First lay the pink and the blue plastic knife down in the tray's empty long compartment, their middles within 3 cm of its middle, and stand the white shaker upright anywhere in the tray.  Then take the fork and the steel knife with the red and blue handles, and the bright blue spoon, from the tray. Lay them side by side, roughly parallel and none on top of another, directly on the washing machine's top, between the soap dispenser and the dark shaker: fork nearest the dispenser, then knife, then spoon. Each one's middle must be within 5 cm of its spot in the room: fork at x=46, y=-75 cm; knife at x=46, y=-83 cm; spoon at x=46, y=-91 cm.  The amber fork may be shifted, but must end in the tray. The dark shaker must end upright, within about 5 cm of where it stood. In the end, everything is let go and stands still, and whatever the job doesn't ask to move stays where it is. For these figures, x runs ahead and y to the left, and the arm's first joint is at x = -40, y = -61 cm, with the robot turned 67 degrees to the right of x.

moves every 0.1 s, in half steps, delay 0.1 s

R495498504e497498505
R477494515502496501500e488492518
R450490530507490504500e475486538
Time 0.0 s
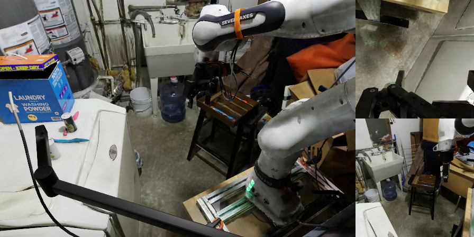C541 R523631420490595472423475442084e608534354

R415482552512484507500e455478562
R378480569517476508500e433472589
R342482583519470509500e406470611
R309488590522464511500e379474626
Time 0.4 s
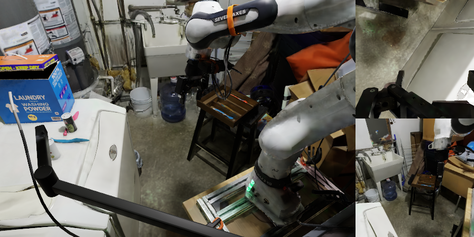C541 R513628425487597478428475436084e603532359

R278500592524460512500e355484637
R252514587527456513500e333498639
R230528574527454515500e317518633
R299528553519466509500e357522597
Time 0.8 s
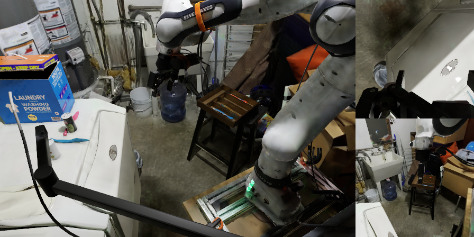C541 R483627435482598487443479421084e588530375

R289538539520464511500e350538589
R274544529521462515500e343554578
R242554511526456520500e328574570
R303546506519468516500e364562550
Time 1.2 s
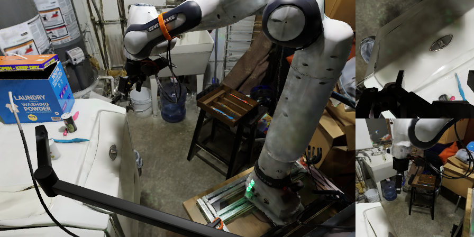C541 R452632438476597493459484410084e567534387

R299560493521468515500e360576541
R301566486521466517500e361588532
R288572469524464520500e356602521
R290580454522464521500e358612512
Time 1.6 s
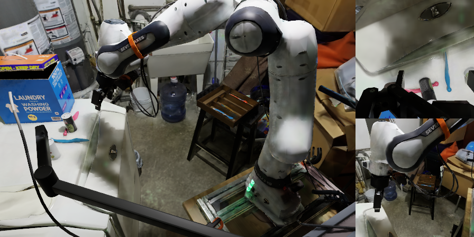C541 R424641433469595497475489404084e548543392

R309582447522466519500e371614504
R340574455519472516500e392606499
R375556468516478514500e416590496
R411534485513484511500e443566497
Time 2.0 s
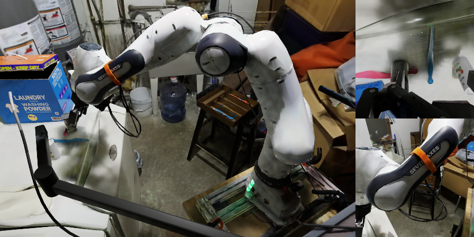C541 R399654422461592499491495401084e532556393

R443512503510490508500e466542499
R464498514507492504500
R478490518507494504500
R486490516507496502500
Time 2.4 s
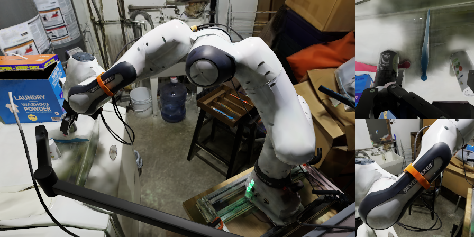C541 R392658419458591500495497400084e526563392

R489492513505496503500
R491494513504498501500
R492498510
R495500505
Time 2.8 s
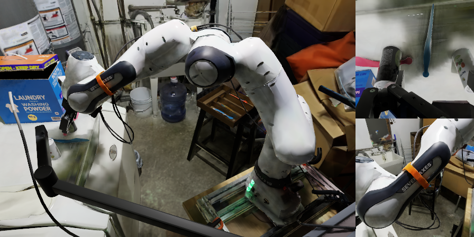C541 R391657421457590500496499400084e526563393

hold
hold
hold
hold
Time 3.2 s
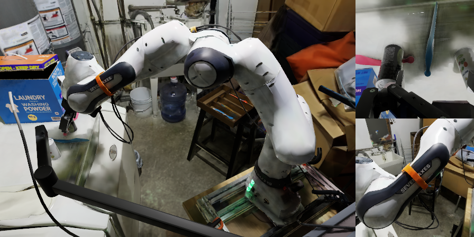C541 R390657421457590501497500400084e526564393

hold
hold
hold
R492506500505500503460
R481512499510498506460
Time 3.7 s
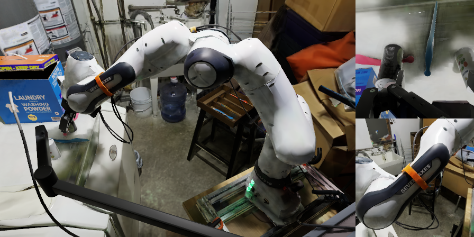C541 R390657421457590501497500400082e525564392

R466520499516498512460
R455528496521498517460
R447536496524500520467
R445538496525500522477
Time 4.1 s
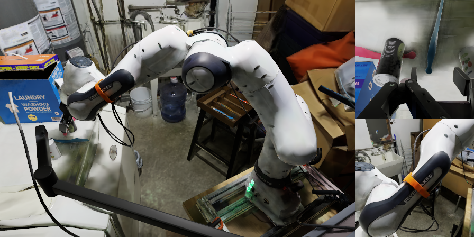C541 R386659421453588508500508400046e523566390

R449546497520502519487
R454552500517502518500
R466554505509504512500
R477552506505504509500
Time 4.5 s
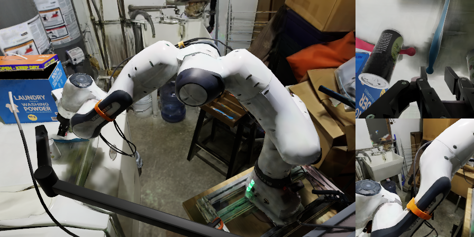C541 R381666419447583516500519402028e519572386

R485534506502504508500
R489526507500504506500
R493522506500504506500
R495516504499504504500
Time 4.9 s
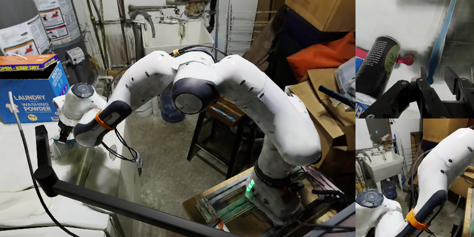C541 R379673420445582518500521402028e516577386

R497516503499504504500
R497516503499504504500
R497512503497506505500
R497514503497506505500
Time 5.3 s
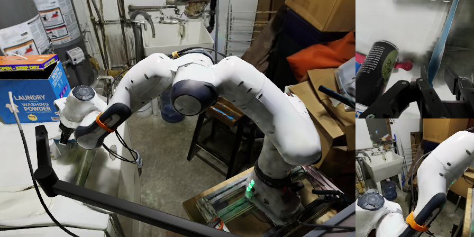C541 R379675420446582518501522402028e516578386

R497516503497506505500
R495514504497504505500
R497514503498504507500
R499514502498504507500
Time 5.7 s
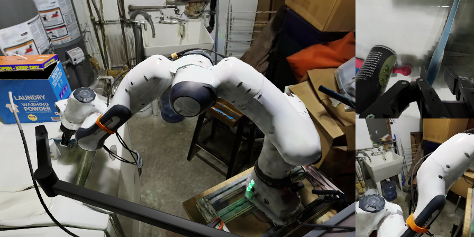C541 R380678420446582518500521402028e515579386

R499512502497504505500
R501510502497504505500
R501510504497504503500
R501510504497504503500
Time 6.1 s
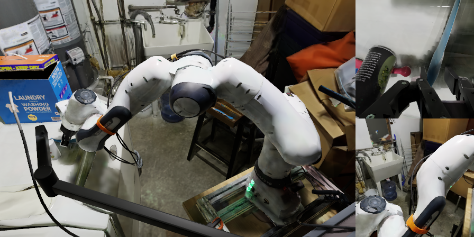C541 R379678420445581518500522402028e515580386

R501510504497504503500
R501510504497504503500
R503510503
R502510501
R504510501
R504510501
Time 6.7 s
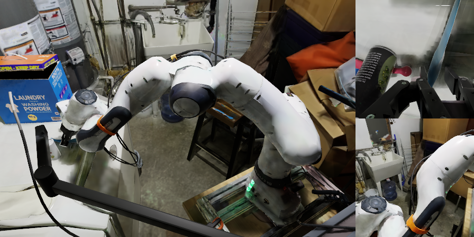C541 R379678420444581518499521402028e515580386

R504510501
R506510500
R506510500
R506510498
R506510498499500498472
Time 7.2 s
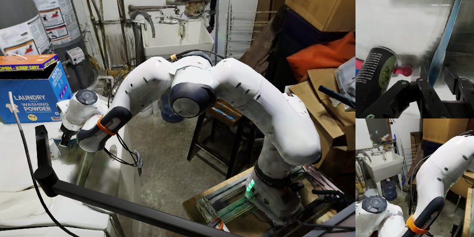C541 R379678420443580518498521402028e515581386

R506512498499500498472
R506494500499500498475
R507474502501500498485
R518444499501500498486
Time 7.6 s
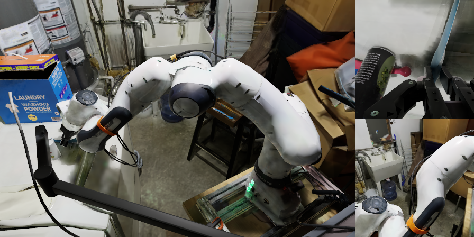C541 R378678420443580518498520402014e515580386

R528416496499500498486
R556404491499502498486
R581402484
R600410479
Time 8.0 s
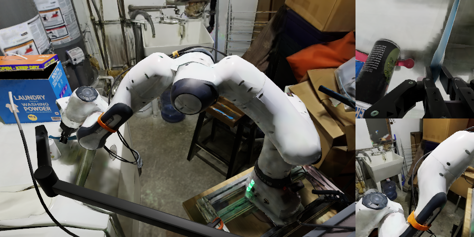C541 R380673420443580518498521402014e517576386

R613420473
R614430471
R610438472
R599446475
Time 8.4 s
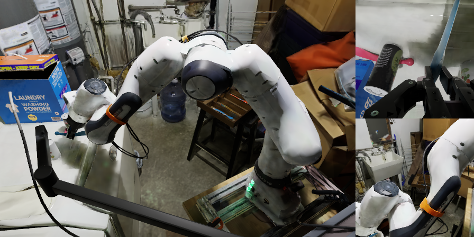C541 R391666418444581518498520402014e524564384

R585450479
R570452483
R558454486
R548456487
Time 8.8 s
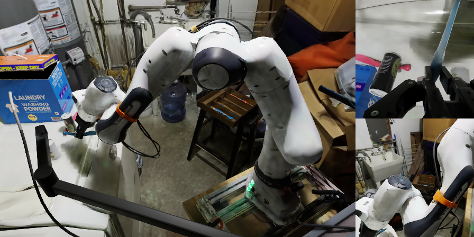C541 R400663416444581518498520402014e530556382

R542458488
R539460489
R535460490
R533460491
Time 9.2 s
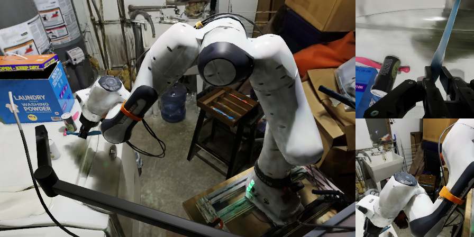C541 R405662415445581518498520402014e533553382

R529462492
R523464494
R517466495
R514466496
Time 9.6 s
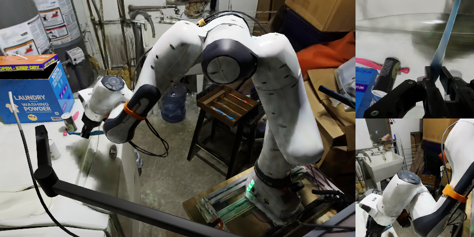C541 R407661414445581518498520402014e534551381

R512466497
R511470495
R509478495
R508490498
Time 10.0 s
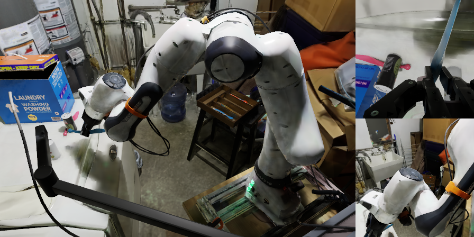C541 R408657414444581518498521402014e536550380

R504500499
R501506502
R496506501
R494504502
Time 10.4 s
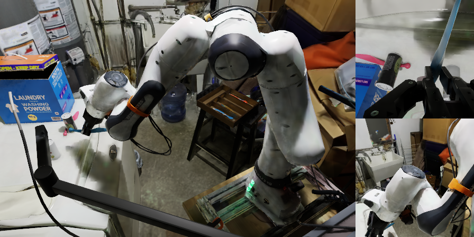C541 R409656414444581518497520402014e538548380

R494504502
R494504502
R494504502
R494504502
R494504502
R494504502
R494502502
R494500502
R494500502
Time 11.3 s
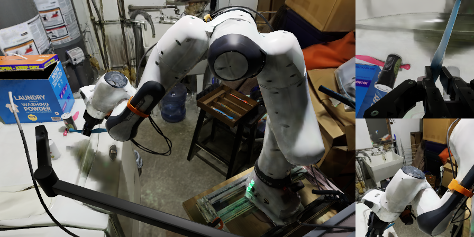C541 R409657414444581518498521402014e537549380

R496500501
hold
hold
hold
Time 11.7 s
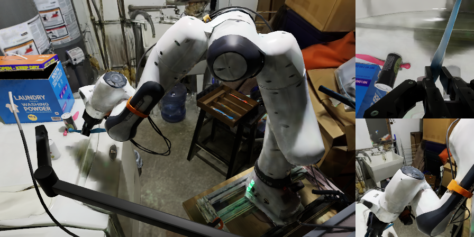C541 R408657414444581518498521402014e537549380

hold
R502500508e501500504
R507504531501502498490e499502513
R514512567501504496490e499506525
R526520609503508495490e495510541
R537530650502510493490e495514557
R552538683502514491490e495518574
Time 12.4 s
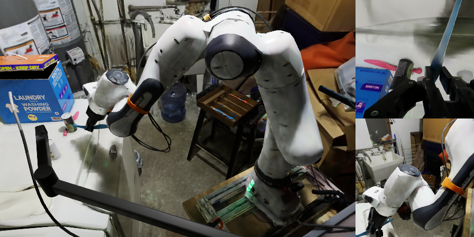C541 R411658424446581521494522403014e537550384

R570544709501516489490e499524587
R588550729501518489490e505526600
R611554745499518490490e514530610
R634558756497520490490e524534618
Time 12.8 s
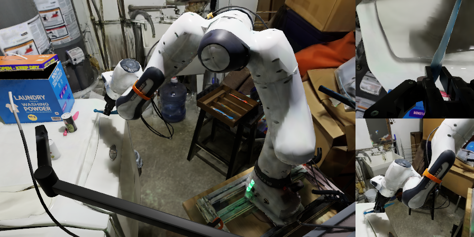C541 R423665457452583528484524404014e537553396

R596542677496512493490e519526586
R613544676495514495490e531528589
R637548682493516496490e543530596
R685558713493520496490e562536614
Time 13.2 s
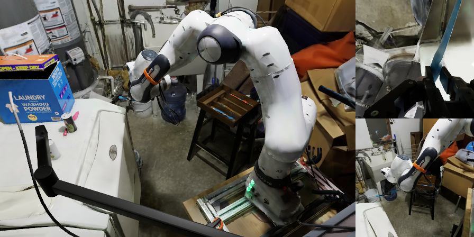C541 R443672491460585533475524406014e541557411

R647544665495514497490e553528589
R671546669493516498490e567532594
R689548662492518500490e581534592
R732554673490522503490e601538597
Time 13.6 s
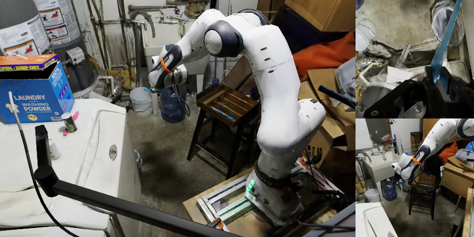C541 R471680520466587535464523409014e550561425

R678540627495514504490e580530573
R695542623495516505490e594534570
R707542611496516507490e603534565
R742544612494520510490e623538562
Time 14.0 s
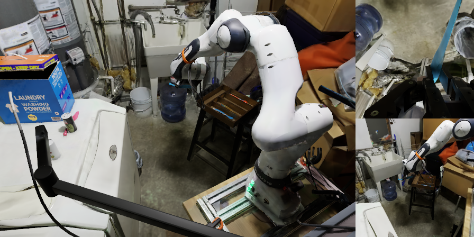C541 R506687543471588537453520414014e564566437

R682532581496514507490e596530546
R692530574498514509490e604530538
R691528562499516511490e606530531
R710530556501518512490e617532524
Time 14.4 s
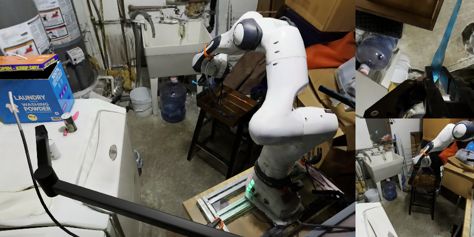C541 R544693558473588538442517420014e583571445

R727530548501518512490e623534518
R715528536503516512490e619532511
R683522525503514512490e604528503
R641514515505510511490e584524498
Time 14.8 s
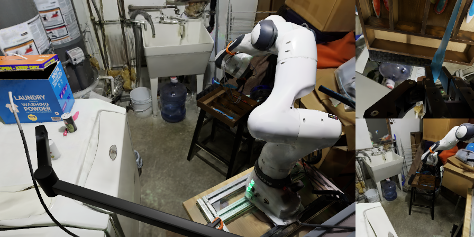C541 R577697564475588541433515427014e597574447

R598508510505506509490e562518498
R554504508504502507490e539512498
R516500506504500505490e518508499
R493498506
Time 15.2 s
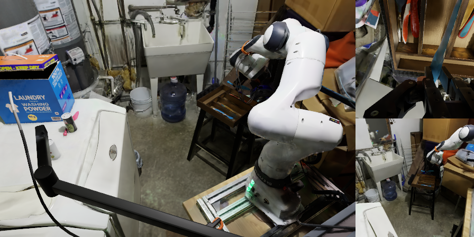C541 R596700565475586544429514431014e608577447

R485496504
R486496502
R492496502
R494496502
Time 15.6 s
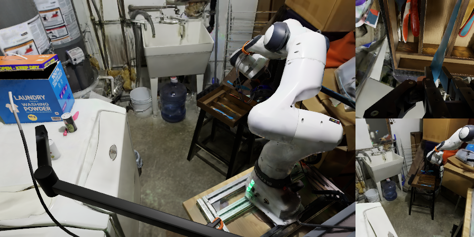C541 R595700565474586544429513431014e608577447

R496496501
hold
hold
hold
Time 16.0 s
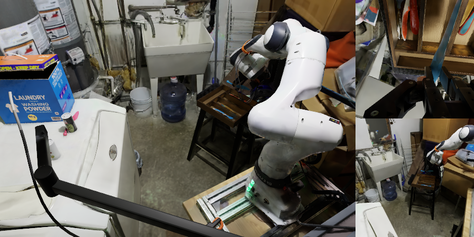C541 R594699565473586544429514431014e608577447

hold
hold
hold
hold
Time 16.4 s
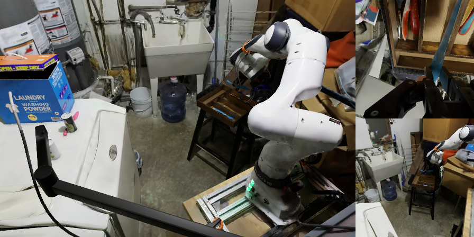C541 R594699565473585544429514430014e608578447

hold
R502518501
R507536504
R510558499
R516576498
R518582497
R518582499
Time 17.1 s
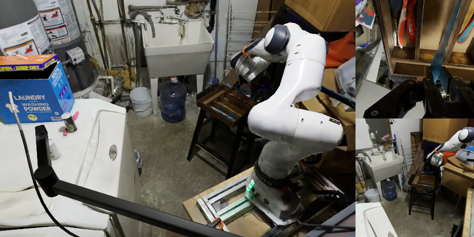C541 R595706564472586543430512430014e610582448

R514570505
R508560508
R505548511
R503542512
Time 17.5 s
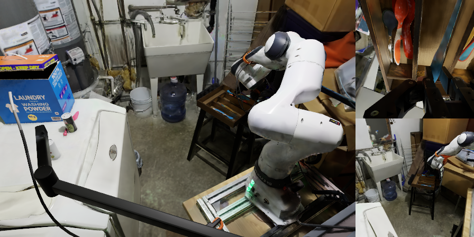C541 R597717562472586542430511430014e612589450

R503538512
R505536511
R505536511
R505536511
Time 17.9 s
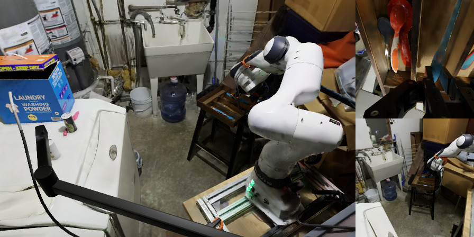C541 R597723562472586543430511430014e613594451

R505536511
R505534511
R505526511
R503524512
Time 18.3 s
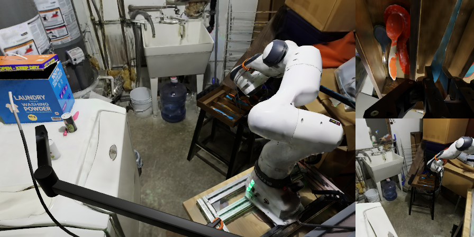C541 R597727562471586543429511430014e613598452

R503522510
R503522510
R503518510
R504518505
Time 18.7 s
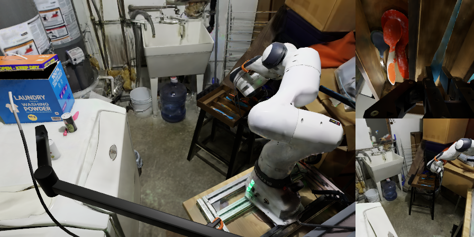C541 R597730562471586543429511430014e613600452

R503516503
R502514501
R503510503
R505506503
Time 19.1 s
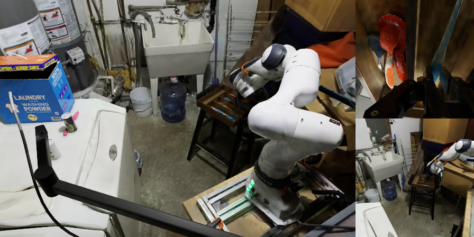C541 R597732561471586543429511430014e613602452

R505504505
R504504505
R504504505
R504504505
R504504505
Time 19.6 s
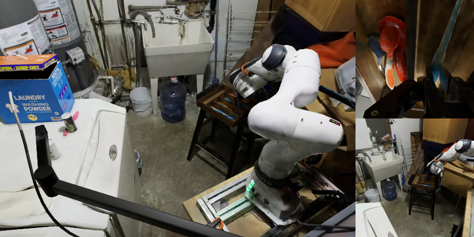C541 R597733562472585544429512431014e613602452

R501502504
hold
hold
hold
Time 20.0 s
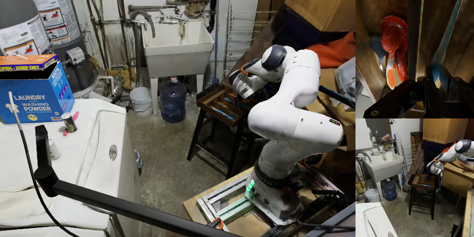C541 R597733562473585544430514430014e613603452

hold
hold
hold
R499500498498502501514
R499500498498502501508
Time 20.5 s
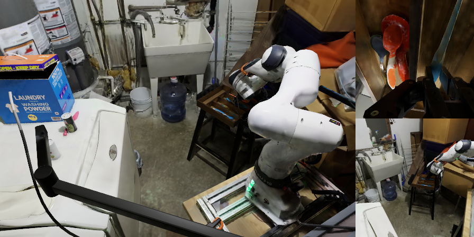C541 R597733562473585545430514430014e613603452

R499500498498502501508
hold
hold
hold
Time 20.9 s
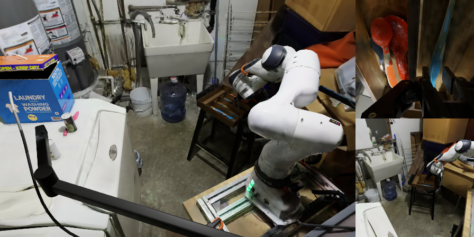C541 R597733562473585545429513431022e613603452

hold
hold
hold
hold
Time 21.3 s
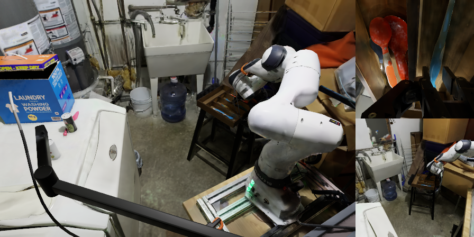C541 R597733562473585544429513431022e613603452

R501492496
R500482494
R500466494
R502452491
R501436487
R500426484
R500412485
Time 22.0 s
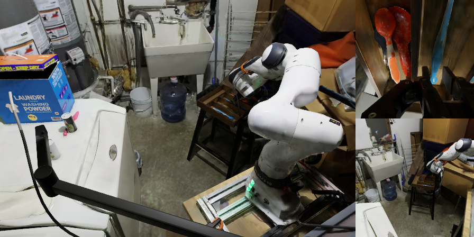C541 R597728563473585545429514431022e613600452

R501406487
R501428481
R500454477
R498480471494498502540
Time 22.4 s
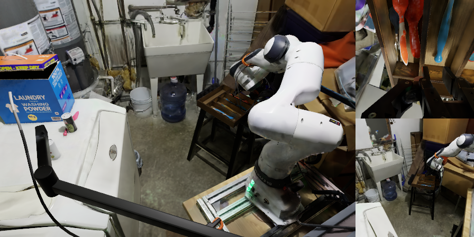C541 R598717566474585547429516432022e612592451

R496494472494498502540
R495498474494498502540
R496496478496498501540
R498492484497498503531
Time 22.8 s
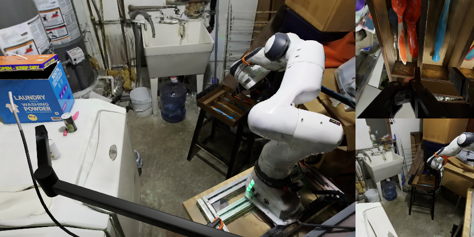C541 R598716564474585545429515431048e612589450

R497490490499500502522
R498492494499500502513
R501496498
hold
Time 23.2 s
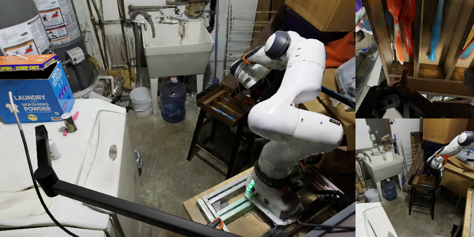C541 R597715562473586544429513431075e612588450

hold
R501504502
R501504502
R499504502
R499502504
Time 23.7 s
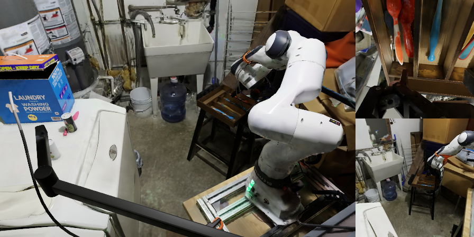C541 R598715562473586544429513431075e612587449

R499502504
R499502504
R499502504
R499502504
R499502504
R499502504
R499502504
R499502504
R499502504
R499502504
R499500504
R499500504
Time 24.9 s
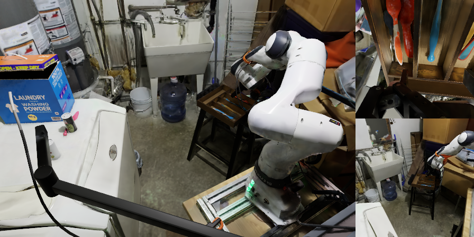C541 R597715562473586544429513431075e613587449

hold
hold
hold
hold
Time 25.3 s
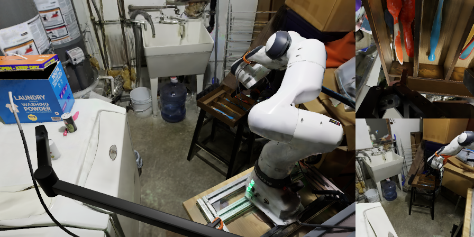C541 R597715562473586544429513431075e612588450

hold
R492498500e496498501
R468492505500496500500e484496502
R427484507498492501500e464490506
R380474510498488501500e441484510
R330462509496484499500e414476511
R285448501492484500500e392466507
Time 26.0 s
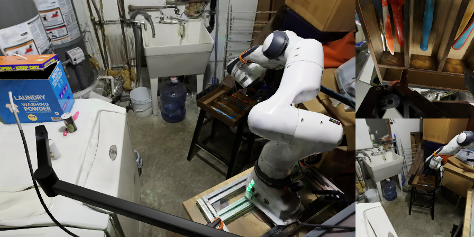C541 R587714564470585543432513428075e608587450

R248434488490482501500e373456499
R224424468489478497500e358446489
R309440467490486494500e395454487
R298436450490484492500e388450477
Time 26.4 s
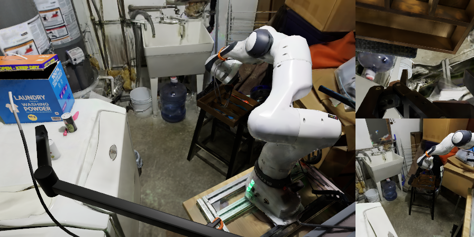C541 R547706563462585538441509420075e592584451

R276432425488482493500e382448464
R223420391485478492500e362442449
R289434411490484492500e390450455
R271424384491484490500e382446441
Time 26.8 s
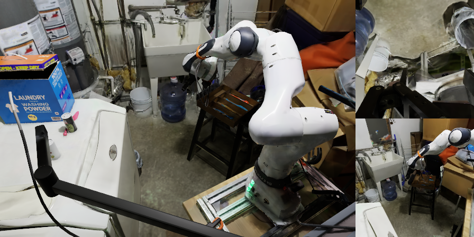C541 R508697553458586529451505413075e574579448

R263420355491484490500e382444425
R334438386491488490500e415454440
R303426349493486489500e406448420
R289416313492486488500e403446404
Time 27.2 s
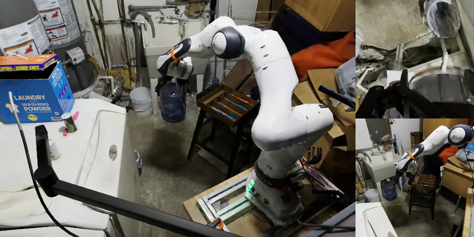C541 R471687534455587521460502408075e557574439

R348434353494490487500e429454422
R327422315497490488500e424450405
R326416282497488488500e428448389
R382434333499494488500e450456414
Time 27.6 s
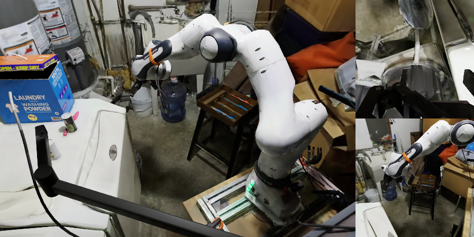C541 R439676506455588514470500405075e544569428

R370424299499492488500e449454398
R376418275501492489500e457452387
R374408236501490489500e461448374
R415428302502494491500e475458401
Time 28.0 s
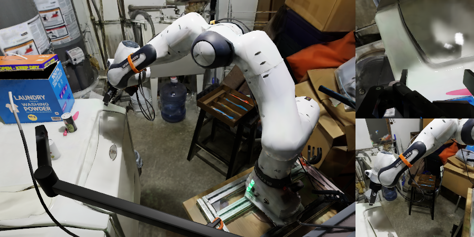C541 R414666473455589509478499402075e535565414

R429428295502496491500e485458398
R448430303504498491500e493460405
R454426289504498493500e498460401
R460424279504498493500e504460399
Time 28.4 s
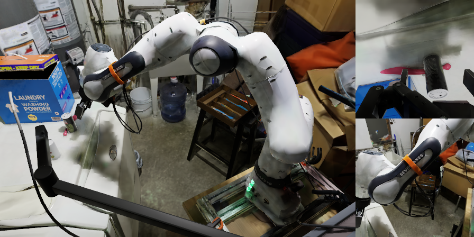C541 R398656436456590505485498401075e531560398

R474428298505498495500e510462408
R491440339505502495500e514466424
R503452389505504495500e516472444
R513468442505506495500e515478465
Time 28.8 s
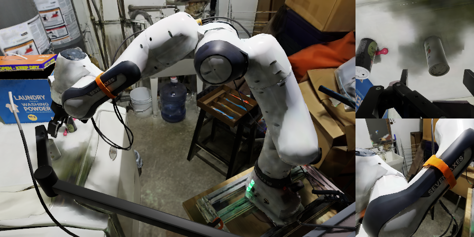C541 R390646402456590502491497400075e530556386

R517482485507508496500e514484482
R518490512507508496500
R520494519505508496500
R519494518505508496500
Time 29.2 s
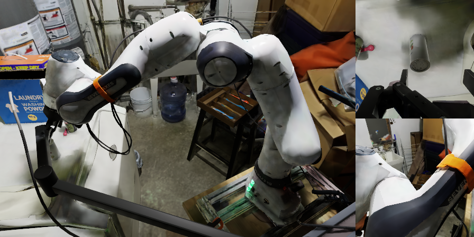C541 R390644396456590502491498400075e531555382

R518494514505508496500
R518494512505508496500
R519494509503506495500
R516494504
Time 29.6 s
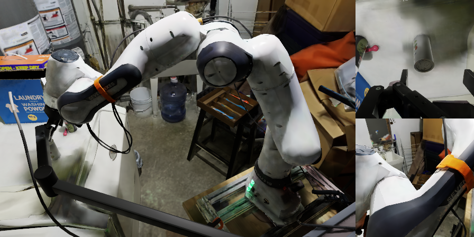C541 R390644397457590504489499401075e531555382

R512496499
R508498498
R505502496
hold
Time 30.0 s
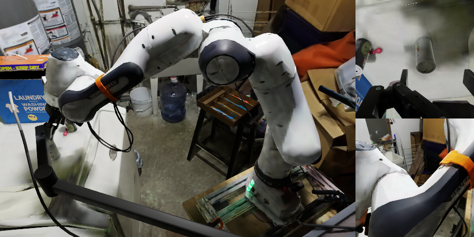C541 R392643398458591505488500401075e532554382

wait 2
R496500501
R496498501
R496498501
R496498501
R496498501
R496498501
R496498501
R496498501
R496500501
R496500501
R496500501
R496500501
R480516503501500502505
R464532506501500502505
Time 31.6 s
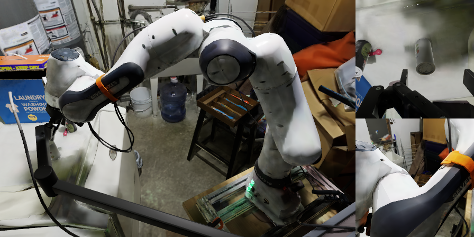C541 R392643397458591505488500401075e532554382

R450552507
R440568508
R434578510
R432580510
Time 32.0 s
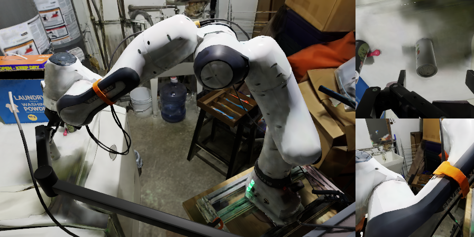C541 R389648398459591505488500401080e528558382

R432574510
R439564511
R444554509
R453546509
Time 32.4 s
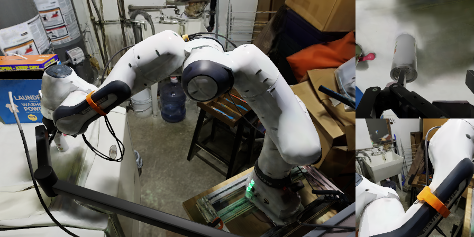C541 R383658399459591505487500401080e522567383

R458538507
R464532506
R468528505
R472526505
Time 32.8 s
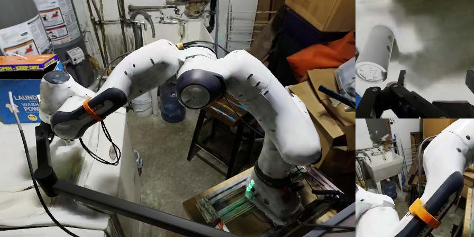C541 R378663400458591505487500401080e518573384

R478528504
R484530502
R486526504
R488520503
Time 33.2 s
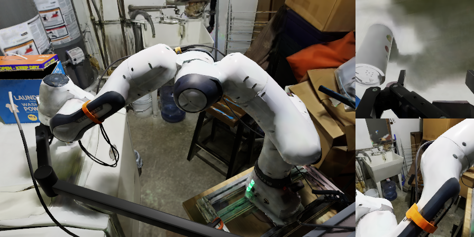C541 R377665400458591505487500401080e517575384

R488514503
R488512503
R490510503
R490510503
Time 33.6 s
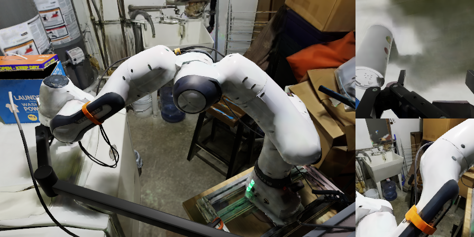C541 R377666400458591505487500401080e516576384

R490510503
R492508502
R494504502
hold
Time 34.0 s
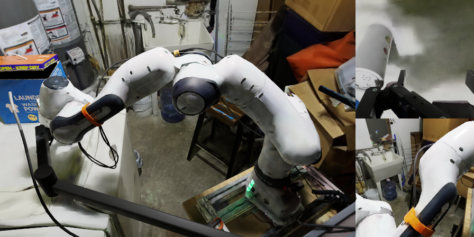C541 R376667400458591505487500401080e516578384

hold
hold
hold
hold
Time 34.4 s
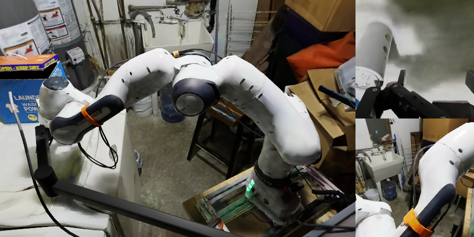C541 R375667400457590505488500401080e516578384

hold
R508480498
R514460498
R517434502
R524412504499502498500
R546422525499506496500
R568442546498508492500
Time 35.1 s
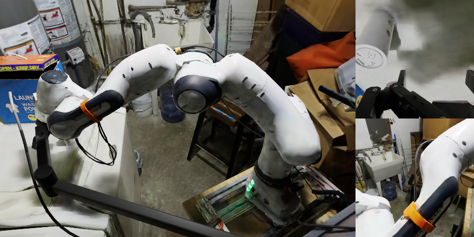C541 R374659401455589506488501401080e517575384

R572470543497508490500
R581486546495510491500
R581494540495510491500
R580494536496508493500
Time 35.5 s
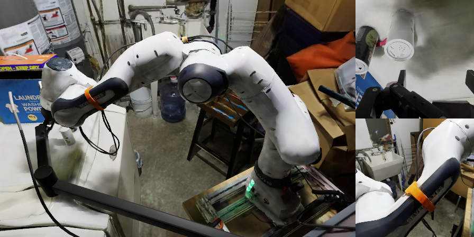C541 R379653409456589508484501401080e521569386

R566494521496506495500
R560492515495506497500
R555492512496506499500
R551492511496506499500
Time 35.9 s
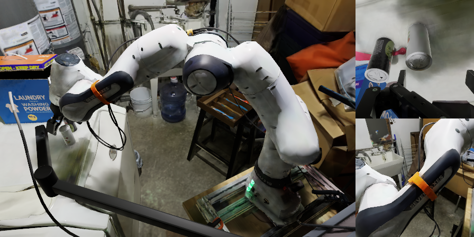C541 R385653415458590510481502402080e524564387

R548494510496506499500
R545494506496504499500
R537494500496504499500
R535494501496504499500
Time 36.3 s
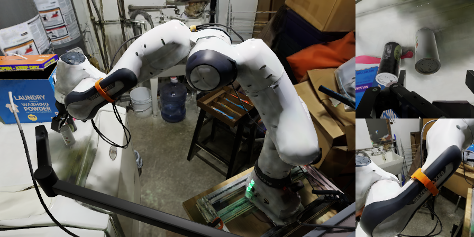C541 R389653418458590511479502402080e526562388

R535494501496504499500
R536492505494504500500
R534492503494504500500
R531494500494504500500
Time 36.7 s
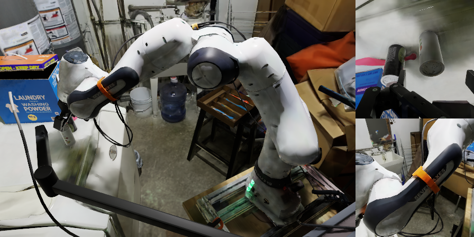C541 R391652420458590512478502402080e527560388

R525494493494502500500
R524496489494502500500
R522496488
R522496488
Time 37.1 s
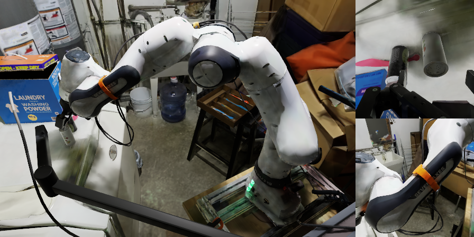C541 R392652421458590512477502403080e528559388

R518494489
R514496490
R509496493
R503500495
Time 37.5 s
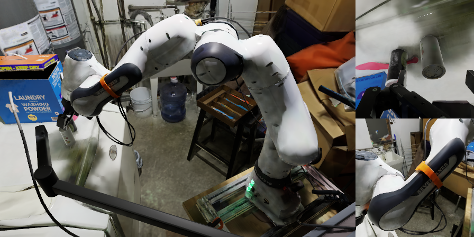C541 R394651419458590510477500403080e529558388

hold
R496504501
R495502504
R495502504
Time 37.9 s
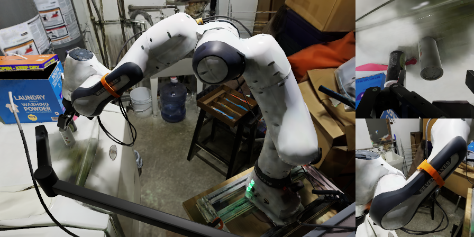C541 R395651419459590510477500403080e530557388

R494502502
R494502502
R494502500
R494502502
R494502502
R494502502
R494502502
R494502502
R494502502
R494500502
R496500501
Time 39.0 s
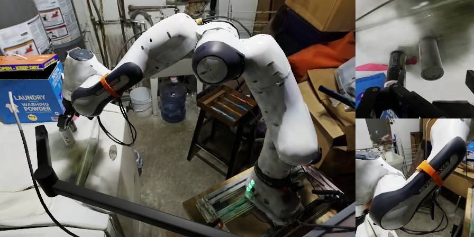C541 R395652419458590510477500403080e530557388

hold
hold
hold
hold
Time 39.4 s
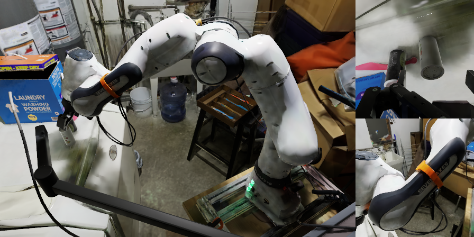C541 R394652419458590510477500403080e529558388

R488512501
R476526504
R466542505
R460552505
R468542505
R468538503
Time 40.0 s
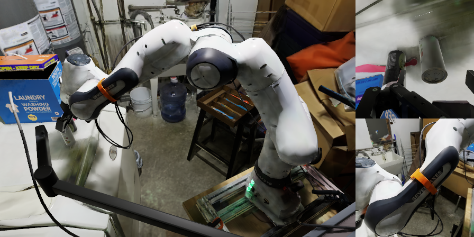C541 R391657420458590510477500403080e526562389

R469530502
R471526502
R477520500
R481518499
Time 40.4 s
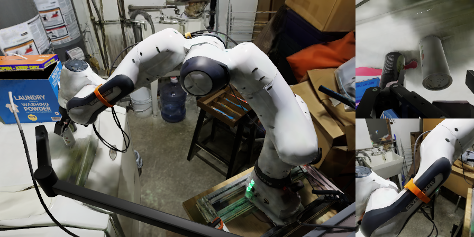C541 R387662420458590510477500403080e523567390

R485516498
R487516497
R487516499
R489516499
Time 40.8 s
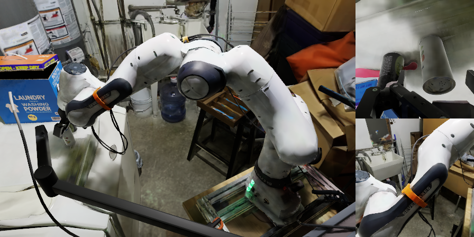C541 R385665421458590509477500403080e521570390

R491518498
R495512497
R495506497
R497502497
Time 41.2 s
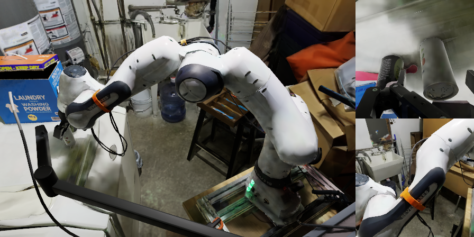C541 R385667421459591509477500403080e520572390

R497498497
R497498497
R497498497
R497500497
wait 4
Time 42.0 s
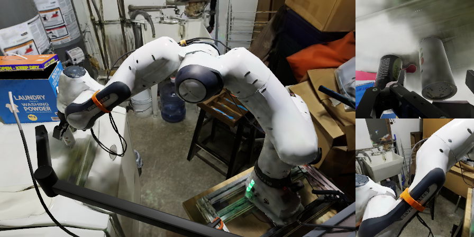C541 R384667420458590509477500403080e520573390

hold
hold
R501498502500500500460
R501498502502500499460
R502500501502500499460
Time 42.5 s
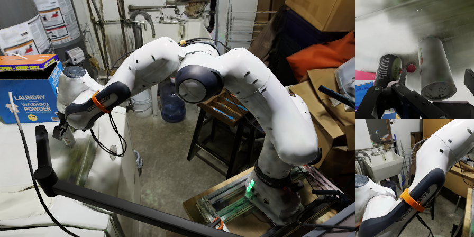C541 R384667420458590509477500403072e519573390

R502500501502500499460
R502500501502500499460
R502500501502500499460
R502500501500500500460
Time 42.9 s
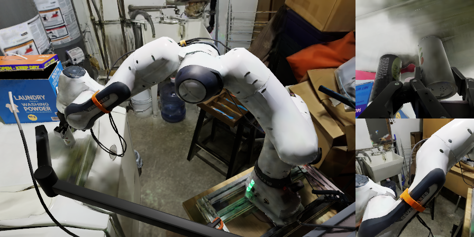C541 R384667420458590509477500403042e519573390

R502500501500500500460
R502500501500500500460
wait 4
R502486501
R502472501
R508448500
R512424499
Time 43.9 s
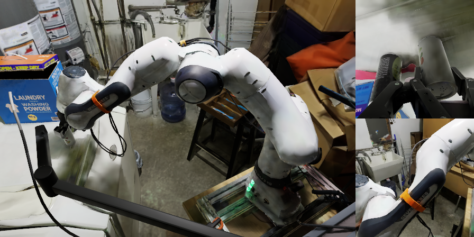C541 R384666420458590510477500403042e520572390

R531402493
R553394488
R574402482498500492490
R587414478497500490490
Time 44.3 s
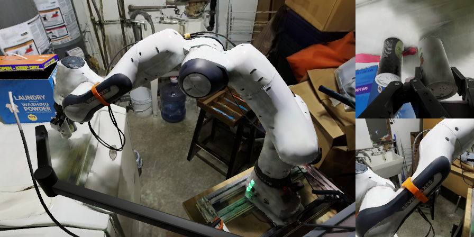C541 R384655421455589510477500403042e523567389

R576442481497500490490
R562466483498498492490
R546486487500498492490
R535496490500498492490
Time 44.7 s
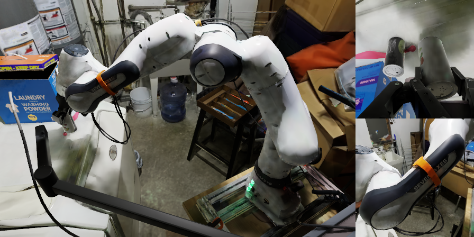C541 R390647419456589510477500403042e529558388

R525496491498498494490
R521492492
R517488493
R513488494
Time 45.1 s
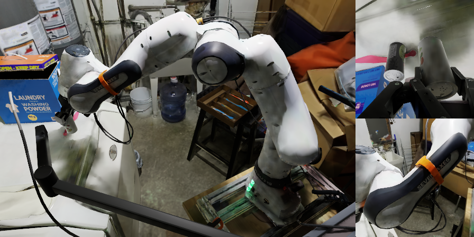C541 R393647419457590510477500403042e530557388

R509492495
R503498497
hold
R496504499
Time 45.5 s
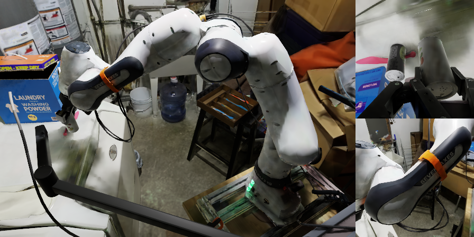C541 R394645418459591510477500403042e531555387

R496504499
R494502500
R494502502
R494502502
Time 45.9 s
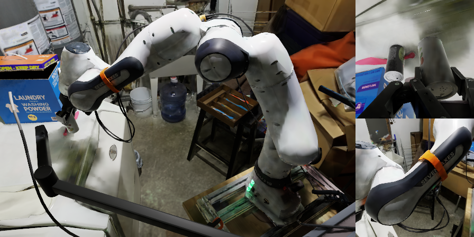C541 R395646418459591509477500403042e532555388

R498504515500500500490e495506505
R504510551500504500490e497508518
R516520605500510500490e497514536
R536532670500518500490e497520559
R560544733500524500490e502528582
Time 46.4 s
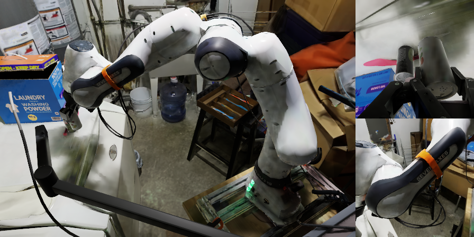C541 R397647426460591511474500403042e532556391

R585554781501528502490e509534601
R561540707499522504490e505530578
R579544727500524506490e512536588
R608550750498530507490e521542598
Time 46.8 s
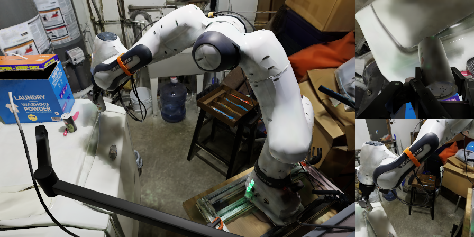C541 R412654465464592517462502408042e535558403

R580538692498522507490e515536577
R628548739500528508490e530544595
R672558766500534508490e549548609
R630546703502526508490e537542583
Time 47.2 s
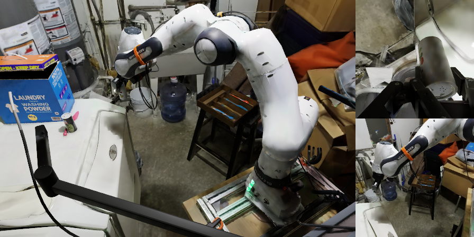C541 R433660498467592521449501414042e540562416

R681554730502532508490e556548597
R724560735503536510490e573552600
R667546676503528510490e556542576
R718554689504530507490e574548581
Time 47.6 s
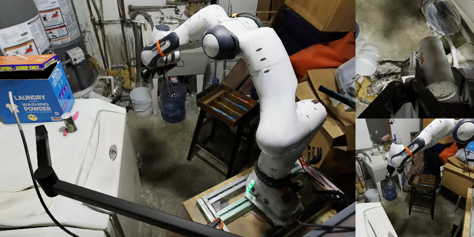C541 R466668533471592526435501424042e550566430

R750558685504534507490e588552580
R683544637505526509490e566544559
R722550638505530509490e583546560
R740552625507532509490e590548556
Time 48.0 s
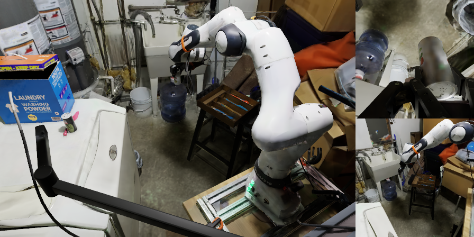C541 R504676557476592530424501435042e564570440

R675540593506524507490e565540542
R696542587505524505490e575542540
R693542576506524507490e575542533
R693540567508524506490e574542529
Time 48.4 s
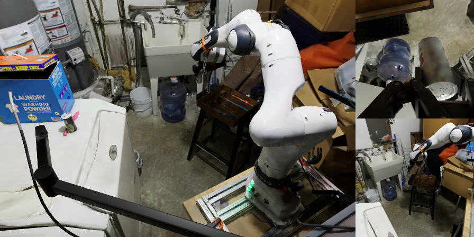C541 R539683570479592533416500446042e577574446

R673536556507522504490e567538525
R619528542507516504490e547534518
R552516531507510504490e520526513
R503508526507504504490
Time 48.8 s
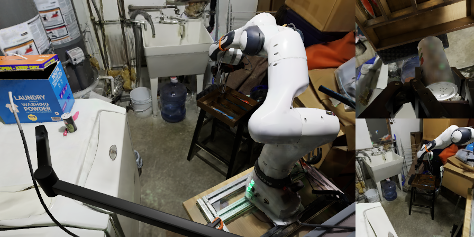C541 R568688575483592535410500456042e587577449

R481502522507502504490
R481502520507502502490
R489502520507502502490
R493504521507502502490
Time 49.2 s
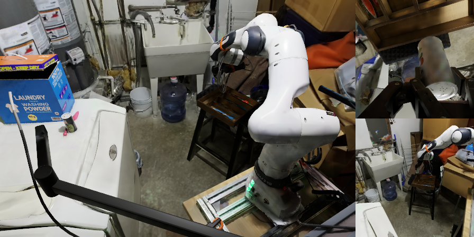C541 R567688576482591536410499456042e588578449

R495506518
R497506511
R498504507
hold
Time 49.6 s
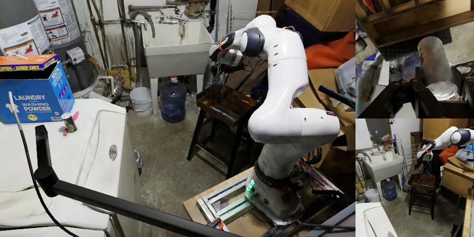C541 R566688578481590538410499456042e588580450

hold
R504496499
R504498499
R503498497
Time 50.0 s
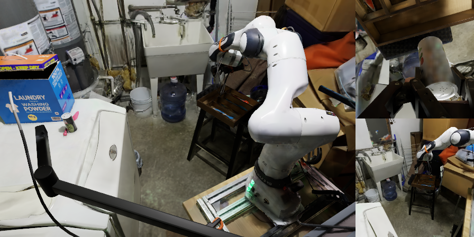C541 R566688579481590539410500456042e587580450

R501500496
R501500496
R499500496
R501500496
R501500496
R501500496
R501500496
R501500496
R501500496
R499500496
R499500496
R499500496
R499520502
R498540509
R498566509
R499586511
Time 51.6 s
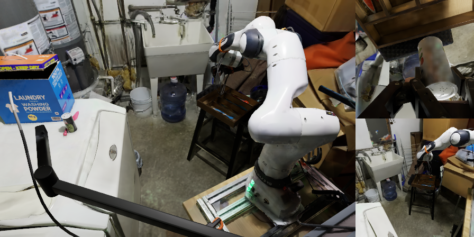C541 R566690578481591538410500456042e587581451

R498590517
R498586523
R497572528506502500490
R496560530506502500490
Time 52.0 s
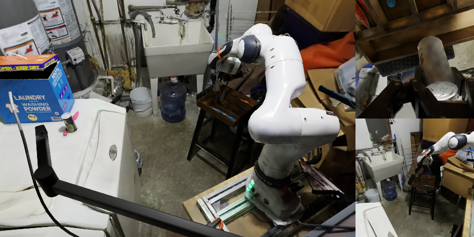C541 R566703576481592535410499456042e587588453

R496550530506502500490
R497544528506502500490
R499544527508502500490
R499544525508502500490
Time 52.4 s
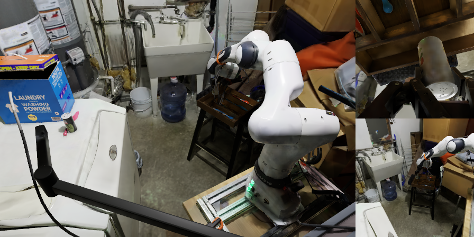C541 R566710576481592535410498456042e587594454

R499546525508500500490
R499544525506500500490
R501534525506500500490
R503540518
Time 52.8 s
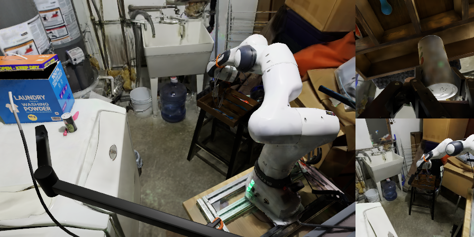C541 R565715577481591536410499456042e586599455

R502542516
R503536518
R501530518
R502524516506502500490
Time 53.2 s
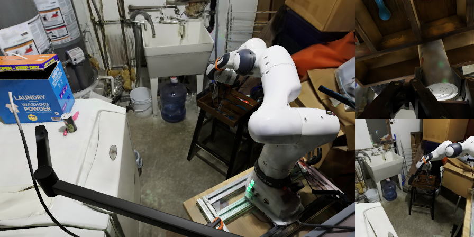C541 R566719577481592536410499456042e586602456

R501522512506502500490
R502522508506502500490
R501518510
R501514510
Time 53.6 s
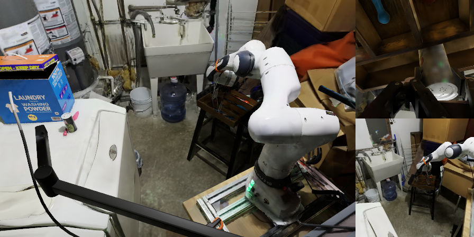C541 R566722577482591536410499456042e586604456

R501510510
R501508512
R501506512
R501506512
R501506512
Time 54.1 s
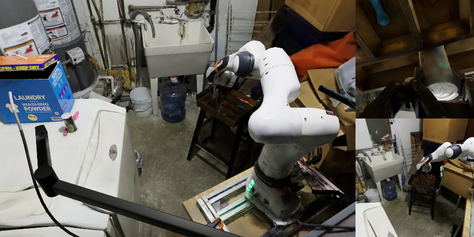C541 R566723577482591537410500456042e586605456

R501504510
R500502508
R497500505
R499498502
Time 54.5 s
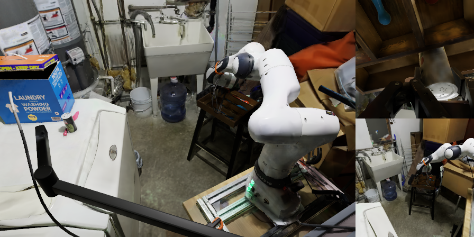C541 R566724578482591538410500457042e586606456

hold
hold
hold
hold
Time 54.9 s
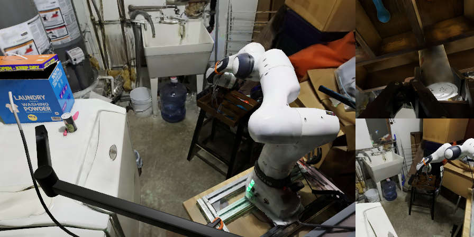C541 R566723578481590539410500457042e586607456

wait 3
R499504498
R499508498
R499510498
R499512498
R500510500
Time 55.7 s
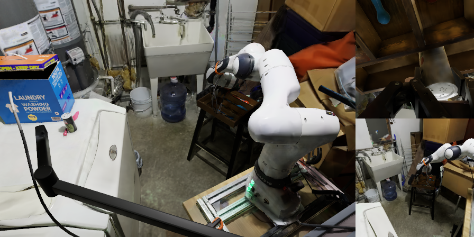C541 R566724578481590538410500457042e586607456

R501506502
R501506502
R501506502
R501506502
R501506502
R500506500
R500506500
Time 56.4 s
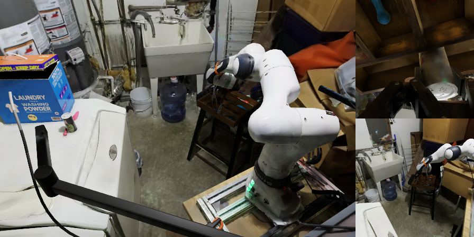C541 R566724578481590539410500457042e586607456

R501506498
R501506498
R501504498
R501500498
R501500498498500501520
R501500498498500501520
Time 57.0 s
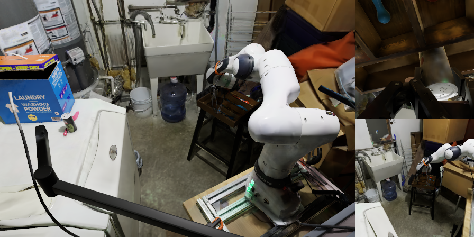C541 R566724578481590539410500457042e586608456

R501500498498500501520
R499498498498500501513
R500494500
R498492501
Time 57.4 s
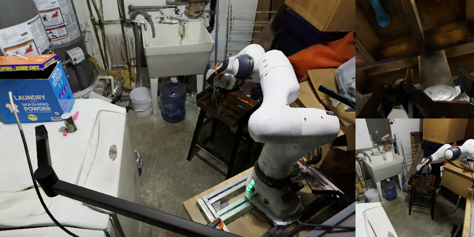C541 R566725578481590538410500457062e586608456

R500492500
R499494498
R499496496
R499498496
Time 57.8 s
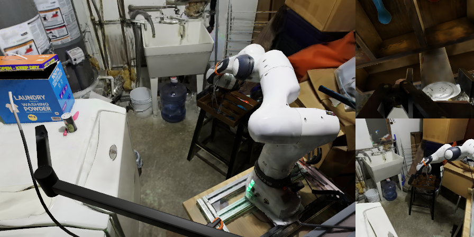C541 R566725579481590539410500457062e586608456

R499498496
R499496496
R504480491
R506466484
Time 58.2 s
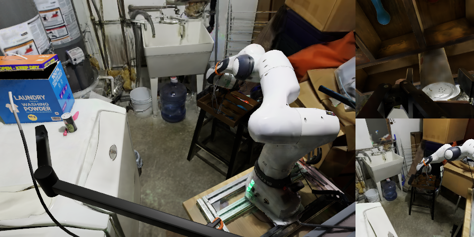C541 R566725579481590538410500456062e587608456

R512444474
R513426463
R512408461
R510396462
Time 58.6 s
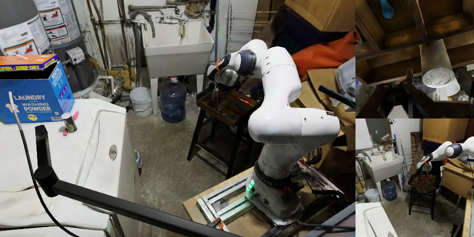C541 R567718578481590538410499457062e588602455

R507422465
R505452465
R504482468498500499468
R503500472498500499468
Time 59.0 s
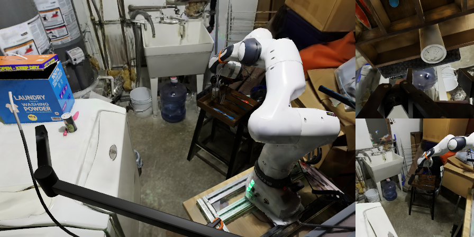C541 R568706577481590539410500456060e589591454

R502506479500502500471
R504504484500502500481
R504498491502502499491
R503494497
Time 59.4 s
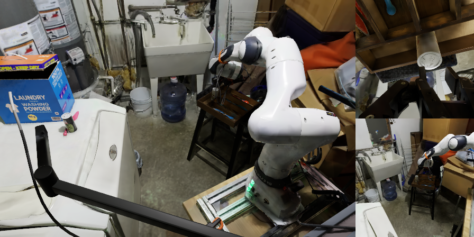C541 R568707574481591537410499456030e589589453

R502492499
R501496502
hold
hold
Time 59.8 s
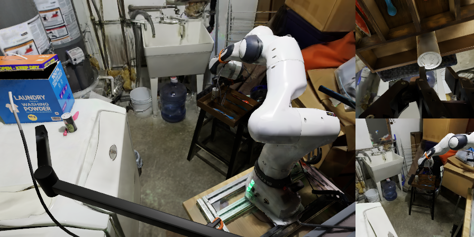C541 R568706573482591538410500457029e589588453

hold
hold
hold
hold
hold
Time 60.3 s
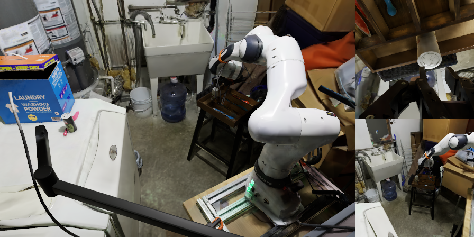C541 R568706573481590538410500457029e589588453

hold
hold
hold
hold
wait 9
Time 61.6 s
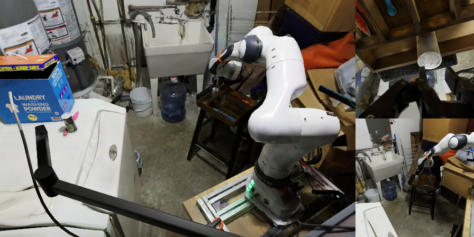C541 R568706574482590538410500457029e589588453

hold
hold
hold
hold
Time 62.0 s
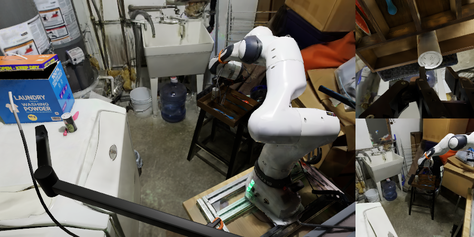C541 R568706574482590539410500457029e588588453

R496498499e500498500
R482496497e494496500
R462490496498500501500e485494498
R434484493497502503500e472490495
R408478488495504504500e461486494
R385472482493504504500e452482490
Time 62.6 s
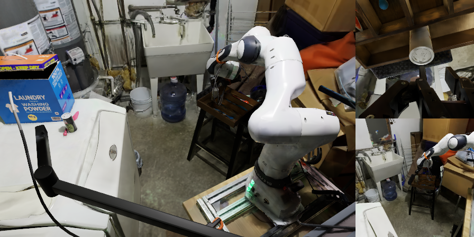C541 R562706574480590539410499456029e586588453

R366466472490506503500e442476487
R351458464488506501500e435470483
R337452451486508502500e429464476
R328446439485508500500e426458471
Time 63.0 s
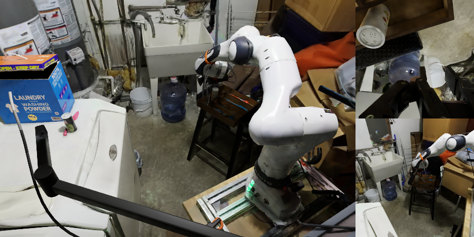C541 R539702572478590538410495457029e577587451

R320444425485510500500e422456463
R312442413485510498500e420454458
R308440399485512498500e418452452
R307438387484514496500e419450446
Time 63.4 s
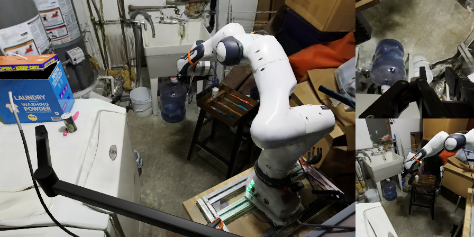C541 R507695563475590535409491460029e564584447

R310436374486514495500e419450437
R313432363488516495500e421450430
R318432351490518494500e424448426
R323430339490520494500e428448420
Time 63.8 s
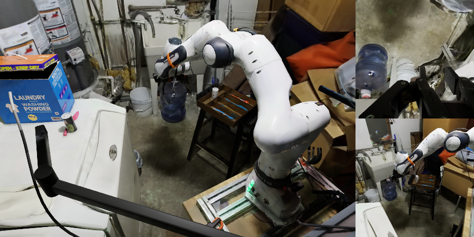C541 R472686545475591532408487464029e550579438

R333430330493520496500e433450415
R344428323495522495500e440450411
R357428319497522497500e446450409
R370428314499524496500e454450407
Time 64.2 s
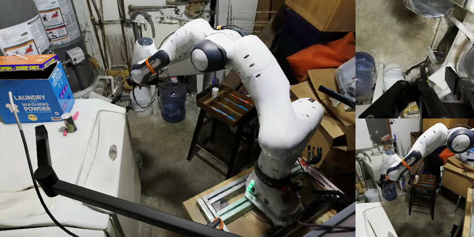C541 R440676518474592531406483471029e538575426

R382428312501524498500e461452405
R397428313502526499500e468452405
R410428315502526499500e475454407
R426428319502526501500e483454409
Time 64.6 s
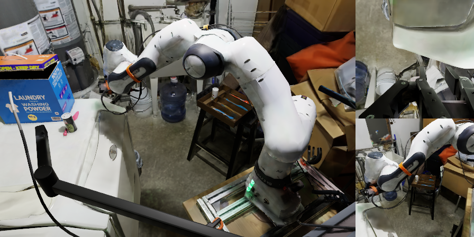C541 R415666488473591533404480479029e530570412

R438430326505524503500e489456414
R449432336505524505500e494458417
R462436345505524505500e499460421
R473440356505524505500e503462429
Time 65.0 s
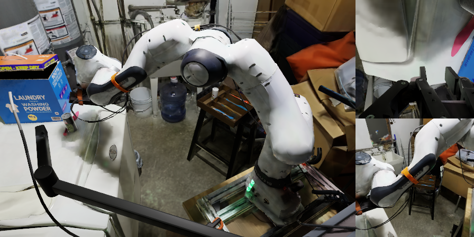C541 R399656458471589535404474486029e526566398

R482444368505522505500e507464436
R491448384505520505500e511466443
R498452403505520505500e513470451
R506458422505518505500e514472459
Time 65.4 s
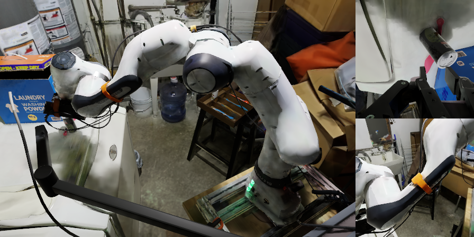C541 R391649434468587537405469492029e525563388

R511464441505516503500e514474467
R518472460506514500500e514476475
R524480481506514498500e515480486
R527486501506512498500e512482492
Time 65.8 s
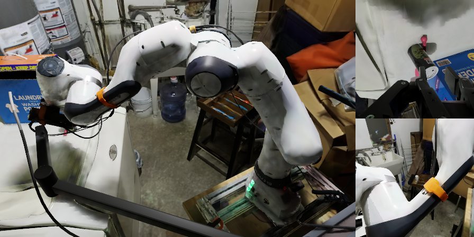C541 R388644421466585539407465496029e525562382

R528492513505510496500
R530494519505508495500
R530494519505508495500
R529494515505508495500
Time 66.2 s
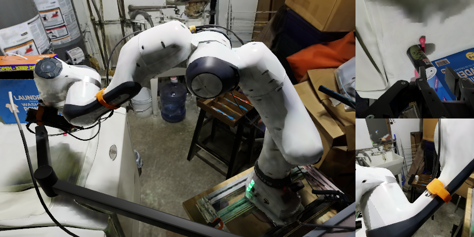C541 R387643421466585540407464497029e525561381

R529494515505508495500
R525494510503506497500
R520496505
R517500502
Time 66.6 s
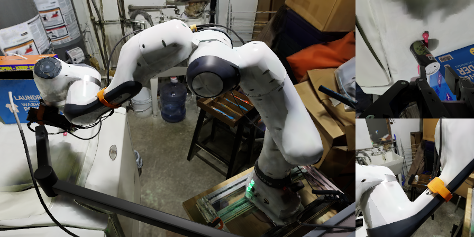C541 R389643422468585542406465499029e526561381

R510502499
R506502498
hold
hold
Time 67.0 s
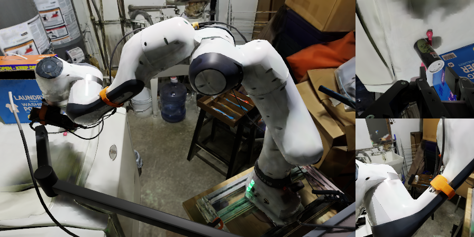C541 R392643422469585543406466500029e527559381

R496500499
R494500500
R494500500
R494500500
R494500500
R494500500
R494500502
R494500502
R494500502
R494500502
R494500502
R494500500
R496500499
R496502499
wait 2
R483518507500500500495
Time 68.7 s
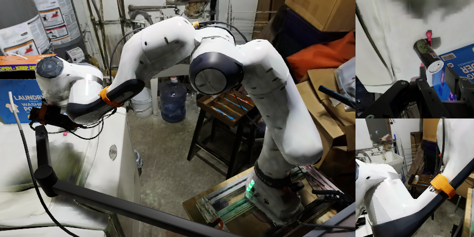C541 R391642422469585542406466500029e527559382

R470536512500500500495
R455558518500500500495
R444578522
R453562517
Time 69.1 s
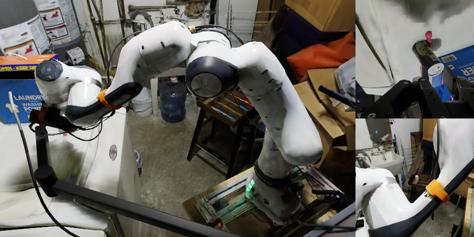C541 R388648424469585543406466500024e524564383

R450566516
R448566516
R452556513
R452564513
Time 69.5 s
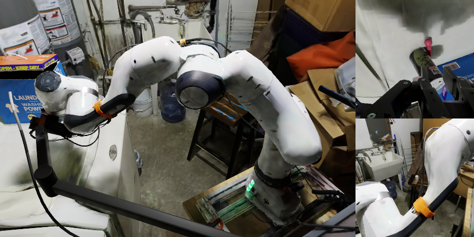C541 R383657427469585543406466500024e518573384

R454568515
R463552510
R469550508
R475546507
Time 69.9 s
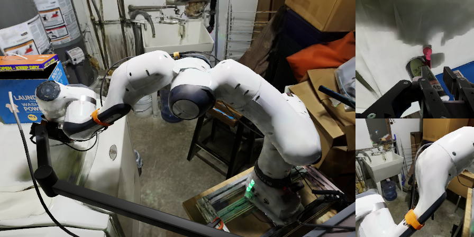C541 R379665429469584544406465500024e514582386

R482534503
R486534502
R487532499
R491524496
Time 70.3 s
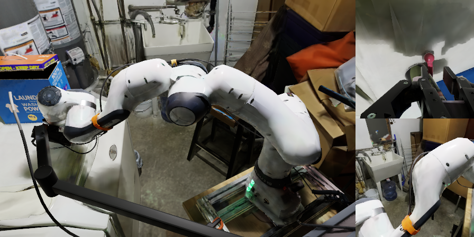C541 R377671431469584544406465501024e512589387

R491524496497496497500
R493522496497496497500
R495518495
R495518495
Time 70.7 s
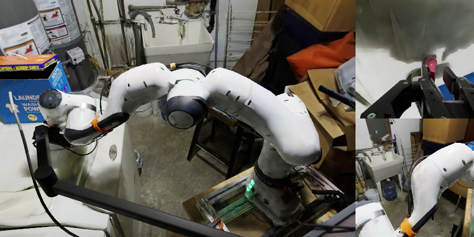C541 R376674432469584544406465500024e512592387

R495518495
R493516496
R495518495
R496520495
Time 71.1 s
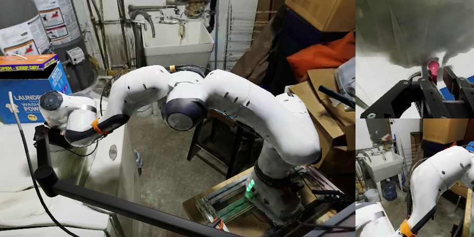C541 R376676433469584544406465500024e511594388

R498516494
R498512492
R498508492
R498508492
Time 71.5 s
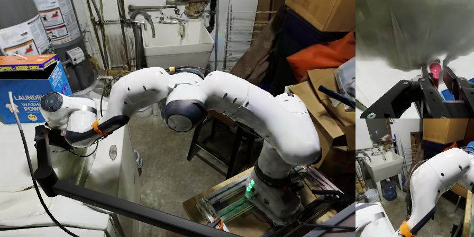C541 R376677433469584544406465500024e511595388

R498508492
R498508492
R500508492
R500508494
R503508495
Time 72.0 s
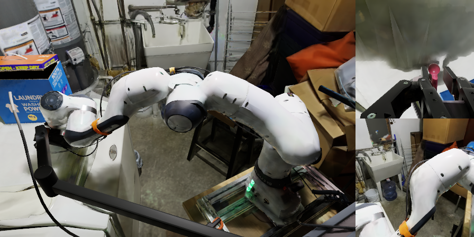C541 R375677432469585543406465499024e511596388

R503508497
R503508497
R503508497
R503508497499502498476
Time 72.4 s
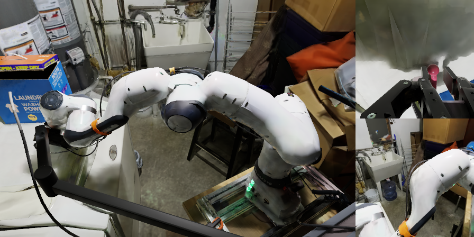C541 R375677432468585542406466499024e511596388

R505508496499502498476
R506508498499502498479
R506506498499500498485
R506506498499500498485
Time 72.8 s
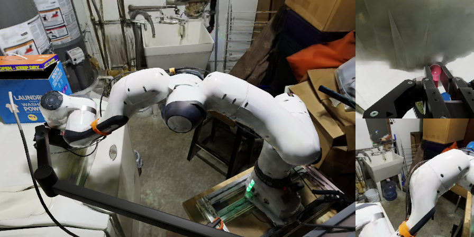C541 R375678432468585542406465499016e511596388

R506506498499500498485
R506506498
R506506498
R506506498
R506506498
R506506498
R506506498
R506506498
R506506498
R506506498
R506506498
R506506498
R506506498
R503492495
R500478492
R497456488
R494436485
R493400489501502502490
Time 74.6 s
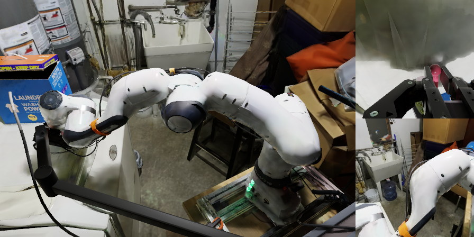C541 R375677431469585542406466499016e511596388

R497370497
R502346501501502504490
R509332502
R515336500
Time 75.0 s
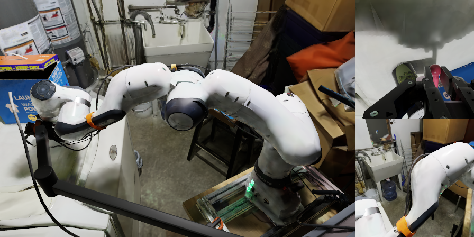C541 R372663430467584542407464499016e511592387

R518348499500500500490
R516392500
R517432502
R517464502
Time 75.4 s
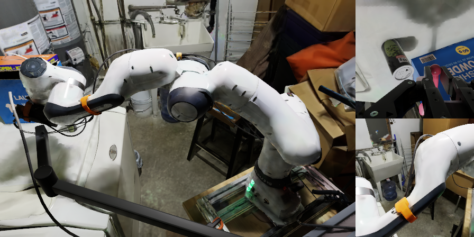C541 R372645430466584542407462499016e514584386

R515480502
R515480502
R515478502
R515478502
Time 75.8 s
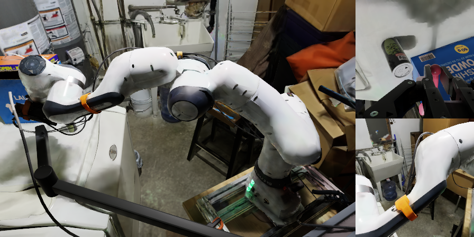C541 R372644430466584542407462499016e514583386

R513480503
R511486503
R507494502
R505500503
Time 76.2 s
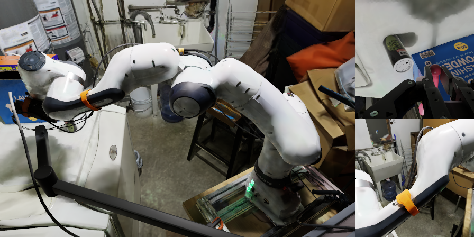C541 R374641430466584542407463500016e515581386

R501504502
R497504503
R495502504
R495500504
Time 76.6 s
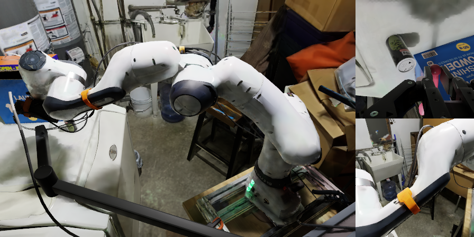C541 R375642430467585542407464500016e515580386

R495498504
R494500502
R494500502
R494500500
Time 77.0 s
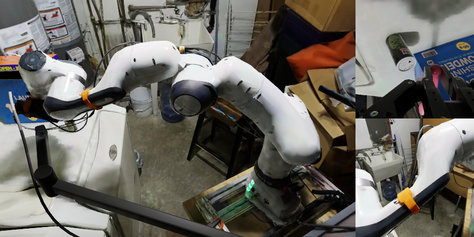C541 R375642430467584542407464499016e515580386

R494500500
R494500500
R494500502
R495500505e499504502
R500504515e500502506
R506508529500498500490e501502512
R515514546499498496490e503502520
R526522565500494492490e505500528
R535528582499492488490e507500533
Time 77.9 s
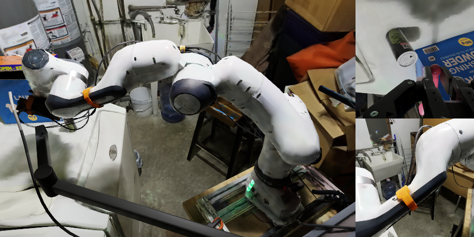C541 R376642435468584543407464500016e516580388

R545534596498488484490e509498541
R554540606495488483490e513498546
R564544613493486481490e516494552
R575546623491484482490e522492556
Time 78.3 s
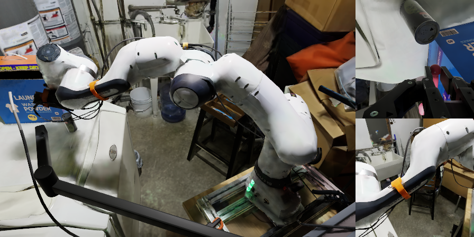C541 R383646451473586543404471497016e517580394

R585548630488482480490e525490560
R597550635488482480490e530488562
R608552638486480481490e534486565
R619552639487478483490e539484568
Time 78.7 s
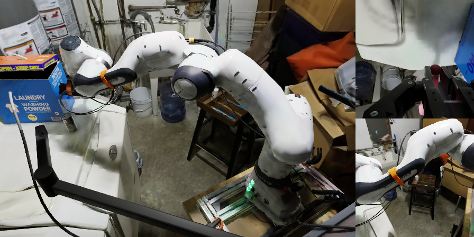C541 R396652474479590539402481491016e520580404

R630552641485478483490e546482568
R644552641483476484490e550480569
R656550638481476484490e556478570
R665548633482474486490e562476568
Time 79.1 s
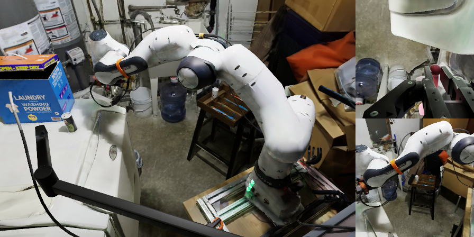C541 R416661499485593533402490483016e527580415

R676548626483474490490e568474566
R684546620481474493490e573472563
R692544609482474495490e577470560
R698542601481472497490e582470556
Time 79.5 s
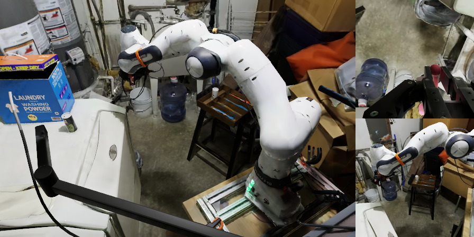C541 R443669523489596525404496473016e536580427

R703540591484472500490e585470551
R707538582484472502490e588470548
R710538571485472504490e591468544
R711536558488474508490e594470539
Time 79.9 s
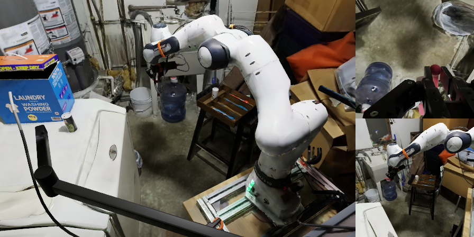C541 R475677541489598516408496462016e548578437

R710534548488474509490e594470532
R709532538491474511490e597470527
R707528528493476512490e595470522
R704526519495476514490e596470517
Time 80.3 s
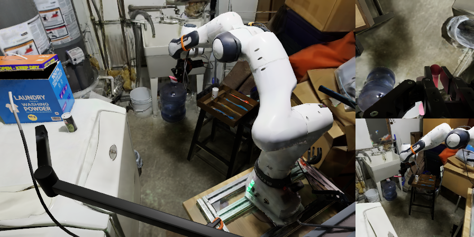C541 R509684552485598510413491452016e563577444

R699524508498478515490e594470511
R693522499500478516490e593470506
R686520490502480516490e592472502
R678518484504480515490e588472497
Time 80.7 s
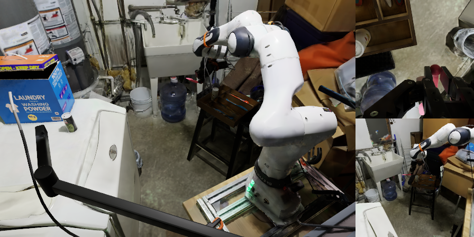C541 R542689557479598506419486443016e577576447

R668516479506482515490e585474493
R659514473509482516490e580474488
R649512469509484516490e575474486
R641510463510486514490e570474483
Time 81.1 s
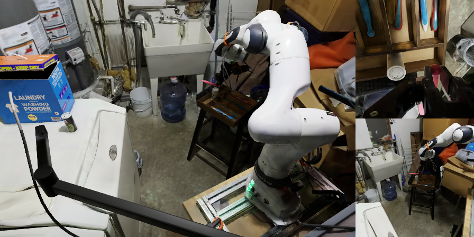C541 R570694556473596506425483436016e591575448

R631508462512488513490e566474482
R618506461511488511490e561476479
R607504460511490511490e554476479
R595502461513490509490e548478479
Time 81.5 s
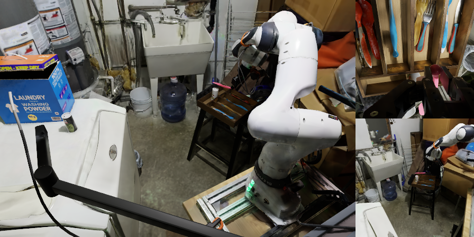C541 R592697552467594508430482431016e601574447

R584500465513492509490e542478478
R572498466512494507490e536478480
R558496470510496506490e530480481
R546494473510496506490e524480483
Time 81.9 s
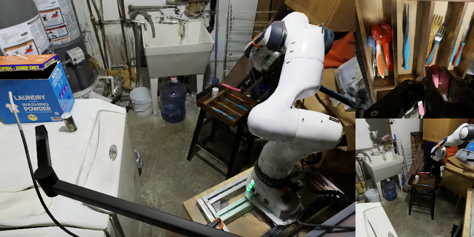C541 R606699548464593511434483427016e608574445

R531494477507498504490e517482485
R518492483507498504490e509482487
R507490488505500503490e503484489
R500488492
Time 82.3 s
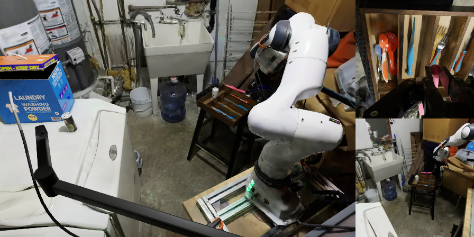C541 R612700545463592512435483425016e612573444

R498488492
R500488492
R502490491
R502490491
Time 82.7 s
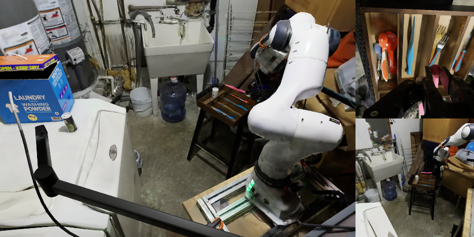C541 R611699545462592513436484425016e612572443

R502492493
R501496496
hold
hold
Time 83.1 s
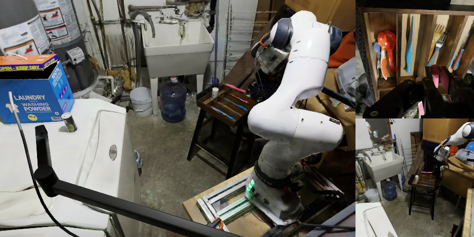C541 R612698544462591514435484425016e612571442

R501504502
R501504502
R501502504
R501502504
R501502504
R501502504
R501502504
R501502504
R499502504
R499502504
R499502504
R501502504
R501502504
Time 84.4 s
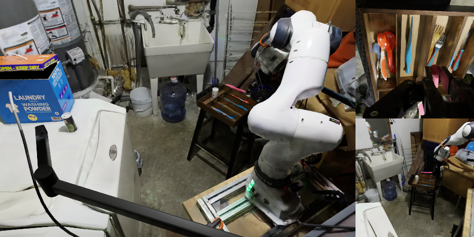C541 R612698544462592514435484425016e611571442

hold
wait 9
R501518502494502502490
R502538508490502501490
R503562503484506500490
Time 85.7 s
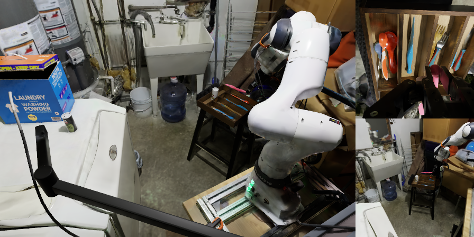C541 R612699545462592513435484425016e611572443

R502580501477508500490
R504582499479508498490
R504578499481506497490
R506564500487502497490
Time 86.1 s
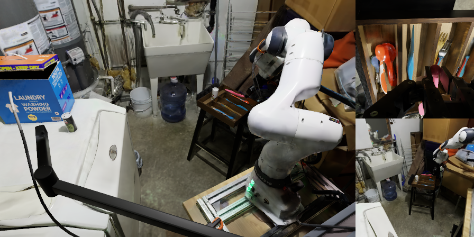C541 R611709545461592508433478429016e611580447

R508554498491502498490
R510544497493502498490
R509540495493502498490
R508538498495500497490
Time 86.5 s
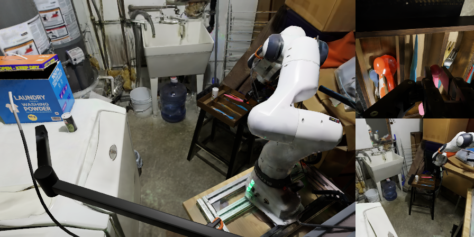C541 R611718544461592506433476430016e611587450

R508538498
R508530500
R508528500
R508524500
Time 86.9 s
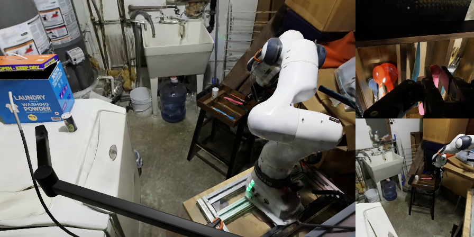C541 R611723544461592505433475430016e611591451

R508522500
R508520500
R508520498
R507520494
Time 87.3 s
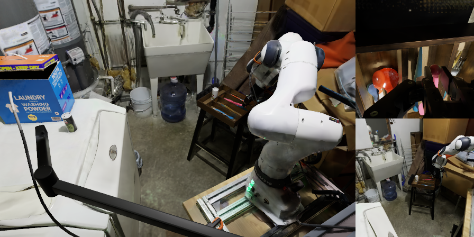C541 R611726544461592505433475430016e612593451

R508518492
R509514493
R507510496
R508506498
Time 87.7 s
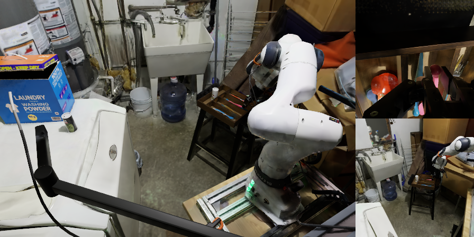C541 R611728543461592504433475431016e612594451

R508504498
R506502498
hold
hold
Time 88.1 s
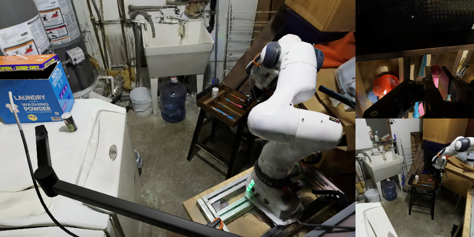C541 R612728543463593504433476430016e612595452

hold
hold
hold
hold
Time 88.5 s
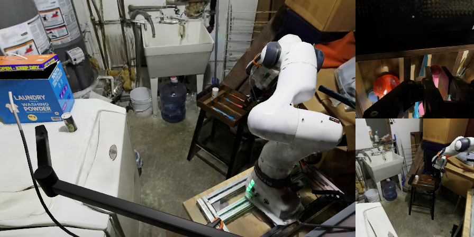C541 R612728543463593504433476430016e612595451

hold
hold
hold
hold
R499500498498500501514
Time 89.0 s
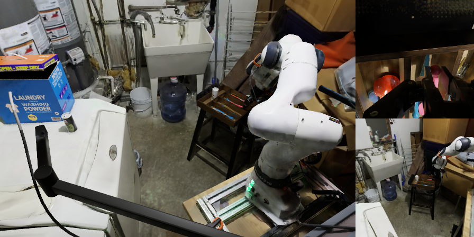C541 R612728543462593504433476430016e612595451

R499500498500500500507
R499498498500500500507
hold
hold
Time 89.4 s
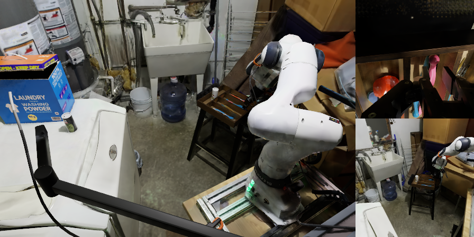C541 R612729543462593504433476430022e612595451

hold
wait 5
R500482500
R500466500
R500446500
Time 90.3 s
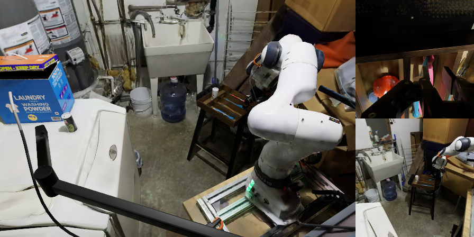C541 R612728543463593504432476430022e612594451

R499428496
R476434494500504494500
R452444490503510489500
R425470490505514480500
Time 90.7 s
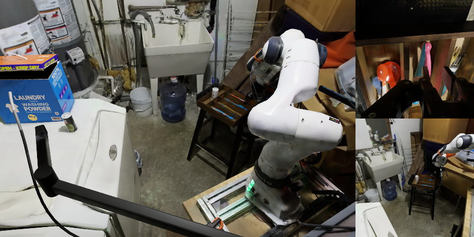C541 R612720545464593507431478430022e611588450

R405492487508518475500
R417502485506514478500
R430508486506514478500
R449506489507514479500
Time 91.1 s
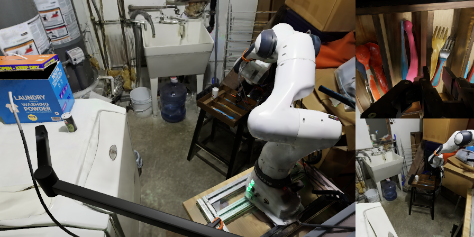C541 R598719545474596513426488434022e602582450

R461504494505514482500
R478500494503512487500
R484502500502508491494
R489502507502508493494
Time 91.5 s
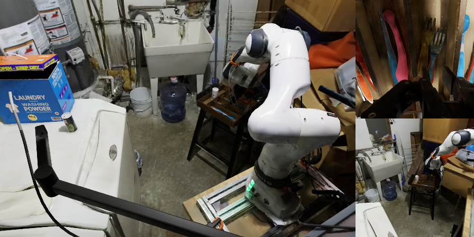C541 R590721544482597517422497438022e593580450

R491504511500506494495
R489506513501506496500
R489508513501504496500
R490510517
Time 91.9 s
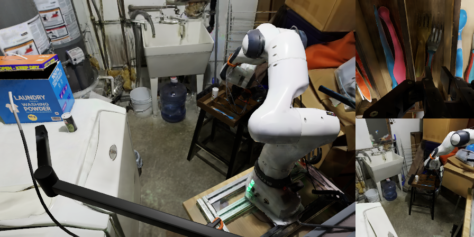C541 R587721545484597518420498439016e590580450

R493514519
R494518522
R496518524
R498516523
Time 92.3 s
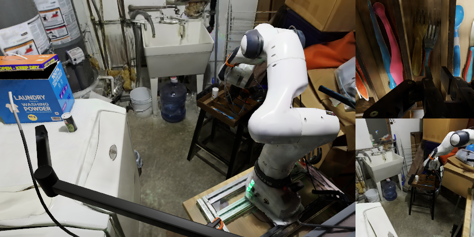C541 R586721545485597518420498440016e589580450

R502516522
R504514522
R504512522
R503512520
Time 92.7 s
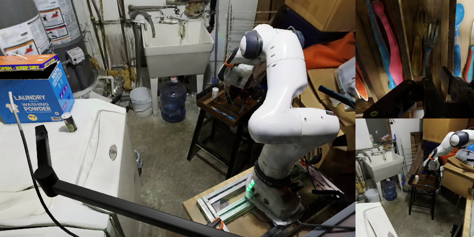C541 R586722545485597518420499440016e589581451

R500512516
R499510511
R498506507
hold
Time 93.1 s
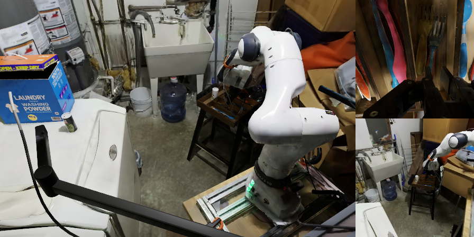C541 R586723548487597519420500440016e588583451

hold
R501496496
R498496494
R498496494
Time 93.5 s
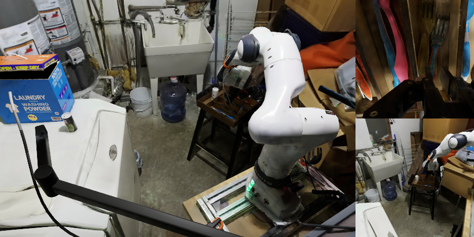C541 R586724549487597519420501441016e587584452

R498496494
R498496494
R499494496
R499494496
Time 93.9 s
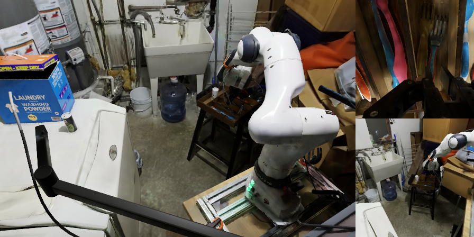C541 R586724548486597518419500441016e587584452

R501494498
R501494498
R501496498
R501496496
R501498496
R501500496
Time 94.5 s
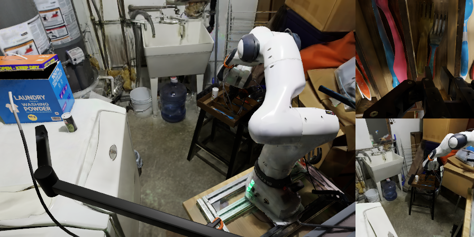C541 R586723548486597518419500441016e587584452

R501500496
R501500496
R499512498500502500500
R496522501
R497528503
R497534503
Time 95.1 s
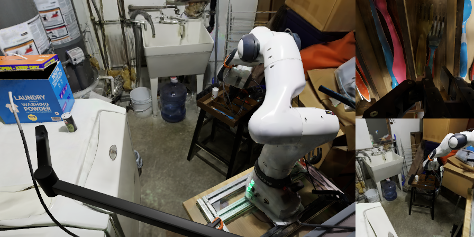C541 R586724548486597518419499441016e587584452

R495538505
R496540509
R495540514
R497538518
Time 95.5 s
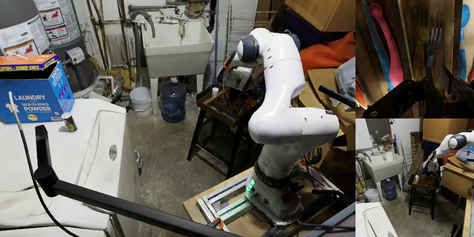C541 R586727546486598516419498441016e587585452

R496538522506502498500
R494538524506502498500
R495536526508502498500
R493536527508502498500
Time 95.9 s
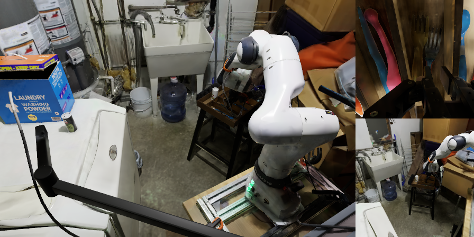C541 R586730545486598515419498441016e587587453

R493536527508502500500
R493536527508502500500
R494534524508502500500
R494534524508502500500
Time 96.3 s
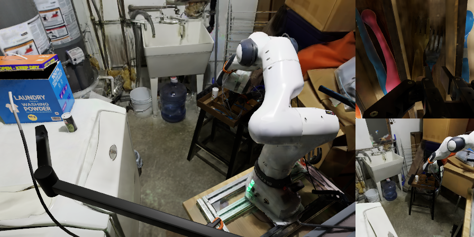C541 R586732545486598515419498441016e587589453

R496532522508502500500
R496530522508502500500
R494526522506502500500
R494524522506502500500
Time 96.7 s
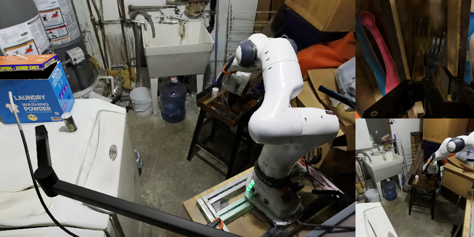C541 R586734545487598516419498442016e587590453

R494522522506502500500
R494520522506502500500
R494518522506502500500
R494518522506502500500
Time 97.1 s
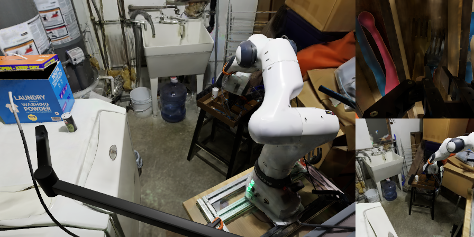C541 R586734545486598516419498441016e587591454

R495518520506502500500
R500514515
R502510508
R501504502
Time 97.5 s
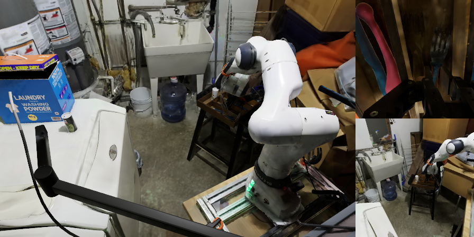C541 R585736547486597518419499442016e587594454

R501504502
R502504501
R502504501
R502504501501500498484
R502504501499500498484
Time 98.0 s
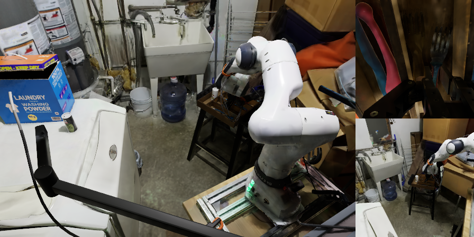C541 R585736547486597519418499442013e588594454

R503490497499500498487
R504478493499500498487
R504462493499500498487
R506448492
R506424490
R506404486
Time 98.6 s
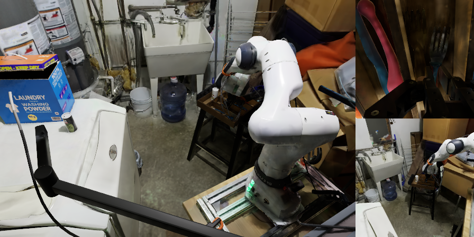C541 R585735549486597520418500442013e588593454

R505388482
R505380480
R503404472491498498490
R501432466491500498490
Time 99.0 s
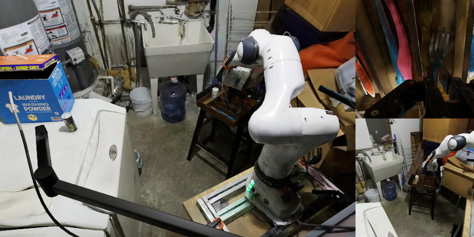C541 R586723552486596523419502442013e588586452

R502460460489500499490
R500478456489500497490
R501484458489500497490
R502480462491500496490
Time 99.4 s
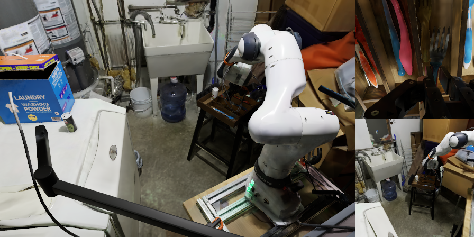C541 R586719552486596522419501442013e587582451

R502478468493502498490
R500480477
R502488483
R502496491
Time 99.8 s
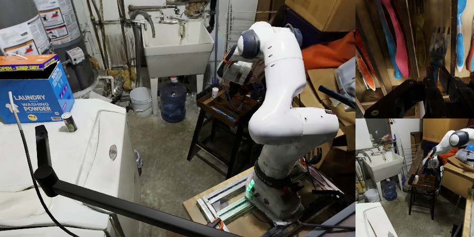C541 R585716548486597519418500442013e586579450

R503504497
R501508504
R500508506
R500506508
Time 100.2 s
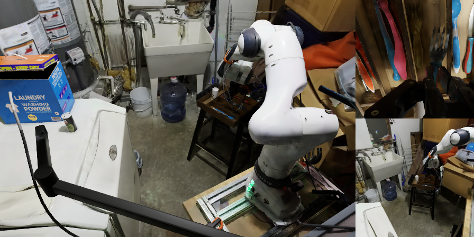C541 R586715547487597518418500442013e586577449

R500506508
R500506508
R500506508
R500506508
R500506508
R501504510
R501502510
R500502508
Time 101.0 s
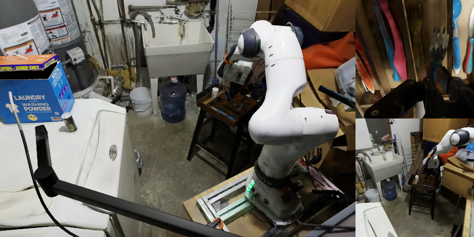C541 R586716547487597518418500442013e586578449

R499500504
hold
hold
hold
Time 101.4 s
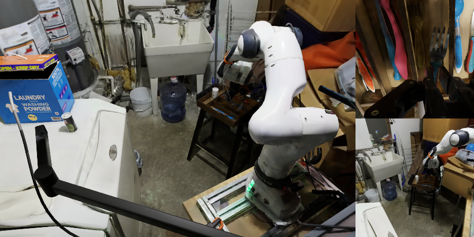C541 R586716548487597519418500442013e586578449

R488496501500498500490e498498499
R451484503501494502490e482492495
R391468505501488502490e459484488
R321448499501480502490e432472479
R251424483499472502490e406458466
R301434476499478502490e423460467
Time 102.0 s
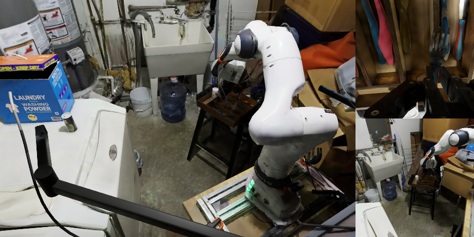C541 R570713550485597519422500437013e581578448

R269418453497474503490e413450453
R236406423495468504490e406442439
R302424430494476502490e430450449
R252406396494470502490e417442432
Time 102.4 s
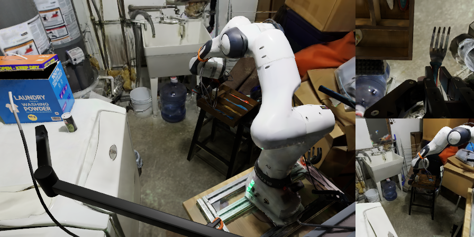C541 R532703546480596518432500426013e567573443

R215392352494464500490e407436411
R285414372493470498490e432446427
R247396325496466499490e424440405
R344426371495476497490e456452431
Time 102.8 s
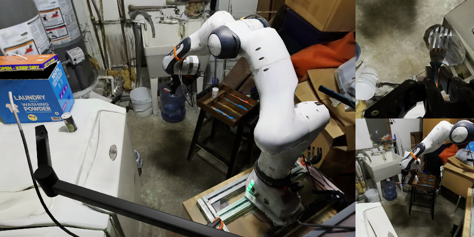C541 R490690530475596514446499416013e554568433

R307410319495470497490e450446410
R273392255495462497490e446438386
R327412294495470497490e461446405
R308396239497466497490e462440384
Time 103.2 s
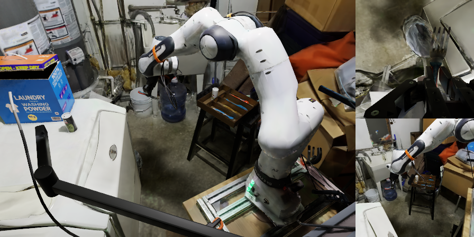C541 R456678504472595510460498408013e545563422

R397428321498478494490e484454419
R385416270498472494490e488448404
R381404217498466494490e494444388
R416422268498472494490e500452409
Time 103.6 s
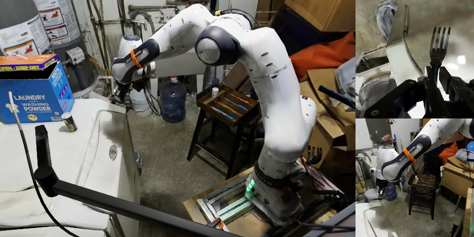C541 R429665472470595506475498403013e538557408

R418412230498470494490e507448396
R440410220501470496490e518448398
R473434294500478494490e521458424
R483430279501478496490e526456422
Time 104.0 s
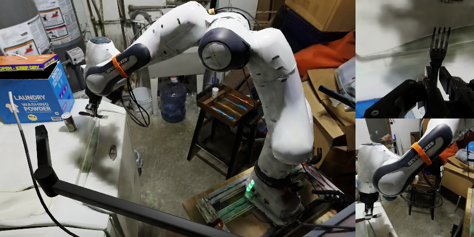C541 R411653431469595502491499400013e536553394

R500434287500478494490e532458427
R508436288503478495490e535460430
R517444311503480495490e535464439
R526460368500486494490e532470456
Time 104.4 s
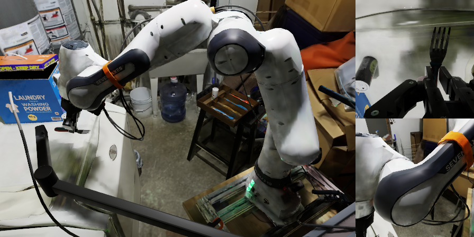C541 R404643399468595499502500400013e537549384

R534478435500492494490e527476476
R535492482500498494490
R534498503500500494490
R534500503500500494490
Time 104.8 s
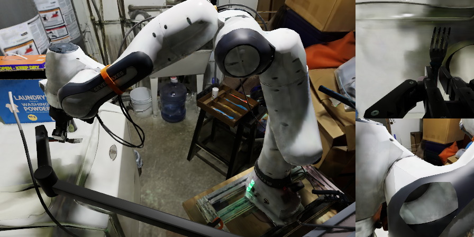C541 R404639386468595498507500400013e539547379

R533498499500500494490
R531498498500498494490
R528496496
R520494497
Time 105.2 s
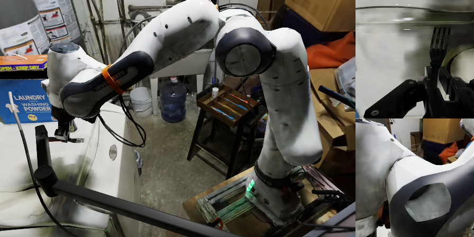C541 R406640387469595498506500400013e540546379

R512496497
R505498496
hold
R496504499
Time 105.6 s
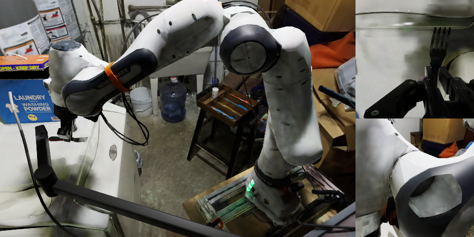C541 R409639386471596498507500400013e542545379

R494504502
R494502502
R494502502
R494502500
R494502500
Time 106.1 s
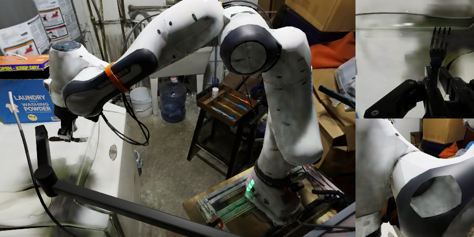C541 R409639386471596498507500400013e542545379

R494502500
R494502500
R494502500
R494502500
R494502500
R494500500
R494498500
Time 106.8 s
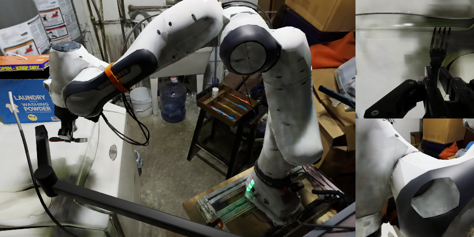C541 R409639386471596498507500400013e542545379

R494498500
R496498499
hold
hold
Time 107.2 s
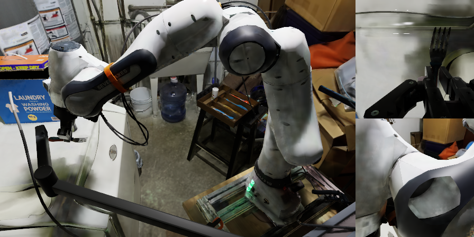C541 R408639386471596498507500400013e541546379

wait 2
R482514501
R463528502
R441546504
R426560504
R437550503
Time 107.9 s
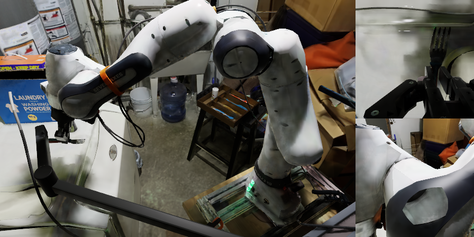C541 R404642387471596498507500400013e537549379

R433554504
R428554503
R430550503
R424556502
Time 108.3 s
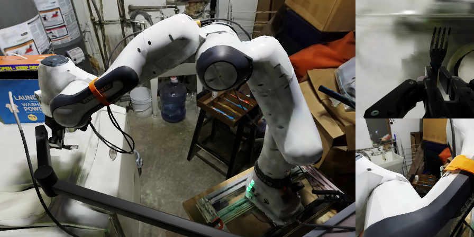C541 R396651388471596498507500400013e529557380

R422562503
R422562503
R420566503
R422564503
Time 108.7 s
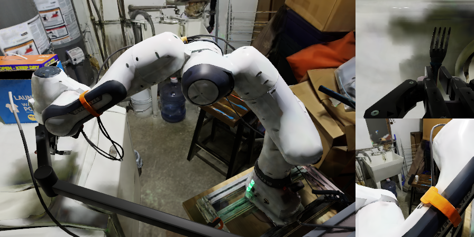C541 R386660388470595498507500400013e521569380

R434552501
R447548502
R459542501
R468536503
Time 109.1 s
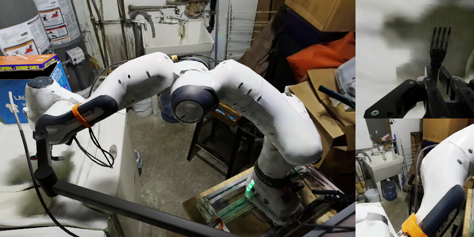C541 R378669388470595497508500400013e514583381

R476526502
R486522502
R492518500
R498518501
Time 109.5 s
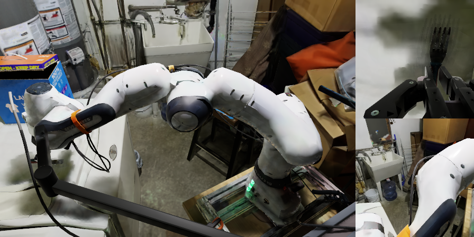C541 R375674389470595497508500400013e511589381

R500516500
R501512502
R502510501
R506510500
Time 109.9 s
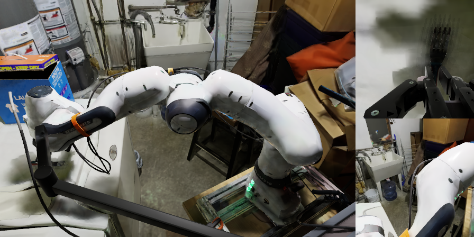C541 R375676388470595497508500400013e511591381

R506508500
R504506501
R504504501
R504502501
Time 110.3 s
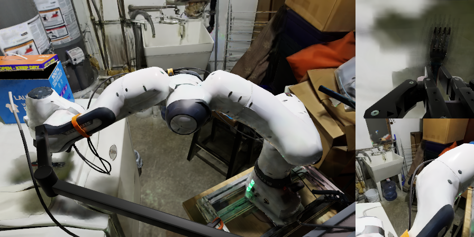C541 R375677388471596497508500400013e511592381

R504502501
R504502501
R504500501
R504498501
R504496501
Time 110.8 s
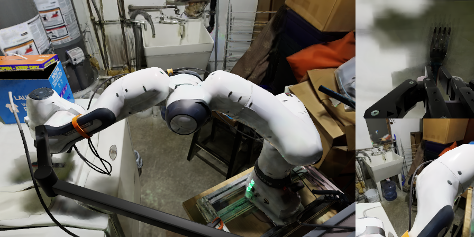C541 R375678388470595497508500400013e511592381

R504494501
R504494501
R504494501
R504496501
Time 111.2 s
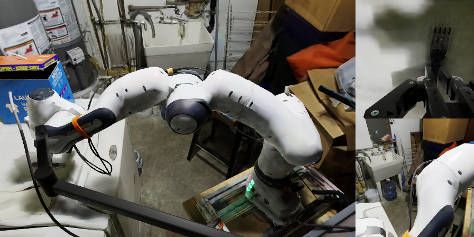C541 R376678388470595497508500400013e511591381

hold
hold
hold
R499502502500502500514
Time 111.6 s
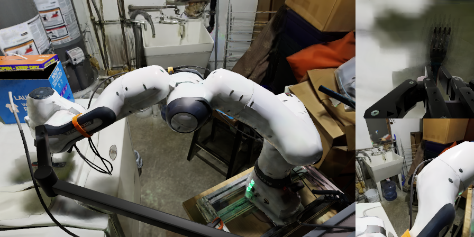C541 R376677388471596497508500400013e511590381

R499502502500502500506
R499500502500502500506
hold
hold
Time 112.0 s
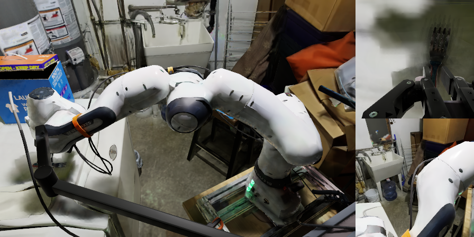C541 R376678388471596498507500400018e511590381

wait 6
R500486500
R502470501
R515448500
R527432499
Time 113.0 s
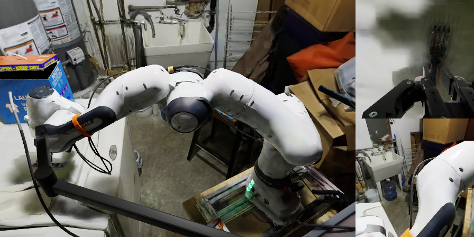C541 R376676389470595498507500400018e512589381

R559424496
R586422495
R614420494
R637418492
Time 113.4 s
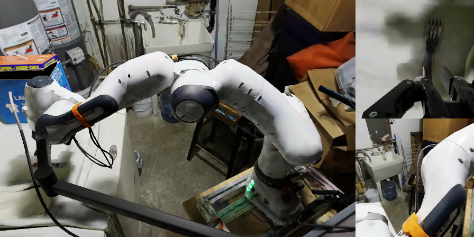C541 R380664388469595498507500400018e517576380

R649418490
R655418489
R642424490
R628432492
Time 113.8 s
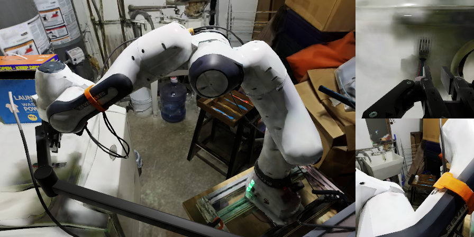C541 R394653387470595498506500400018e527559380

R593456493
R561478496
R534494497
R518504497
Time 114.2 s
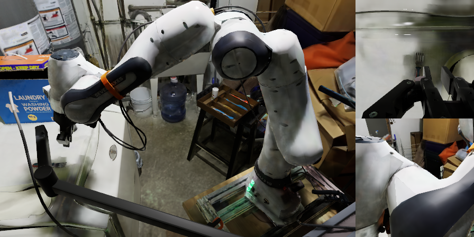C541 R407645387471596498506500400018e538548379

R508504498
R504502499
hold
R501496498
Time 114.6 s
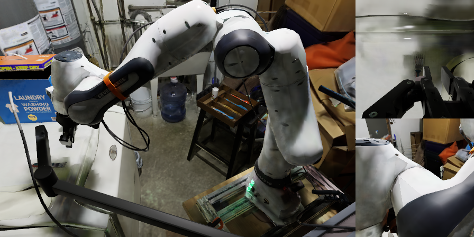C541 R408646387471596499506500400018e539547379

R501496498
R499496496
R499498496
hold
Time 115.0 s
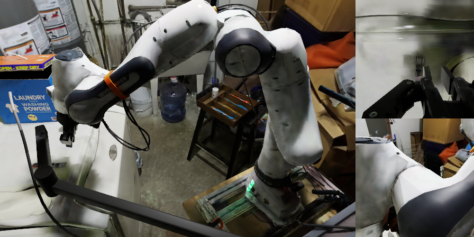C541 R408645387471596498506500400018e539547379

hold
hold
hold
hold
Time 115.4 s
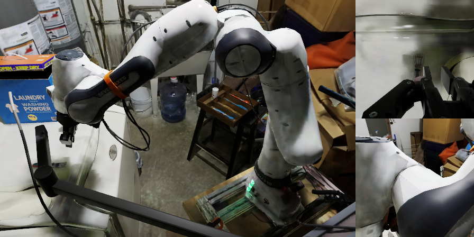C541 R408645386470596498507500400018e539547379

hold
R501504510e499502502
R503514541502504499500e495504512
R506528590502508499500e491510527
R514546648502512499500e486516547
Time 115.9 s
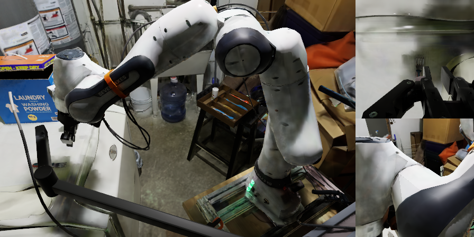C541 R409646389471596498506500400018e539547380

R524564703501518498500e483524567
R543584749501522498500e482534586
R565598783501526498500e484540602
R549576702500518500500e486534576
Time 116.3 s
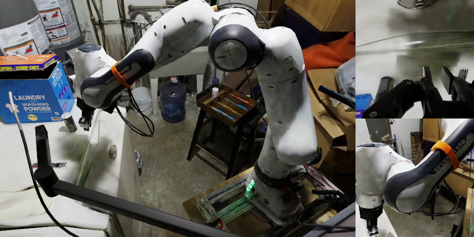C541 R415654420472596502496501400018e539549389

R569582715500522500500e495538586
R599590734500524500500e504542598
R578570678500520500500e504534576
R622588719499524498500e516542597
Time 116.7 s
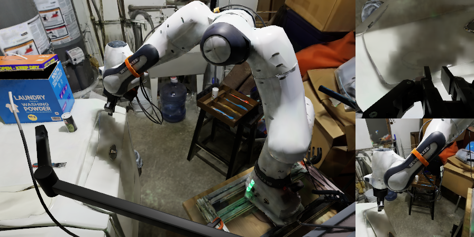C541 R429666456474596505484501401018e540553403

R663600739499528498500e530548610
R626580681500522500500e526540586
R672594704498526501500e542548600
R710604708498530501500e559552608
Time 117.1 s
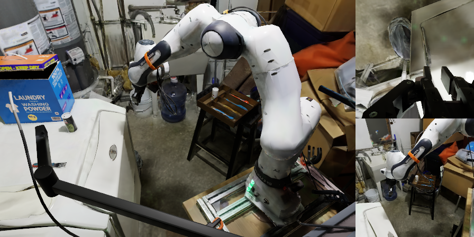C541 R453678490477597509471501404018e545558417

R660582653498522501500e546544583
R705594664500526500500e567550592
R738602657500528500500e584554593
R676578613501522502500e563544570
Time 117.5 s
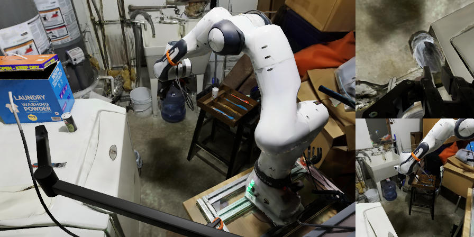C541 R486691516479597511458501409018e555563430

R716590613499526502500e582550573
R737594599499528502500e594554570
R675572570501520502500e570542551
R702580563500522500500e587548551
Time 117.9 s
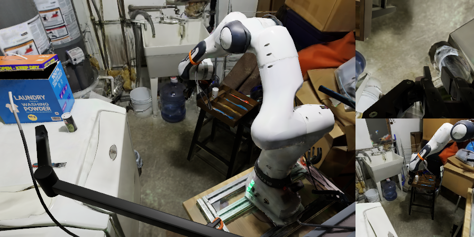C541 R522703533481597513445500416018e568569441

R708582549500524500500e593548545
R725586540500526500500e600552541
R723584528500524500500e603552534
R693576516501522502500e592546527
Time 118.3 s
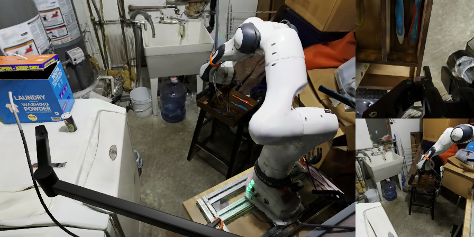C541 R562715540484598515434500425018e584575447

R641560507501516502500e571540518
R581540507502510501500e542530511
R529524509e517522508
R497514511
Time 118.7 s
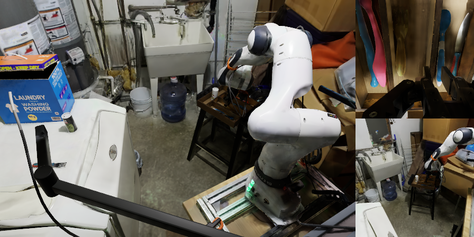C541 R582722540484598515428499430018e595578449

R487510512
R488510509
R494510510
R498510509
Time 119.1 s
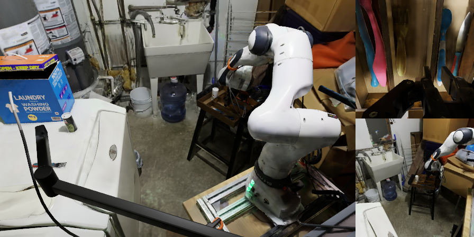C541 R581722540484597516428499430018e595579449

R498508509
R500506508
R502504506
R503502503
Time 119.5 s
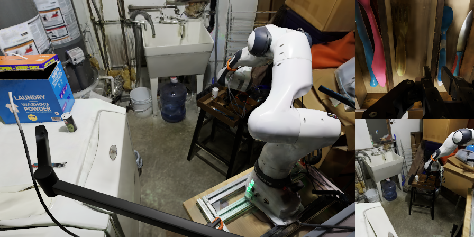C541 R580723541484597517428500430018e595580450

R504500501
hold
hold
hold
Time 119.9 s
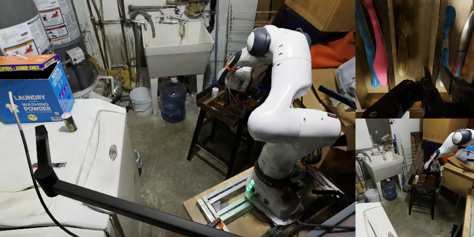C541 R581723542484597517428500430018e595580450

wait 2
R499508502
R500518506498502501500
R499526504
R499530502
R499530502
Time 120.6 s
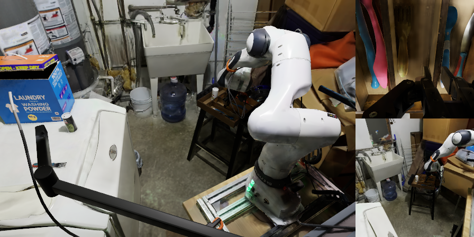C541 R581725542484597516428500430018e594582451

R499528504
R499526504
R500526506
R500524506
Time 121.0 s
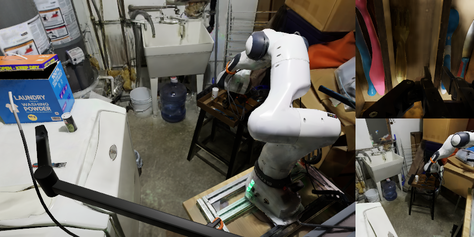C541 R581729541484597516428499430018e594585452

R500524506
R500524506
R502522506
R501522504
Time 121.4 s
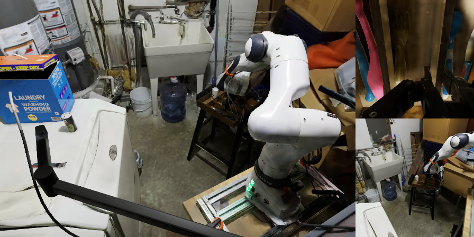C541 R581732541484598515428499431018e594587452

R501520504
R501518504
R499516504
R499514504
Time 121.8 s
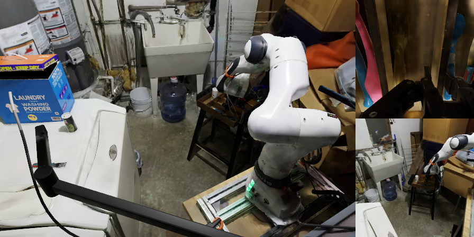C541 R581734541484598515428499431018e595589453

R499514502
R501510504
R501508504
R501504504
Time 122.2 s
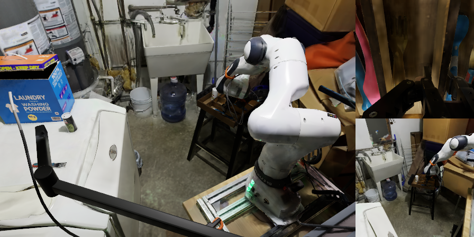C541 R581736541484598516428499431018e594590453

R499502504
R499502504
hold
hold
hold
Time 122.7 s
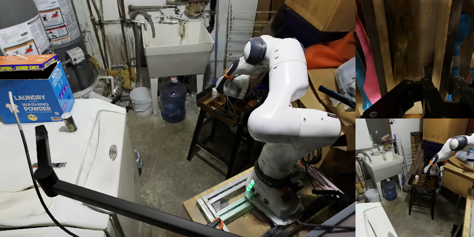C541 R581736541484597516428500431018e594591453

R500500500502500499521
R500500500502500499521
R499500498500500500518
R499500496500500500508
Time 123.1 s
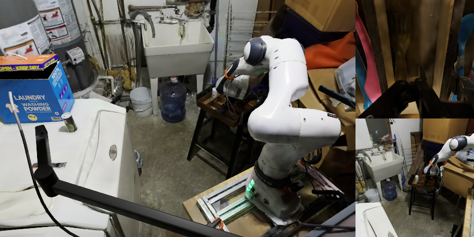C541 R581736542485597517427500431035e594591454

hold
hold
hold
hold
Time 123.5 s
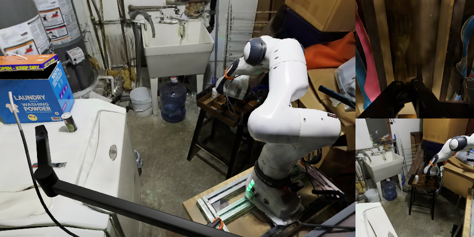C541 R581736542485597517427500431039e594591453

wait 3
R500482494
R500466492
R499446490
R501428489
R501418487
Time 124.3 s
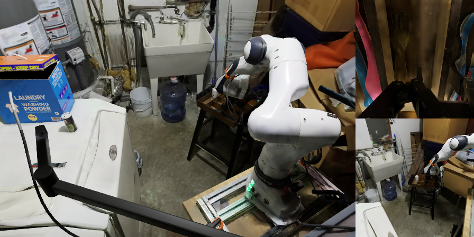C541 R581734542485597518428501431039e594589453

R500416484
R493436473494498502500
R486456462492498502500
R482474455492498502500
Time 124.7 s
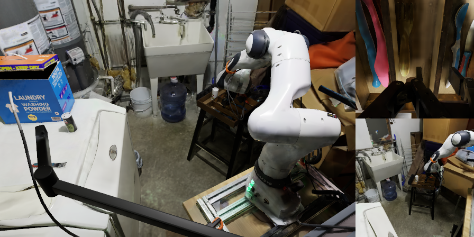C541 R580725543485597520428503430039e594582451

R482486455492498502500
R485488461494498502500
R490488472
R494486477498498501479
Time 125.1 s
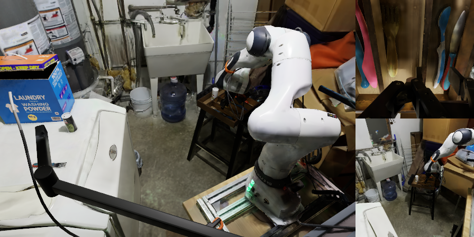C541 R577725538484597517429500429039e594579450

R494486479498498501479
R492486477498498501482
R494486479500498500492
R496484485
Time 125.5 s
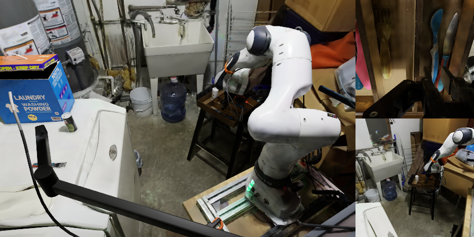C541 R576725535483597516430500429018e594579449

R499484488
R502484491
R502484493
R503484495
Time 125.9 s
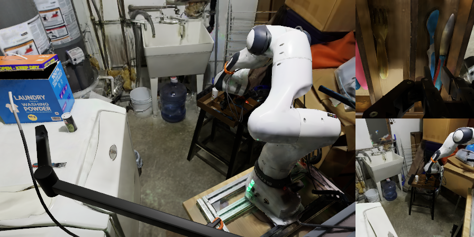C541 R575725534483597517430500429018e594578449

R503486495
R503490495
R503496495
R503500497
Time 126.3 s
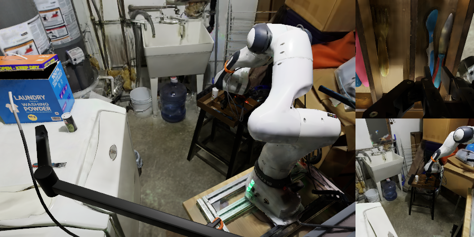C541 R575723534484597517430501428018e593576448

hold
hold
hold
hold
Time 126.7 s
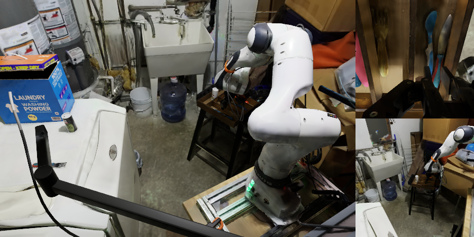C541 R576723534484597517430501428018e594576448

hold
hold
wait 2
R498504501498498501500
R498506501498494501500
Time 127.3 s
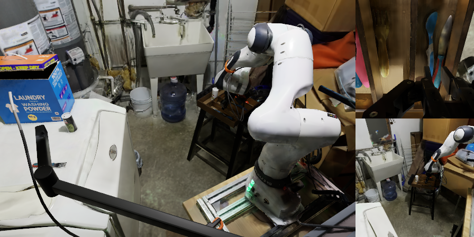C541 R576723534483597517430500428018e594576448

R499506502498492501500
R500506506500490500500
R498506509500490500500
R498506509500492500500
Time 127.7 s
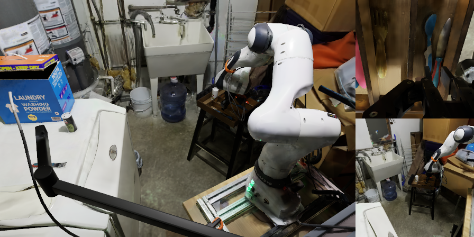C541 R576723533483597515433500426018e594576448

R497514511
R497522513
R497528513
R497532513
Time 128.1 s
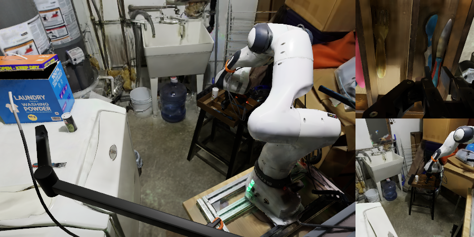C541 R576724533483597514434499425018e594576448

R497534513
R497534513
R498534515
R498534515
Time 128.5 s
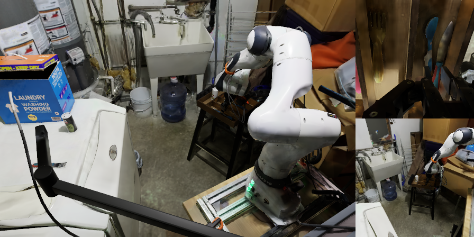C541 R576727532482598513434499424018e594579450

R500532516
R501532518
R503530520
R503530520
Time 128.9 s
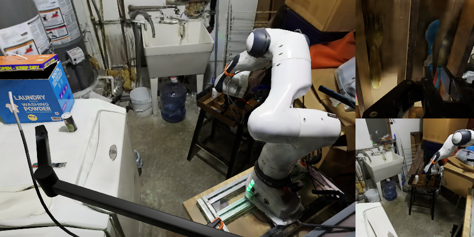C541 R576730532482598512435498424018e594582451

R503528520
R503528518506498498500
R500526516506498498500
R500524516506500498500
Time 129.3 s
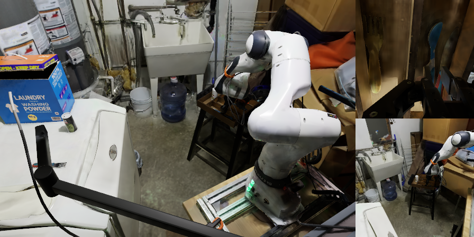C541 R576733532482598512435497424018e594584451

R500522516506500498500
R500522516508500498500
R500518516508500498500
R500514516508500498500
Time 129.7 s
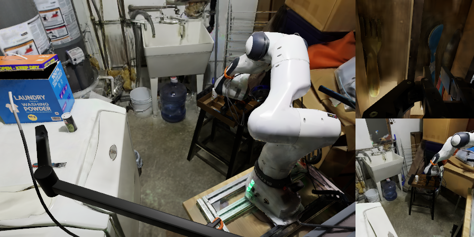C541 R576735532482598512435497424018e595585452

R500512516506500498500
R500510516506500498500
R500510516506500498500
R500510515
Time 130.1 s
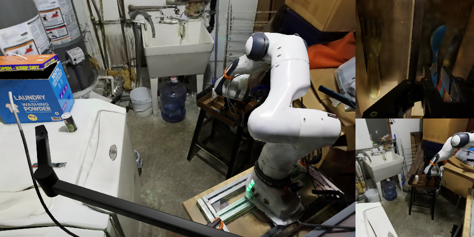C541 R576735533482598513435498424018e595586452

R498508509
R497506505
R499504502
R501504502
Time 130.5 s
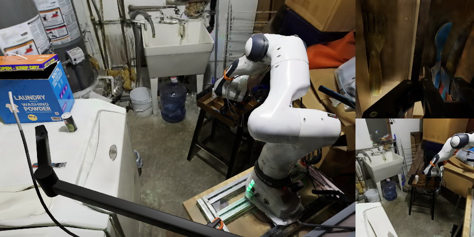C541 R576736534483597514436500423018e595587452

hold
hold
R501502502500502500482
R502502501500500500482
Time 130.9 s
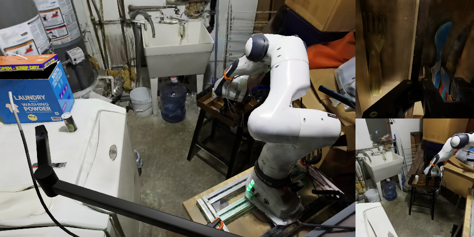C541 R576736534483597515435500424016e595587452

R501490496500500500485
R499478488500500500489
R496462485500500500489
R495448481500500500489
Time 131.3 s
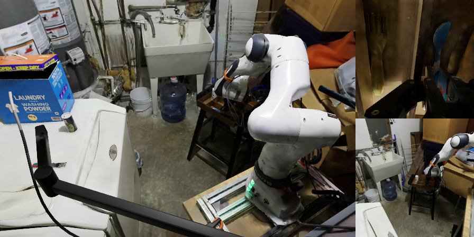C541 R576736535483597515435501424011e595587452

R496424476
R496404472
R498386476
R498376478
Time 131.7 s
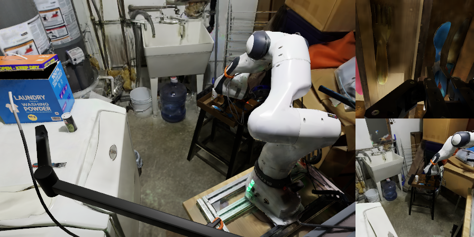C541 R576730536483597518435502424011e595583451

R498402471492500500490
R499430465490500501490
R500460461490500501490
R499476459492500500490
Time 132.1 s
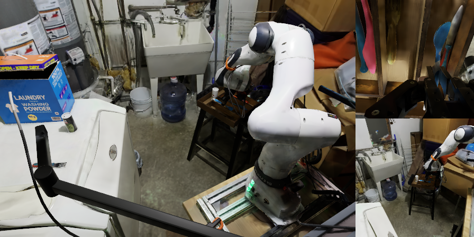C541 R576718538483597519435503424011e595575448

R500482461492500500490
R499480465492498500490
R498478471494500500490
R499480482
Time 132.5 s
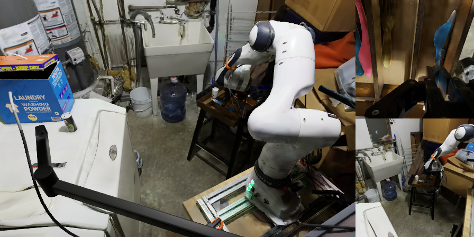C541 R576718535483597516435501424011e595574447

R501486489
R501494496
hold
R501506504
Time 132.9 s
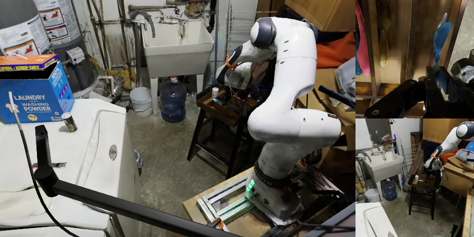C541 R575715533483597515435500424011e595570445

R501508504
R500506506
R498506507
R497506505
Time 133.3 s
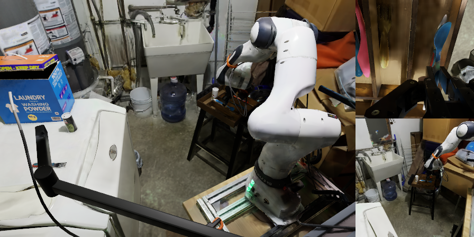C541 R576715533483597515435500424011e595570445

R497506505
R498506507
R498506507
R500506506
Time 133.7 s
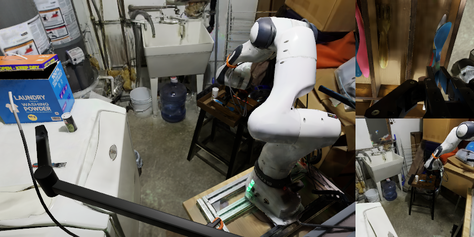C541 R576715532483597515434500424011e594570445

R500504508
R500502508
R500500506
R501500504
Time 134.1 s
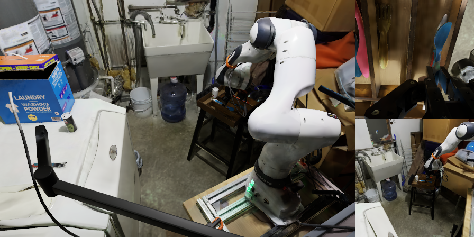C541 R576716533483597515434500425011e594571446

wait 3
R492498502500498500490e498500501
R466490505500494500490e485496500
R428478511502490499490e466492497
R380462514501484498490e442488493
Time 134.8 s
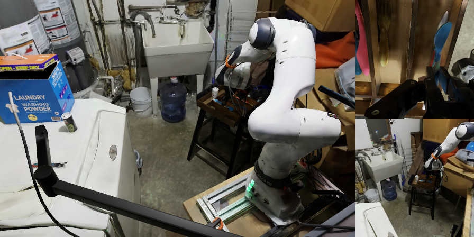C541 R574715534483597515435500424011e593571446

R331446511503478495490e420482487
R291428503502476493490e401474477
R258412487502472491490e387466465
R234396467503470489490e376460449
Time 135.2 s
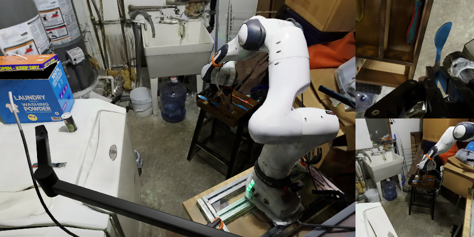C541 R547709537481597517445503417011e582570445

R315418468501478489490e414466457
R306412450503478489490e413464447
R289402427505476488490e410464436
R241384395509470487490e397460418
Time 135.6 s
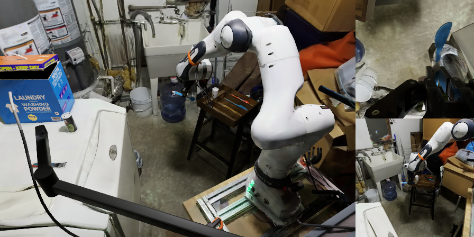C541 R509697531480597517458507410011e564567438

R303406411507478488490e423466432
R289396382509478489490e421464418
R289388357514478490490e427464408
R353414393512484491490e450472431
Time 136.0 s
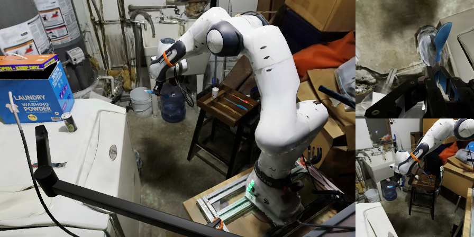C541 R470682515479596518472512405011e550563427

R330400356512482491490e446470415
R321388325514480492490e448468402
R373412369512486492490e465474425
R361398333515486496490e466472412
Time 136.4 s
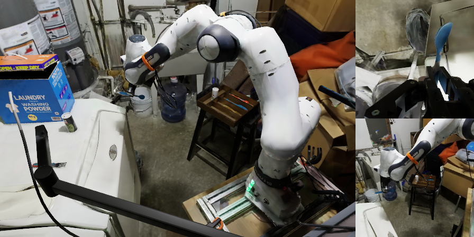C541 R439668491477595521485518403011e541560415

R363390311518486497490e472470404
R359378280520484499490e475468395
R405406335514490498490e486474419
R420406335515492500490e493474421
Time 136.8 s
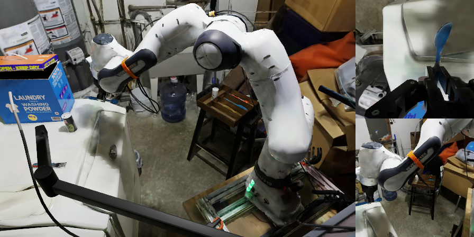C541 R413653459472593525495525403011e535557401

R438410349515492502490e499476430
R441410346516492504490e501478429
R452414347515494502490e504478432
R470428375513496501490e508482446
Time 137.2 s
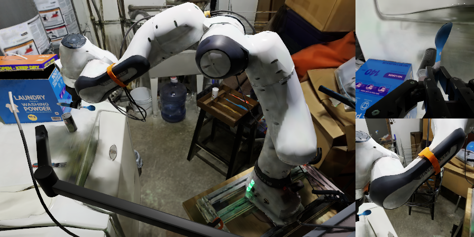C541 R399640431467590527502529404011e533554389

R491448428510500499490e509486466
R505470480508504500490e508488485
R514486515508506498490
R518494528507508496490
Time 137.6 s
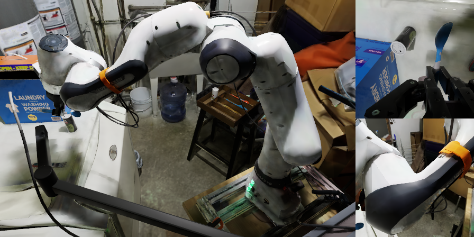C541 R394632415464589528505532405011e533553382

R520496526505508496490
R518496520505506496490
R517496516505506496490
R514496513503504497490
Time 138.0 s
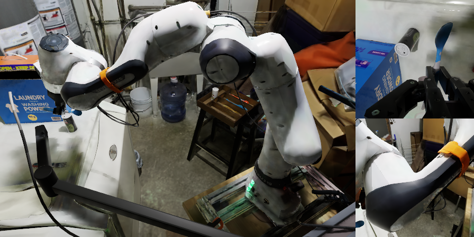C541 R395632417465589529504533406011e533553383

R513494509
R510496506
R507496502
R504500499
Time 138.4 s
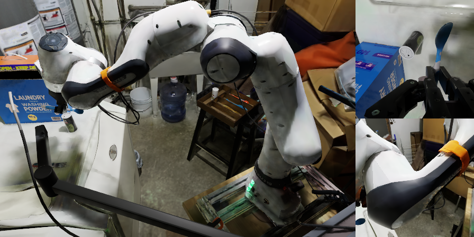C541 R396632418466589531503534406011e533552383

R503504495
R503504495
R503504495
hold
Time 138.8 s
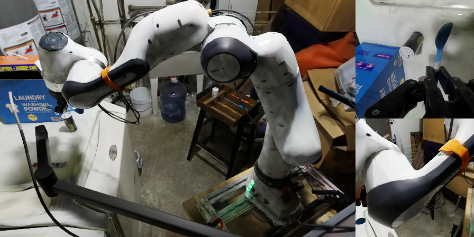C541 R396632418466589531503534406011e534552383

hold
hold
hold
hold
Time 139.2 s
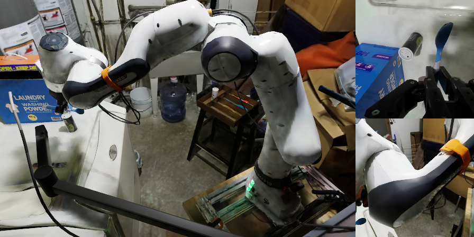C541 R397632418466589531503534406011e534552383

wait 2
R484516502
R471530506
R455552510
R439570513
R426584516
R415590517
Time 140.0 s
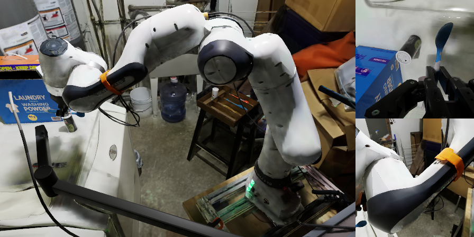C541 R395638419468590531503534406011e531555383

R423572515
R423570515
R421572513
R428558511
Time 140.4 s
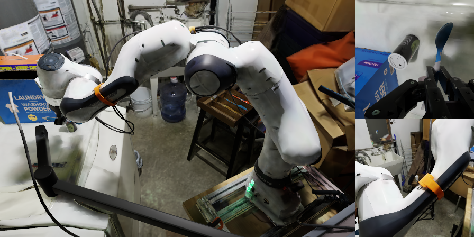C541 R389649420468590531504534406011e524564385

R427566512
R423574513
R432562510
R434568508
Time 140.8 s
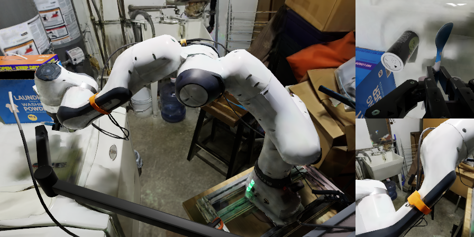C541 R383657422468589531503534406011e518573386

R439566506
R447556502
R456554500
R466550499
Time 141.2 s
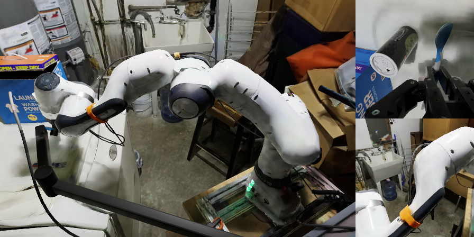C541 R377665423466589532503535406011e514584387

R472546497
R478534496
R482530495
R485526492
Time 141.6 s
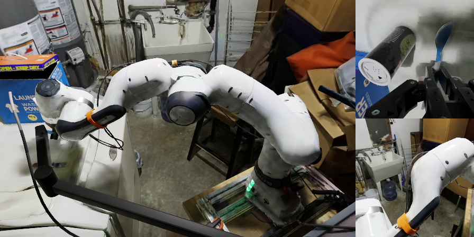C541 R375671424466589532503535406011e512589388

R487528491
R487528491
R491528490
R493528489
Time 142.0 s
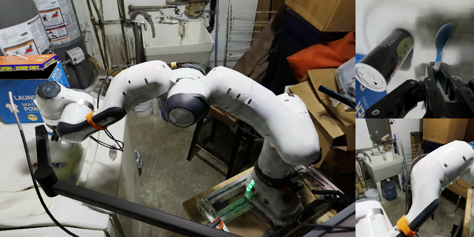C541 R375673424467589532503535406011e512591388

R491522490
R491518490
R489516491
R489514491
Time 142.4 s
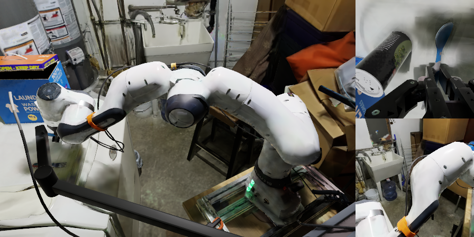C541 R376674424467589532503535406011e512592388

R489514491
R489514491
R489512491
R490508492
R490502494
R493498498
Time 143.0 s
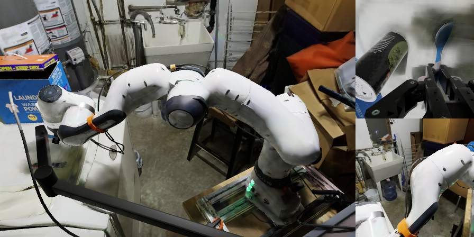C541 R375676423466589531503534406011e511593388

R496498501
hold
R501500504
hold
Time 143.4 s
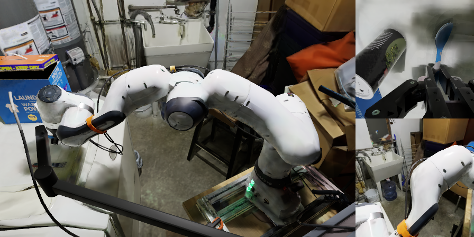C541 R374676423466589531502533406011e511594387

hold
R502500501502500499514
R502500499502500499508
R502500499500500500508
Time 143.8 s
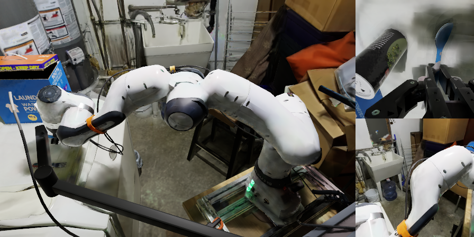C541 R374676423466589531503534406015e511594387

hold
hold
hold
hold
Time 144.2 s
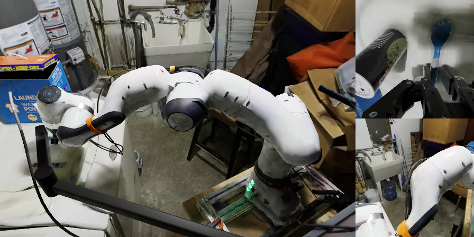C541 R374676423466589531503534406018e511593387

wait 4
R504482501
R508464500
R512434499
R518408497
R526378495
R535358492
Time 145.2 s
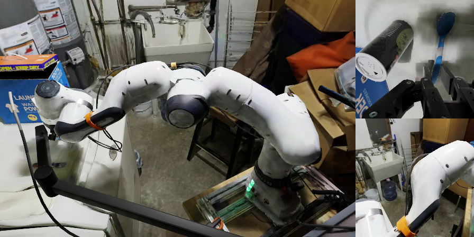C541 R373668423463587532502535406018e512590387

R543346490500500492500
R546342485499498490500
R539352485497498488530
R531368485497498488530
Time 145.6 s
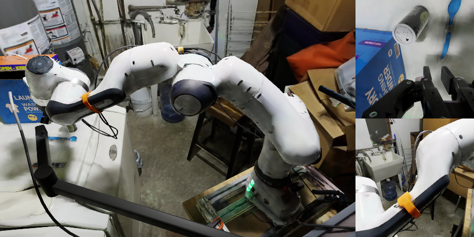C541 R374646424462587533500535406020e516578386

R525414487497496490526
R516456489500496492517
R512488492500496492508
R509502493500496492500
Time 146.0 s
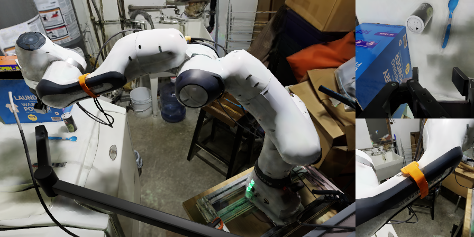C541 R377632423464587532500534406048e519572386

R509502493500496492500
R507502494500496494500
R505498495
R501496498
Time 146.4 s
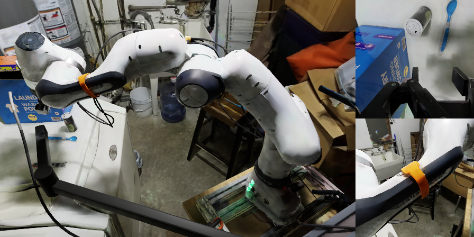C541 R378632422465588532502534406048e519572385

R500494500
R498496501
hold
hold
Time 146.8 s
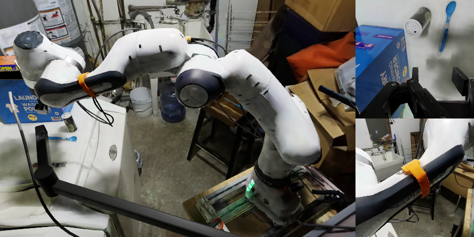C541 R378632422466589532503535406048e519572385

hold
hold
hold
hold
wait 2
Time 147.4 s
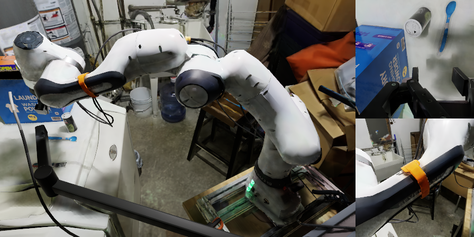C541 R378632422466589532503535406048e519573386

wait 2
R504504514498502501500e500502506
R515522548498504499500e501502520
R532548601495508495500e505504542
R559580662490512494500e512508567
R590610716486516494500e521508592
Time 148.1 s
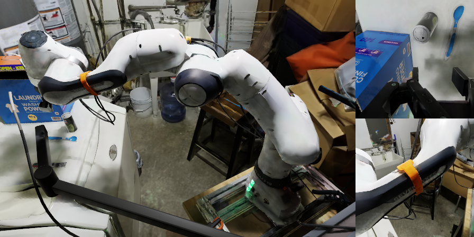C541 R380635430469589532500534406048e519574389

R573586667489512497500e520502571
R599600688487516497500e529500583
R634616708485520498500e542498592
R608590653487514499500e536492569
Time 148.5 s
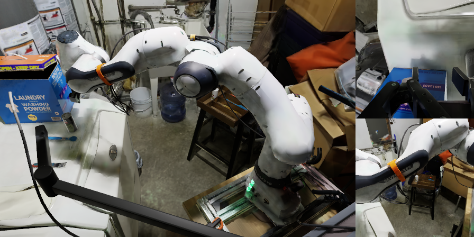C541 R394650463475592529492528404048e521577402

R652612691486520502500e552494590
R699630713482526503500e567494602
R661600655486520504500e556490576
R711618679485526504500e574494590
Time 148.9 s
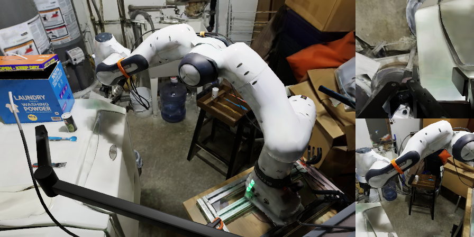C541 R418667495480595525481521404048e528578416

R752628678483532507500e590496595
R695598623487524506500e572490567
R743610630488528508500e591494577
R777618617488534508500e606494577
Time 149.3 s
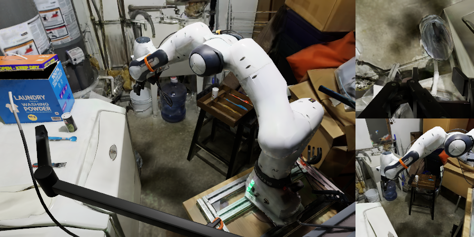C541 R453685524483596520466514407048e540581431

R711588575491526507500e581490553
R750598571491530507500e598492556
R766600554492534508500e607494551
R698572527494526508500e582490534
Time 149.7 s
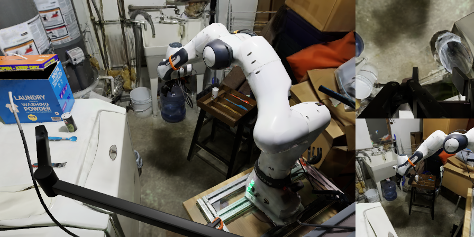C541 R496703542484597517449507414048e556583443

R721576518496530507500e594492534
R723574503496530507500e597492529
R732576490495532505500e600492524
R720570479497530505500e597492519
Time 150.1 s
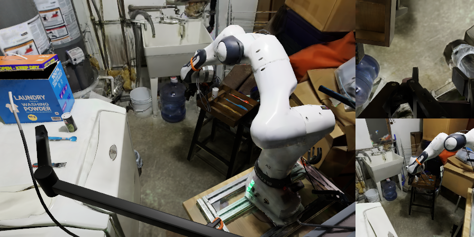C541 R527714547484597516437502422048e568584448

R675554473499524504500e580492513
R610532470499516504500e553488504
R546512473501508502500e524484498
R509498479
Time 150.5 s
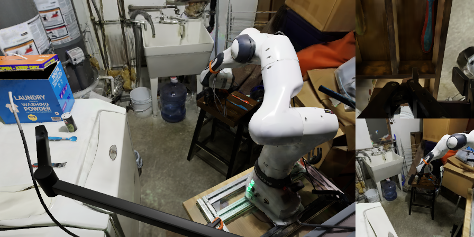C541 R555724546484598515428499430048e581585452

R491494484
R493492483
R500494485
R504494484
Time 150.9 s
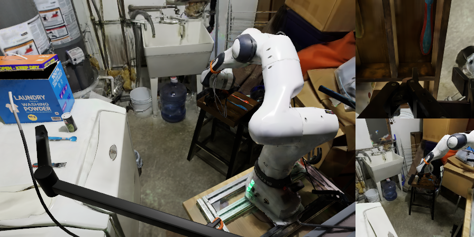C541 R554724546483597515428498431048e582585452

R506494484
R504492484
R503490489
R502490493
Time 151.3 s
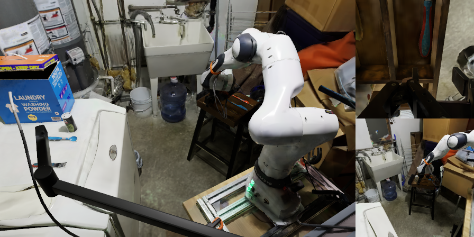C541 R555724544484597517428500431048e582585451

R503494497
hold
R502502501
R501504502
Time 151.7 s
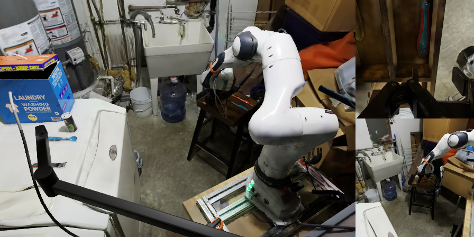C541 R555723543484597517428500431048e581583451

R499504502
R499504502
R499504502
R499504502
R499504502
R499504502
R499504502
R499504504
R499504504
R499504504
R499504504
R499502504
R499502504
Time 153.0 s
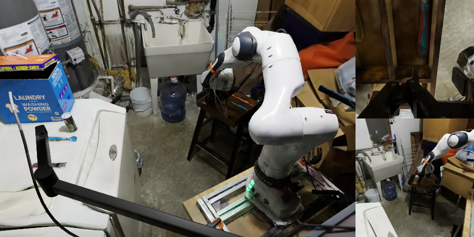C541 R555723543484597516428500431048e581583451

hold
hold
hold
hold
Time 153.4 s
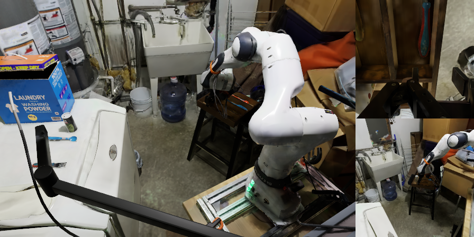C541 R555723544484597517428500431048e581584451

hold
R497510503
R494520508
R493526506
R495528504
R497528503
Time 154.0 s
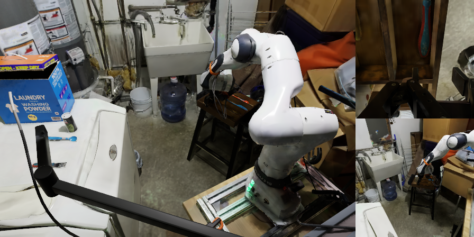C541 R554725544484597517428500431048e581585452

R498526507
R498524509
R498524509
R498522507
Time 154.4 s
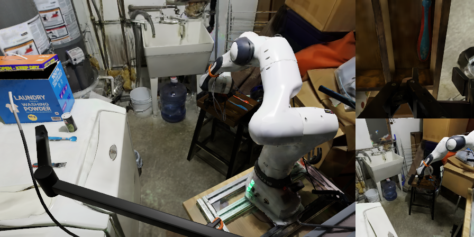C541 R553729545484597516428499431048e580589453

R498522507
R498520507
R498520509
R500518508
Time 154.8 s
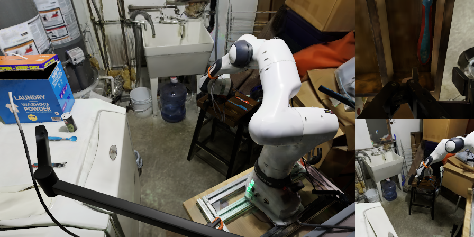C541 R553732545484597516428499431048e580592453

R500518506
R502516506
R501516504
R503514503
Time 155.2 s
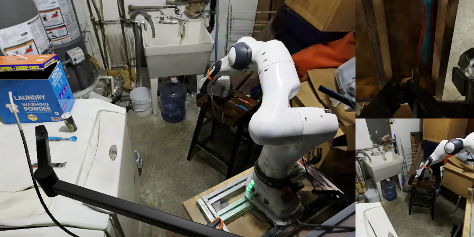C541 R552735545484597516428499431048e580594454

R502512501
R502508501
R503504503
R502500506
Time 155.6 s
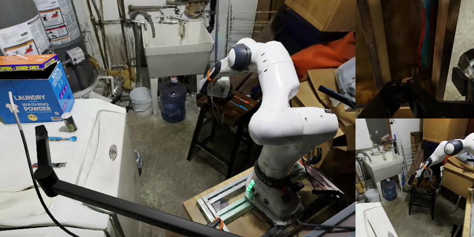C541 R552737545484598515428499431048e580595454

R502500506
R502500506
R503500503
hold
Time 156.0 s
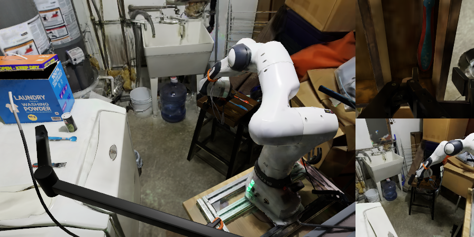C541 R553737545484597515428499431048e580595454

R502500501502500499476
R500500500502500499476
R500500500502500499479
R499500498500500500489
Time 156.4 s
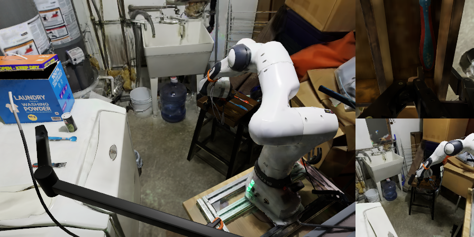C541 R553737546484597517428500431030e580596454

hold
hold
hold
hold
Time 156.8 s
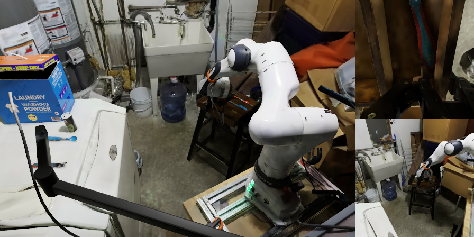C541 R553737546484597517427500431024e580596454

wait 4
R501500498500500500512
R501500498500500500512
R501500498500500500509
hold
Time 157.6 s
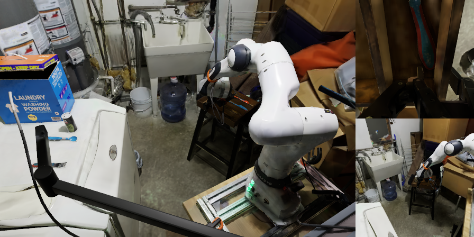C541 R553737546484597517428500431036e580596454

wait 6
R503484495
R506468490
R507450488
R506436486
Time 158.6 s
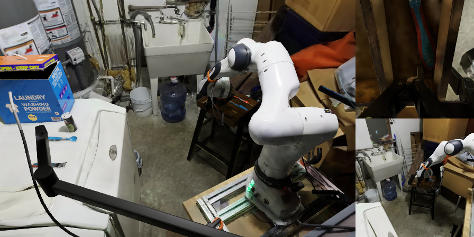C541 R553736545484597517427501431036e580594454

R508426483
R507424481
R520438476496494501500
R533454470496490501500
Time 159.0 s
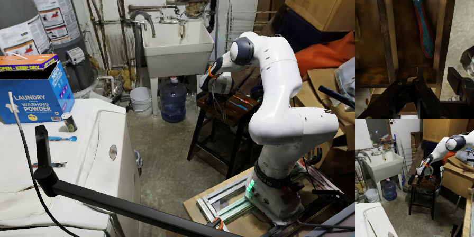C541 R554727546485597519427502431036e581587452

R546474465494484502500
R554486462494478502500
R556492462494476502500
R550494463496476501500
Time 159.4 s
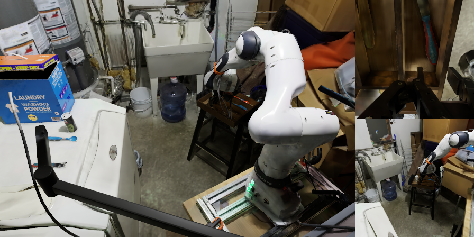C541 R562724543484597517431502428036e586582451

R533492470497480503500
R524490473497482503500
R516488477499484502500
R515488479499484502500
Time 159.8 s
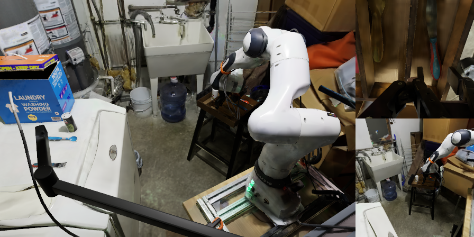C541 R569725539483597515436501423036e591581450

R514488484499486502500
R511488487499488502500
R511490489499488502484
R511490487499488502484
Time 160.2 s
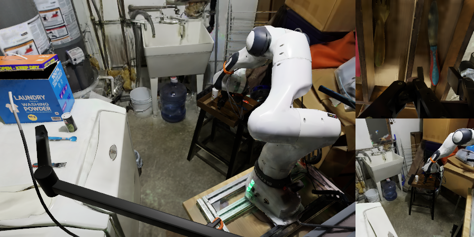C541 R572724537483597514439501421034e594580450

R511490487499488502488
R509490489499488502500
R504490491499490502500
R498488494499492502500
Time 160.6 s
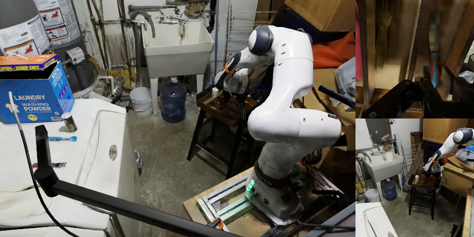C541 R574725536482597514441501419020e596579450

R496488495499492502500
R495488495499494502500
R495490495499494502500
R496490495
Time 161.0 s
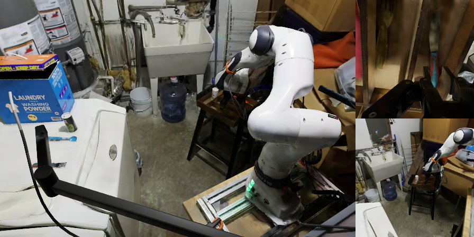C541 R574724536482597514442501419020e596579449

R499494496
R499496496
hold
hold
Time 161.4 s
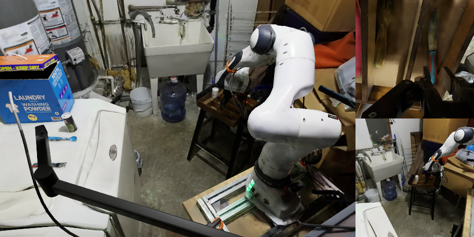C541 R574723535481597513444500417020e597578449

hold
hold
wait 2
R500512506
R499524511
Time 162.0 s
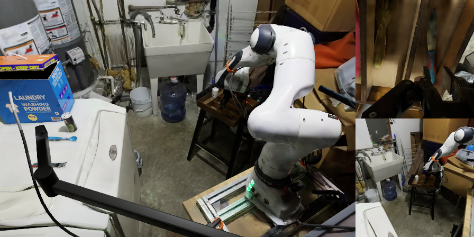C541 R574723535481597513443499418020e597578449

R499530511
R499536511
R499540513
R500540516
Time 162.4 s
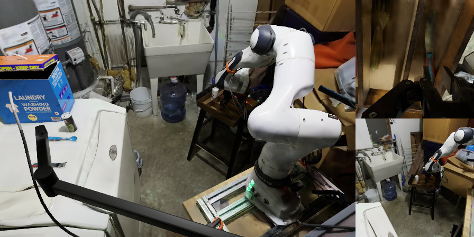C541 R573725534481597511444498417020e597579449

R501540518
R502540522
R501540520
R501540520506500498500
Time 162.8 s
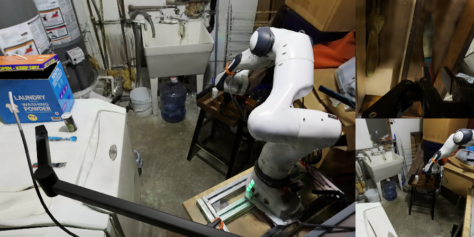C541 R573728533480597510444497417020e597581450

R499538521506500498500
R499538519506500498500
R498540517506500498500
R498540515506500498500
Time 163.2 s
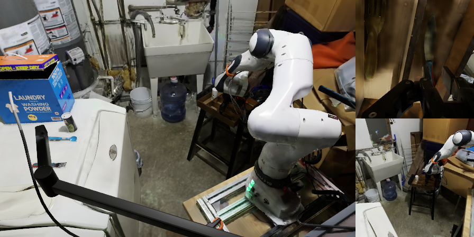C541 R573730533480597510444497417020e597583451

R498540515506500498500
R498538515506500498500
R500536515506500498500
R499534513506500498500
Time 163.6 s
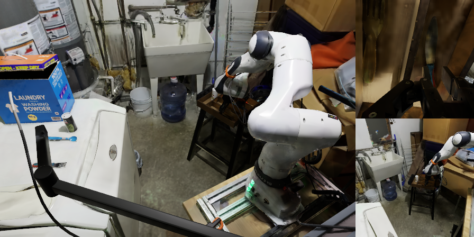C541 R573733533480597510444497417020e597585452

R499530513506500498500
R500528515505502496500
R498524515
R498524515
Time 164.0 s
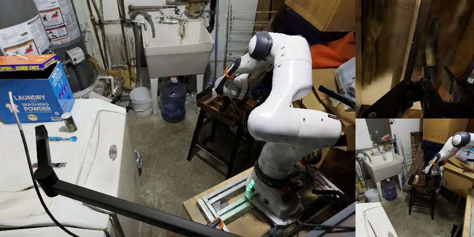C541 R573734533480597511444497417020e597586452

R498522515
R498522515
R498520515
R499514513
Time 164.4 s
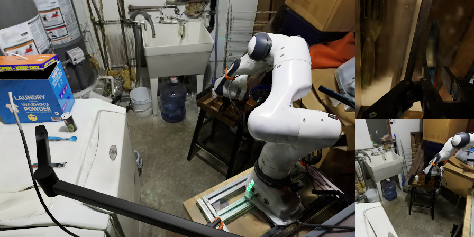C541 R573735533480597511444498417020e597587452

R501506510
R502500506
hold
R504500501
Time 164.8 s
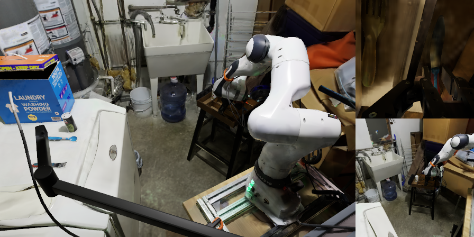C541 R573737535481597513444500417020e596589453

R504500501
R504500501
R504500501
R504500501500500500480
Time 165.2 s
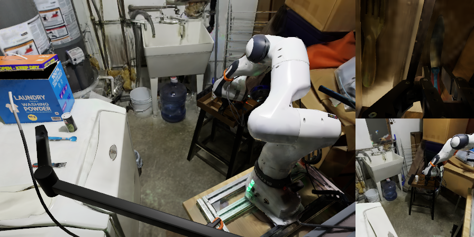C541 R572737535481597513443500418020e596589453

R504500501500498500480
R504500501500498500483
R500498500501498502489
R498498499501498502489
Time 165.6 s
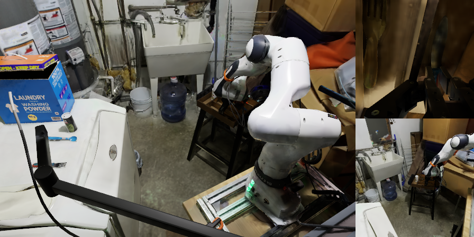C541 R573737535482597513443500418012e596589453

R498498499501498502489
hold
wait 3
R499486496
R500474492
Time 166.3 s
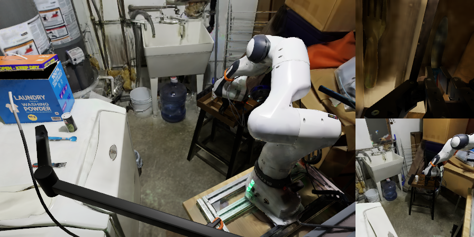C541 R573737535481597513443500418012e596589453

R502460491
R502444491
R503422487
R501406481
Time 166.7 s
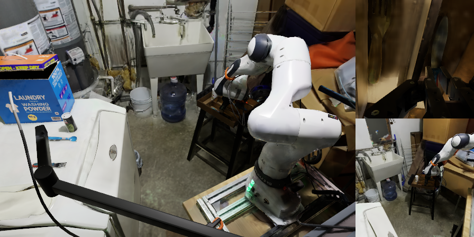C541 R573734537480597514443501418012e597587452

R499392482
R499384482493498498490
R500408477491500498490
R498436471491500498490
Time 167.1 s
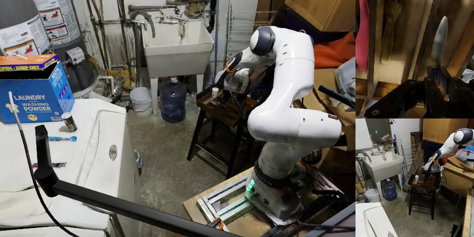C541 R573722539480597516444503417012e597580450

R499466467491502498490
R499484467492504500490
R498488469492504500490
R499486473494504500490
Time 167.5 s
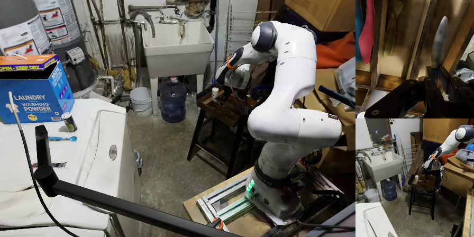C541 R574718538481597515445502417012e597575448

R499484480494504500490
R498484486
R500488492
R499494496
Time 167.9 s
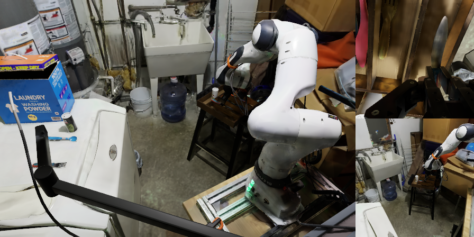C541 R573716536481597513444500417012e597574447

hold
R501506502
R501506504
R500506506
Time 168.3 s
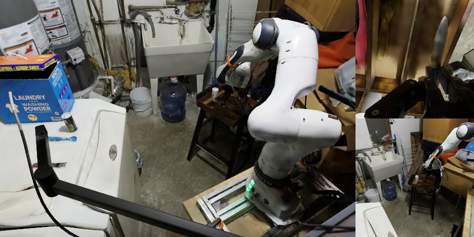C541 R573715535481597512443499418012e597572446

R500504506
R498504507
R498504507
R500504506
R500504506
R500504506
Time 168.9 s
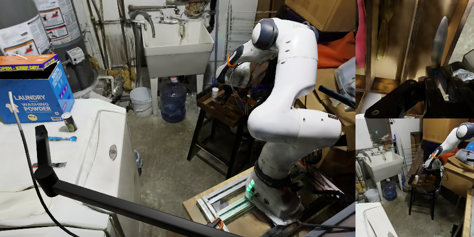C541 R573715535481597512443499418012e596572446

R500504506
R500504506
R499504504
R499504504
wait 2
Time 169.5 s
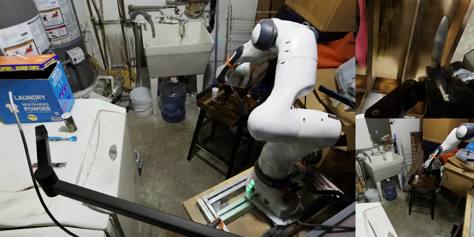C541 R573716535481597513443499418012e596573446

hold
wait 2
R492496500e496498499
R468488505502496499490e483496498
R428476511502492499490e462494498
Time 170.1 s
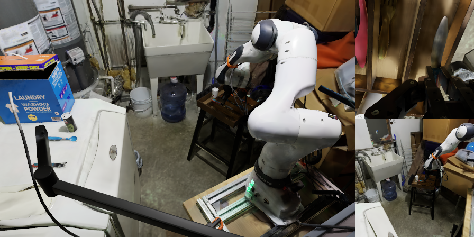C541 R573716536481597513443500418012e596573447

R381462518501488498490e439490496
R331446517501486498490e415486492
R287430511499484496490e394482485
R252414495501480496490e377478474
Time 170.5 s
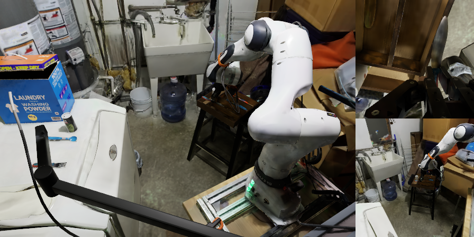C541 R554712539479597514449501414012e587573446

R224400476500478494490e367472460
R308422474500486494490e406476466
R295414455500484494490e403474456
R274404431502482493490e400474445
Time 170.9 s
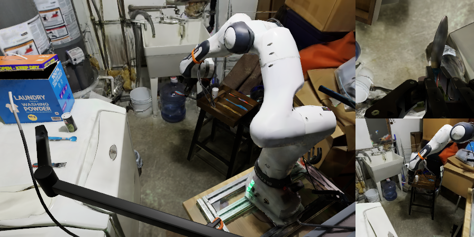C541 R509698535477596513461503408012e566571441

R222384394502478493490e384474426
R288408409502484493490e411478439
R273398376504484493490e407476424
R269390348506482492490e410476413
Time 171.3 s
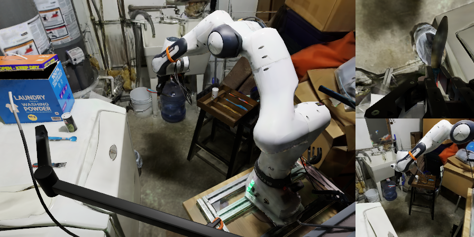C541 R472685521475596511471504404012e552569433

R340416384504488493490e438482434
R312400344507486494490e432480417
R306388306507484494490e432478404
R362414353507488494490e453482426
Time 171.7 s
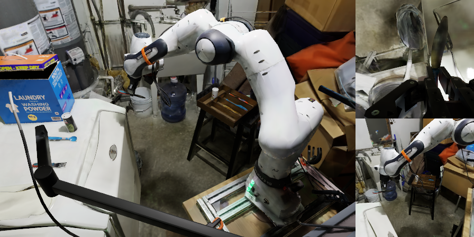C541 R438671497473596511481505402012e540566421

R349400313507486496490e451480412
R354392287507486496490e455480403
R403418344505492496490e470484429
R399408314507492496490e471484417
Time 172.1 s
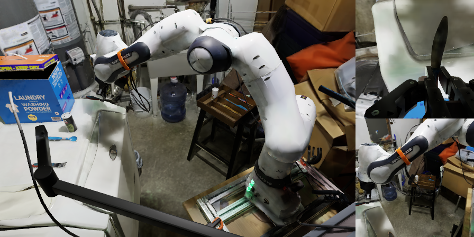C541 R410657465470595509491507401012e532564408

R411406303508490498490e477484415
R413400281508490498490e479484408
R427402277506490500490e485484409
R449414307506492498490e492484419
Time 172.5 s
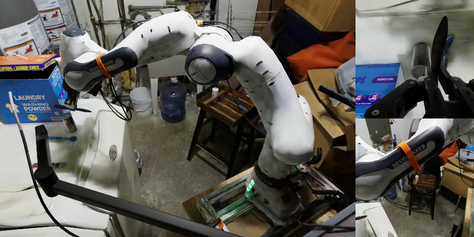C541 R392643430467594507500507400012e527563394

R474432360506496498490e498486440
R493456427507502496490e501490466
R506478484507504496490e503494487
R514492519507506494490
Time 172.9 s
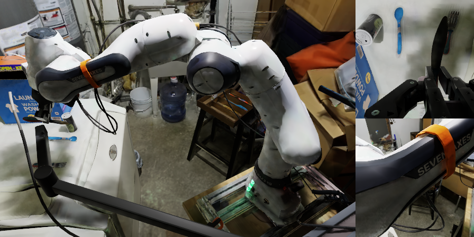C541 R385632402464593505505508400012e526561384

R517498533505508495490
R517500531505506495490
R515500525505506495490
R516500521505506495490
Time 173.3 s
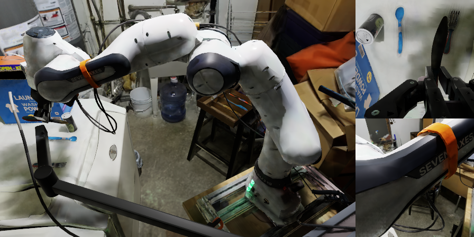C541 R385632403465593507505509400012e526561383

R513498517503506497490
R509496512
R508496506
R507498502
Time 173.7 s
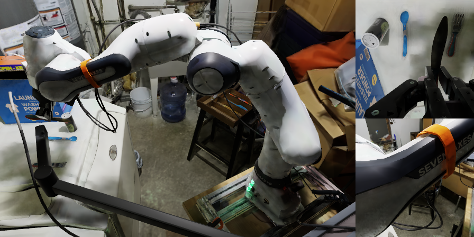C541 R386632406466594509503510401012e526561384

R506498498
R503500495
R503502495
R503504495
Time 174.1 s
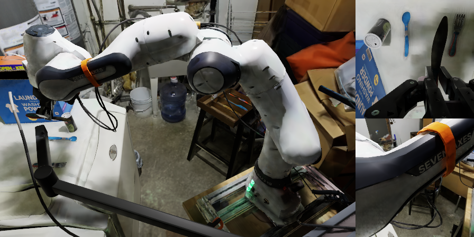C541 R386631406467594509502511401012e526561384

R503504497
hold
hold
hold
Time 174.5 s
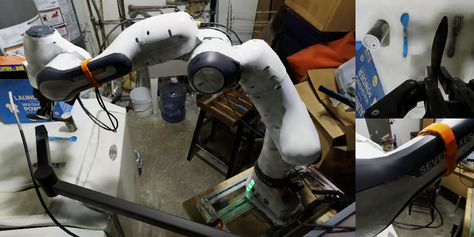C541 R387632406467594509502510401012e526561384

hold
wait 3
R486518502
R474536503
R464560506
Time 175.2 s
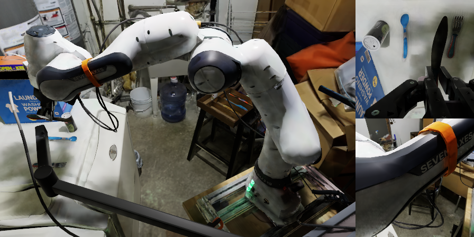C541 R387632406467594509502510401012e526561384

R454580506
R444594509
R439600511
R442584510
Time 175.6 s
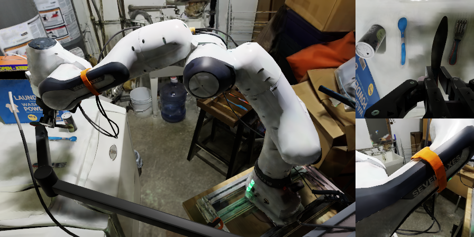C541 R385643406469595509503510401012e523565384

R441584510
R441584510
R442576510
R442580508
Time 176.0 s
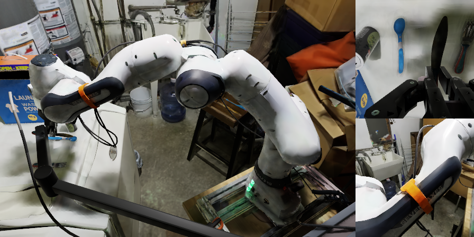C541 R381655407469595508503510401012e518574385

R444578507
R448566506
R454560506
R460552505
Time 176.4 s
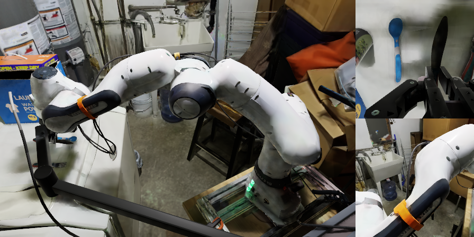C541 R377667407469595508503510401012e514584386

R464546504
R468534503
R473530501
R478526502
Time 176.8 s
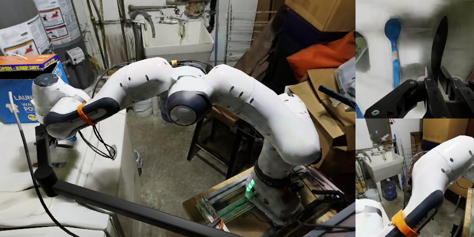C541 R376671408469595509502510401012e512589386

R480526501
R482526501
R485526500
R489526499
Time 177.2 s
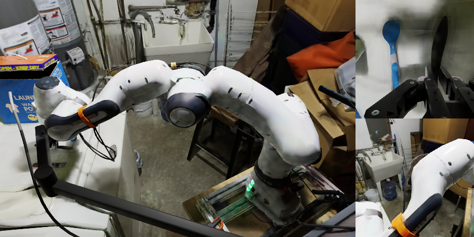C541 R376674408468594509502510401012e512590386

R489522499
R491518498
R491514498
R491512498
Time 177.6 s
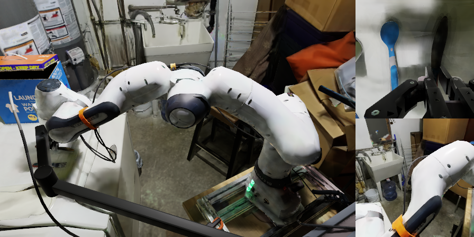C541 R375676408468594509502510401012e512591386

R491510498
R491510498
R491510498
R494508500
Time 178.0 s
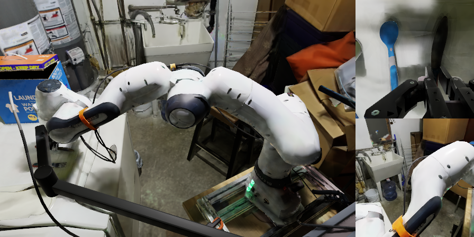C541 R375676408467594509502510401012e512591386

R494504500
R494500500
R496500499
R496500499
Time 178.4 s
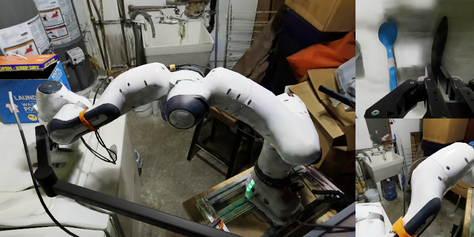C541 R375677408467594509502510401012e511592386

hold
R498500499502500499514
R498500501502500499508
R500500500502500499508
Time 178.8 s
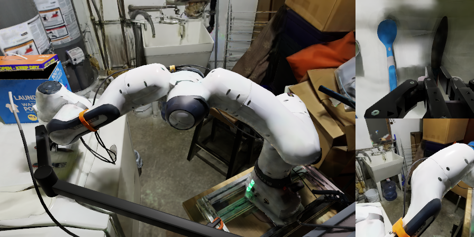C541 R374677407466594509502510401016e511592386

hold
R503498503
R503498503
R503498503
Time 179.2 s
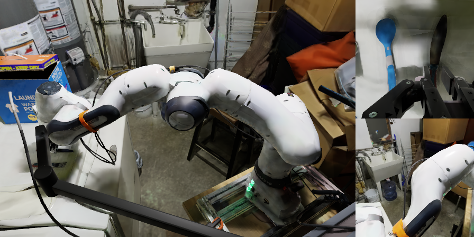C541 R374677407466594509502511401019e511593386

hold
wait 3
R506482498
R508466500
R518440497
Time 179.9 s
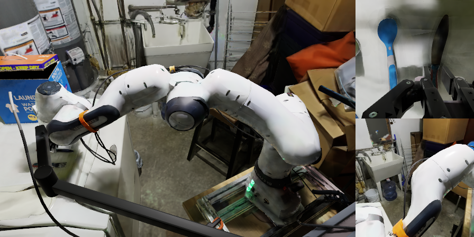C541 R374677408466594510502511401019e511592386

R530420496
R558402490
R581392486498500494500
R605384484498500492500
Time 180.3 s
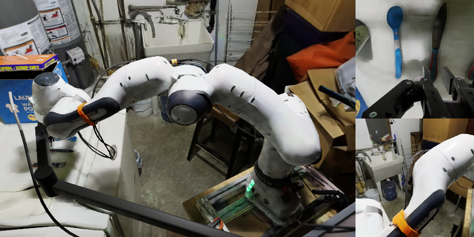C541 R374666408464593510502512401019e514585385

R619378480498500492500
R617388480498500492540
R611398480498498492540
R589438484498498492540
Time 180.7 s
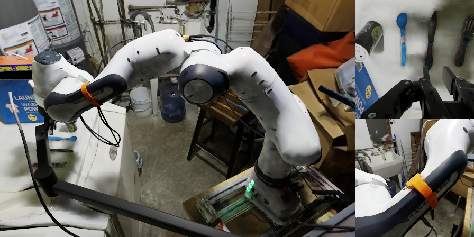C541 R383648407464593510502511401027e522567384

R569472485498498492540
R551498488498498494539
R537510490498498494530
R526508491499498496521
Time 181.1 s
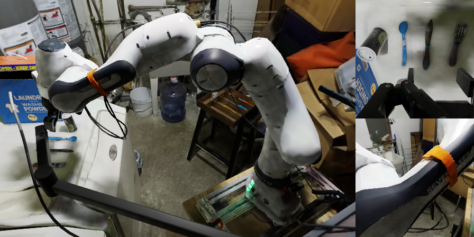C541 R390641406465593510502511401064e528559383

R523504492499498498511
R517498493
R511494493
R505494495
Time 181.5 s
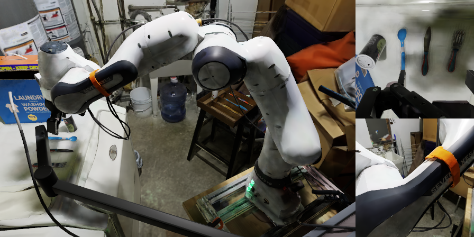C541 R392642405467594509502511401080e529557383

R499496496
R496500499
R494502500
R494504502
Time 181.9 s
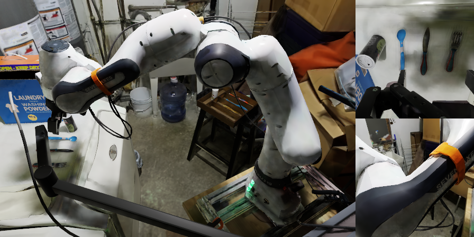C541 R393641405467594509502511401080e530556383

R494502502
R494502502
R494502502
R494502502
R494502502
R494502502
R494502502
R494502502
R494502502
R494500502
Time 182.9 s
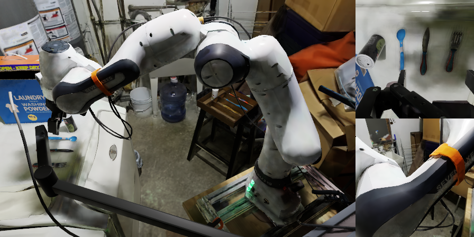C541 R393642404467594509503511401080e530556383

R496500501
hold
hold
hold
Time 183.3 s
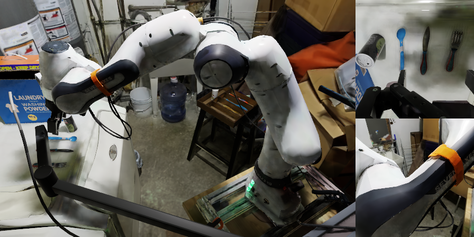C541 R393642405466594509503511401080e530556383

hold
hold
hold
hold
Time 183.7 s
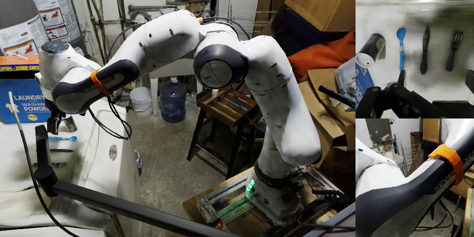C541 R393642405466594509503511401080e529557383

hold
hold
hold
hold
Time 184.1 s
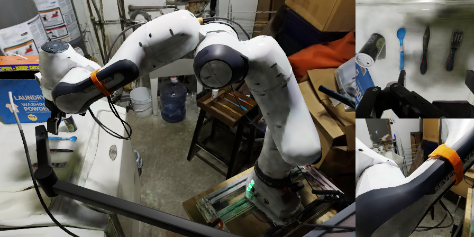C541 R393642405466594509503511401080e529557383

hold
hold
hold
hold
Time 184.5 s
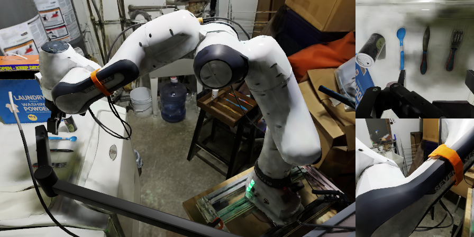C541 R393642405466594509503511401080e529557383

done
